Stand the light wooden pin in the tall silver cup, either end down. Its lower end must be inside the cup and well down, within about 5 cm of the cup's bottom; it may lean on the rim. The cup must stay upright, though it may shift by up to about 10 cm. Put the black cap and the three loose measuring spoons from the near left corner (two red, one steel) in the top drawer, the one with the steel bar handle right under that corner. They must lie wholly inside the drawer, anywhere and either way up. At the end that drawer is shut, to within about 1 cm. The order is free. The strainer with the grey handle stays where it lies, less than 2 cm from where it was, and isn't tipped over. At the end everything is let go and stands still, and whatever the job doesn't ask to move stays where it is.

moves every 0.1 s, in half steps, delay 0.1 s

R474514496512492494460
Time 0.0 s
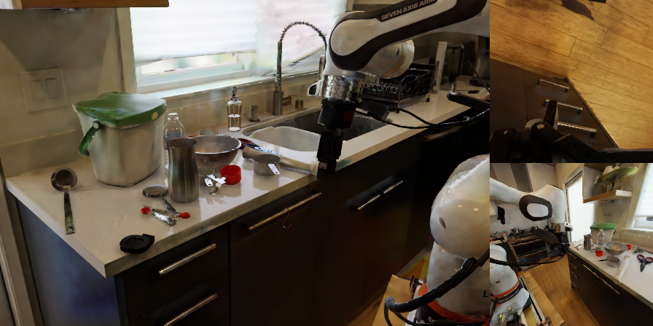C521 R543594458486596477463474411085e626504381

R450530493525482491460
R450530493525482491460
R439540490529478488460
R432544493534478487469
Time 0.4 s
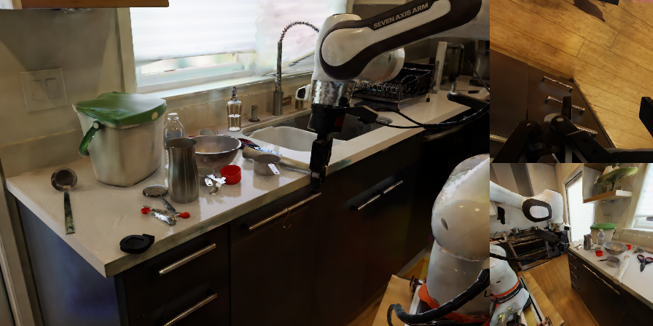C521 R536597456491599485471483406052e624503382

R445534498529484490479
R439538497531480489488
R433540497536478487500
R445532500529482490500
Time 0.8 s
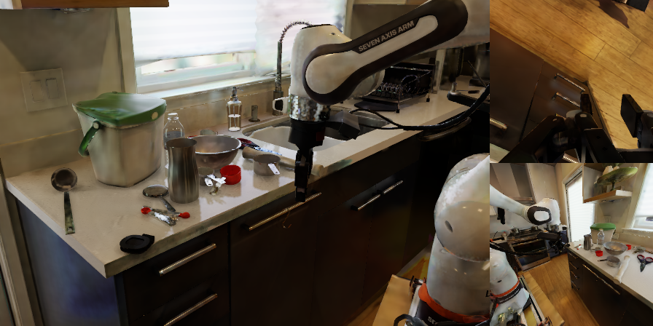C521 R529602455497600498479497402030e620501384

R437538496531480491500
R431542497533478489500
R443534499528484492500
R435538496531480491500
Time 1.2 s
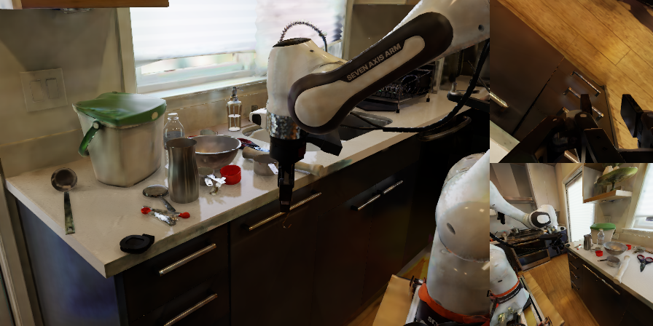C521 R520607454502599513491513401030e613498386

R429542498533478489500
R440532501528482492500
R433538499529480490500
R423540503533478491500
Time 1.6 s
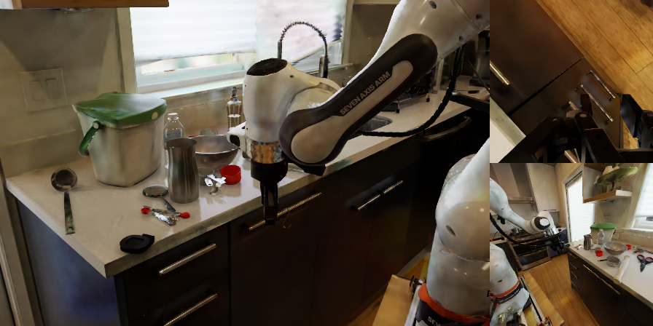C521 R512613452505596528503528404030e604496388

R435530508526484494500
R427536506528482496500
R420540509531480499500
R430534511527482500500
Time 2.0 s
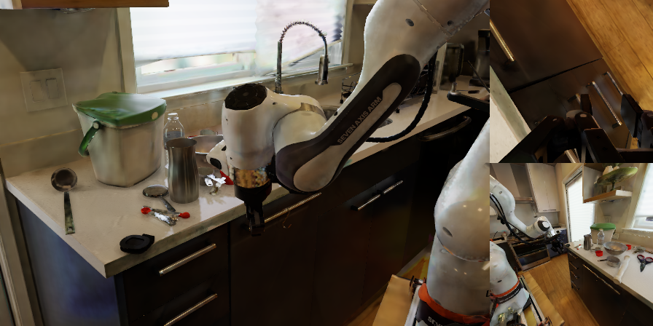C521 R503618451506590543515542410030e594494391

R423542507526480502500
R415546505528478502500
R423538507526482504500
R417544504526480504500
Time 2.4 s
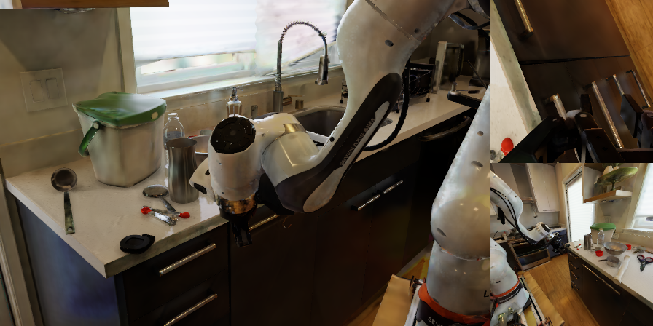C521 R494623451500582557525555421030e582495395

R413548505530480503500
R426538510526484502500
R423542507528484502500
R424540510528484502500
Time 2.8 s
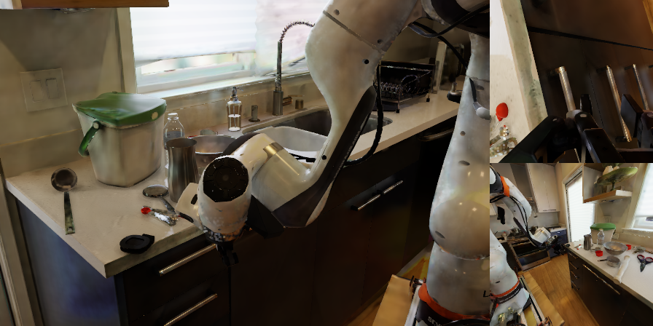C521 R485630451493574567533565432030e571497402

R424536508528482502500
R442528503520488502500
R446522502518490504500
R452516504518492504500
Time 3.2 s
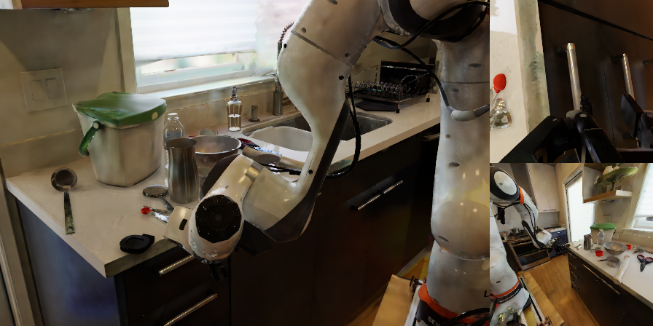C521 R476636451486566574540572443030e559501408

R456512504518492504500
R461510501516492504500
R465508502514494503500
R467506503514494503500
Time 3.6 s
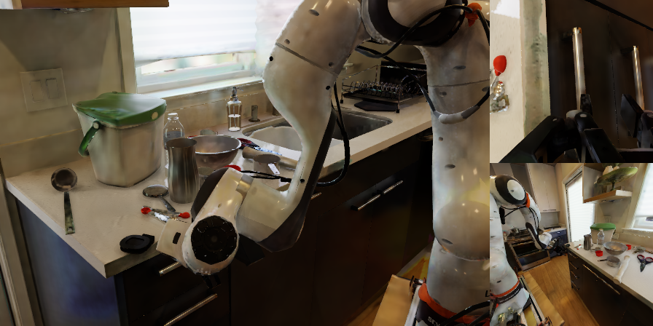C521 R472639451483561578542576450030e554504411

R469506503511494505500
R470506504511494505500
R472504504511496505500
R479500503509498504500
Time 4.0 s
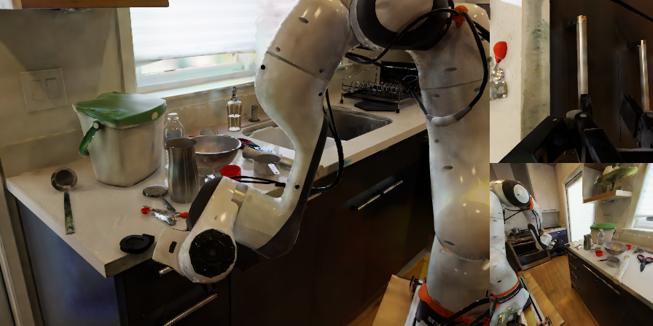C521 R470640451481558579543577454030e551506412

R483496502507498504500
R487494503505500503500
R488492506505500505500
R490490506505500505500
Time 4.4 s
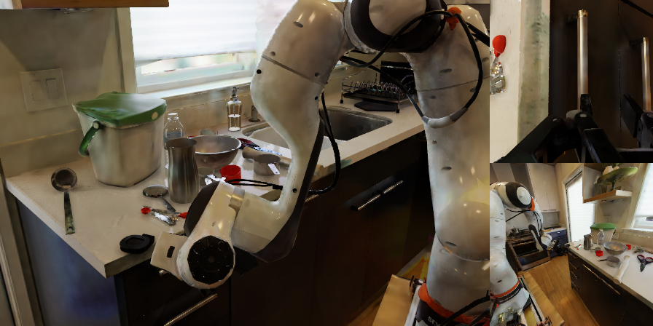C521 R468641451480557580544578455030e549507412

R490492506505500505500
R493494505
R495496503
hold
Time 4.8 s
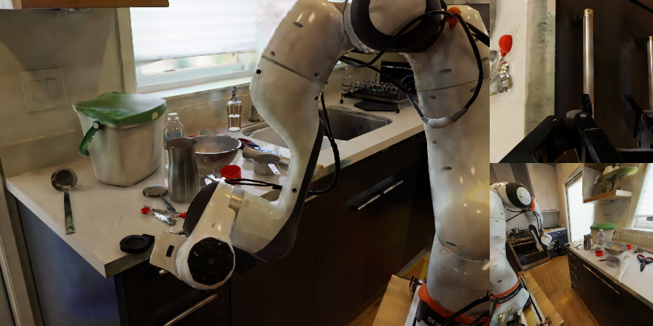C521 R467640452479555581542579457030e549507412

hold
hold
hold
hold
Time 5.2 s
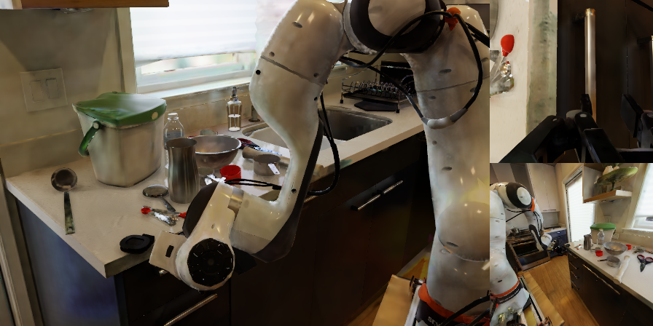C521 R467640452479555581542580457030e549507412

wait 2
R496510526
R492520556
R488528571
R485542577
R481554574
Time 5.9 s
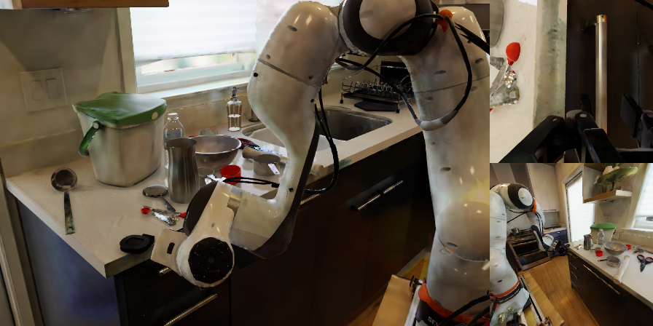C521 R466641461479552583542581460030e547509415

R484550554492500498500
R486542536492500498500
R491528514492500500500
R492514500492500500500
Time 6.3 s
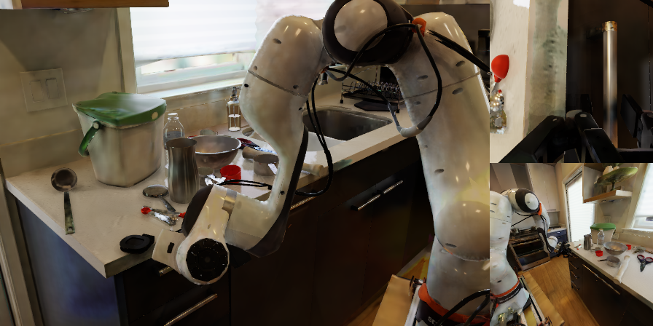C521 R465647468480552583542581459030e543513419

R495508497492498500470
R497504497494498501470
R499504496494498501474
R498502498494498501484
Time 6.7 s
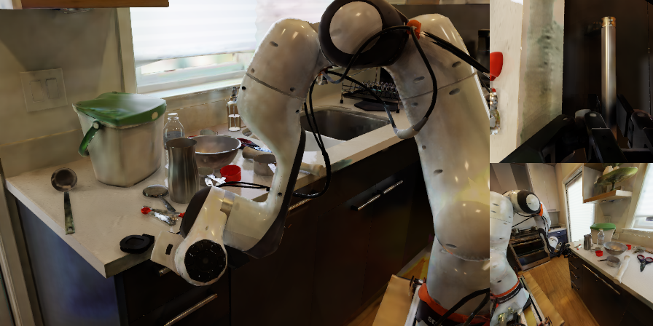C521 R464648468479553582542581459015e543514420

R498496498494500501487
R498496498494500501487
R498496498494500501487
R498496498
R498496498
R498496498
R498496498
R515496479494500499490
R533494460492500498490
R555494439485502486490
R576494419477506474490
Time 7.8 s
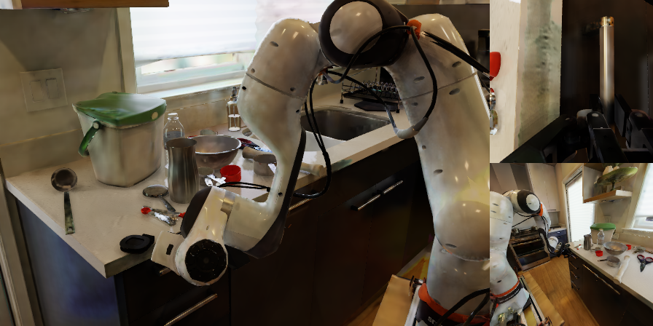C521 R465648467480554582542580458014e544513419

R576494419477506472490
R583494412476504468490
R586494409475502466490
R573494420478502468490
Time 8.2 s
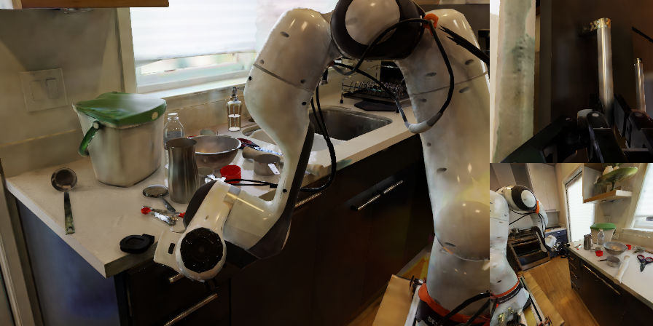C521 R473648460490563577549571449014e547510417

R576494417481500475490
R578494415486498480490
R568494425489496485490
R576494419492496490490
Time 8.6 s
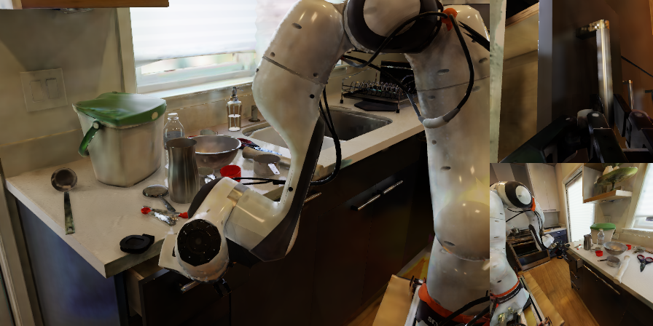C521 R482648450500569572555561442014e551506413

R581494414494496492490
R571494422495496495490
R576492417495496497490
R581492412
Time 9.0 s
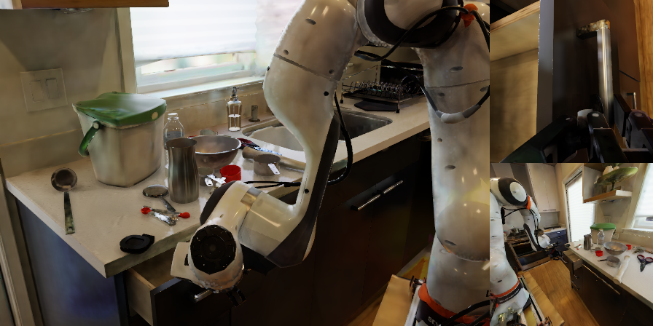C521 R489648443501570571556559442013e554504410

R571492422
R576492419
R578492415
R568492425
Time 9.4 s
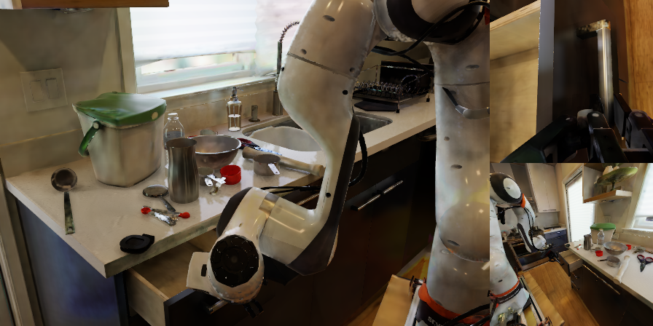C521 R497648435501570571557558442013e558501405

R568492425
R566492427
R550492442498498502517
R536492457498498502517
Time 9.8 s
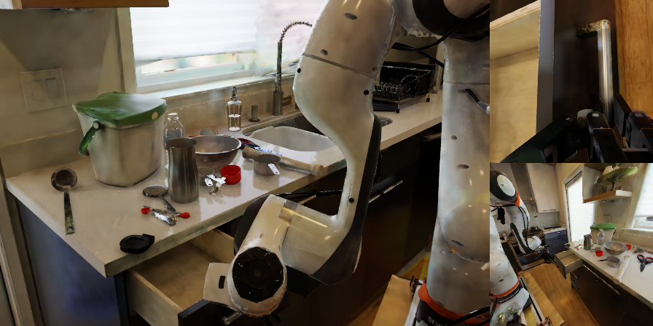C521 R506648426501571571557557442014e562499400

R521492472498498502517
R517490487500500500507
R517490496
R517492498
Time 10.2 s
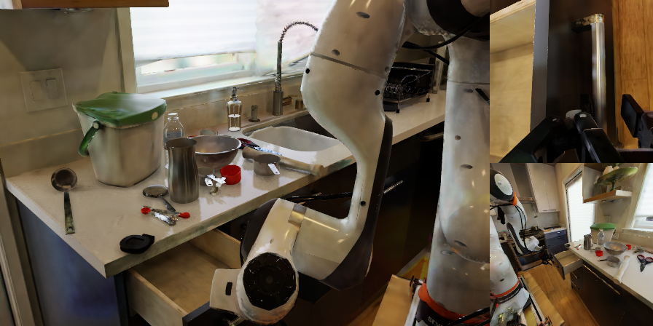C521 R507648423500571570558557442031e563499398

R515492497
R511492498
R506494499
hold
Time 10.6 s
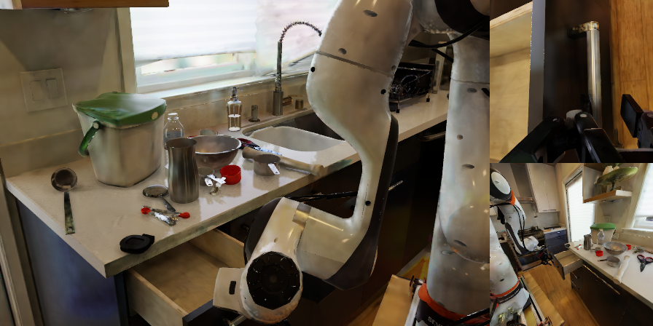C521 R508647423501571570557557441030e565498397

hold
R497480479493508503500
R496458456487516505500
R486426454479524512500
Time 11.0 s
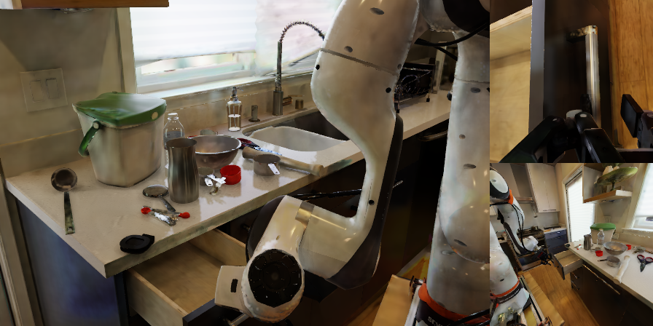C521 R509646421502572569556556439030e568497396

R474398461478528516500
R454384494477532519500
R442382520475534519500
R430402538475532519540
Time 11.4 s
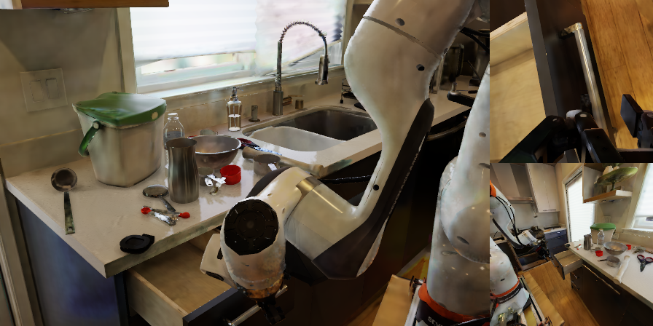C521 R506634415508581559541551424030e582495390

R424426546474532515540
R433452542479528510540
R428474545480526506539
R424486548481526504530
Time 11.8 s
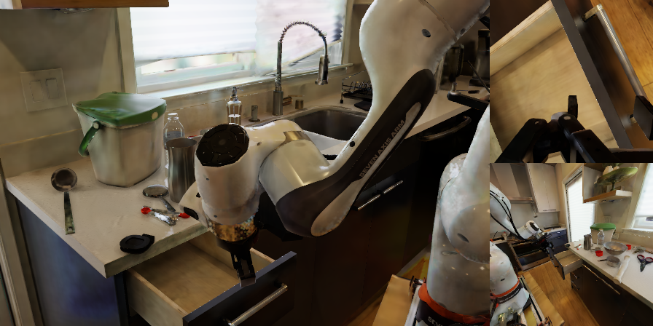C521 R496620420506588548524545414057e590495389

R422494548479526501521
R414502553477526501512
R410506556477528501500
R412510554479526501500
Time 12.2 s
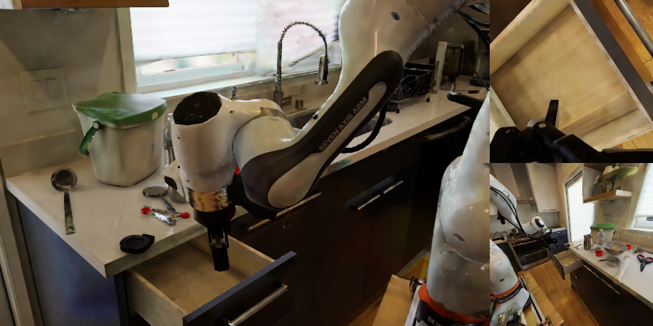C521 R485615426506593537510537407083e584495393

R410510556477528501500
R407512557477528501500
R414512556480526500500
R411512558478526499500
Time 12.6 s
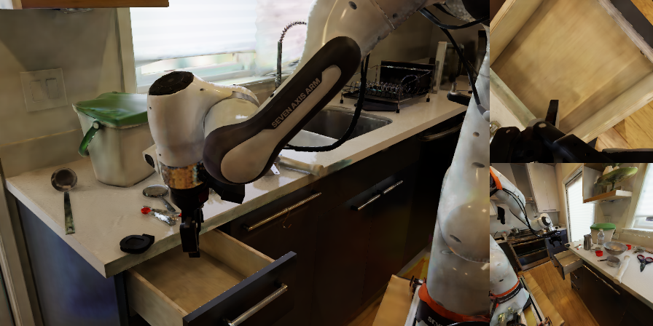C521 R472613432504596527496527404083e576496398

R413512560478528499500
R419514558478528497500
R417514561478528497500
R419514560478526497500
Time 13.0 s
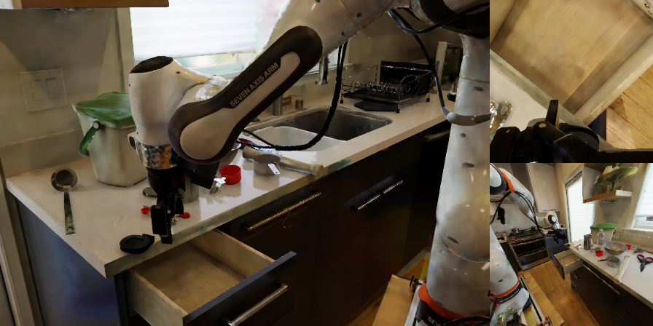C521 R462611437501598518485518403083e568497403

R422516556478524497500
R444520547483518494500
R453524543485516493500
R461526538487516493500
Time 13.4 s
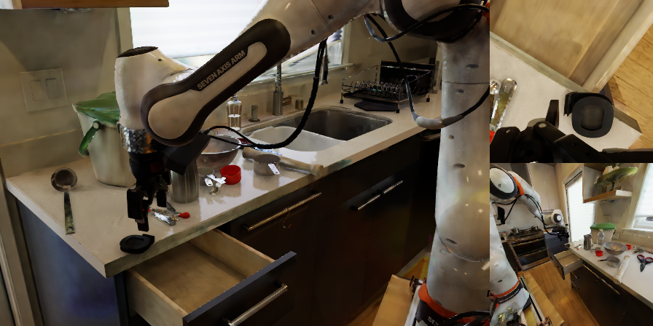C521 R450609443498600509474508404083e561501409

R465524537487514493500
R471524537489514493500
R478526536490514492500
R482528533490512492500
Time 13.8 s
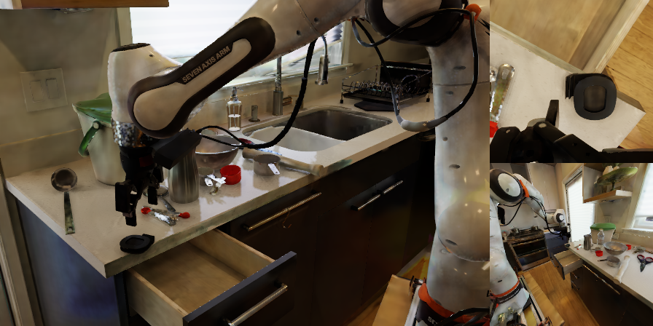C521 R445608445496600505470504405083e557503412

R485528531492512490500
R487528532492510490500
R487528530492510490500
R491530529492510490500
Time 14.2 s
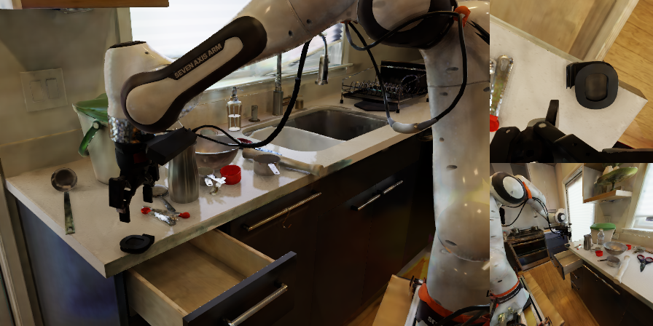C521 R442607446495600503467501405083e555504413

R498532526494510490500
R503532525494508490500
R505532524494508488500
R507532522496506489500
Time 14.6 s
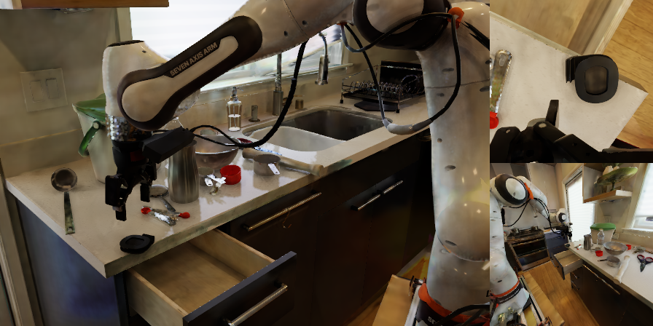C521 R440607447495600501466500406083e553505414

R507532522496506489500
R506530520498506491500
R503522515497504493500
R500512508
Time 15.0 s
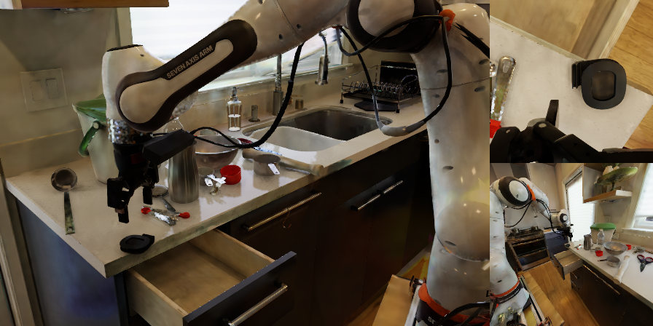C521 R441611449499600499464499407083e552506416

hold
R500494500
R502492498
R503494497
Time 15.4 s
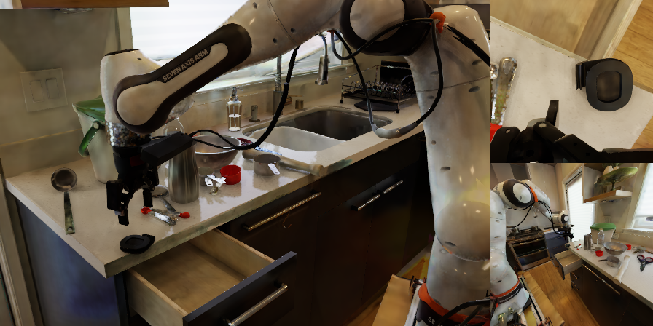C521 R441612450500600499463499407083e550507417

R505496497
R505498495
R505498495
R505498497
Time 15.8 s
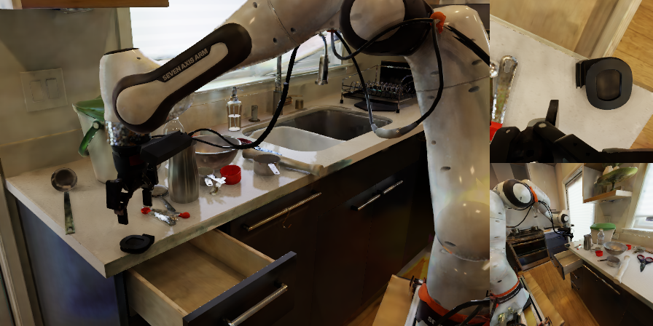C521 R441611450500600499464499407083e550507417

R507498497
R506498499
R506500499
R506500499
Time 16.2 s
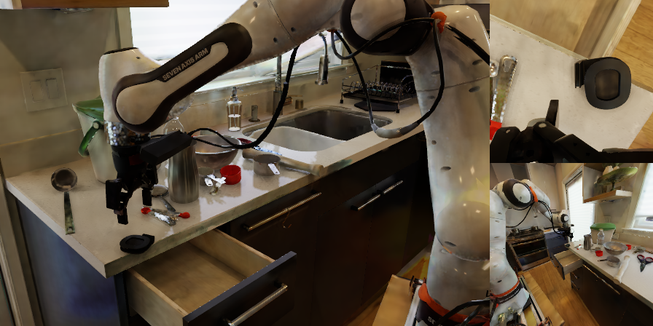C521 R441611450500600499464499407083e550507417

R504502499
hold
hold
hold
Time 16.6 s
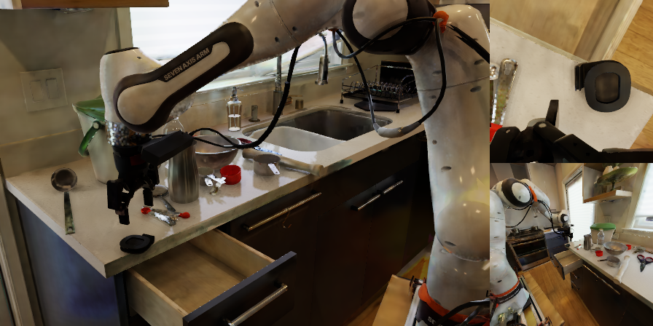C521 R442611449500600499464500407083e551507416

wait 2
R497526493502492500500
R497554487502484500500
R495574487502486502500
R492588492499488504500
R488582499499492504500
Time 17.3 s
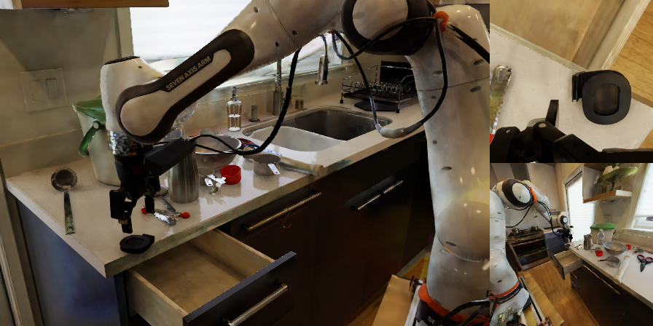C521 R443618447501600500467501406083e550508417

R487572505499494504500
R484552507500494502500
R484538507500494502500
R482522506499494504500
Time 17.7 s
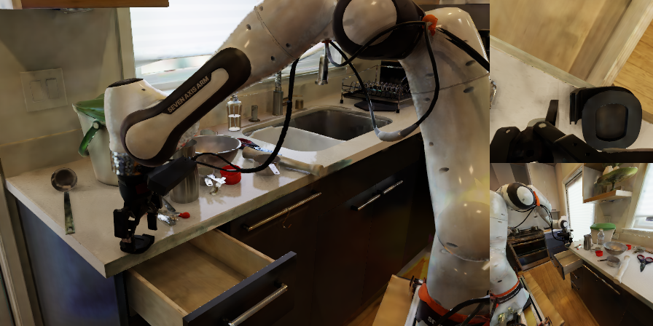C521 R444626447501600500468501405083e548509418

R482514506499496504500
R482508506499496504500
R482508506
R483508504499496504460
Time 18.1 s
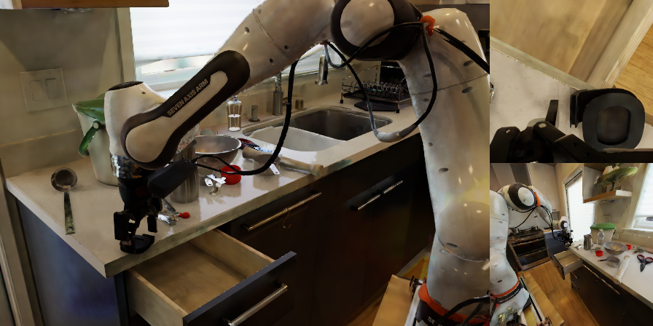C521 R443627447501600500468501405083e547510418

R483508504499496504460
R483508504499496504460
R485508505500496502460
R489510504500496502460
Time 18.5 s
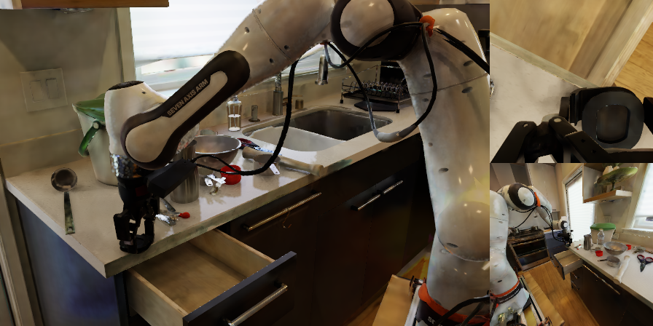C521 R443627447500600500469501405065e547510418

R489508502498498502460
R492508500498498500460
R496508499
R498508498
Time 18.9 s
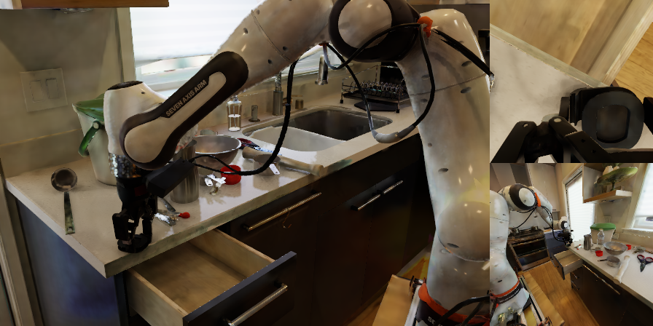C521 R441627448499600501470500404065e546510418

R501508496
R503508497
R505496497
R505484495
R516446485
R527408473
R528410476
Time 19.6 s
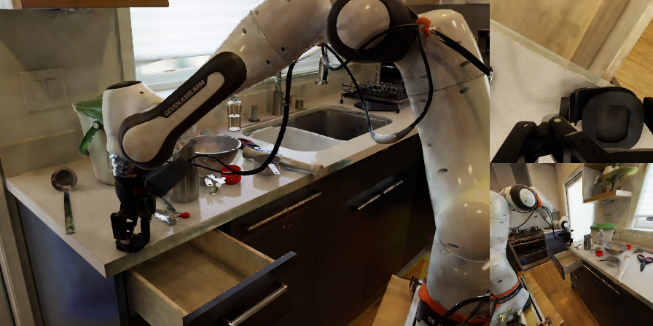C521 R440626448499600500471500404065e546510418

R530420478
R528442484
R527464488
R527476488
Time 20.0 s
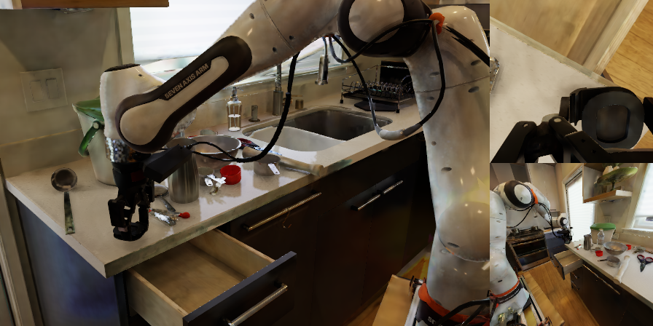C521 R441618446499600500471500404065e549508416

R527478490
R523478491
R518480492
R512486494
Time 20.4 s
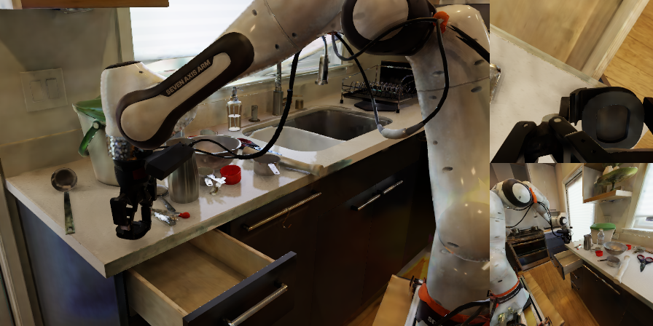C521 R443616445500600500471500404065e550507416

R507494497
hold
R500506502
R497506503
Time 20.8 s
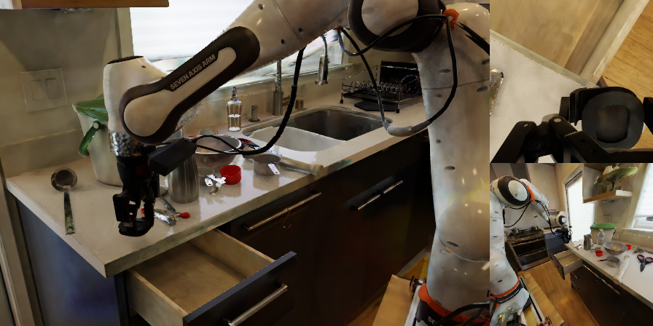C521 R445615445501600500471500404065e552505414

R495504505
R493502503
R491502502
R492502500
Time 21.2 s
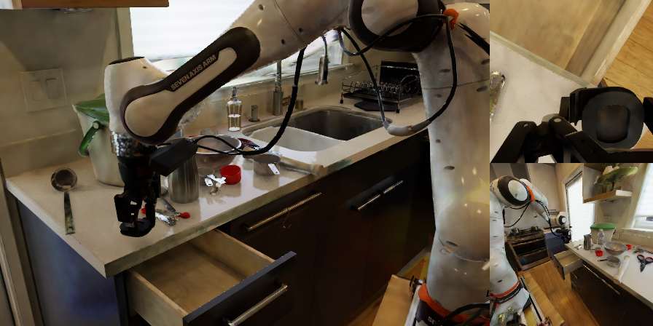C521 R445615445501600500470500404065e553505414

R491502502
R491502502
R491502502
R521502499
R550502495
R563502494
R587500489
R602496486
R604494482
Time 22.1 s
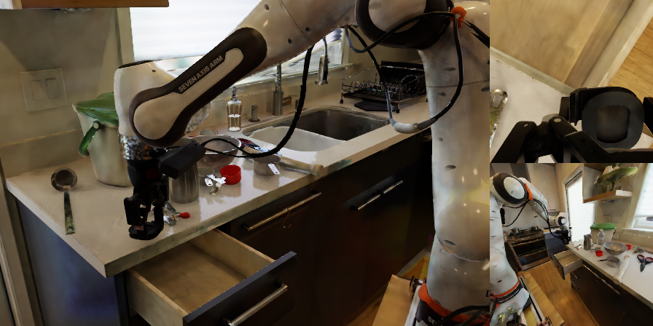C521 R451617444502600498471499404065e556504413

R606508483
R606524483503502505490
R598534485503502505490
R583554488
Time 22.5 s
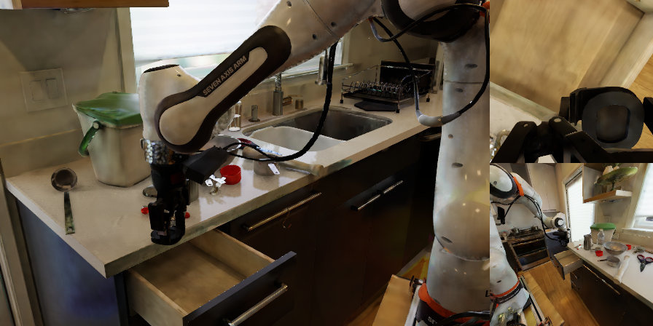C521 R463619442501600498470499404065e563500409

R567566493
R553570493
R542578497
R531586499
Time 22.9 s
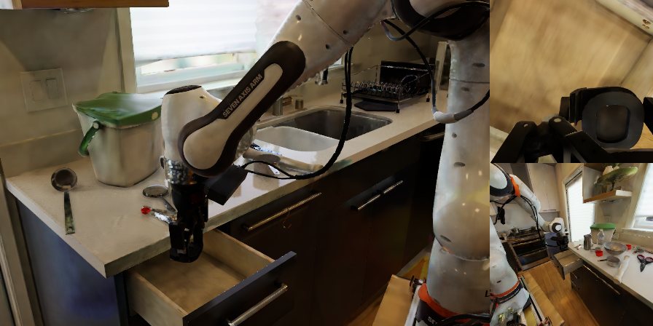C521 R472629440501600499470499405065e565499408

R522586501
R520592502
R518596504
R516590504
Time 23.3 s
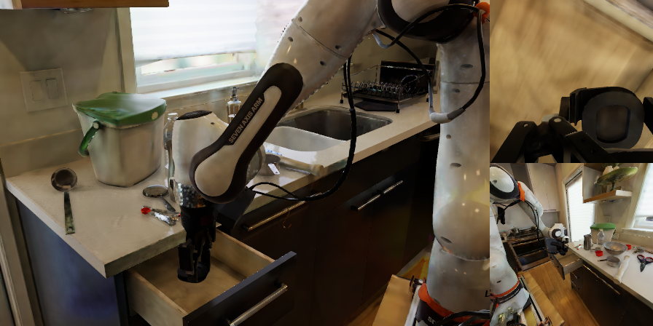C521 R475643439500600498470498405065e560502412

R516594504
R514596501
R513584499
R509580498
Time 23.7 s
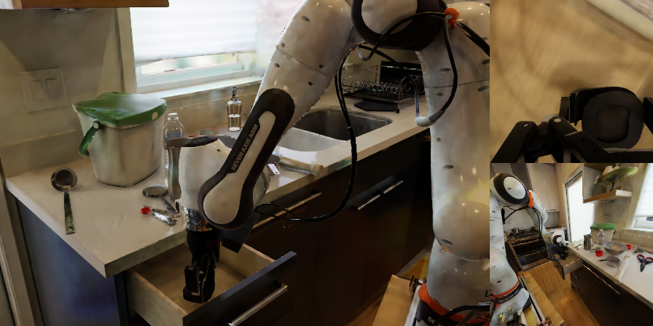C521 R477654439500600498471498404065e554505416

R504576499
R502554500
R500532502
R495510503
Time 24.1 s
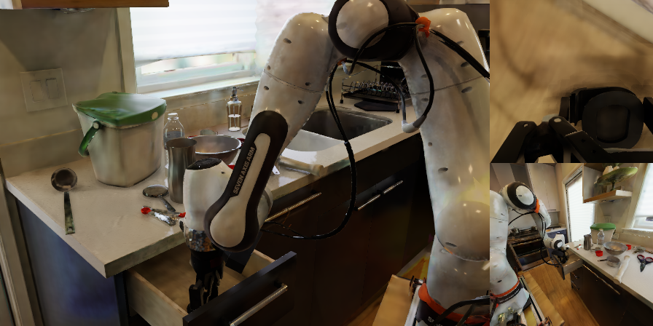C521 R478664439500600497471497404065e548510420

R495502503
R497502503506502499514
R497502503506502499514
R497502503504502499514
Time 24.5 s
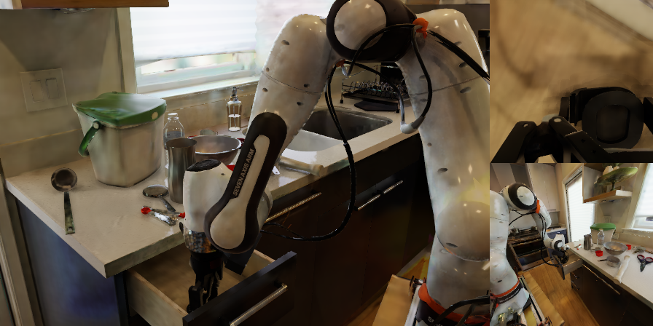C521 R478665439500600498470498404071e547510420

R498502502504502499507
hold
hold
hold
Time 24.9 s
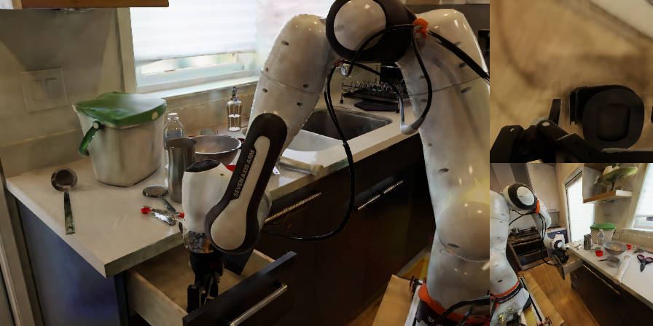C521 R478665439500600499470499405079e547510420

hold
hold
hold
hold
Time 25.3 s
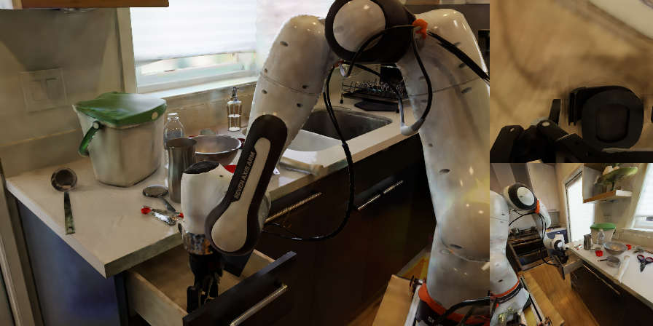C521 R478665439500600500470500405079e547510419

R502470502501502504500
R501438504503506507500
R503396507504510509500
R506360508506514512500
R512340511504518511460
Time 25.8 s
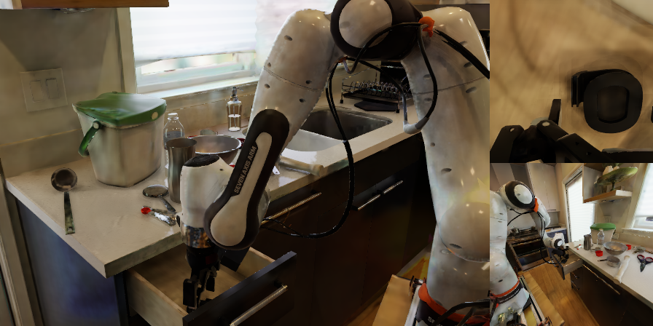C521 R475659441496600502467501405079e550508417

R515332516504520509460
R501348531504520509460
R487366548504520509463
R479398557503518507473
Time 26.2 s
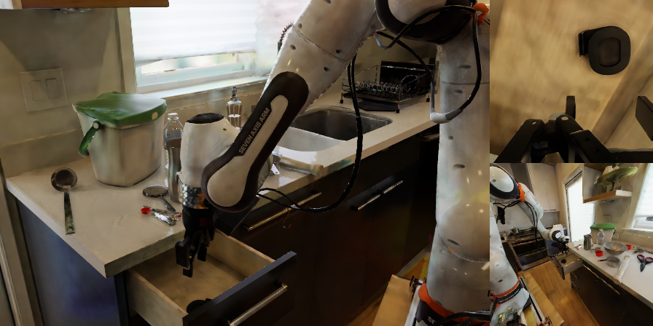C521 R471637446489599507459502409050e562500411

R471424563501518504483
R471446557497514503493
R465454556498512502500
R461456557498512502500
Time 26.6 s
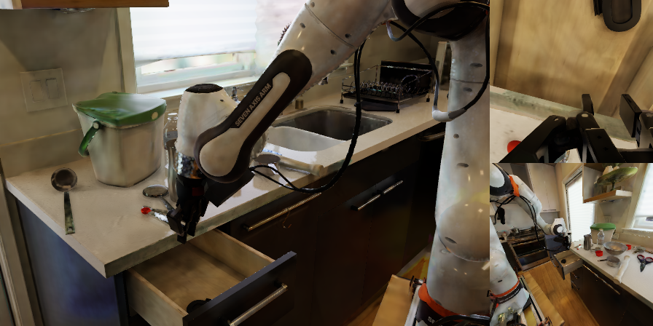C521 R465625455484598511452502412028e566499409

R460462552498512502500
R455462555497512503500
R455462555498512502500
R457464554498510502500
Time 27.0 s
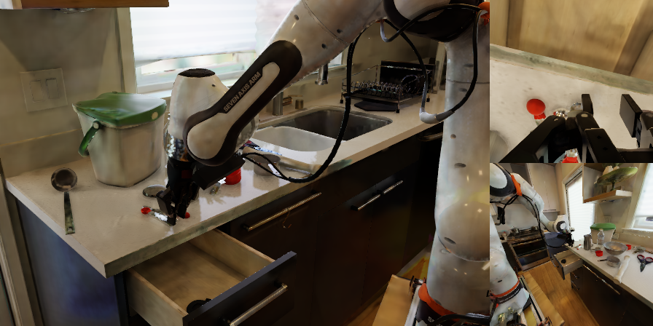C521 R459618464481597513447501415029e564499411

R471476539498508500500
R476480534498506500500
R482484527498506500500
R484484525
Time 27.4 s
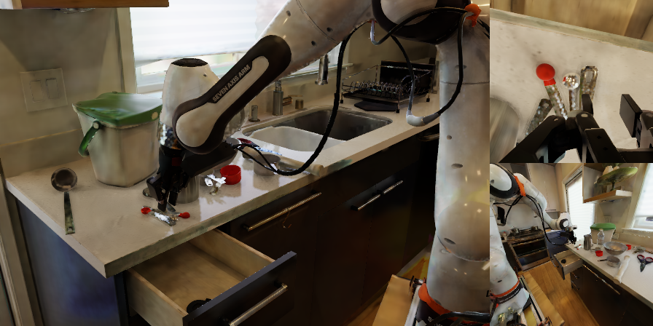C521 R452614471478596515443500418029e562501413

R487484524
R491486521497504497500
R492488517
R495490515
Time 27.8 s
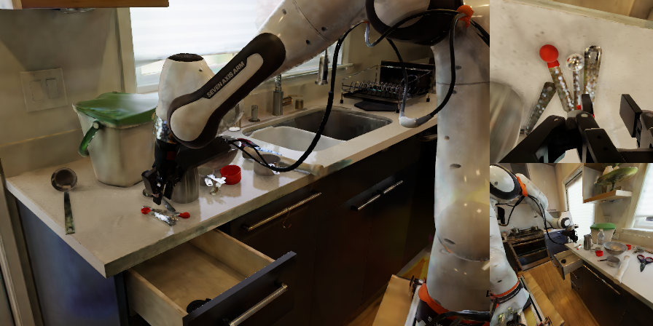C521 R450611474477596516442500419029e560502414

R495492513497502495500
R495492513497504497500
R498494510
R503496507
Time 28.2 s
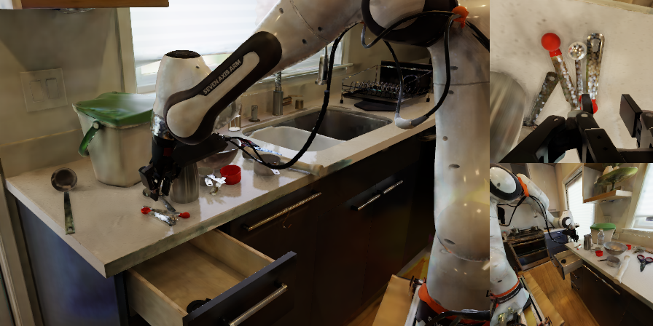C521 R448610476477596517441500420029e559502415

R505498503
R508498500497500495500
R508500500497500495500
R509500498497500495500
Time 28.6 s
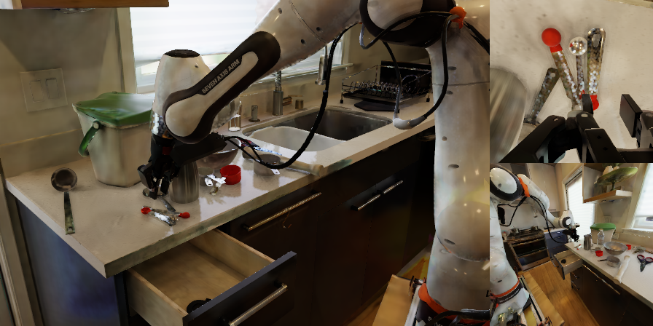C521 R447610477477596517440500420029e559502415

R506498499
R504498499
hold
hold
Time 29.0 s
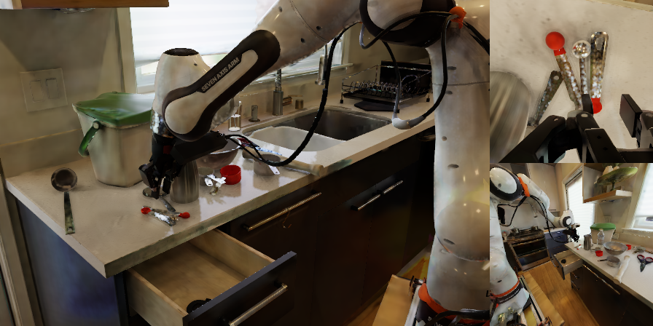C521 R448610477479596516440500420029e559502416

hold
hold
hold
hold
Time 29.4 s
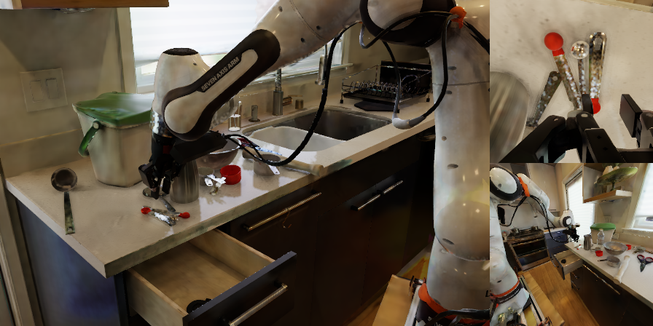C521 R448610477479597516440500420029e558503416

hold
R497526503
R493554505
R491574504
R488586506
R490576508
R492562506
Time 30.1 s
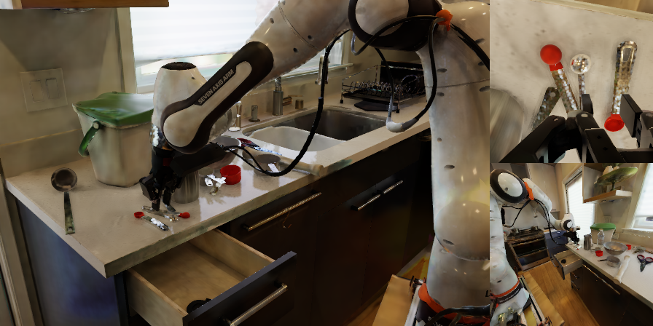C521 R448619476481597514440499420029e555505418

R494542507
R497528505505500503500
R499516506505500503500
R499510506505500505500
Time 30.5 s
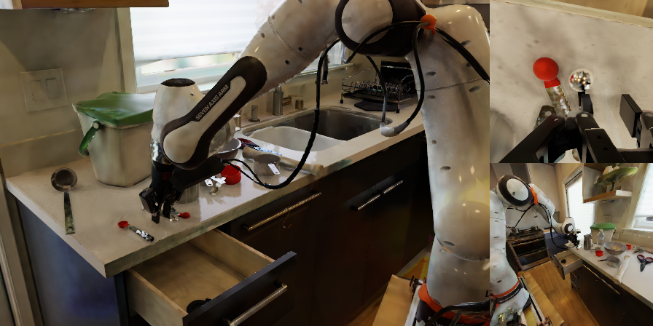C521 R447626477481597513441499419029e552507420

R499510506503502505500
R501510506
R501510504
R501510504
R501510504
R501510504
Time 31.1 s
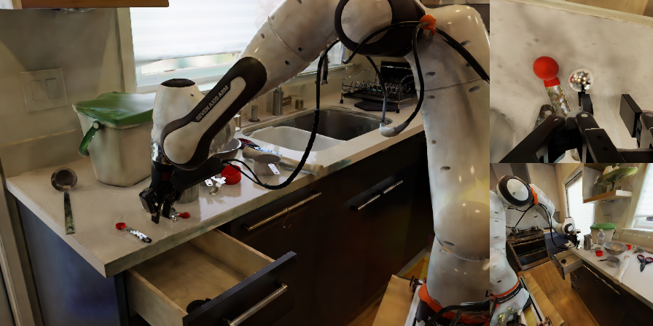C521 R447626477480597514441499419029e552507420

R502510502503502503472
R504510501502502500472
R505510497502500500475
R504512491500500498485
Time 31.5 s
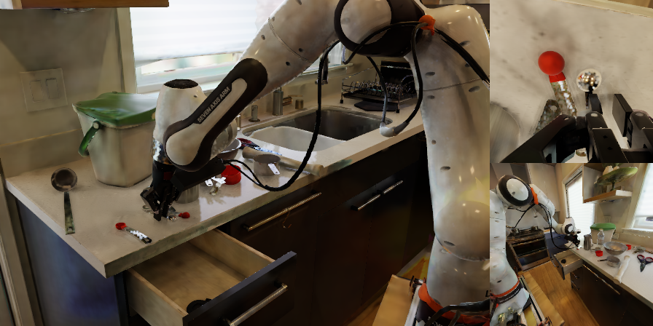C521 R447626479478596516440500420010e552507421

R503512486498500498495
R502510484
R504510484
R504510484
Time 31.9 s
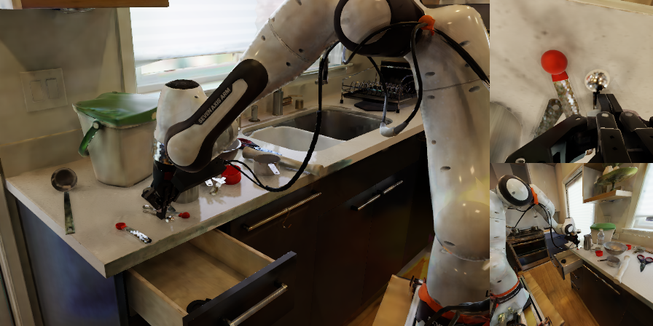C521 R447626479478596516440500420000e552507421

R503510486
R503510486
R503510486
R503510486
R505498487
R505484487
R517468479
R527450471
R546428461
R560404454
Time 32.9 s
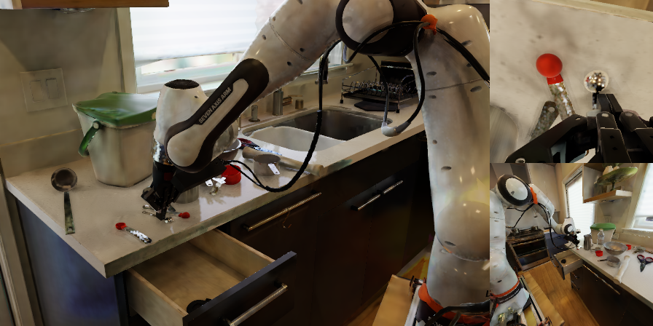C521 R448625477478596516440500420000e553506419

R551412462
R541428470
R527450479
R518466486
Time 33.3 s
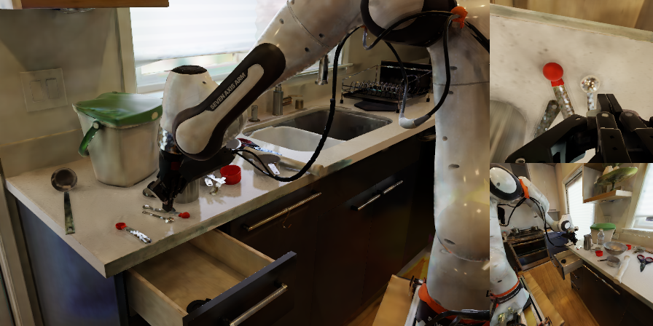C521 R453617473479596516441501420000e560502415

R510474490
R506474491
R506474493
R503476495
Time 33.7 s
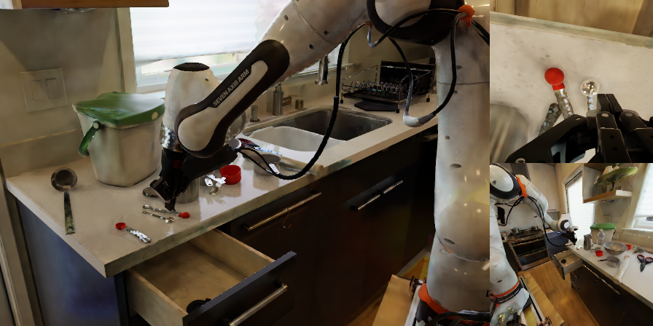C521 R454615472479597516440500420000e562501414

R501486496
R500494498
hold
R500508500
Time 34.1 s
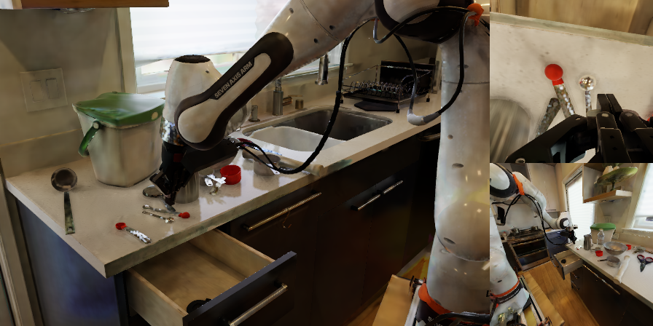C521 R455613472479597515439500420000e563500413

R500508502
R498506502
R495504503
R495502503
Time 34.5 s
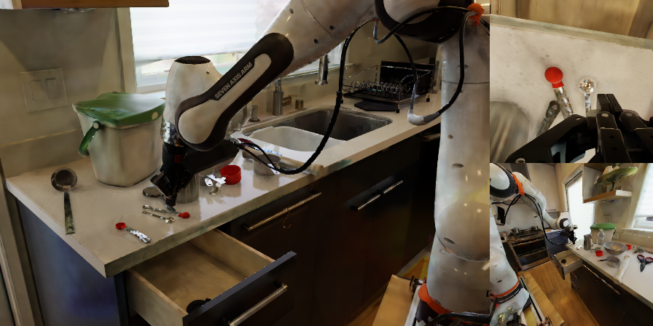C521 R455613471480597515440500420000e563500413

R495502503
R495502503
R495502503
R472498486502502500528
R450492466502504500528
R432488454502506500524
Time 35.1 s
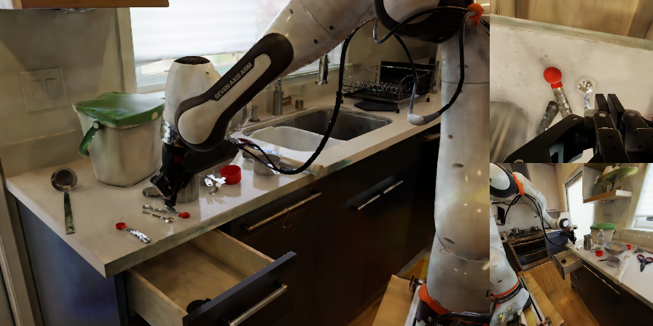C521 R454613470479597515440500420009e563500413

R430488454502506500515
R439490462502508498506
R461494481503508497500
R470494489503508497500
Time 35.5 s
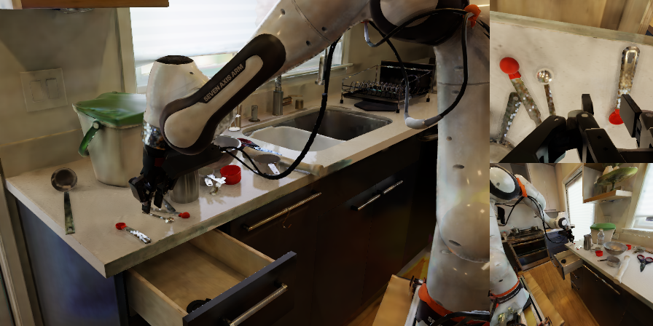C521 R445612462477596515440498420028e560501412

R473494494503508497500
R475494492503506497500
R476494490503506497500
R477494491503506495500
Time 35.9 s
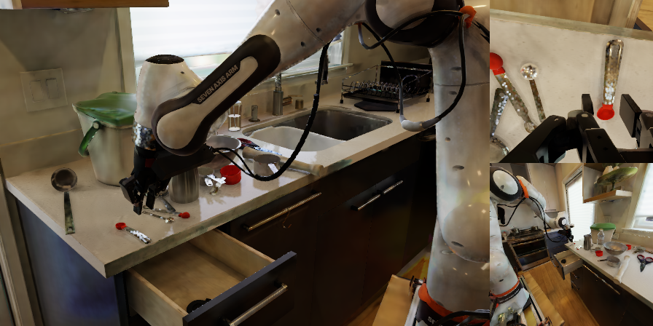C521 R442611460477596515439498421028e558502412

R479496493503506495500
R480496496503506497500
R480496496503506497500
R486496499503506497500
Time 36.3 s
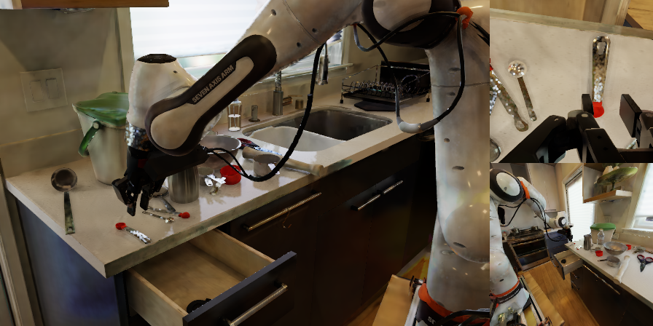C521 R439610457478596514438498421028e557503412

R489496502503506497500
R493496505503506497500
R497498505503504495500
R499498506503504495500
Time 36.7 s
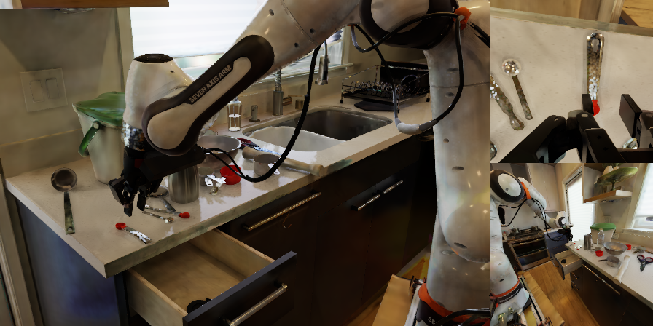C521 R438610457478596514438497422028e556503412

R499498506505504497500
R497498505503504497500
hold
hold
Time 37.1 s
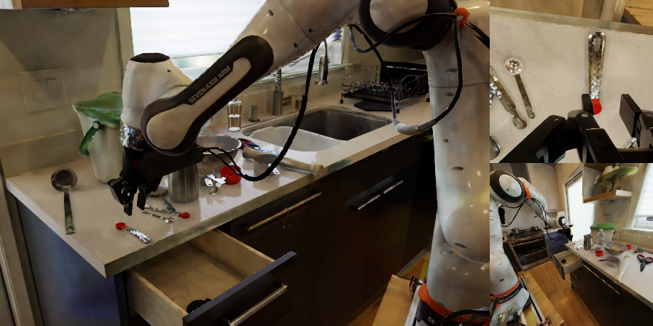C521 R438610457480597516437499423028e555503412

hold
hold
hold
hold
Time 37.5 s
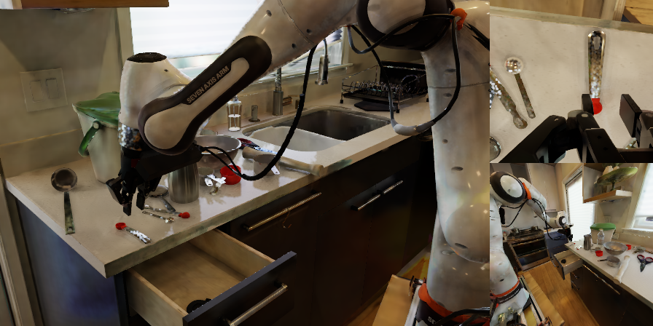C521 R437610458480597516436500423028e555504412

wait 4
R498524498500496500500
R496550499500494500500
R496570499
R496582501
R493576503501496504500
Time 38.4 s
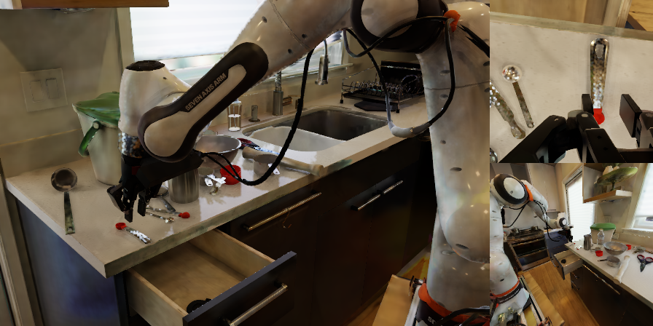C521 R438616457482597516437501422028e553505413

R495562503501498506500
R496544501503498507500
R496530499503498507500
R497516497501500506500
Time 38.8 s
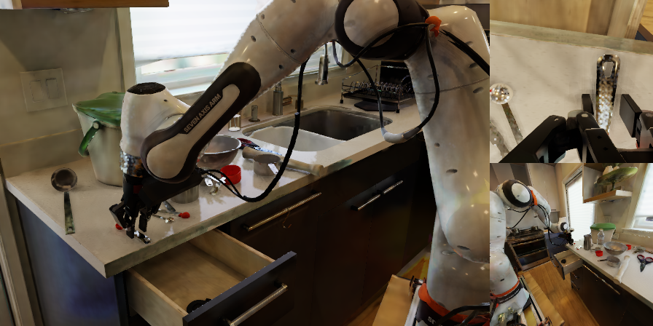C521 R437625458482597516438501422028e548508415

R498510498501500506500
R498506498501500506500
R498506498501500506500
R498506498501500506500
R498506498
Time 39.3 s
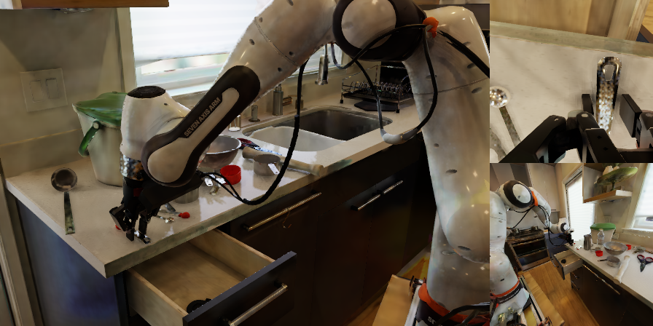C521 R437626458482597516438501421028e548508415

R500506498
R504506499
R507506497500500500472
R507506497500500500472
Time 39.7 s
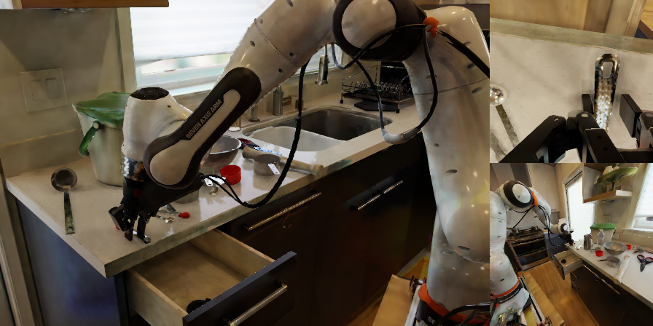C521 R436626458479596516438500421027e548508415

R509508498498500498476
R510506502498500498484
R512506503498500498484
R512506503498500498484
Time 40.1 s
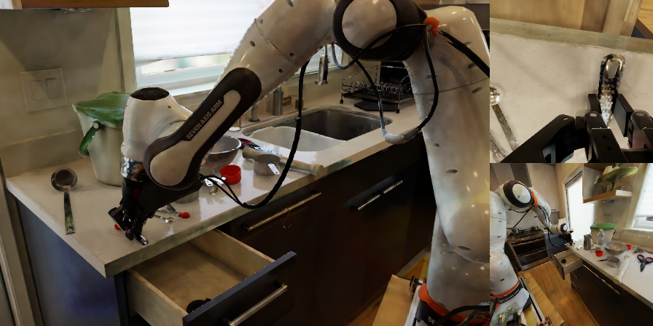C521 R436626457478596516438499421016e548508415

R512506503
R512506503
R512506503
R512506503
R512492501
R512480501
R522462493
R532446485
R545422471
R554402459
R545412463
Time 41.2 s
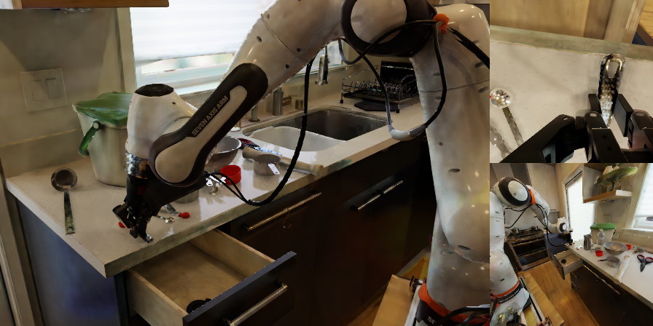C521 R439623457479596517438500421016e551506414

R532432466
R518456475
R508472481
R501480486
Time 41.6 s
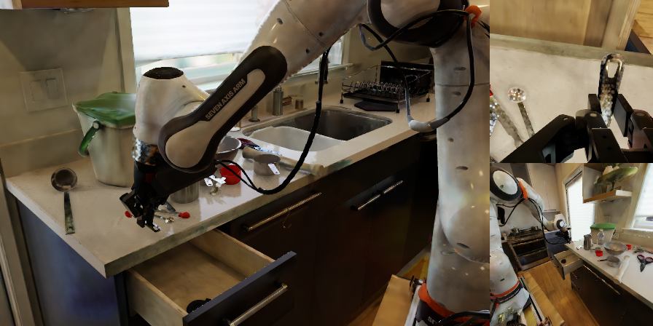C521 R444616454479596517438500421016e558502410

R499478487
R496478489
R495480495
R496486499
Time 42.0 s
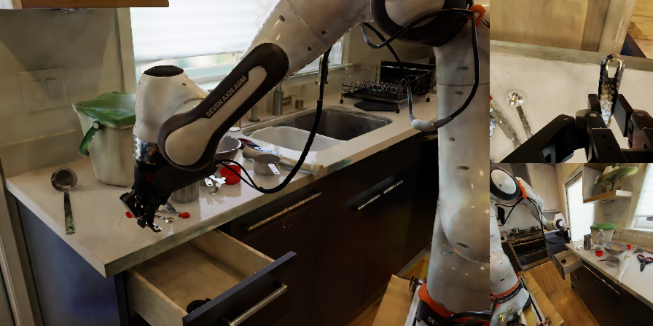C521 R444615452479597516438499422016e559501410

R495494503
R495500505
R497504505
R497504503
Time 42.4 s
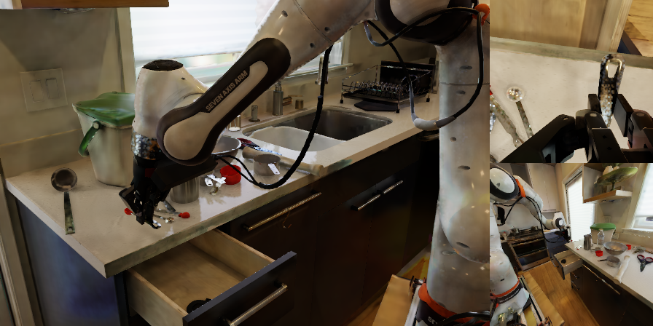C521 R444613452479597516438499421016e560501409

R497506503
R497506503
R497506503
R497504503
R497504503
R497502503
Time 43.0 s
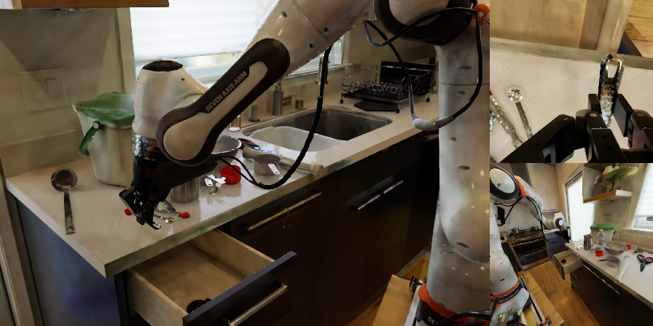C521 R444613452480597516438500421016e560501409

R497500503
hold
hold
hold
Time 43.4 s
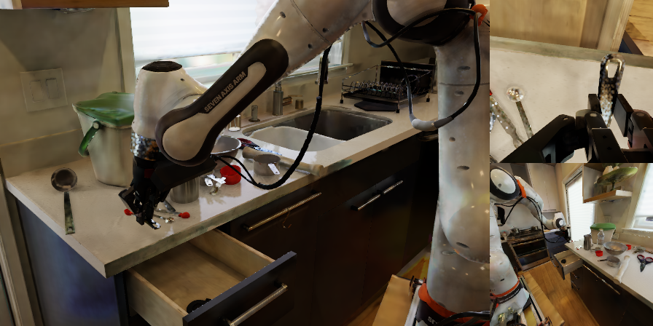C521 R444613452479597516438500421016e560501410

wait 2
R529500498498504498490
R560500497497508495490
R571500495497510495490
R594496492495512495490
R609492490495516495490
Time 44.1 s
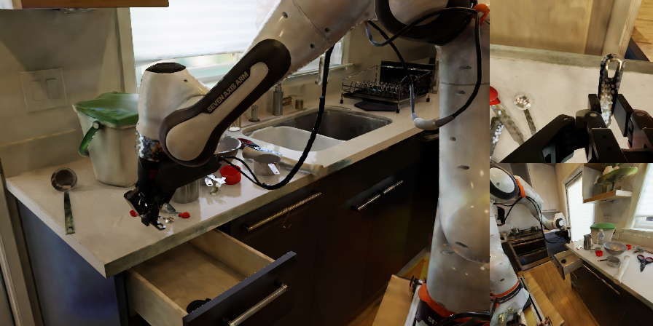C521 R448615453481597515437500423016e561500409

R612488486495516495490
R620488486495516493490
R622488484494518492490
R617490483493518494490
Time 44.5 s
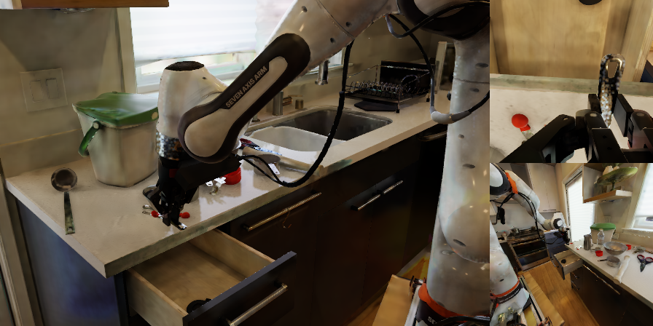C521 R462615453486598513432500427016e569497406

R614504485493518494490
R614518485493520494490
R604524486495518495490
R582546490497514497490
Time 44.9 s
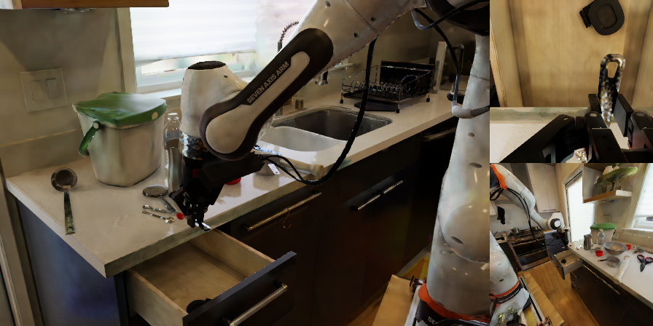C521 R475617452491599510427500432016e576496404

R559564491498510500490
R538572494500508502490
R521584497500506502490
R510594502502506502490
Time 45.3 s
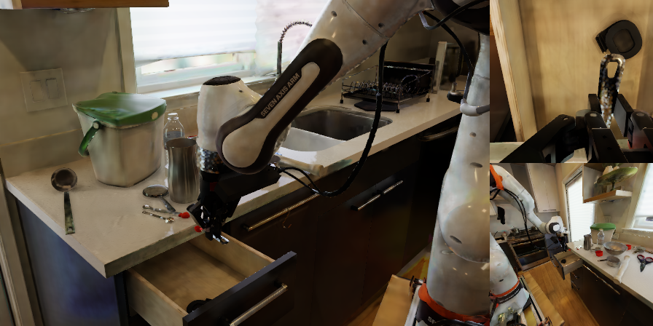C521 R482626451493599509426501433016e575496405

R501592504502506502490
R498598508502506502490
R498600510
R498594510
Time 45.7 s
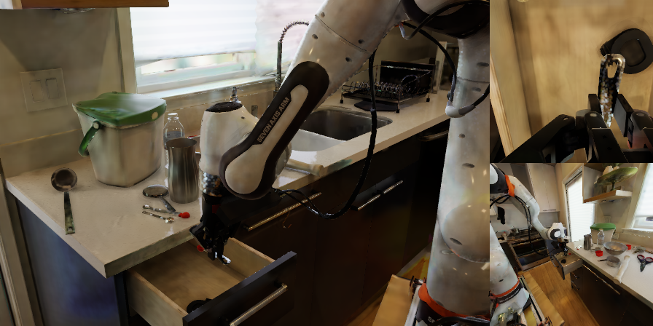C521 R482637451493599508425500434016e568498409

R496596509
R494596509
R492582508
R490578508
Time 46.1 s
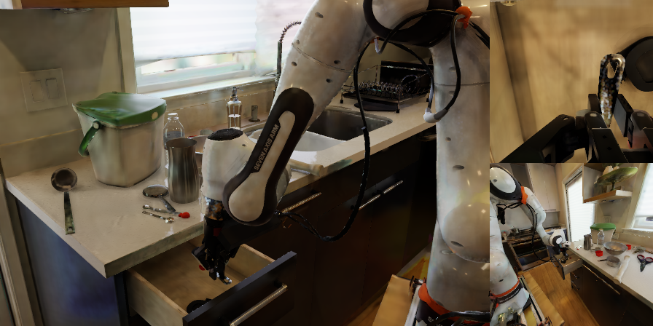C521 R483653452493599508425500434016e557503415

R490576506
R489554502
R490534500
R490512498
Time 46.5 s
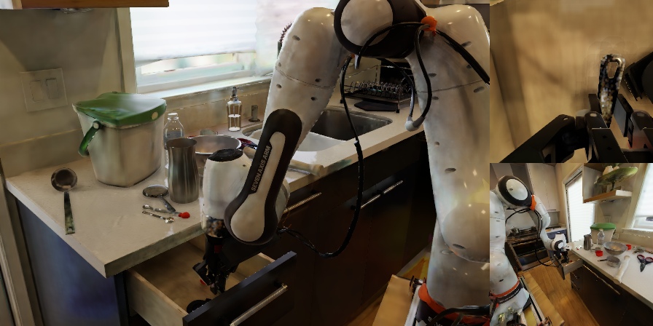C521 R483662453493599508425500434016e551508418

R492496498
R494492499503502503514
R497494497503502503511
R498494498503502503511
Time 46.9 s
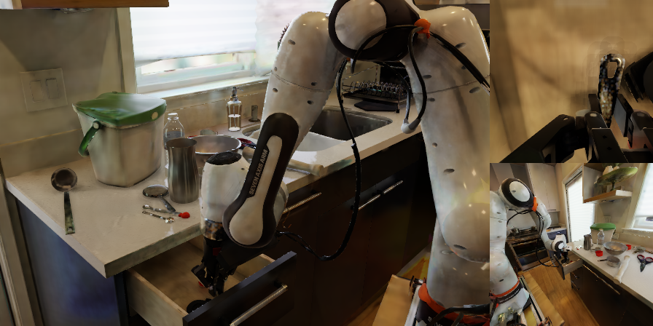C521 R482662453493599508425500434025e549509419

R499494496
R499494496
R499494496
R501496494
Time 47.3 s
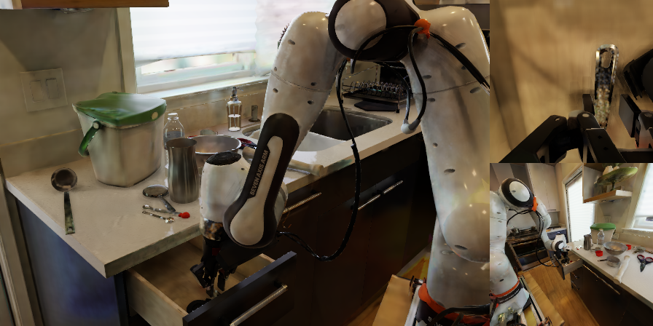C521 R481662453492599509424500435027e549509418

R505496497
R507498497
R507498497
R506496499
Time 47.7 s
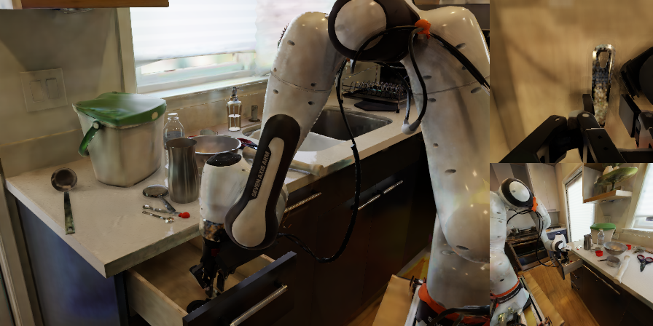C521 R481662453492599510424500435027e549508418

R504460501498492498500
R503426505497484497500
R505382507495474493500
R508350512494468490500
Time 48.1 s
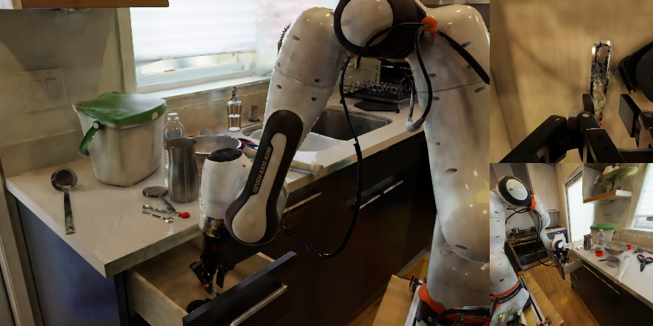C521 R481658453491599509426500432027e552506417

R498336526492462490507
R485334538492458490507
R465356558492458490500
R448378575490458490500
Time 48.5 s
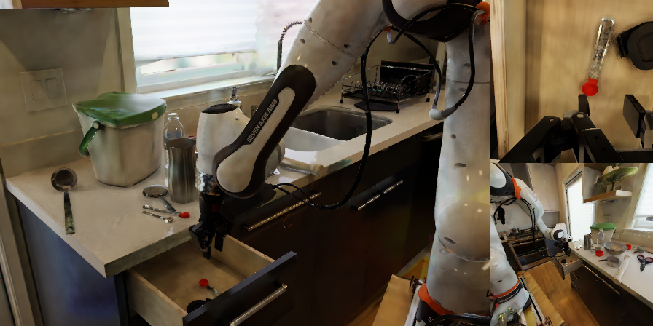C521 R480635458494599508439502421034e566499411

R434402586488460489500
R422420591488462489500
R415430596486462491500
R410436599486462491500
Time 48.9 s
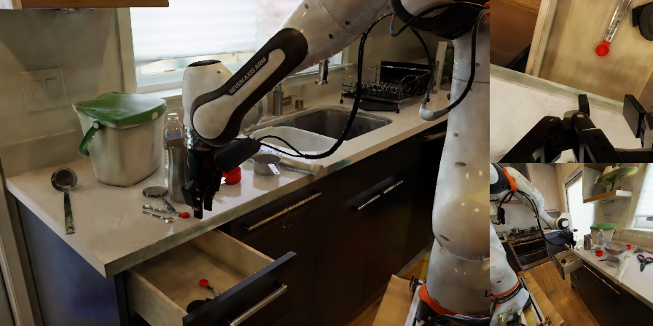C521 R473616470496600506454504411034e568499411

R427464570485472493500
R445488543487482495500
R464510516489488495500
R475516501488492497500
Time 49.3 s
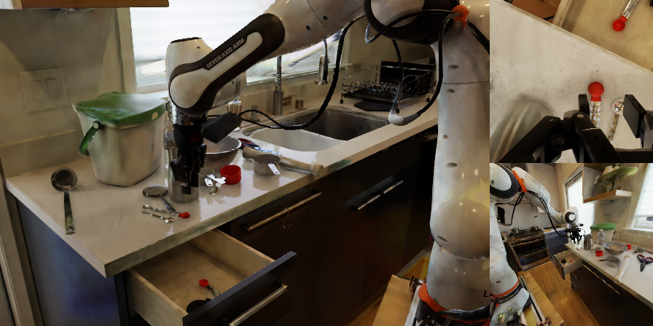C521 R466609481499600505464504407034e562502417

R482514496490494498500
R484506498492496498500
R488500499
R492496500
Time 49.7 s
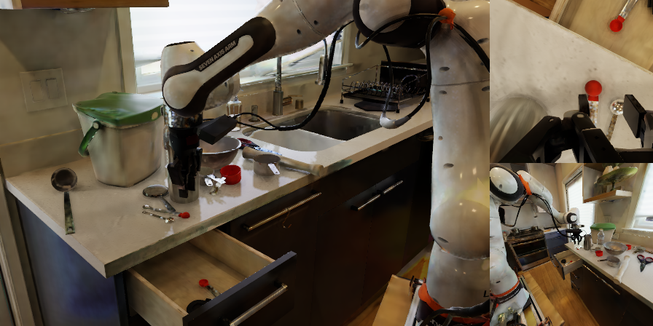C521 R464611481500600501467501406034e559503419

R498496502
hold
hold
R505500497
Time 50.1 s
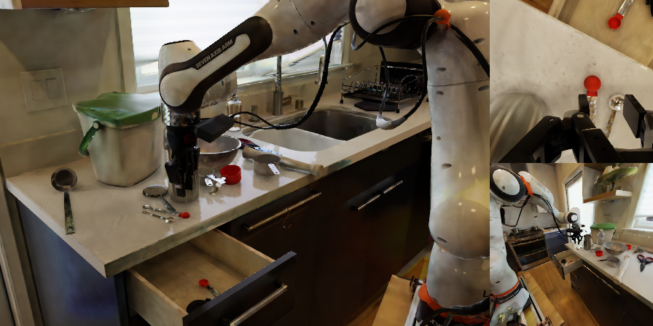C521 R463610481500600500467500406034e558504420

R503500497
R503500497
R503500497
R504500499
R504500499
R504500499
R504526501
R505554505
R500574508
R491586512
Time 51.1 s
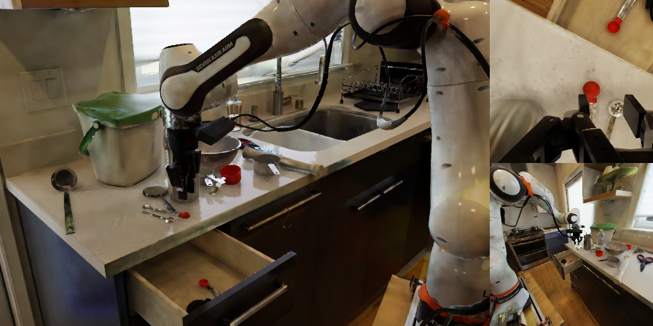C521 R464613480501600499467499406034e558505420

R487578513
R484566515
R486548515
R487534513503500505500
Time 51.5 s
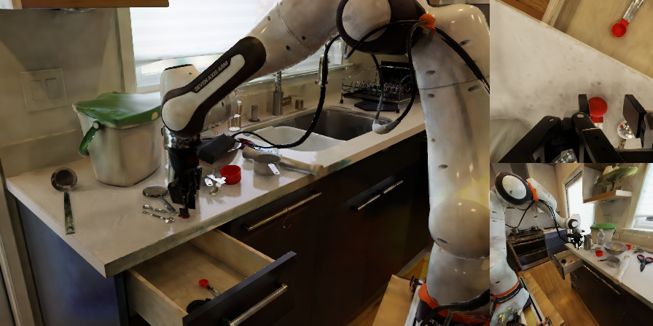C521 R464625480502600498467499406034e554507423

R489522514505500505500
R491514512505500505500
R491510512505500505500
R493508511
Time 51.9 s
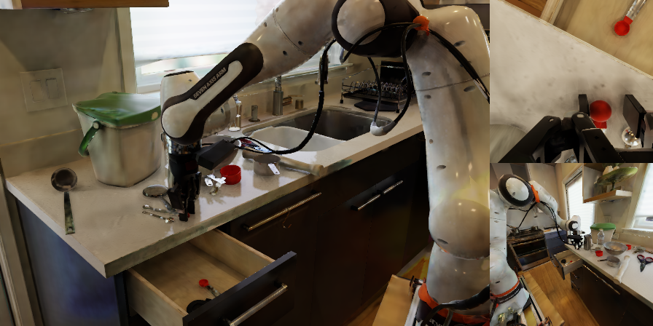C521 R463627481501600498467499406034e553508424

R493508511
R493508511
R496508509
R497506505
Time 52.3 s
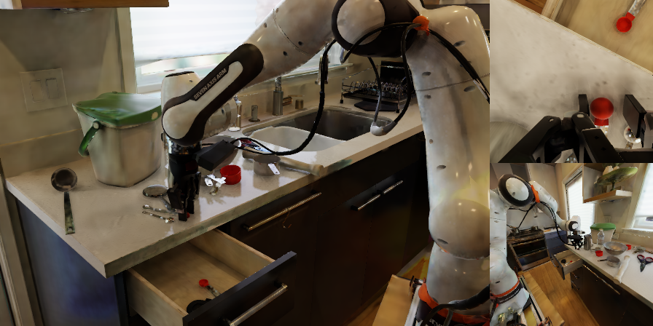C521 R463627481500600499467499406034e553508424

R499506504500500500466
R500506502500498498466
R500508502500498498470
R502504500500498498480
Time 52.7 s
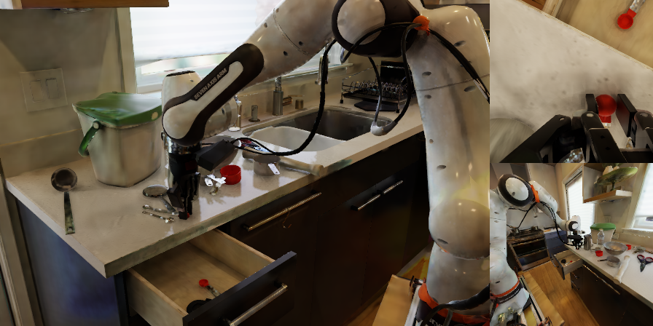C521 R462627482499600500467499406021e553508424

R502504500500498498480
R502504500500498498480
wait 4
R506492499
R509482498
R525468491
R540456486
R558428480
R570400473
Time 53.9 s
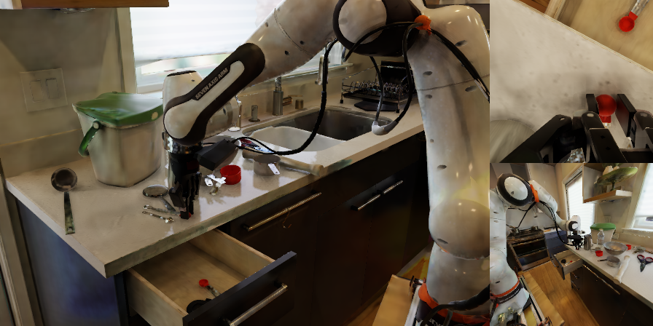C521 R464626482499600500468500405021e554507423

R559408472
R546426476
R532452478
R522472482
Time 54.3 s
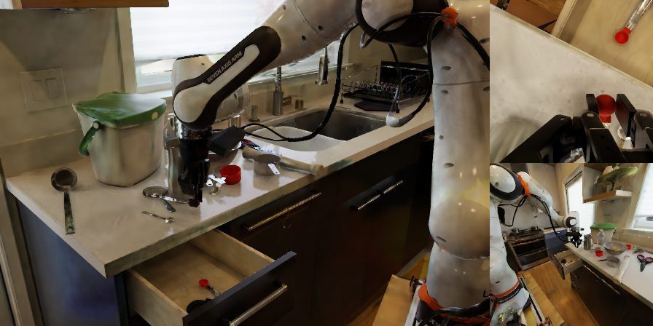C521 R470616480499600501468501405021e561503418

R517482487
R513482489
R510480492
R506480493
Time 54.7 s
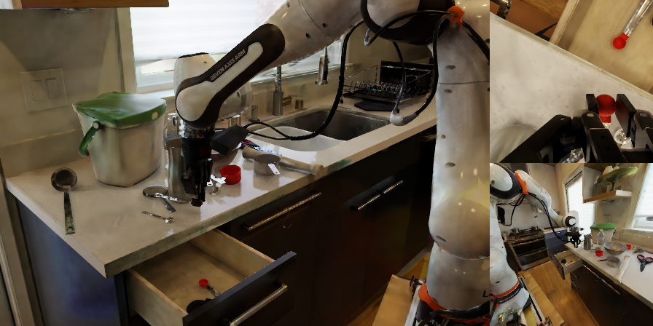C521 R471616479500600501468501405021e562502417

R503486495
R499494494
R499502496
R497504497
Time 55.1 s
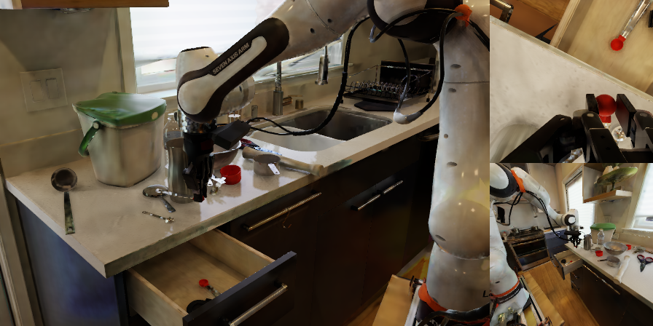C521 R472613479500600500467500405021e564501416

R496506499
R496504501
R495502503
R495502503
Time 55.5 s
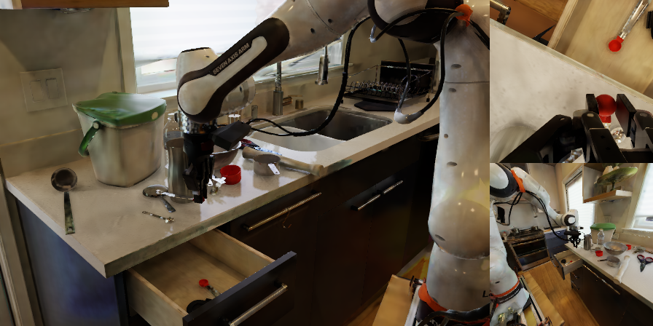C521 R472614478500600500467500405021e564501416

R495502503
R495502503
R495502503
R495502503
R523500491
R550498478
R565498474
R576492454502506502490
R576486437503510503490
R574486426503512505490
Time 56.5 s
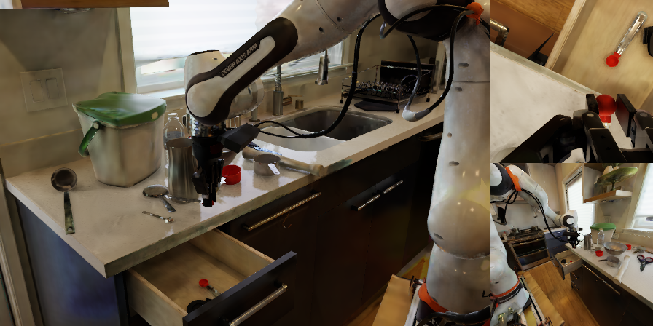C521 R479615475502600498467499406021e568499414

R567486413505516505490
R560488405505520505490
R555488402505522503490
R551500401505524503490
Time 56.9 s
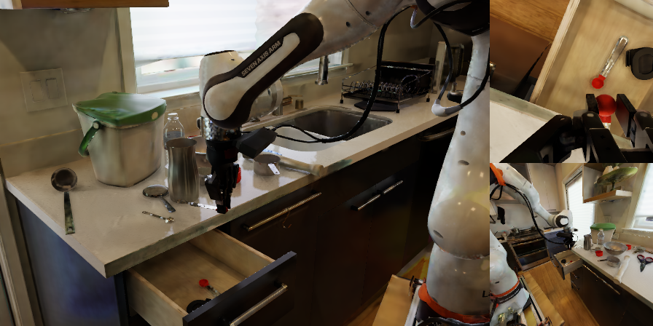C521 R488614464502600498462499408021e576496406

R548510404505526505490
R544518412505526505490
R535544434505524505490
R524564456505522505490
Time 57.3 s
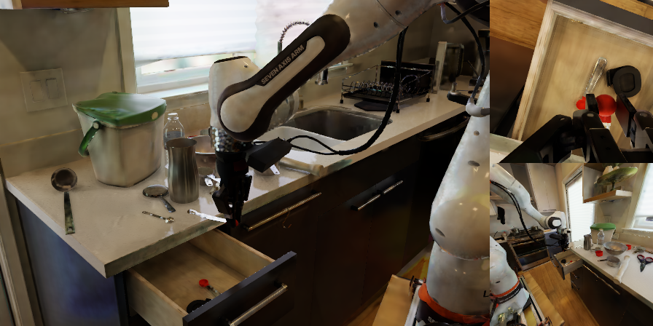C521 R494616451502600498452499412021e583494400

R514578472505522505490
R503588486503520503490
R493596494502518502490
R487598501502518502490
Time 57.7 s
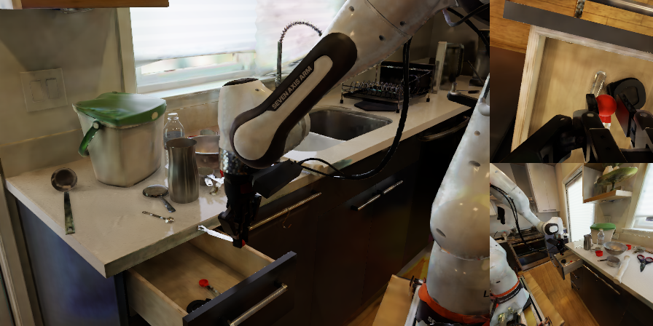C521 R497628447500600499444500417021e581495401

R484604507502516500490
R484606509502516500490
R485604511502516500490
R485604513504516501490
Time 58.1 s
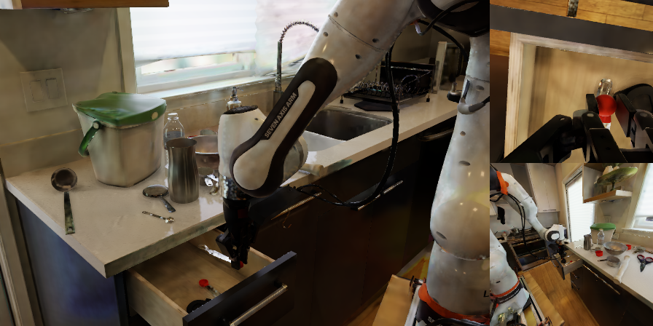C521 R496641447500600498439499421021e572497407

R484604517504516499490
R483594519504514499490
R484588517502510500490
R485584513502506500490
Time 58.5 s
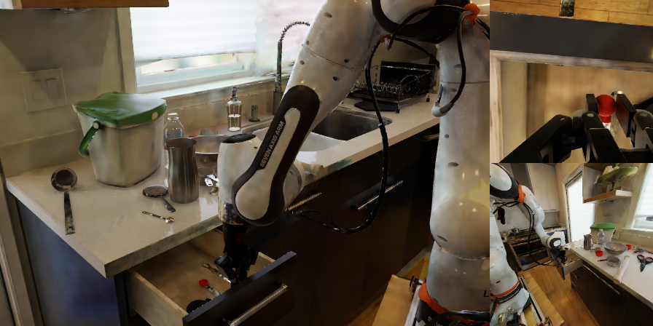C521 R496655448500600499434499425021e562501415

R485560511
R488538510
R486514507
R488498508506502501490
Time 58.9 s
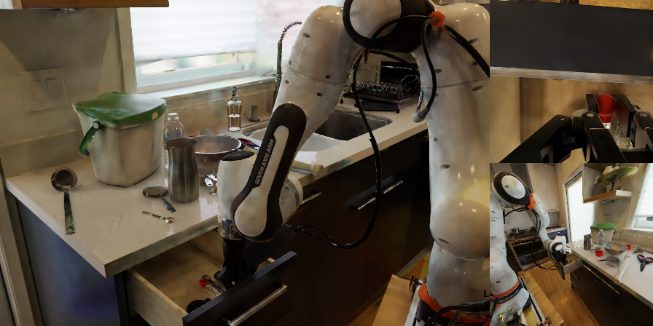C521 R495664448500600497433498426021e555506420

R490494506506502501514
R493496505506502501511
R495496503506502501511
R495496503
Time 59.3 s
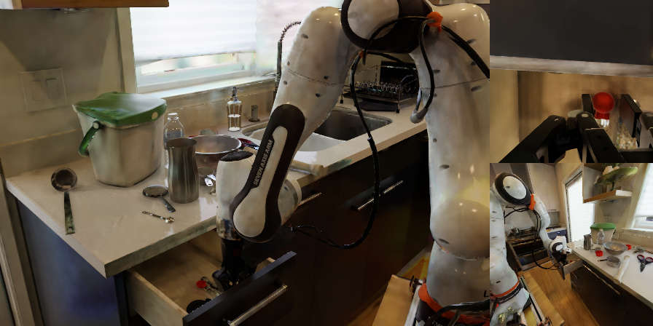C521 R494663449500600498433498426032e554506420

R495496503
R496496501
hold
hold
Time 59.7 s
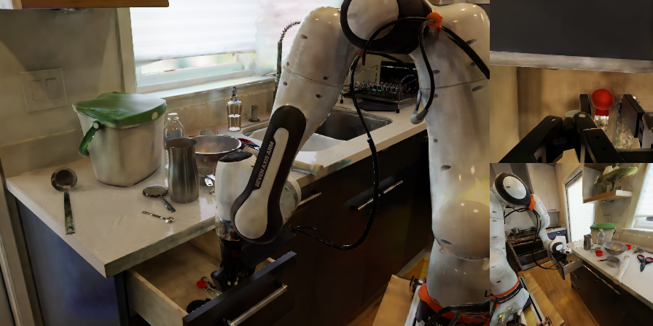C521 R493663449500600500432500426032e554506420

hold
hold
hold
R500464498500496500500
R497428497500494500500
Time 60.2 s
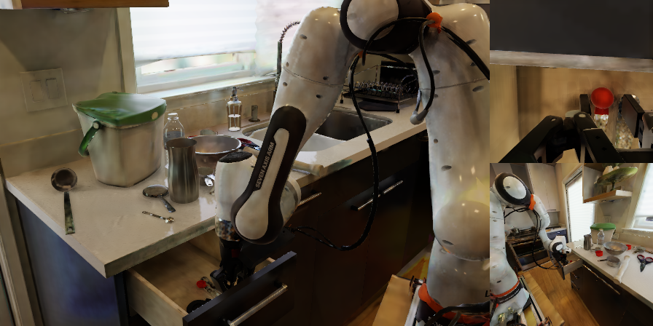C521 R493663449499600501432500426032e555505418

R493384496498490498500
R494350492497486497500
R477334503497484497500
R462334516496482499500
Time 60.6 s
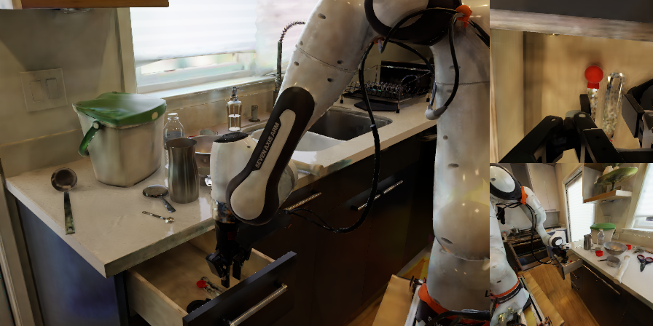C521 R490646450499600502435501424032e563501413

R439360535497482497500
R421388550495484497500
R418422555493486496500
R419446558491486496500
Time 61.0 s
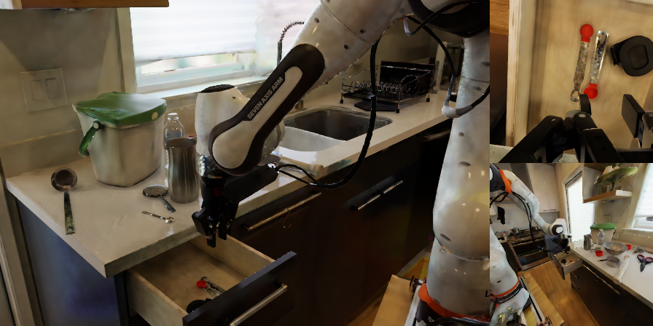C521 R482627456498600504440502420032e571497408

R422464556491488494500
R422472554491488494500
R420474554491488494500
R425474551491488494500
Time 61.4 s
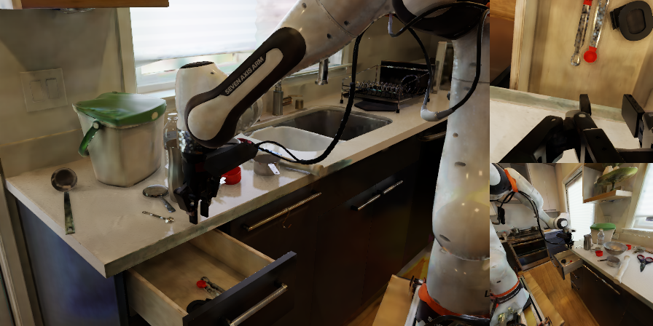C521 R472618463498600504443502418032e567499411

R442484540491488494500
R449488536491490496500
R456492531493490496500
R461492528493490496500
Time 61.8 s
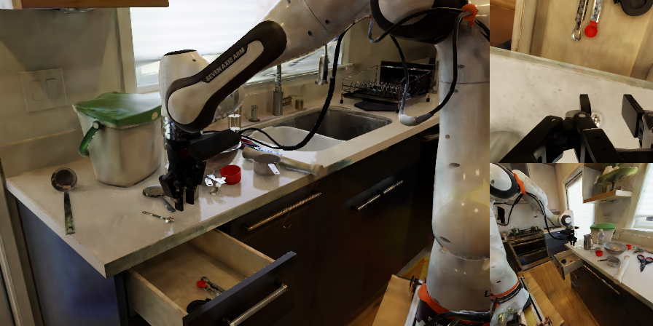C521 R463613470498600503446502416032e562501415

R464494523493490494500
R471496520493492494500
R474498517493492494500
R478500516493492494500
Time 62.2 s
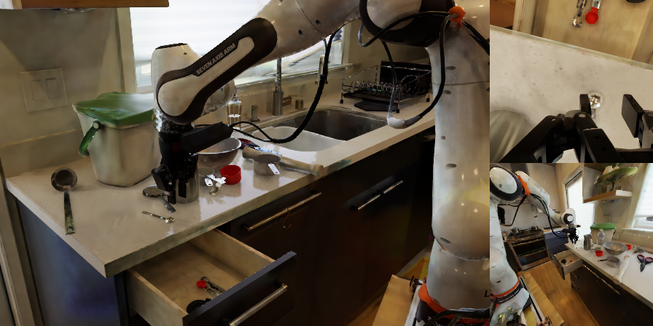C521 R459611472498600503447501415032e559503416

R480502514493492496500
R482502514493492496500
R483502513493492496500
R488506510493492494500
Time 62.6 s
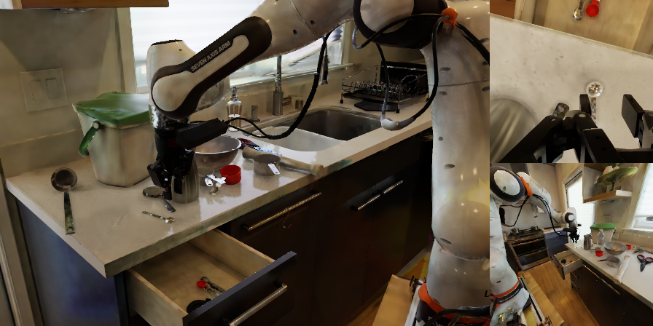C521 R457609474498600503448501415032e558504418

R490508506493494494500
R493510503493494496500
R495512503495494497500
R496512501495494497500
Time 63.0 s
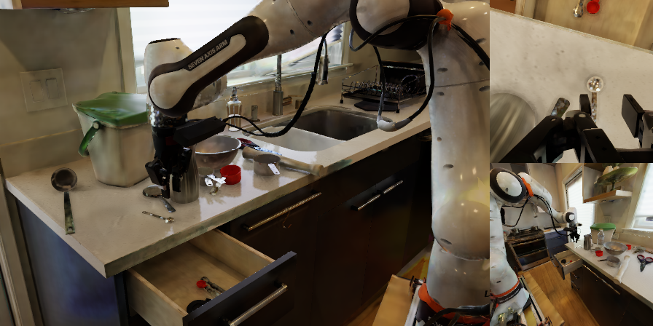C521 R456608475498600503448501415032e557504418

R498510502495494497500
R498510502495494497500
R496506501495496497500
R495504497
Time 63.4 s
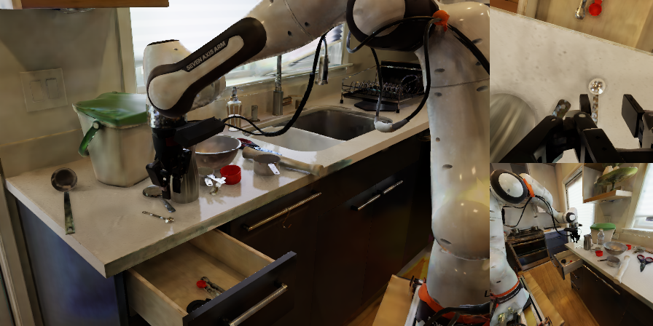C521 R456610476500600501450501414032e556505419

R495500495
R495498493
R499498494
R501498496
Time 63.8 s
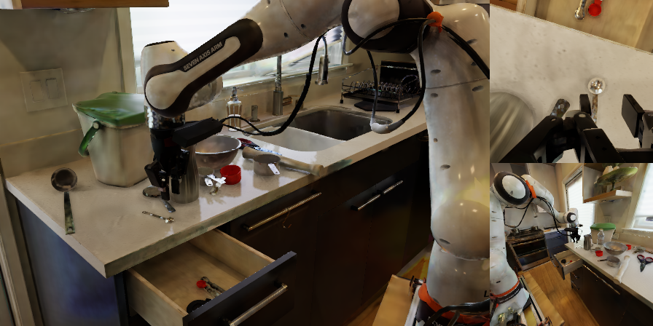C521 R455610476501600500451500413032e555506420

hold
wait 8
R500526500
R496554501
R493576503
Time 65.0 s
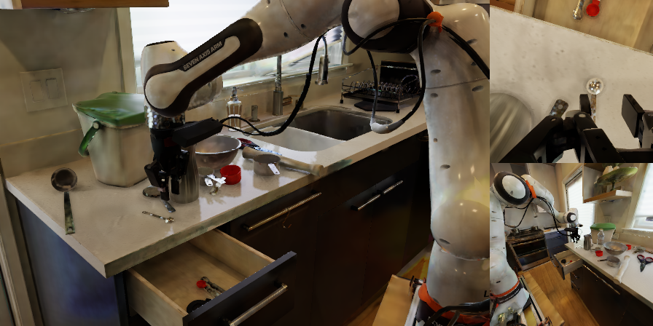C521 R455611475501600499450500413032e554506421

R486590507
R483582511
R483570511
R483550511505500505500
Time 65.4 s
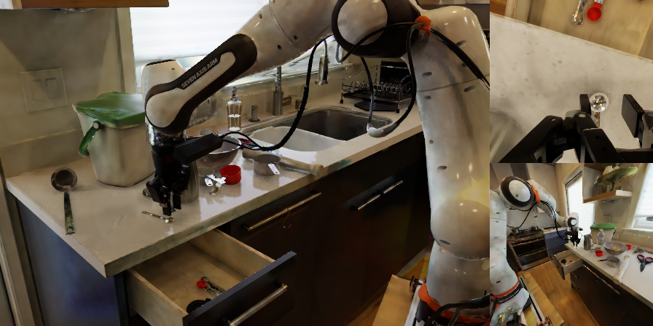C521 R455621475502600498450499413032e551509423

R485536511505500505500
R488526510505500505500
R490518508505500503500
R492514508505500503500
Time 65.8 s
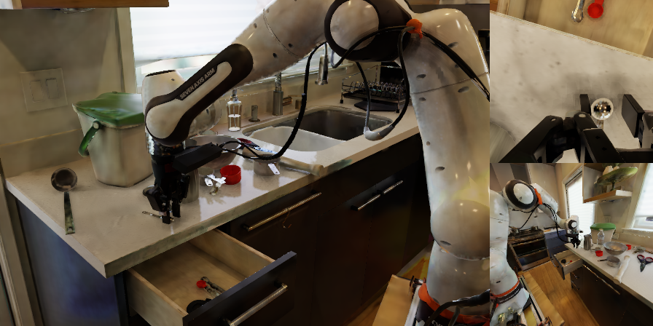C521 R454626475502600498450499413032e549510424

R492512508505500503500
R492512508505500503500
R492512508505500503500
R492512508505500503500
R494512507
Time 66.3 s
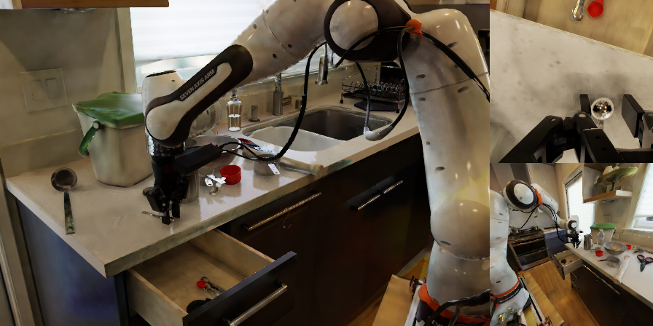C521 R454626475501600498450499413032e549510424

R497508505504500501469
R497506503504500501469
R500506502502500500472
R502502498502500498480
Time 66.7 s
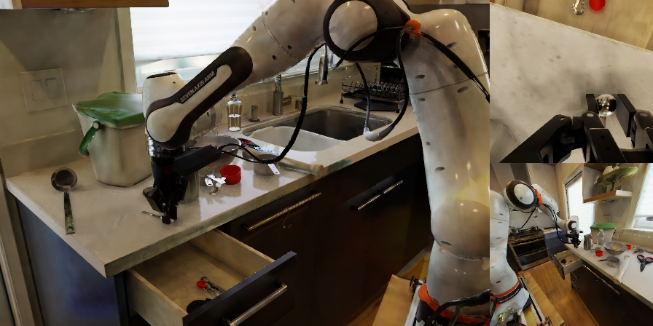C521 R453627476499600499450499413021e549511424

R502502498500500498480
R502502498500500498480
R504502499
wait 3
R507490497
R509480496
R523466487
R537454480
R554426469
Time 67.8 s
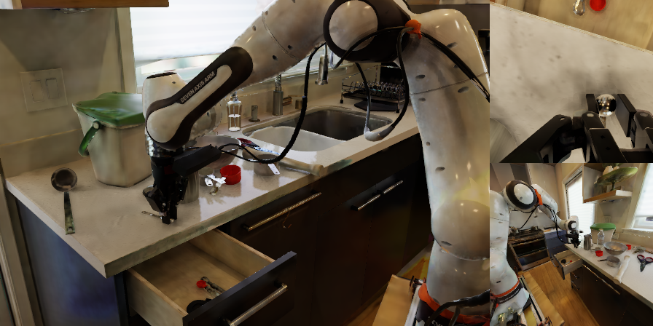C521 R453626476499600500451500413021e550510423

R566402462
R559412466
R545434473
R532460478
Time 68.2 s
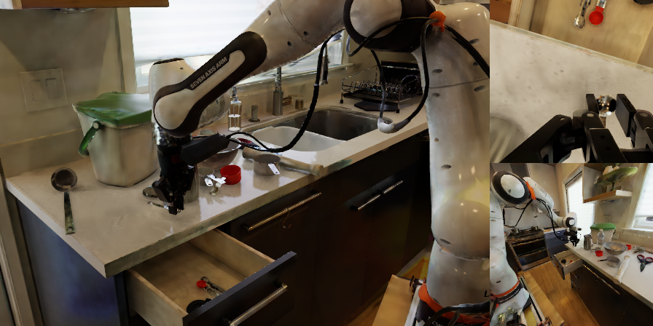C521 R459618473499600501451501413021e555505419

R522480484
R515488487
R510486490
R508484490
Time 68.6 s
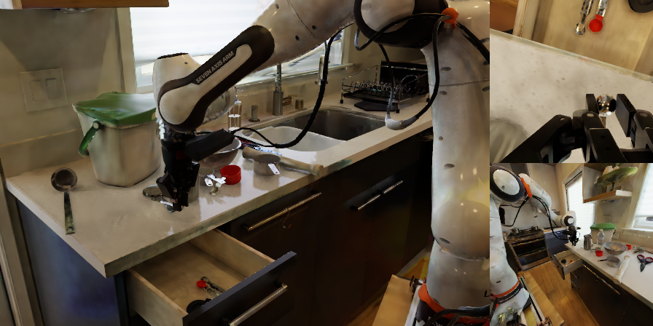C521 R461616472500600501451501413021e558503418

R504484493
R503488495
R501494496
hold
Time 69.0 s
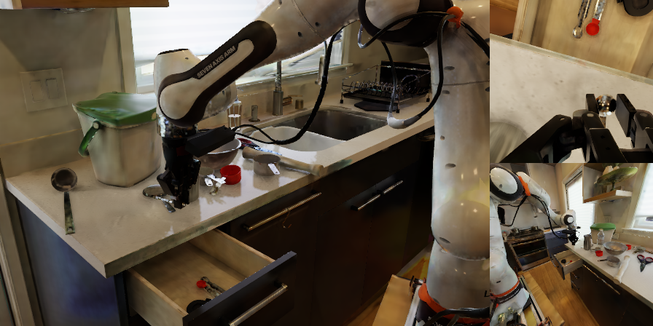C521 R462614471500600500450500413021e559503417

hold
R500504502
R498504502
R497502503
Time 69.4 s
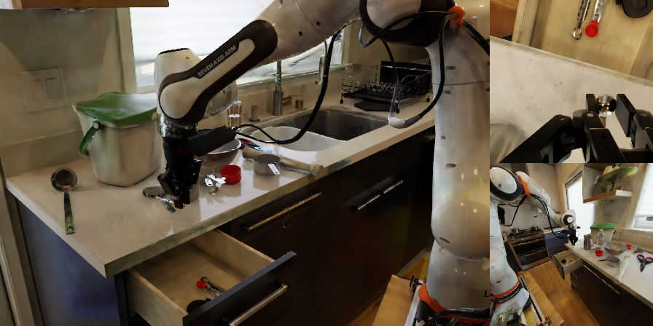C521 R462614471500600500450500413021e560502417

R497502503
R497502503
R497502503
R497502503
R497502503
R496502501
R496502501
R496502501
R496502501
R522500486
R547498472
R556496468
R575490457502506502490
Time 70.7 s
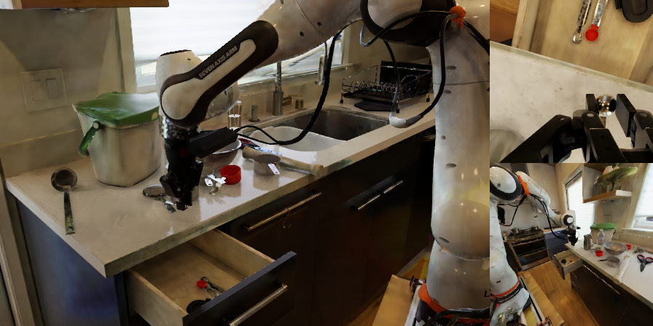C521 R466615469502600498451499413021e562501415

R586486454503514503490
R589484452503516503490
R595486450505524503490
R598488448505530505490
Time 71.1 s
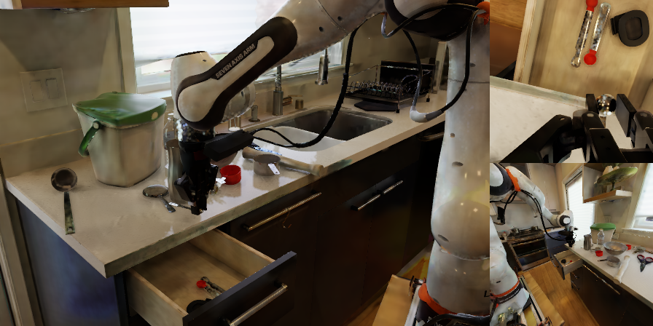C521 R474614464502600498447499415021e568499411

R593492453505532505490
R590512455505534505490
R587530460505534503490
R571534469505528503490
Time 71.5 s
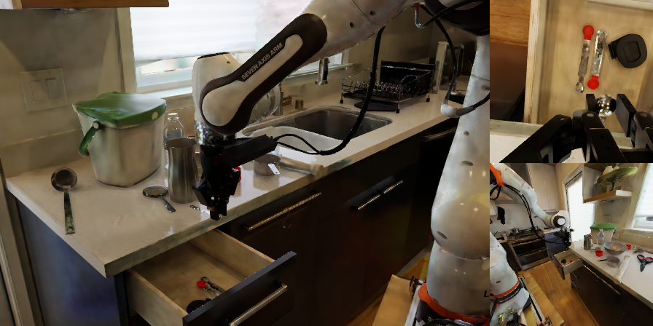C521 R486615458501600498436499423021e577496405

R550554478503520503490
R529568488503512503490
R517572496503508503490
R506584501503506503490
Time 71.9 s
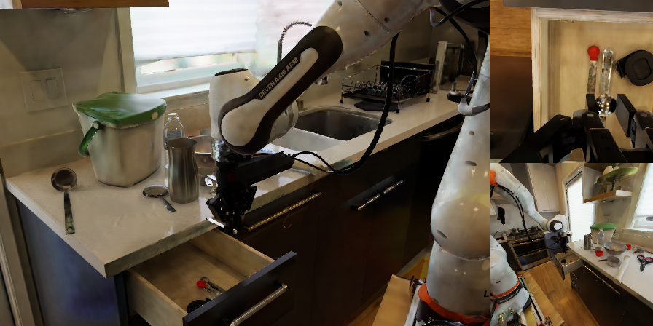C521 R493623454501600499431500428021e579495403

R499594506503506503490
R496592507502506502490
R494596509
R493598511
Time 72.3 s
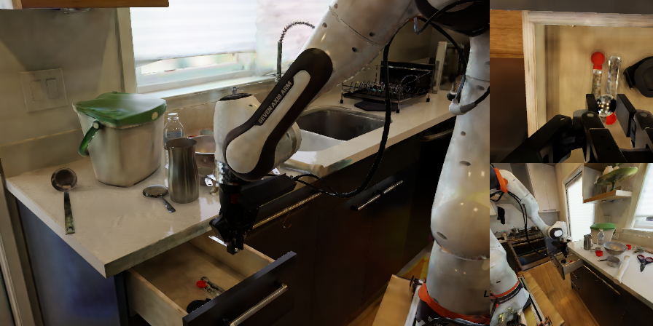C521 R494635454500600499430499428021e573497408

R492592510
R493594511
R493598513
R491584512
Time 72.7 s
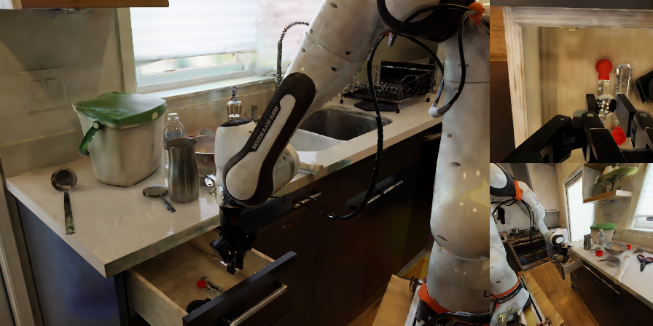C521 R493649454499600498430498429021e564500414

R491580512
R489576512
R487554511
R488534510
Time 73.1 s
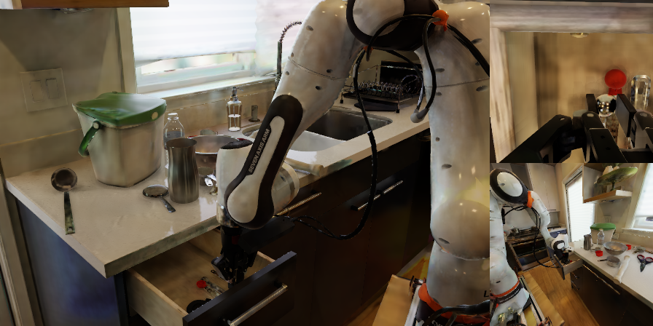C521 R494660455499600498429498429021e556505420

R488512508
R490498508
R490494506506502499514
R493494505506502499511
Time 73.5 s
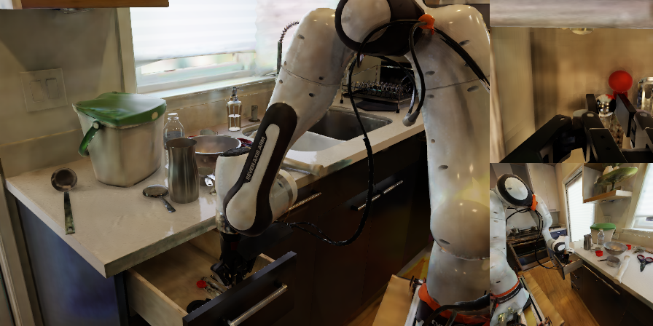C521 R493663455500600498429498430021e553507422

R495494503504500499511
R495496503
R497496503
R497496503
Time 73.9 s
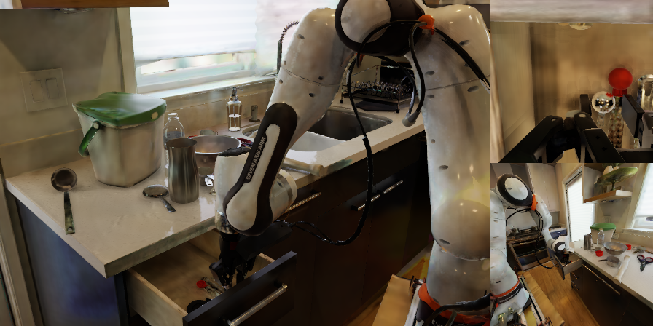C521 R493663456500600499429499429032e553507422

hold
hold
hold
hold
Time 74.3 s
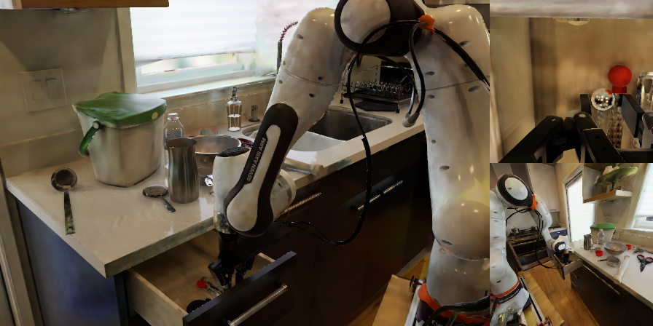C521 R492663456500600500429500430032e553507421

hold
R500470490
R498442481
R495402468497500497500
R499374457495500495500
R500354447495502495469
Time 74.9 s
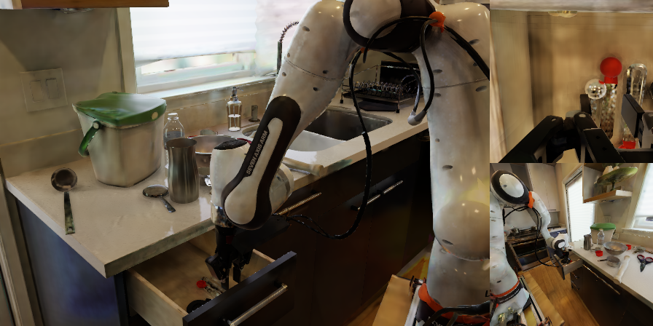C521 R491657455500600500429500429032e557504418

R501346443493502494469
R503346439493502496472
R503350439493502496482
R505394452493502496492
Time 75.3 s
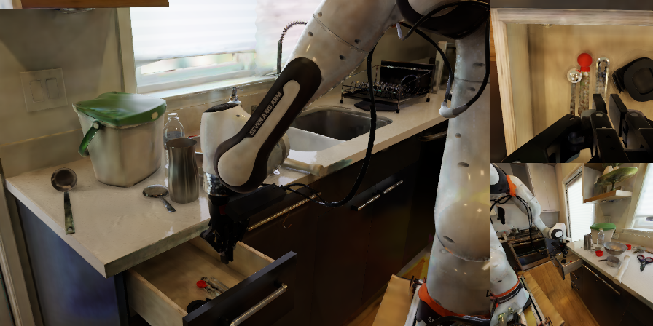C521 R489633448503600499429501429000e571497407

R505438466494502499500
R507478477494500499500
R506502483492500498500
R508508483493500496500
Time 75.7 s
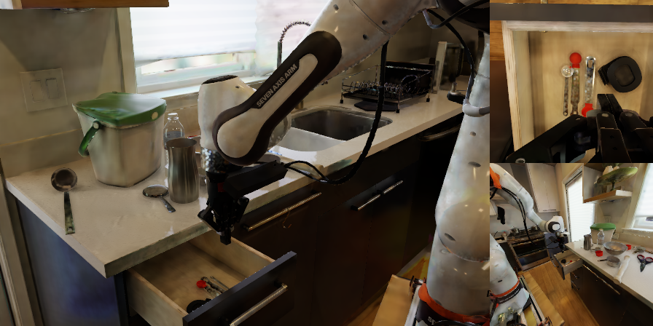C521 R489624446502600499429501430000e578495402

R506508483493500496500
R503506486
R500506492
R500504498
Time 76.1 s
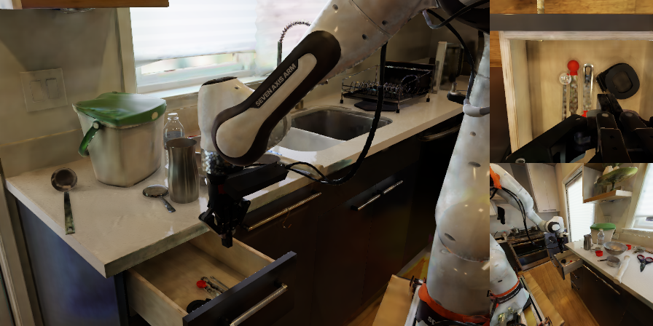C521 R490625444504600497428500430000e578495402

hold
R501500506
R499498506
R499498504
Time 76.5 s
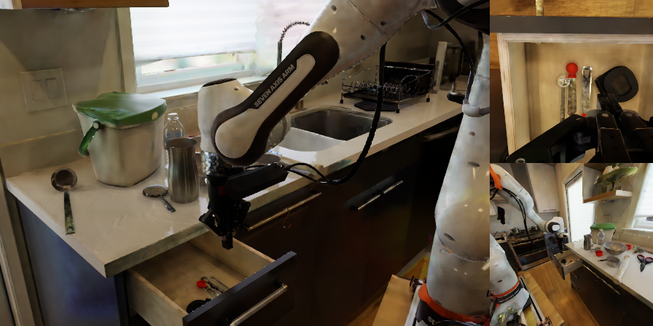C521 R490625444504600496429500430000e578495403

hold
R496498501
R496498501
hold
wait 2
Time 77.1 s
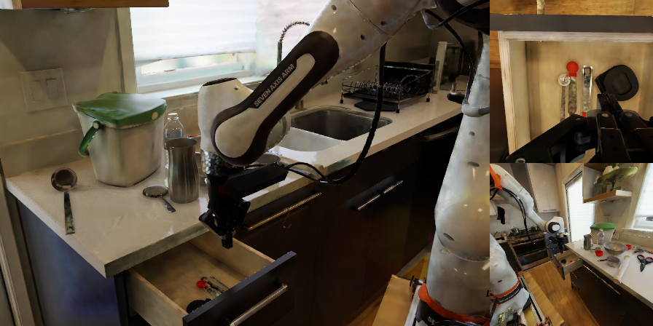C521 R490625444504600496429500429000e578495403

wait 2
R519502478
R541504454498500498500
R549504445
R564500432498502498500
R572494424498502500500
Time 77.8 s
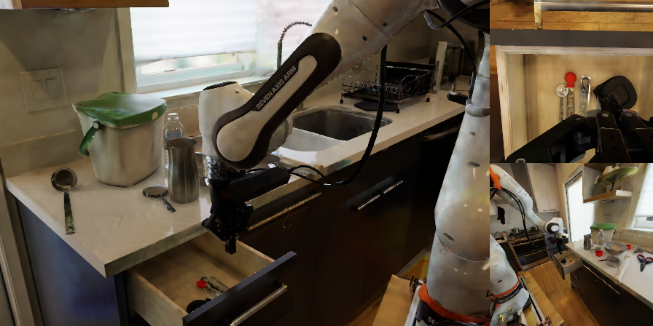C521 R492627440506600494430500429000e579495401

R575492422
R580490418500502500500
R582492416500504500500
R580492419
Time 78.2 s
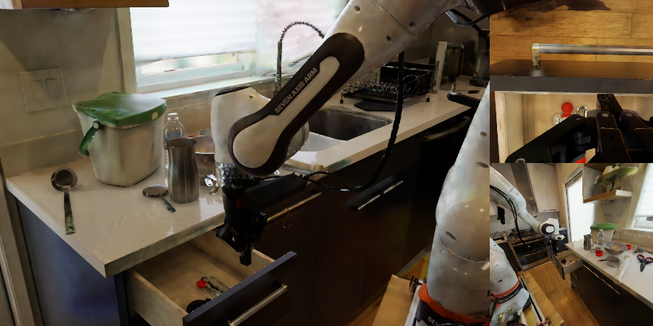C521 R501627430508599492430500429000e586494397

R579500421500504500500
R579508421500504500500
R574512426500504500500
R560538442
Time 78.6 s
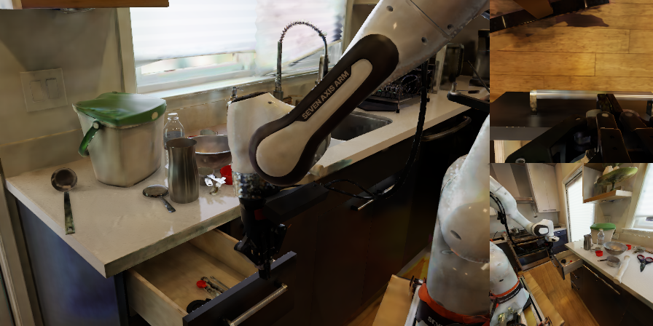C521 R511628418510599490430500429000e595494391

R546562459
R531574472503504503500
R518590486503504505500
R506600491503504503500
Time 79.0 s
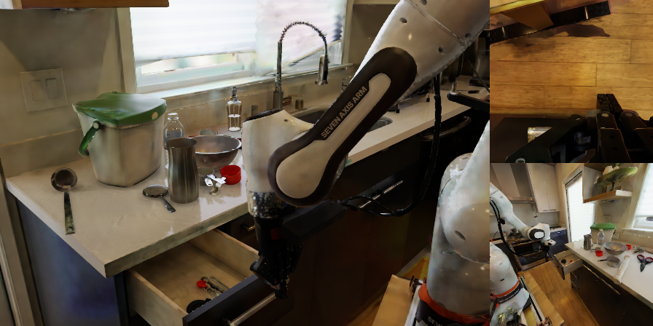C521 R517635413511599489430500429000e596495391

R499598496
R487592505503504503500
R477584513503502505500
R457558535508502510500
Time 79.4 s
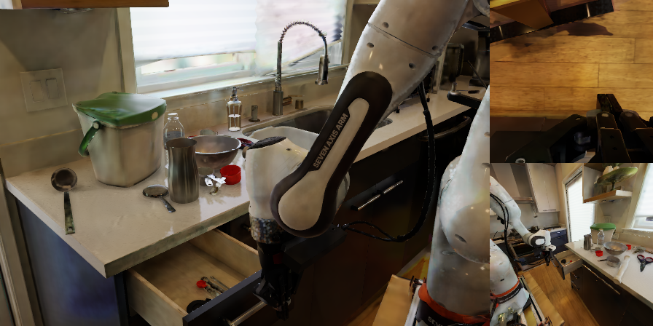C521 R517647414511599490429500429000e584494396

R439534554511502513500
R429516570515502516500
R425504578515502516500
R425502579517502516500
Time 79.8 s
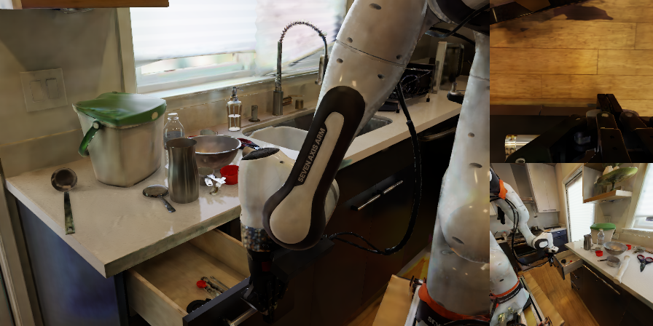C521 R510652419506600494430500429000e573496402

R420500584517502516500
R419498586516504518500
R414496589516504520500
R412494591518504520500
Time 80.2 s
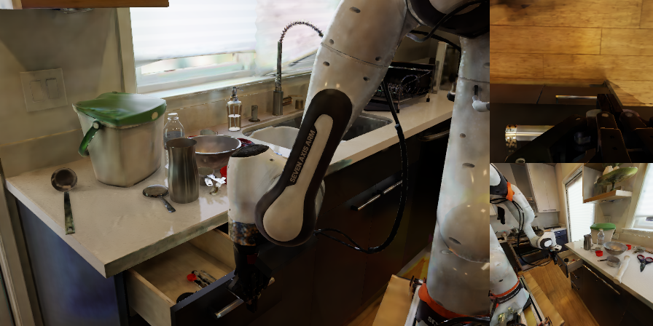C521 R502652428501600500430501429000e569497406

R415494587516504520500
R413494587516502520500
R413492587516502520500
R414492583516502520500
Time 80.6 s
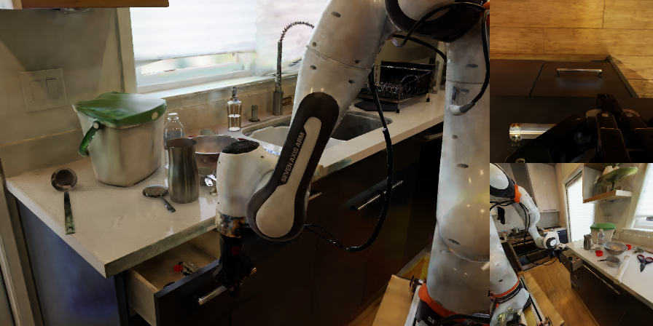C521 R492652439495600506429501429000e564500410

R412492583516502520500
R412492581516502520500
R414492573516500520500
R430492554513500517500
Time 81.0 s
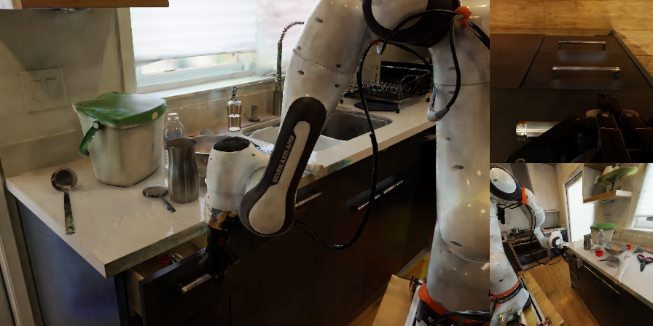C521 R482651450489599513429501430000e559502414

R437492545511500515500
R444490539509500514500
R449490534509500514500
R452490530509500514500
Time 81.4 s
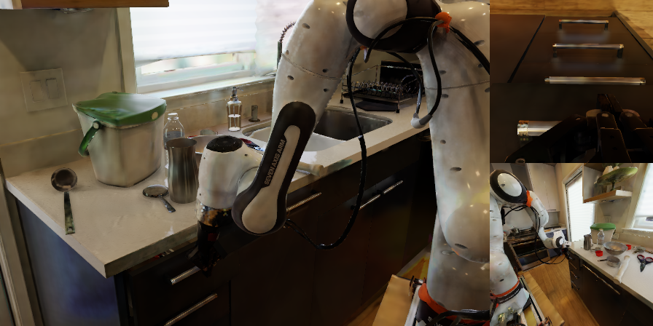C521 R476651457485597517429501430000e554505416

R455488527507500514500
R460488524508500512500
R460488522508500512500
R463488520508500512500
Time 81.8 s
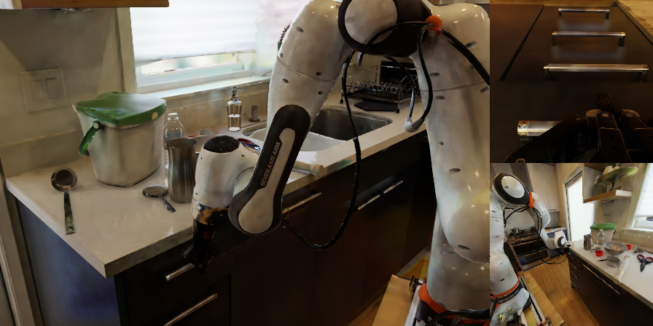C521 R473651460484597519429502430000e552506417

R463488520508500512500
R465488517506498512500
R468488513506498512500
R474488508504498511500
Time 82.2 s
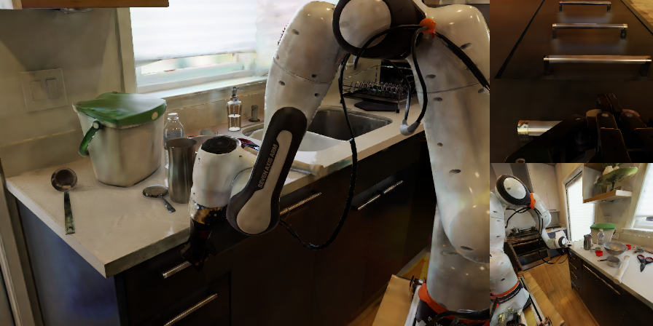C521 R471651462482596521428502430000e551507417

R476488507504498509500
R479488503504498509500
R479486503504498509500
R481488502502500509500
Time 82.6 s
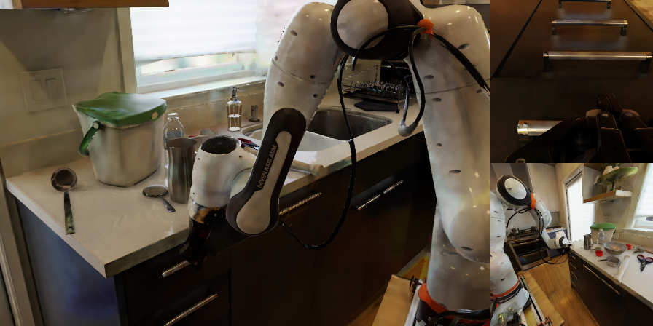C521 R470651463481596521429502430000e550507417

R484488500503500507500
R488490499
R494494499
hold
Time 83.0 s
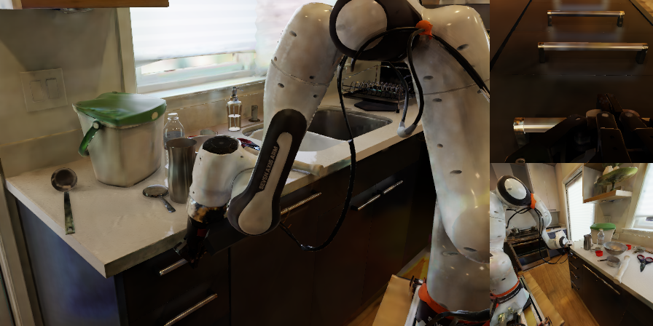C521 R467650463478595522429500430000e550507417

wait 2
R534478485497500497500
R566458472493498494500
R598428485490496490540
R631404501487496485540
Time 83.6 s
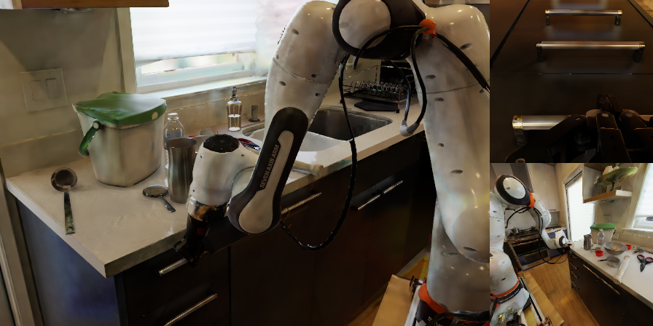C521 R468648462477595522429499430002e553506416

R622424503489496483540
R625422520489494483539
R622426531487492483530
R623428546484492480521
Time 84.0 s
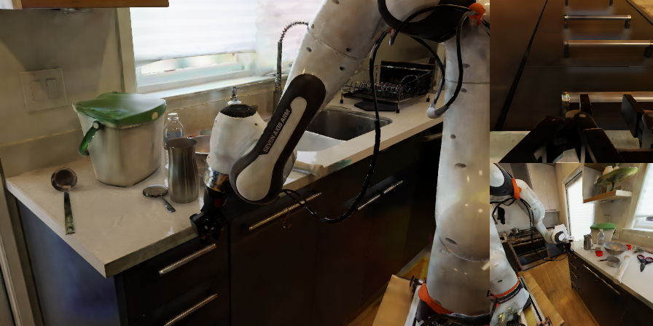C521 R479634468480596519429499430036e567499412

R622426558484492480512
R611436556484492482500
R598446549485492484500
R583460539485492486500
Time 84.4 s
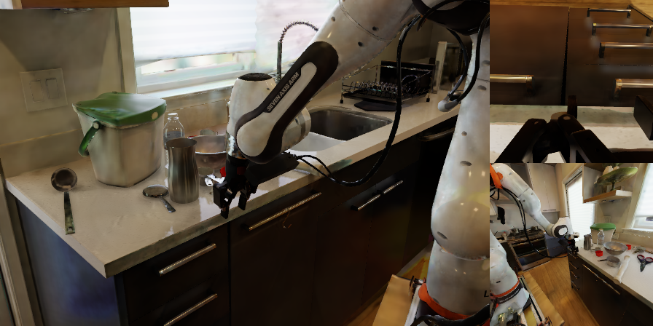C521 R493622481487598515430501429053e577496409

R578468536484492488500
R576474537486492491500
R573476541487492493500
R572478543490490498500
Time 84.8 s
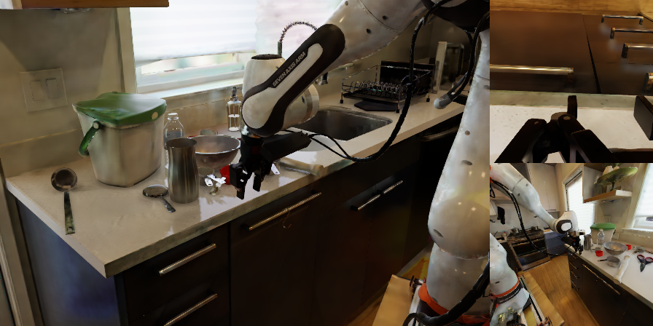C521 R503615493490599513431502428053e582495408

R572478545495490503500
R570480542496488507500
R570484542498488510500
R568486546501488513500
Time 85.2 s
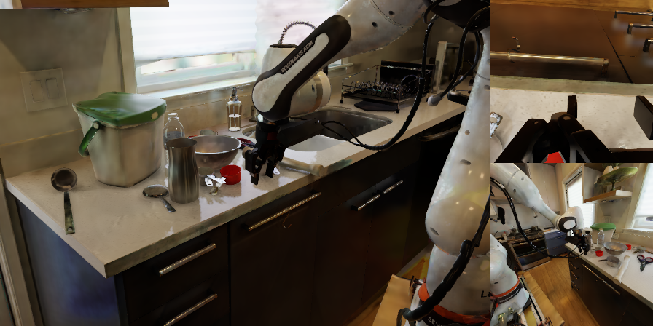C521 R511611502488598514432502426053e584495409

R563490549503488513500
R562494553503488513500
R560498554503488513500
R557502556505488513500
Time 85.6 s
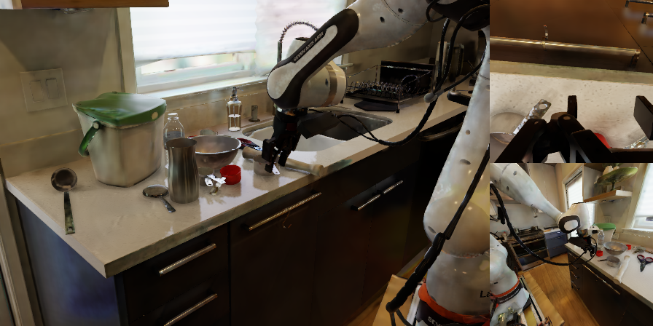C521 R520607513481597517435501424053e586495409

R556506560506488512500
R553512563506488512500
R553514567506490512500
R552516571506490512500
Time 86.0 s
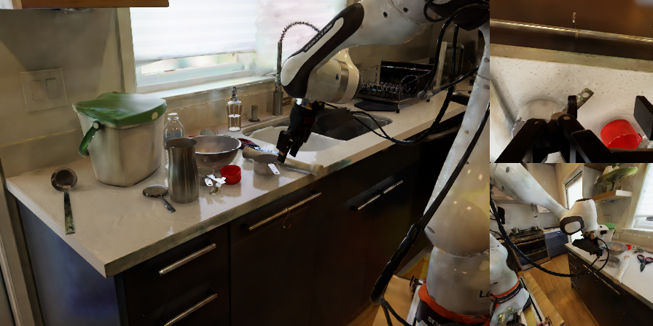C521 R530604525472594522438500422053e587495412

R551518573506490512500
R549518573506488510500
R549518575508488510500
R549518575506488510500
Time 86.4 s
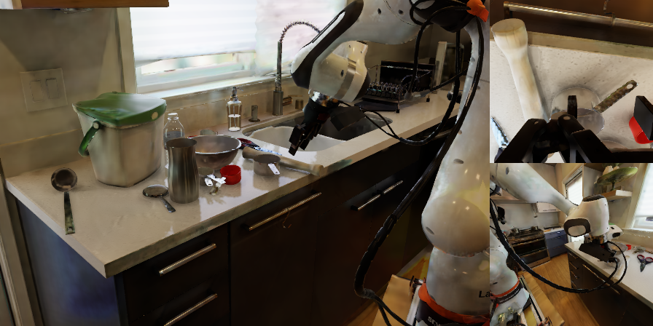C521 R538603538466590526439500420053e585497417

R544518567506488512500
R531520546500488508500
R522520538498488508500
R514518530498488508500
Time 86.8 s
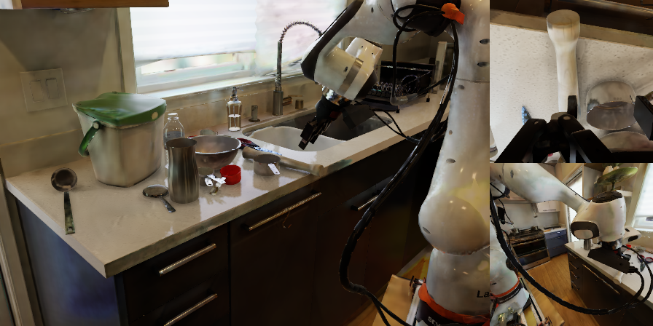C521 R545602547463588530441502420053e582498421

R511516525498490510500
R512518521498490510500
R509518514498490508500
R506520510496490507500
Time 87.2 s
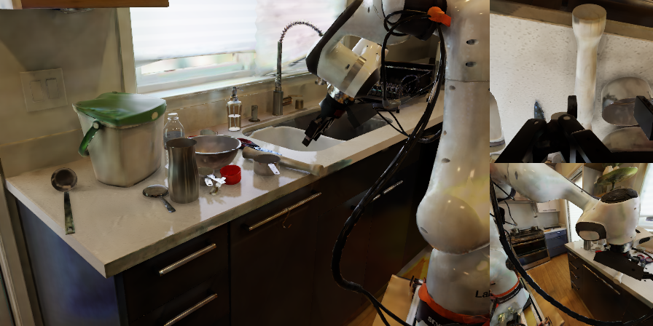C521 R548602553460586531442503419053e580499425

R503520505496490507500
R501518504496490507500
R501518504496492507500
R502518502496492507500
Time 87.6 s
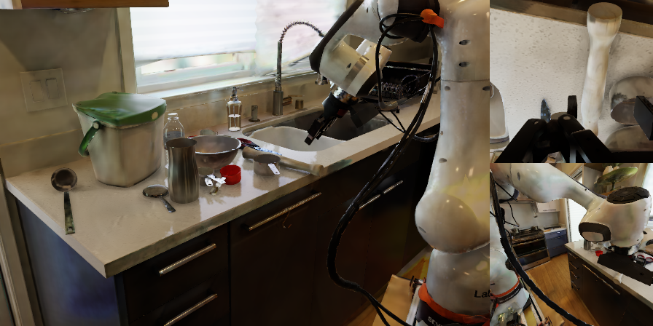C521 R550602556459586532443503418053e579500427

R498518498496492507500
R495520493494492507500
R494520488494492507500
R493520486495492505500
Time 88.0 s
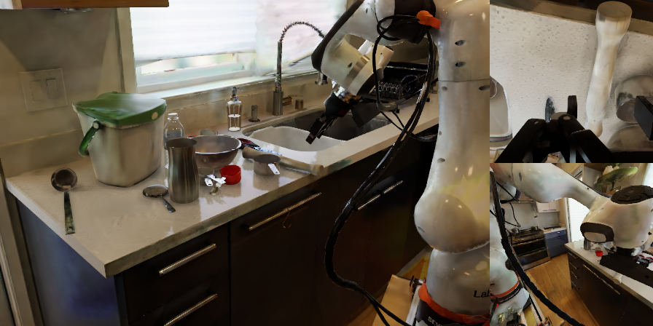C521 R551602558458585532443503418053e579501428

R493520486495492505500
R491518486495492505500
R494516488497494505500
R495512493
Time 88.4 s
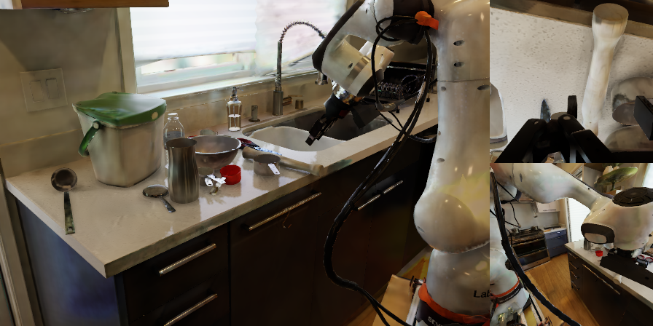C521 R550603557457585530445501417053e578501429

R497506495
R495502497
R496498499
R496496499
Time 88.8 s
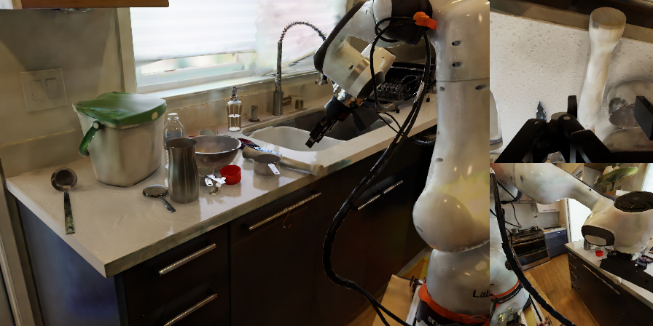C521 R550604556455585529446500416053e578502430

R500496500
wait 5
R488516506
R477536511
R463558518
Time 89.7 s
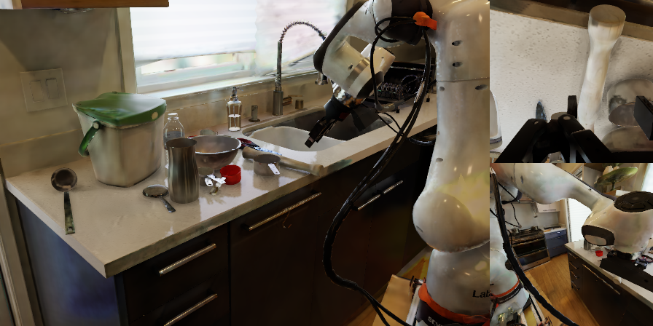C521 R549604556454584529446499416053e578502430

R459580528
R461588536
R466590542502502492500
R476576542504502493500
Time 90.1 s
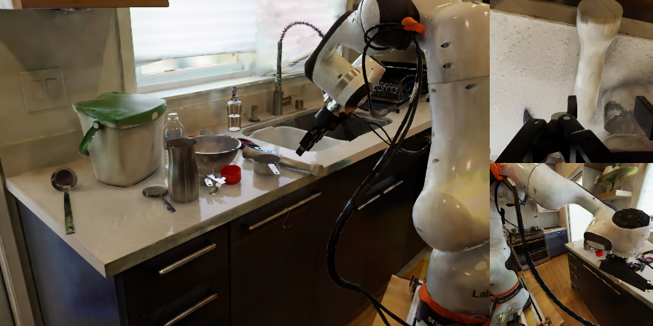C521 R541615557453584527446497416053e573505435

R483560539503502495500
R491542533503502495500
R496530528505500495500
R501518523505500497500
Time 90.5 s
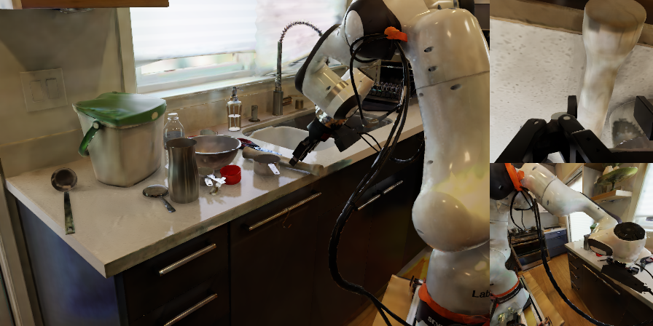C521 R538621560454585527446497416053e569509440

R502514517505502497500
R505510515
R506508512
R504508511505500495500
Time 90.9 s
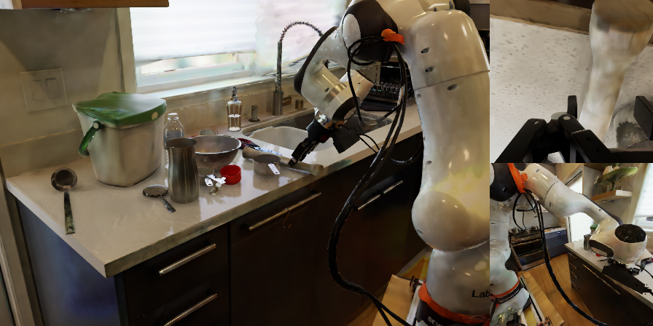C521 R538622561453584527446497416053e569510442

R504508511503500495500
R502508509503500497460
R503508507503500497460
R503506505500500498460
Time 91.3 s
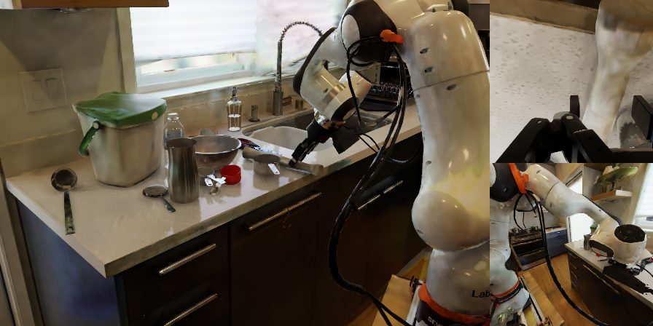C521 R538623562455585528446499416044e568511442

R502502502500500500461
R500500500500500500469
R500500498500500500469
R500500498500500500469
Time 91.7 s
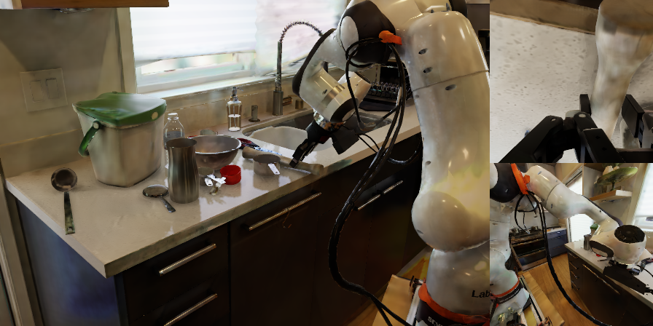C521 R539624563455585529446500416032e568511442

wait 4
R502490498
R504482499
R504464501
R505444503
R505412503
R504384499
R500358492
R496346483495500505490
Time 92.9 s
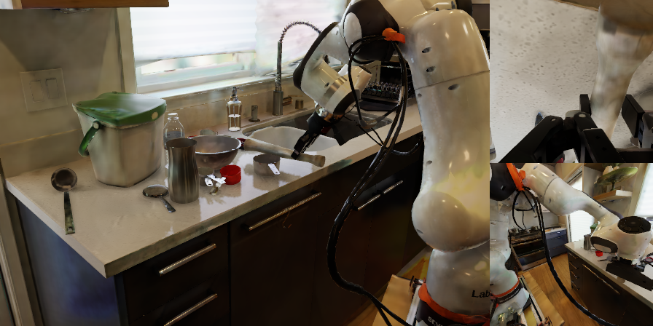C521 R540613566457585531446503416032e570509440

R495382478493500505490
R495424476493500505490
R497464475491502502490
R499488477492502500490
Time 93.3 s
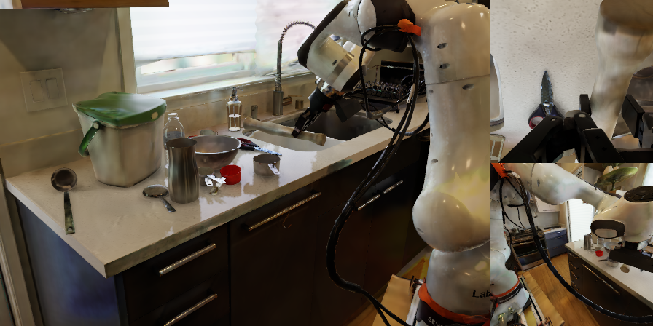C521 R540599566455584531446503416032e573505435

R499494477492500498490
R499494477492500498490
R498492481
R499490485
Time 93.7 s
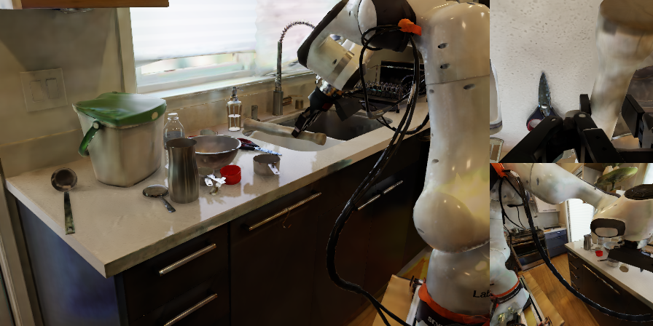C521 R539599565456585529446501416032e574505434

R500490490
R502492492
R501496494
hold
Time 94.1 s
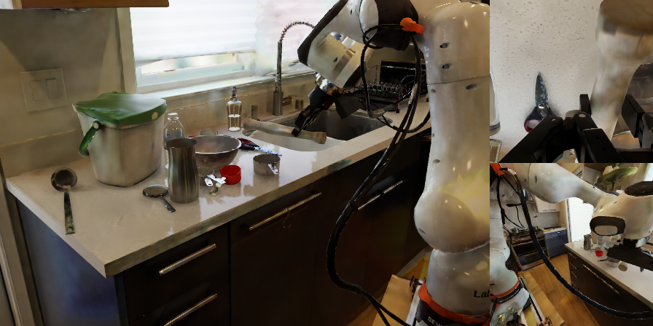C521 R539598564456585528446500416032e574504434

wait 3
R499500504
R499500504
R501500504
R501500504
R501500504
R501500504
R491470496489512502490
R482438488477522503490
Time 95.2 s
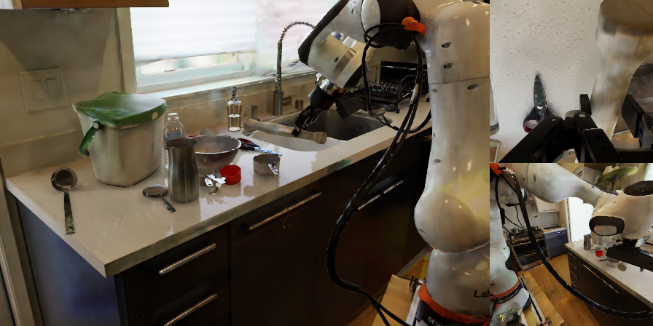C521 R540598563456585528445499416032e574504433

R472410479467530503490
R464390476462534504490
R463390473460538505490
R463396471458538505490
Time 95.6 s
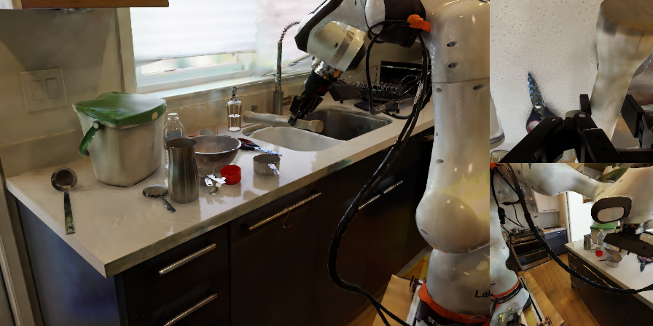C521 R536587560458588521435486425032e575502431

R463406471456538503490
R461414473456538503490
R457418474457540501490
R454422475457540501490
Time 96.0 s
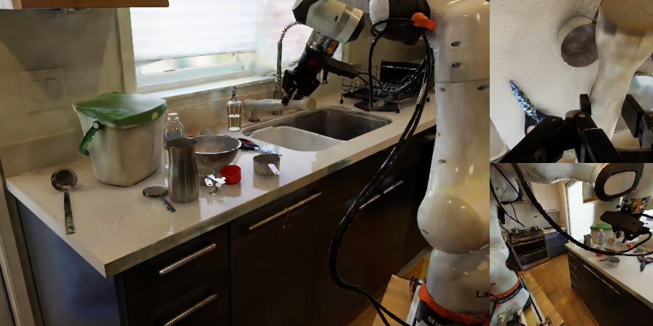C521 R530572554458590509423470444032e576502429

R450428476457538499490
R447434480457538499490
R443442481455538498490
R436444482455538498490
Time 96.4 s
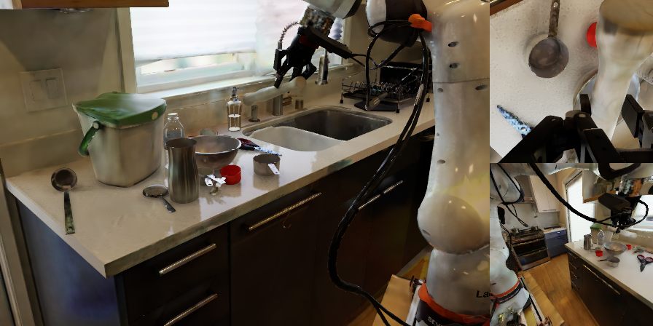C521 R524559547457590498415459467032e575502430

R430448482457538501490
R428450482457538501490
R426452481456538503490
R427454479456538503490
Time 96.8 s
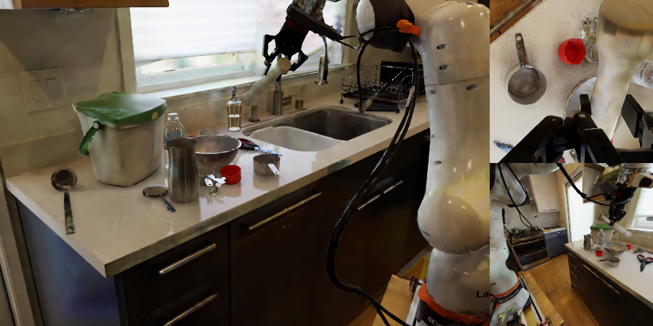C521 R514549540455588485411454497032e572505434

R425458477456536503490
R424462475456536503490
R418466471454536504490
R415468469454536504490
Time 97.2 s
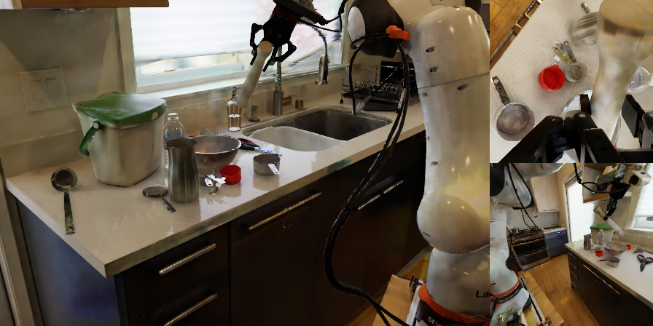C521 R505542534450583476414455523032e569507437

R413470466454536504490
R412474464454538504490
R409476459454538504490
R408478455454538504490
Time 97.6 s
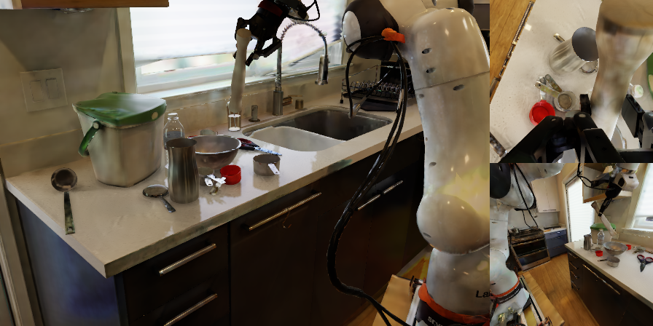C521 R495538529445578470420460545032e568509438

R402482451454536506490
R401486449456536506490
R424492463466528507490
R425494461465530509490
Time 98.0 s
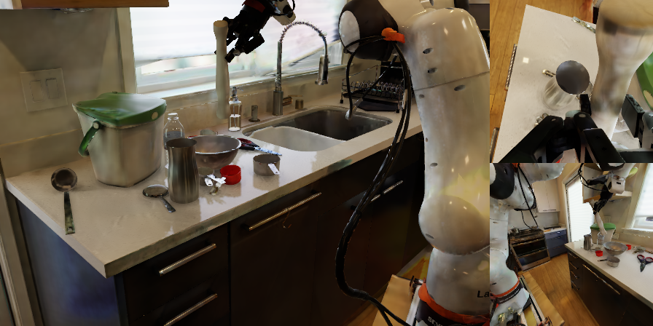C521 R483535522440571465429472565032e566508437

R422492456463532508490
R433492462469528509490
R428492457469528509490
R430494458469528509490
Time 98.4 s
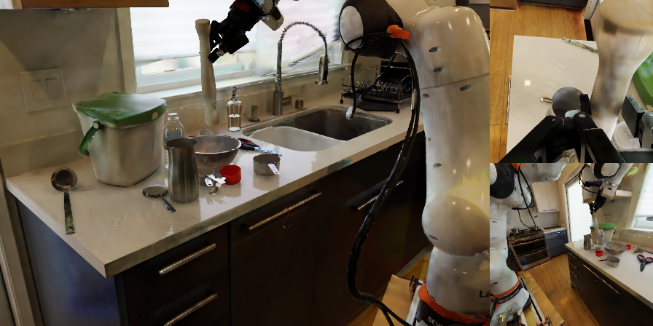C521 R474535517435566463438481576032e565507434

R432494458469528509490
R448498468475522509490
R455498471478520507490
R460498477480518508490
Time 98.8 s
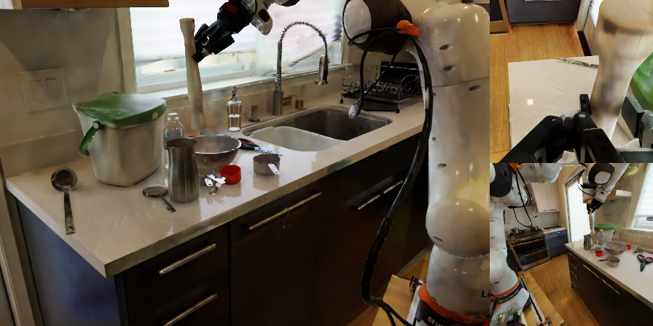C521 R465534512430561463447489584032e565505430

R462496477480518508490
R464496480482516508490
R468496480484514507490
R469496483486512507490
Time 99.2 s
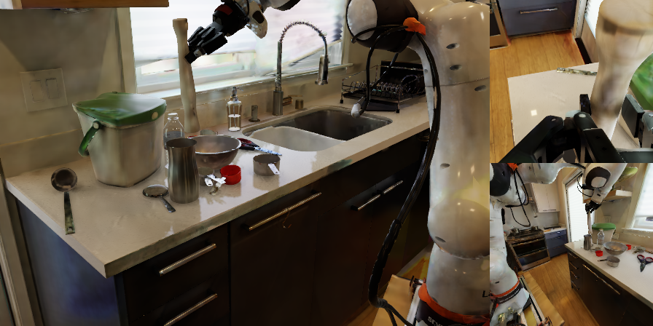C521 R462534510427559464452494587032e566504428

R471496485486512507490
R471496485486512507490
R472496488486512507490
R476496490488510506490
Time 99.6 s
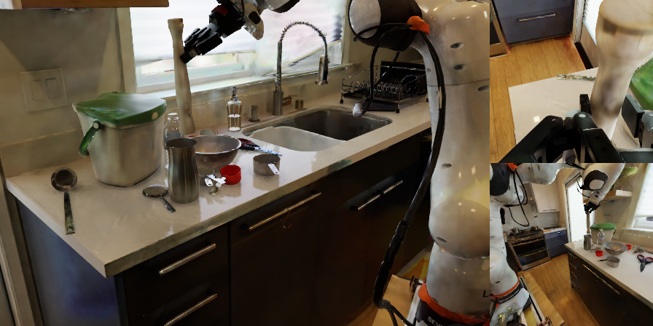C521 R459534508426557464455498589032e566504427

R481496494490508506490
R484496496492506506490
R486496497494506507490
R486498497494506507490
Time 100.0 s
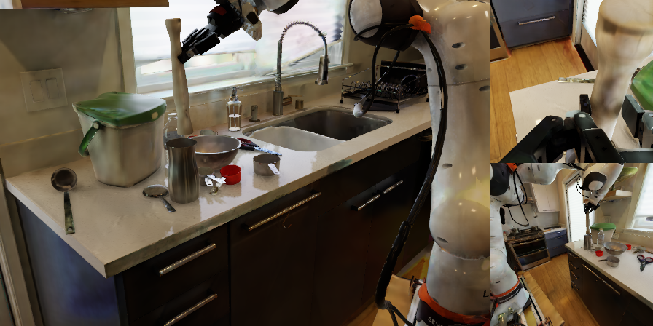C521 R458534507426556464456499590032e566503427

R486498497495506505490
R489498495495504505490
R493498496
R496498499
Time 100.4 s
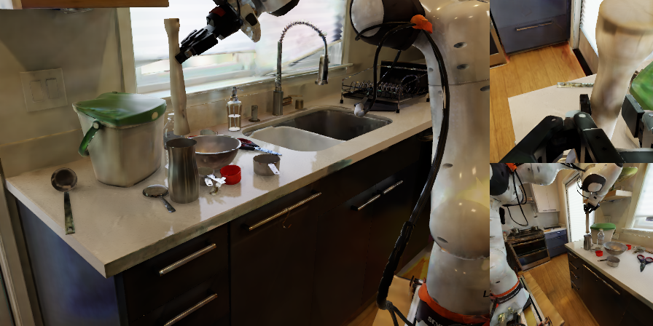C521 R457534507424554464458500591032e566503426

hold
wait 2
R499516504
R497532505
R497552505
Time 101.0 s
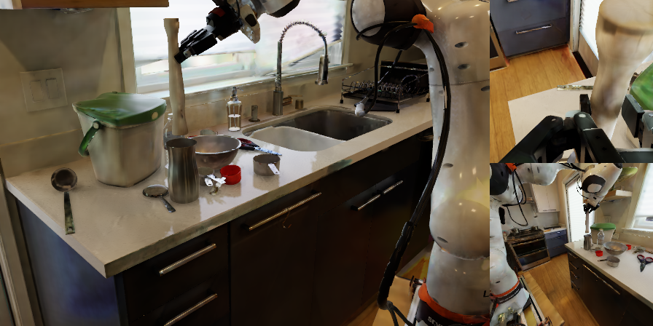C521 R456534507423553464458501591032e566503426

R495568505
R495580505
R494586507
R494592507
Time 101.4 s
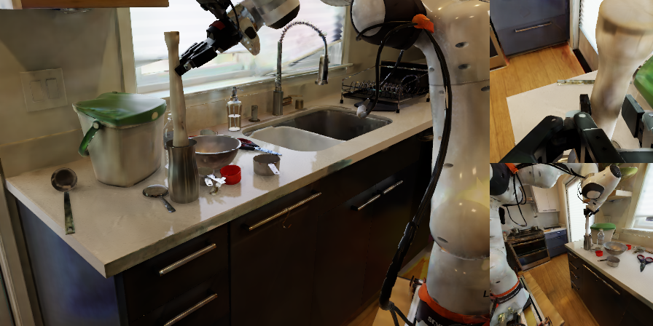C521 R456544507423553464459502591032e566503426

R494594509
R494596509
R494596509
R494594507
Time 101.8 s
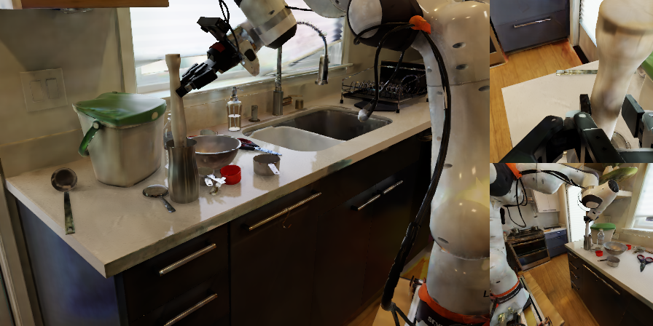C521 R456556507423553464459503591032e565504427

R496590507
R496586507
R496584507506498501490
R496574509506498501490
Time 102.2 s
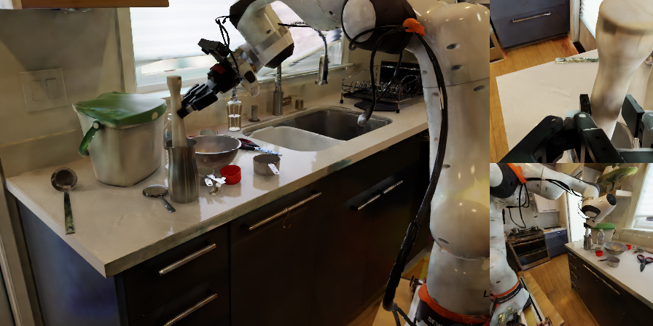C521 R456570507423553465460503591032e562505428

R496564509506496501490
R496546509506496501490
R496530509505496503490
R496514509505496503490
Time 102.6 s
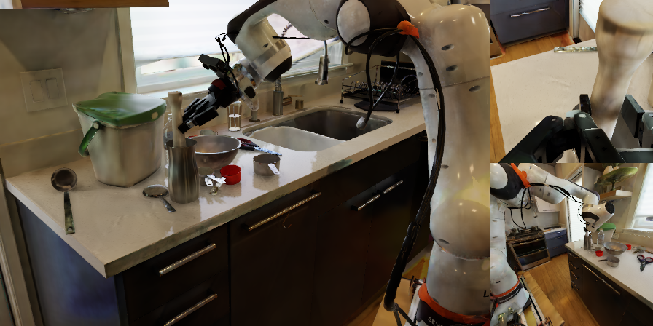C521 R456578507423554465460503592032e561506429

R496506509503496503490
R496502509503496503535
R496502509504496501535
R496504509504496501534
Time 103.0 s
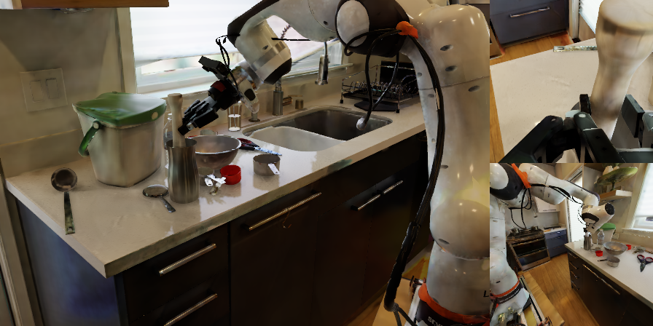C521 R456579507423553465460502592037e561506429

R498504510504496501525
R498504510504496501516
R498504510504496501507
R498506510
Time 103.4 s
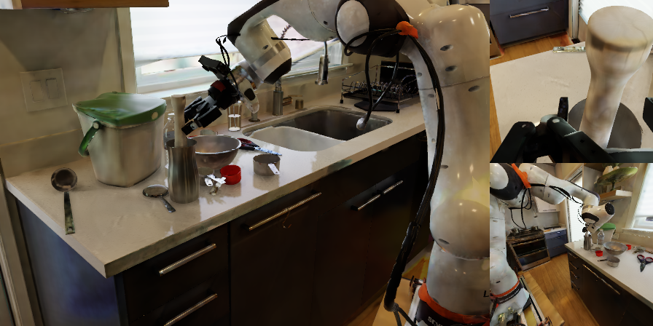C521 R456578507423553465460501591067e561507429

R498508508
R500508508
R501506504
R503502503
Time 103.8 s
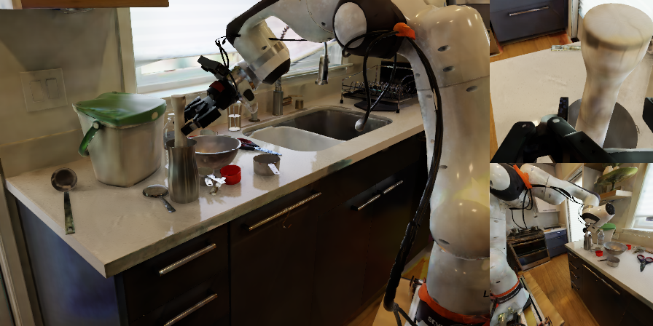C521 R455579508423553465459500591066e560507430

hold
R503496497
R524476503
R544458514
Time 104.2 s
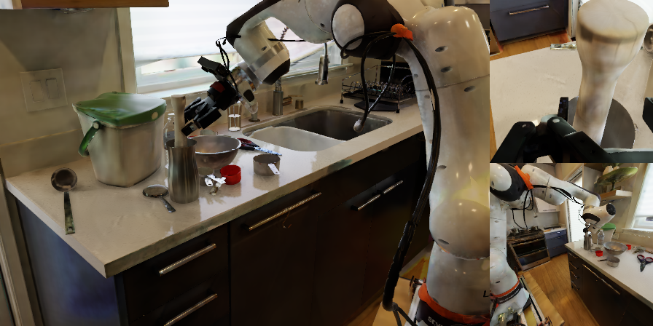C521 R455579509423553465459500591066e560507430

R574432527
R599410533
R615396534
R622388533
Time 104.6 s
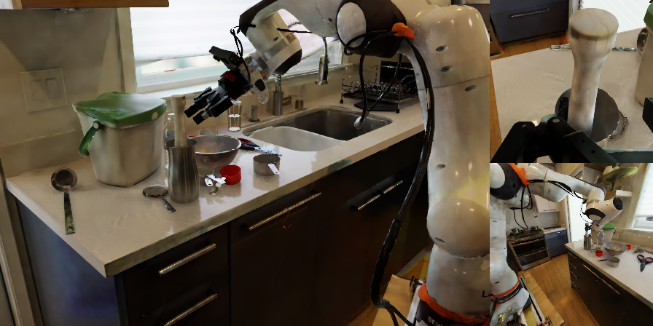C521 R466569515422552464458499591066e564506431

R586420517
R549454503
R517488489497502493500
R499506485497500493500
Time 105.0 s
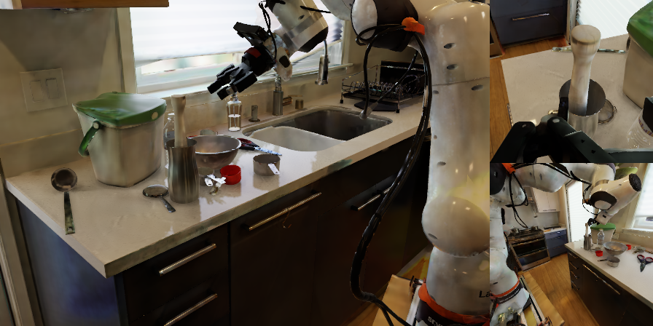C521 R478558519422551465458498591066e569504430

R497508485497500493500
R499506487
R500502492
hold
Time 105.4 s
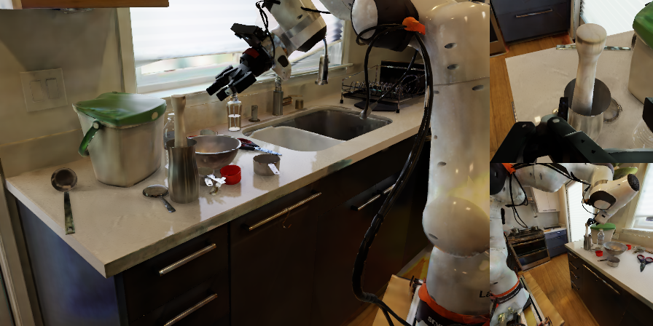C521 R477559517423553464457500590066e569504430

R504498499
R504496501
R504496501
hold
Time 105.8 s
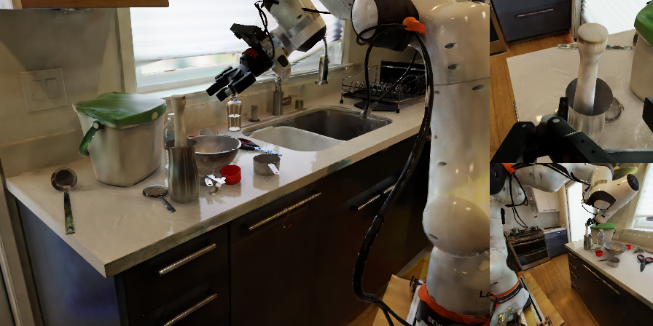C521 R477559517424553464457501590066e569504430

hold
hold
hold
hold
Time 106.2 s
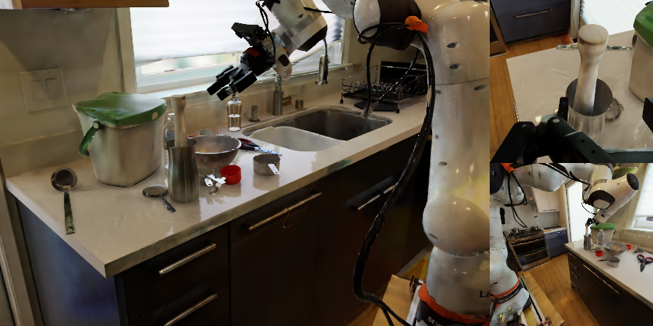C521 R477559517423553464458500591066e569503429

hold
hold
hold
hold
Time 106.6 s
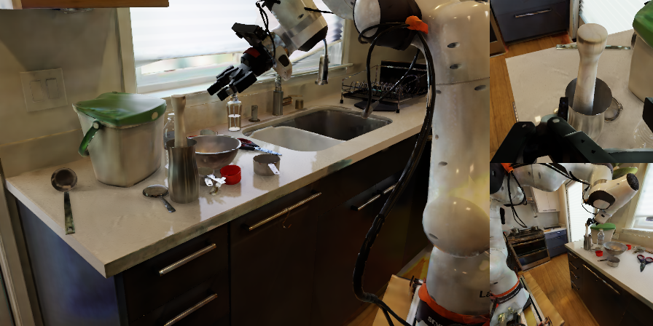C521 R478559517423553465458500591066e569503429

hold
hold
hold
hold
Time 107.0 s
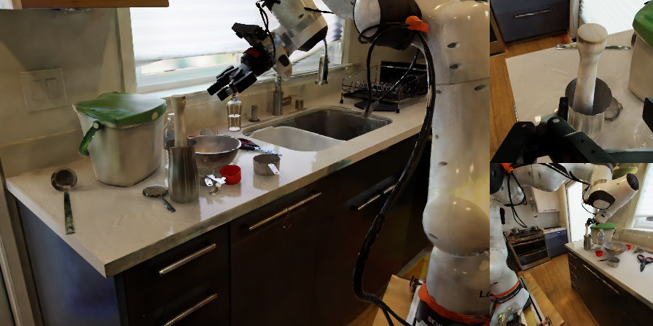C521 R478559517423553465458500591066e569503429

hold
hold
hold
hold
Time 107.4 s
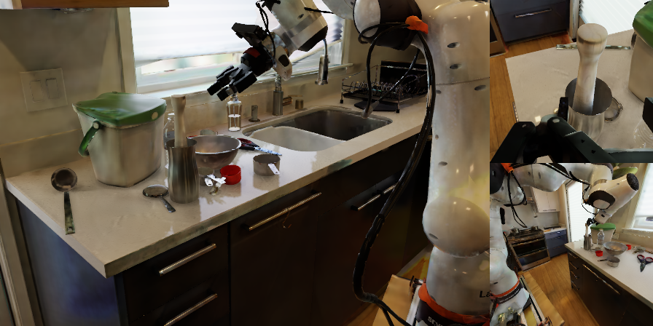C521 R478559517423553465458500591066e569503429

done
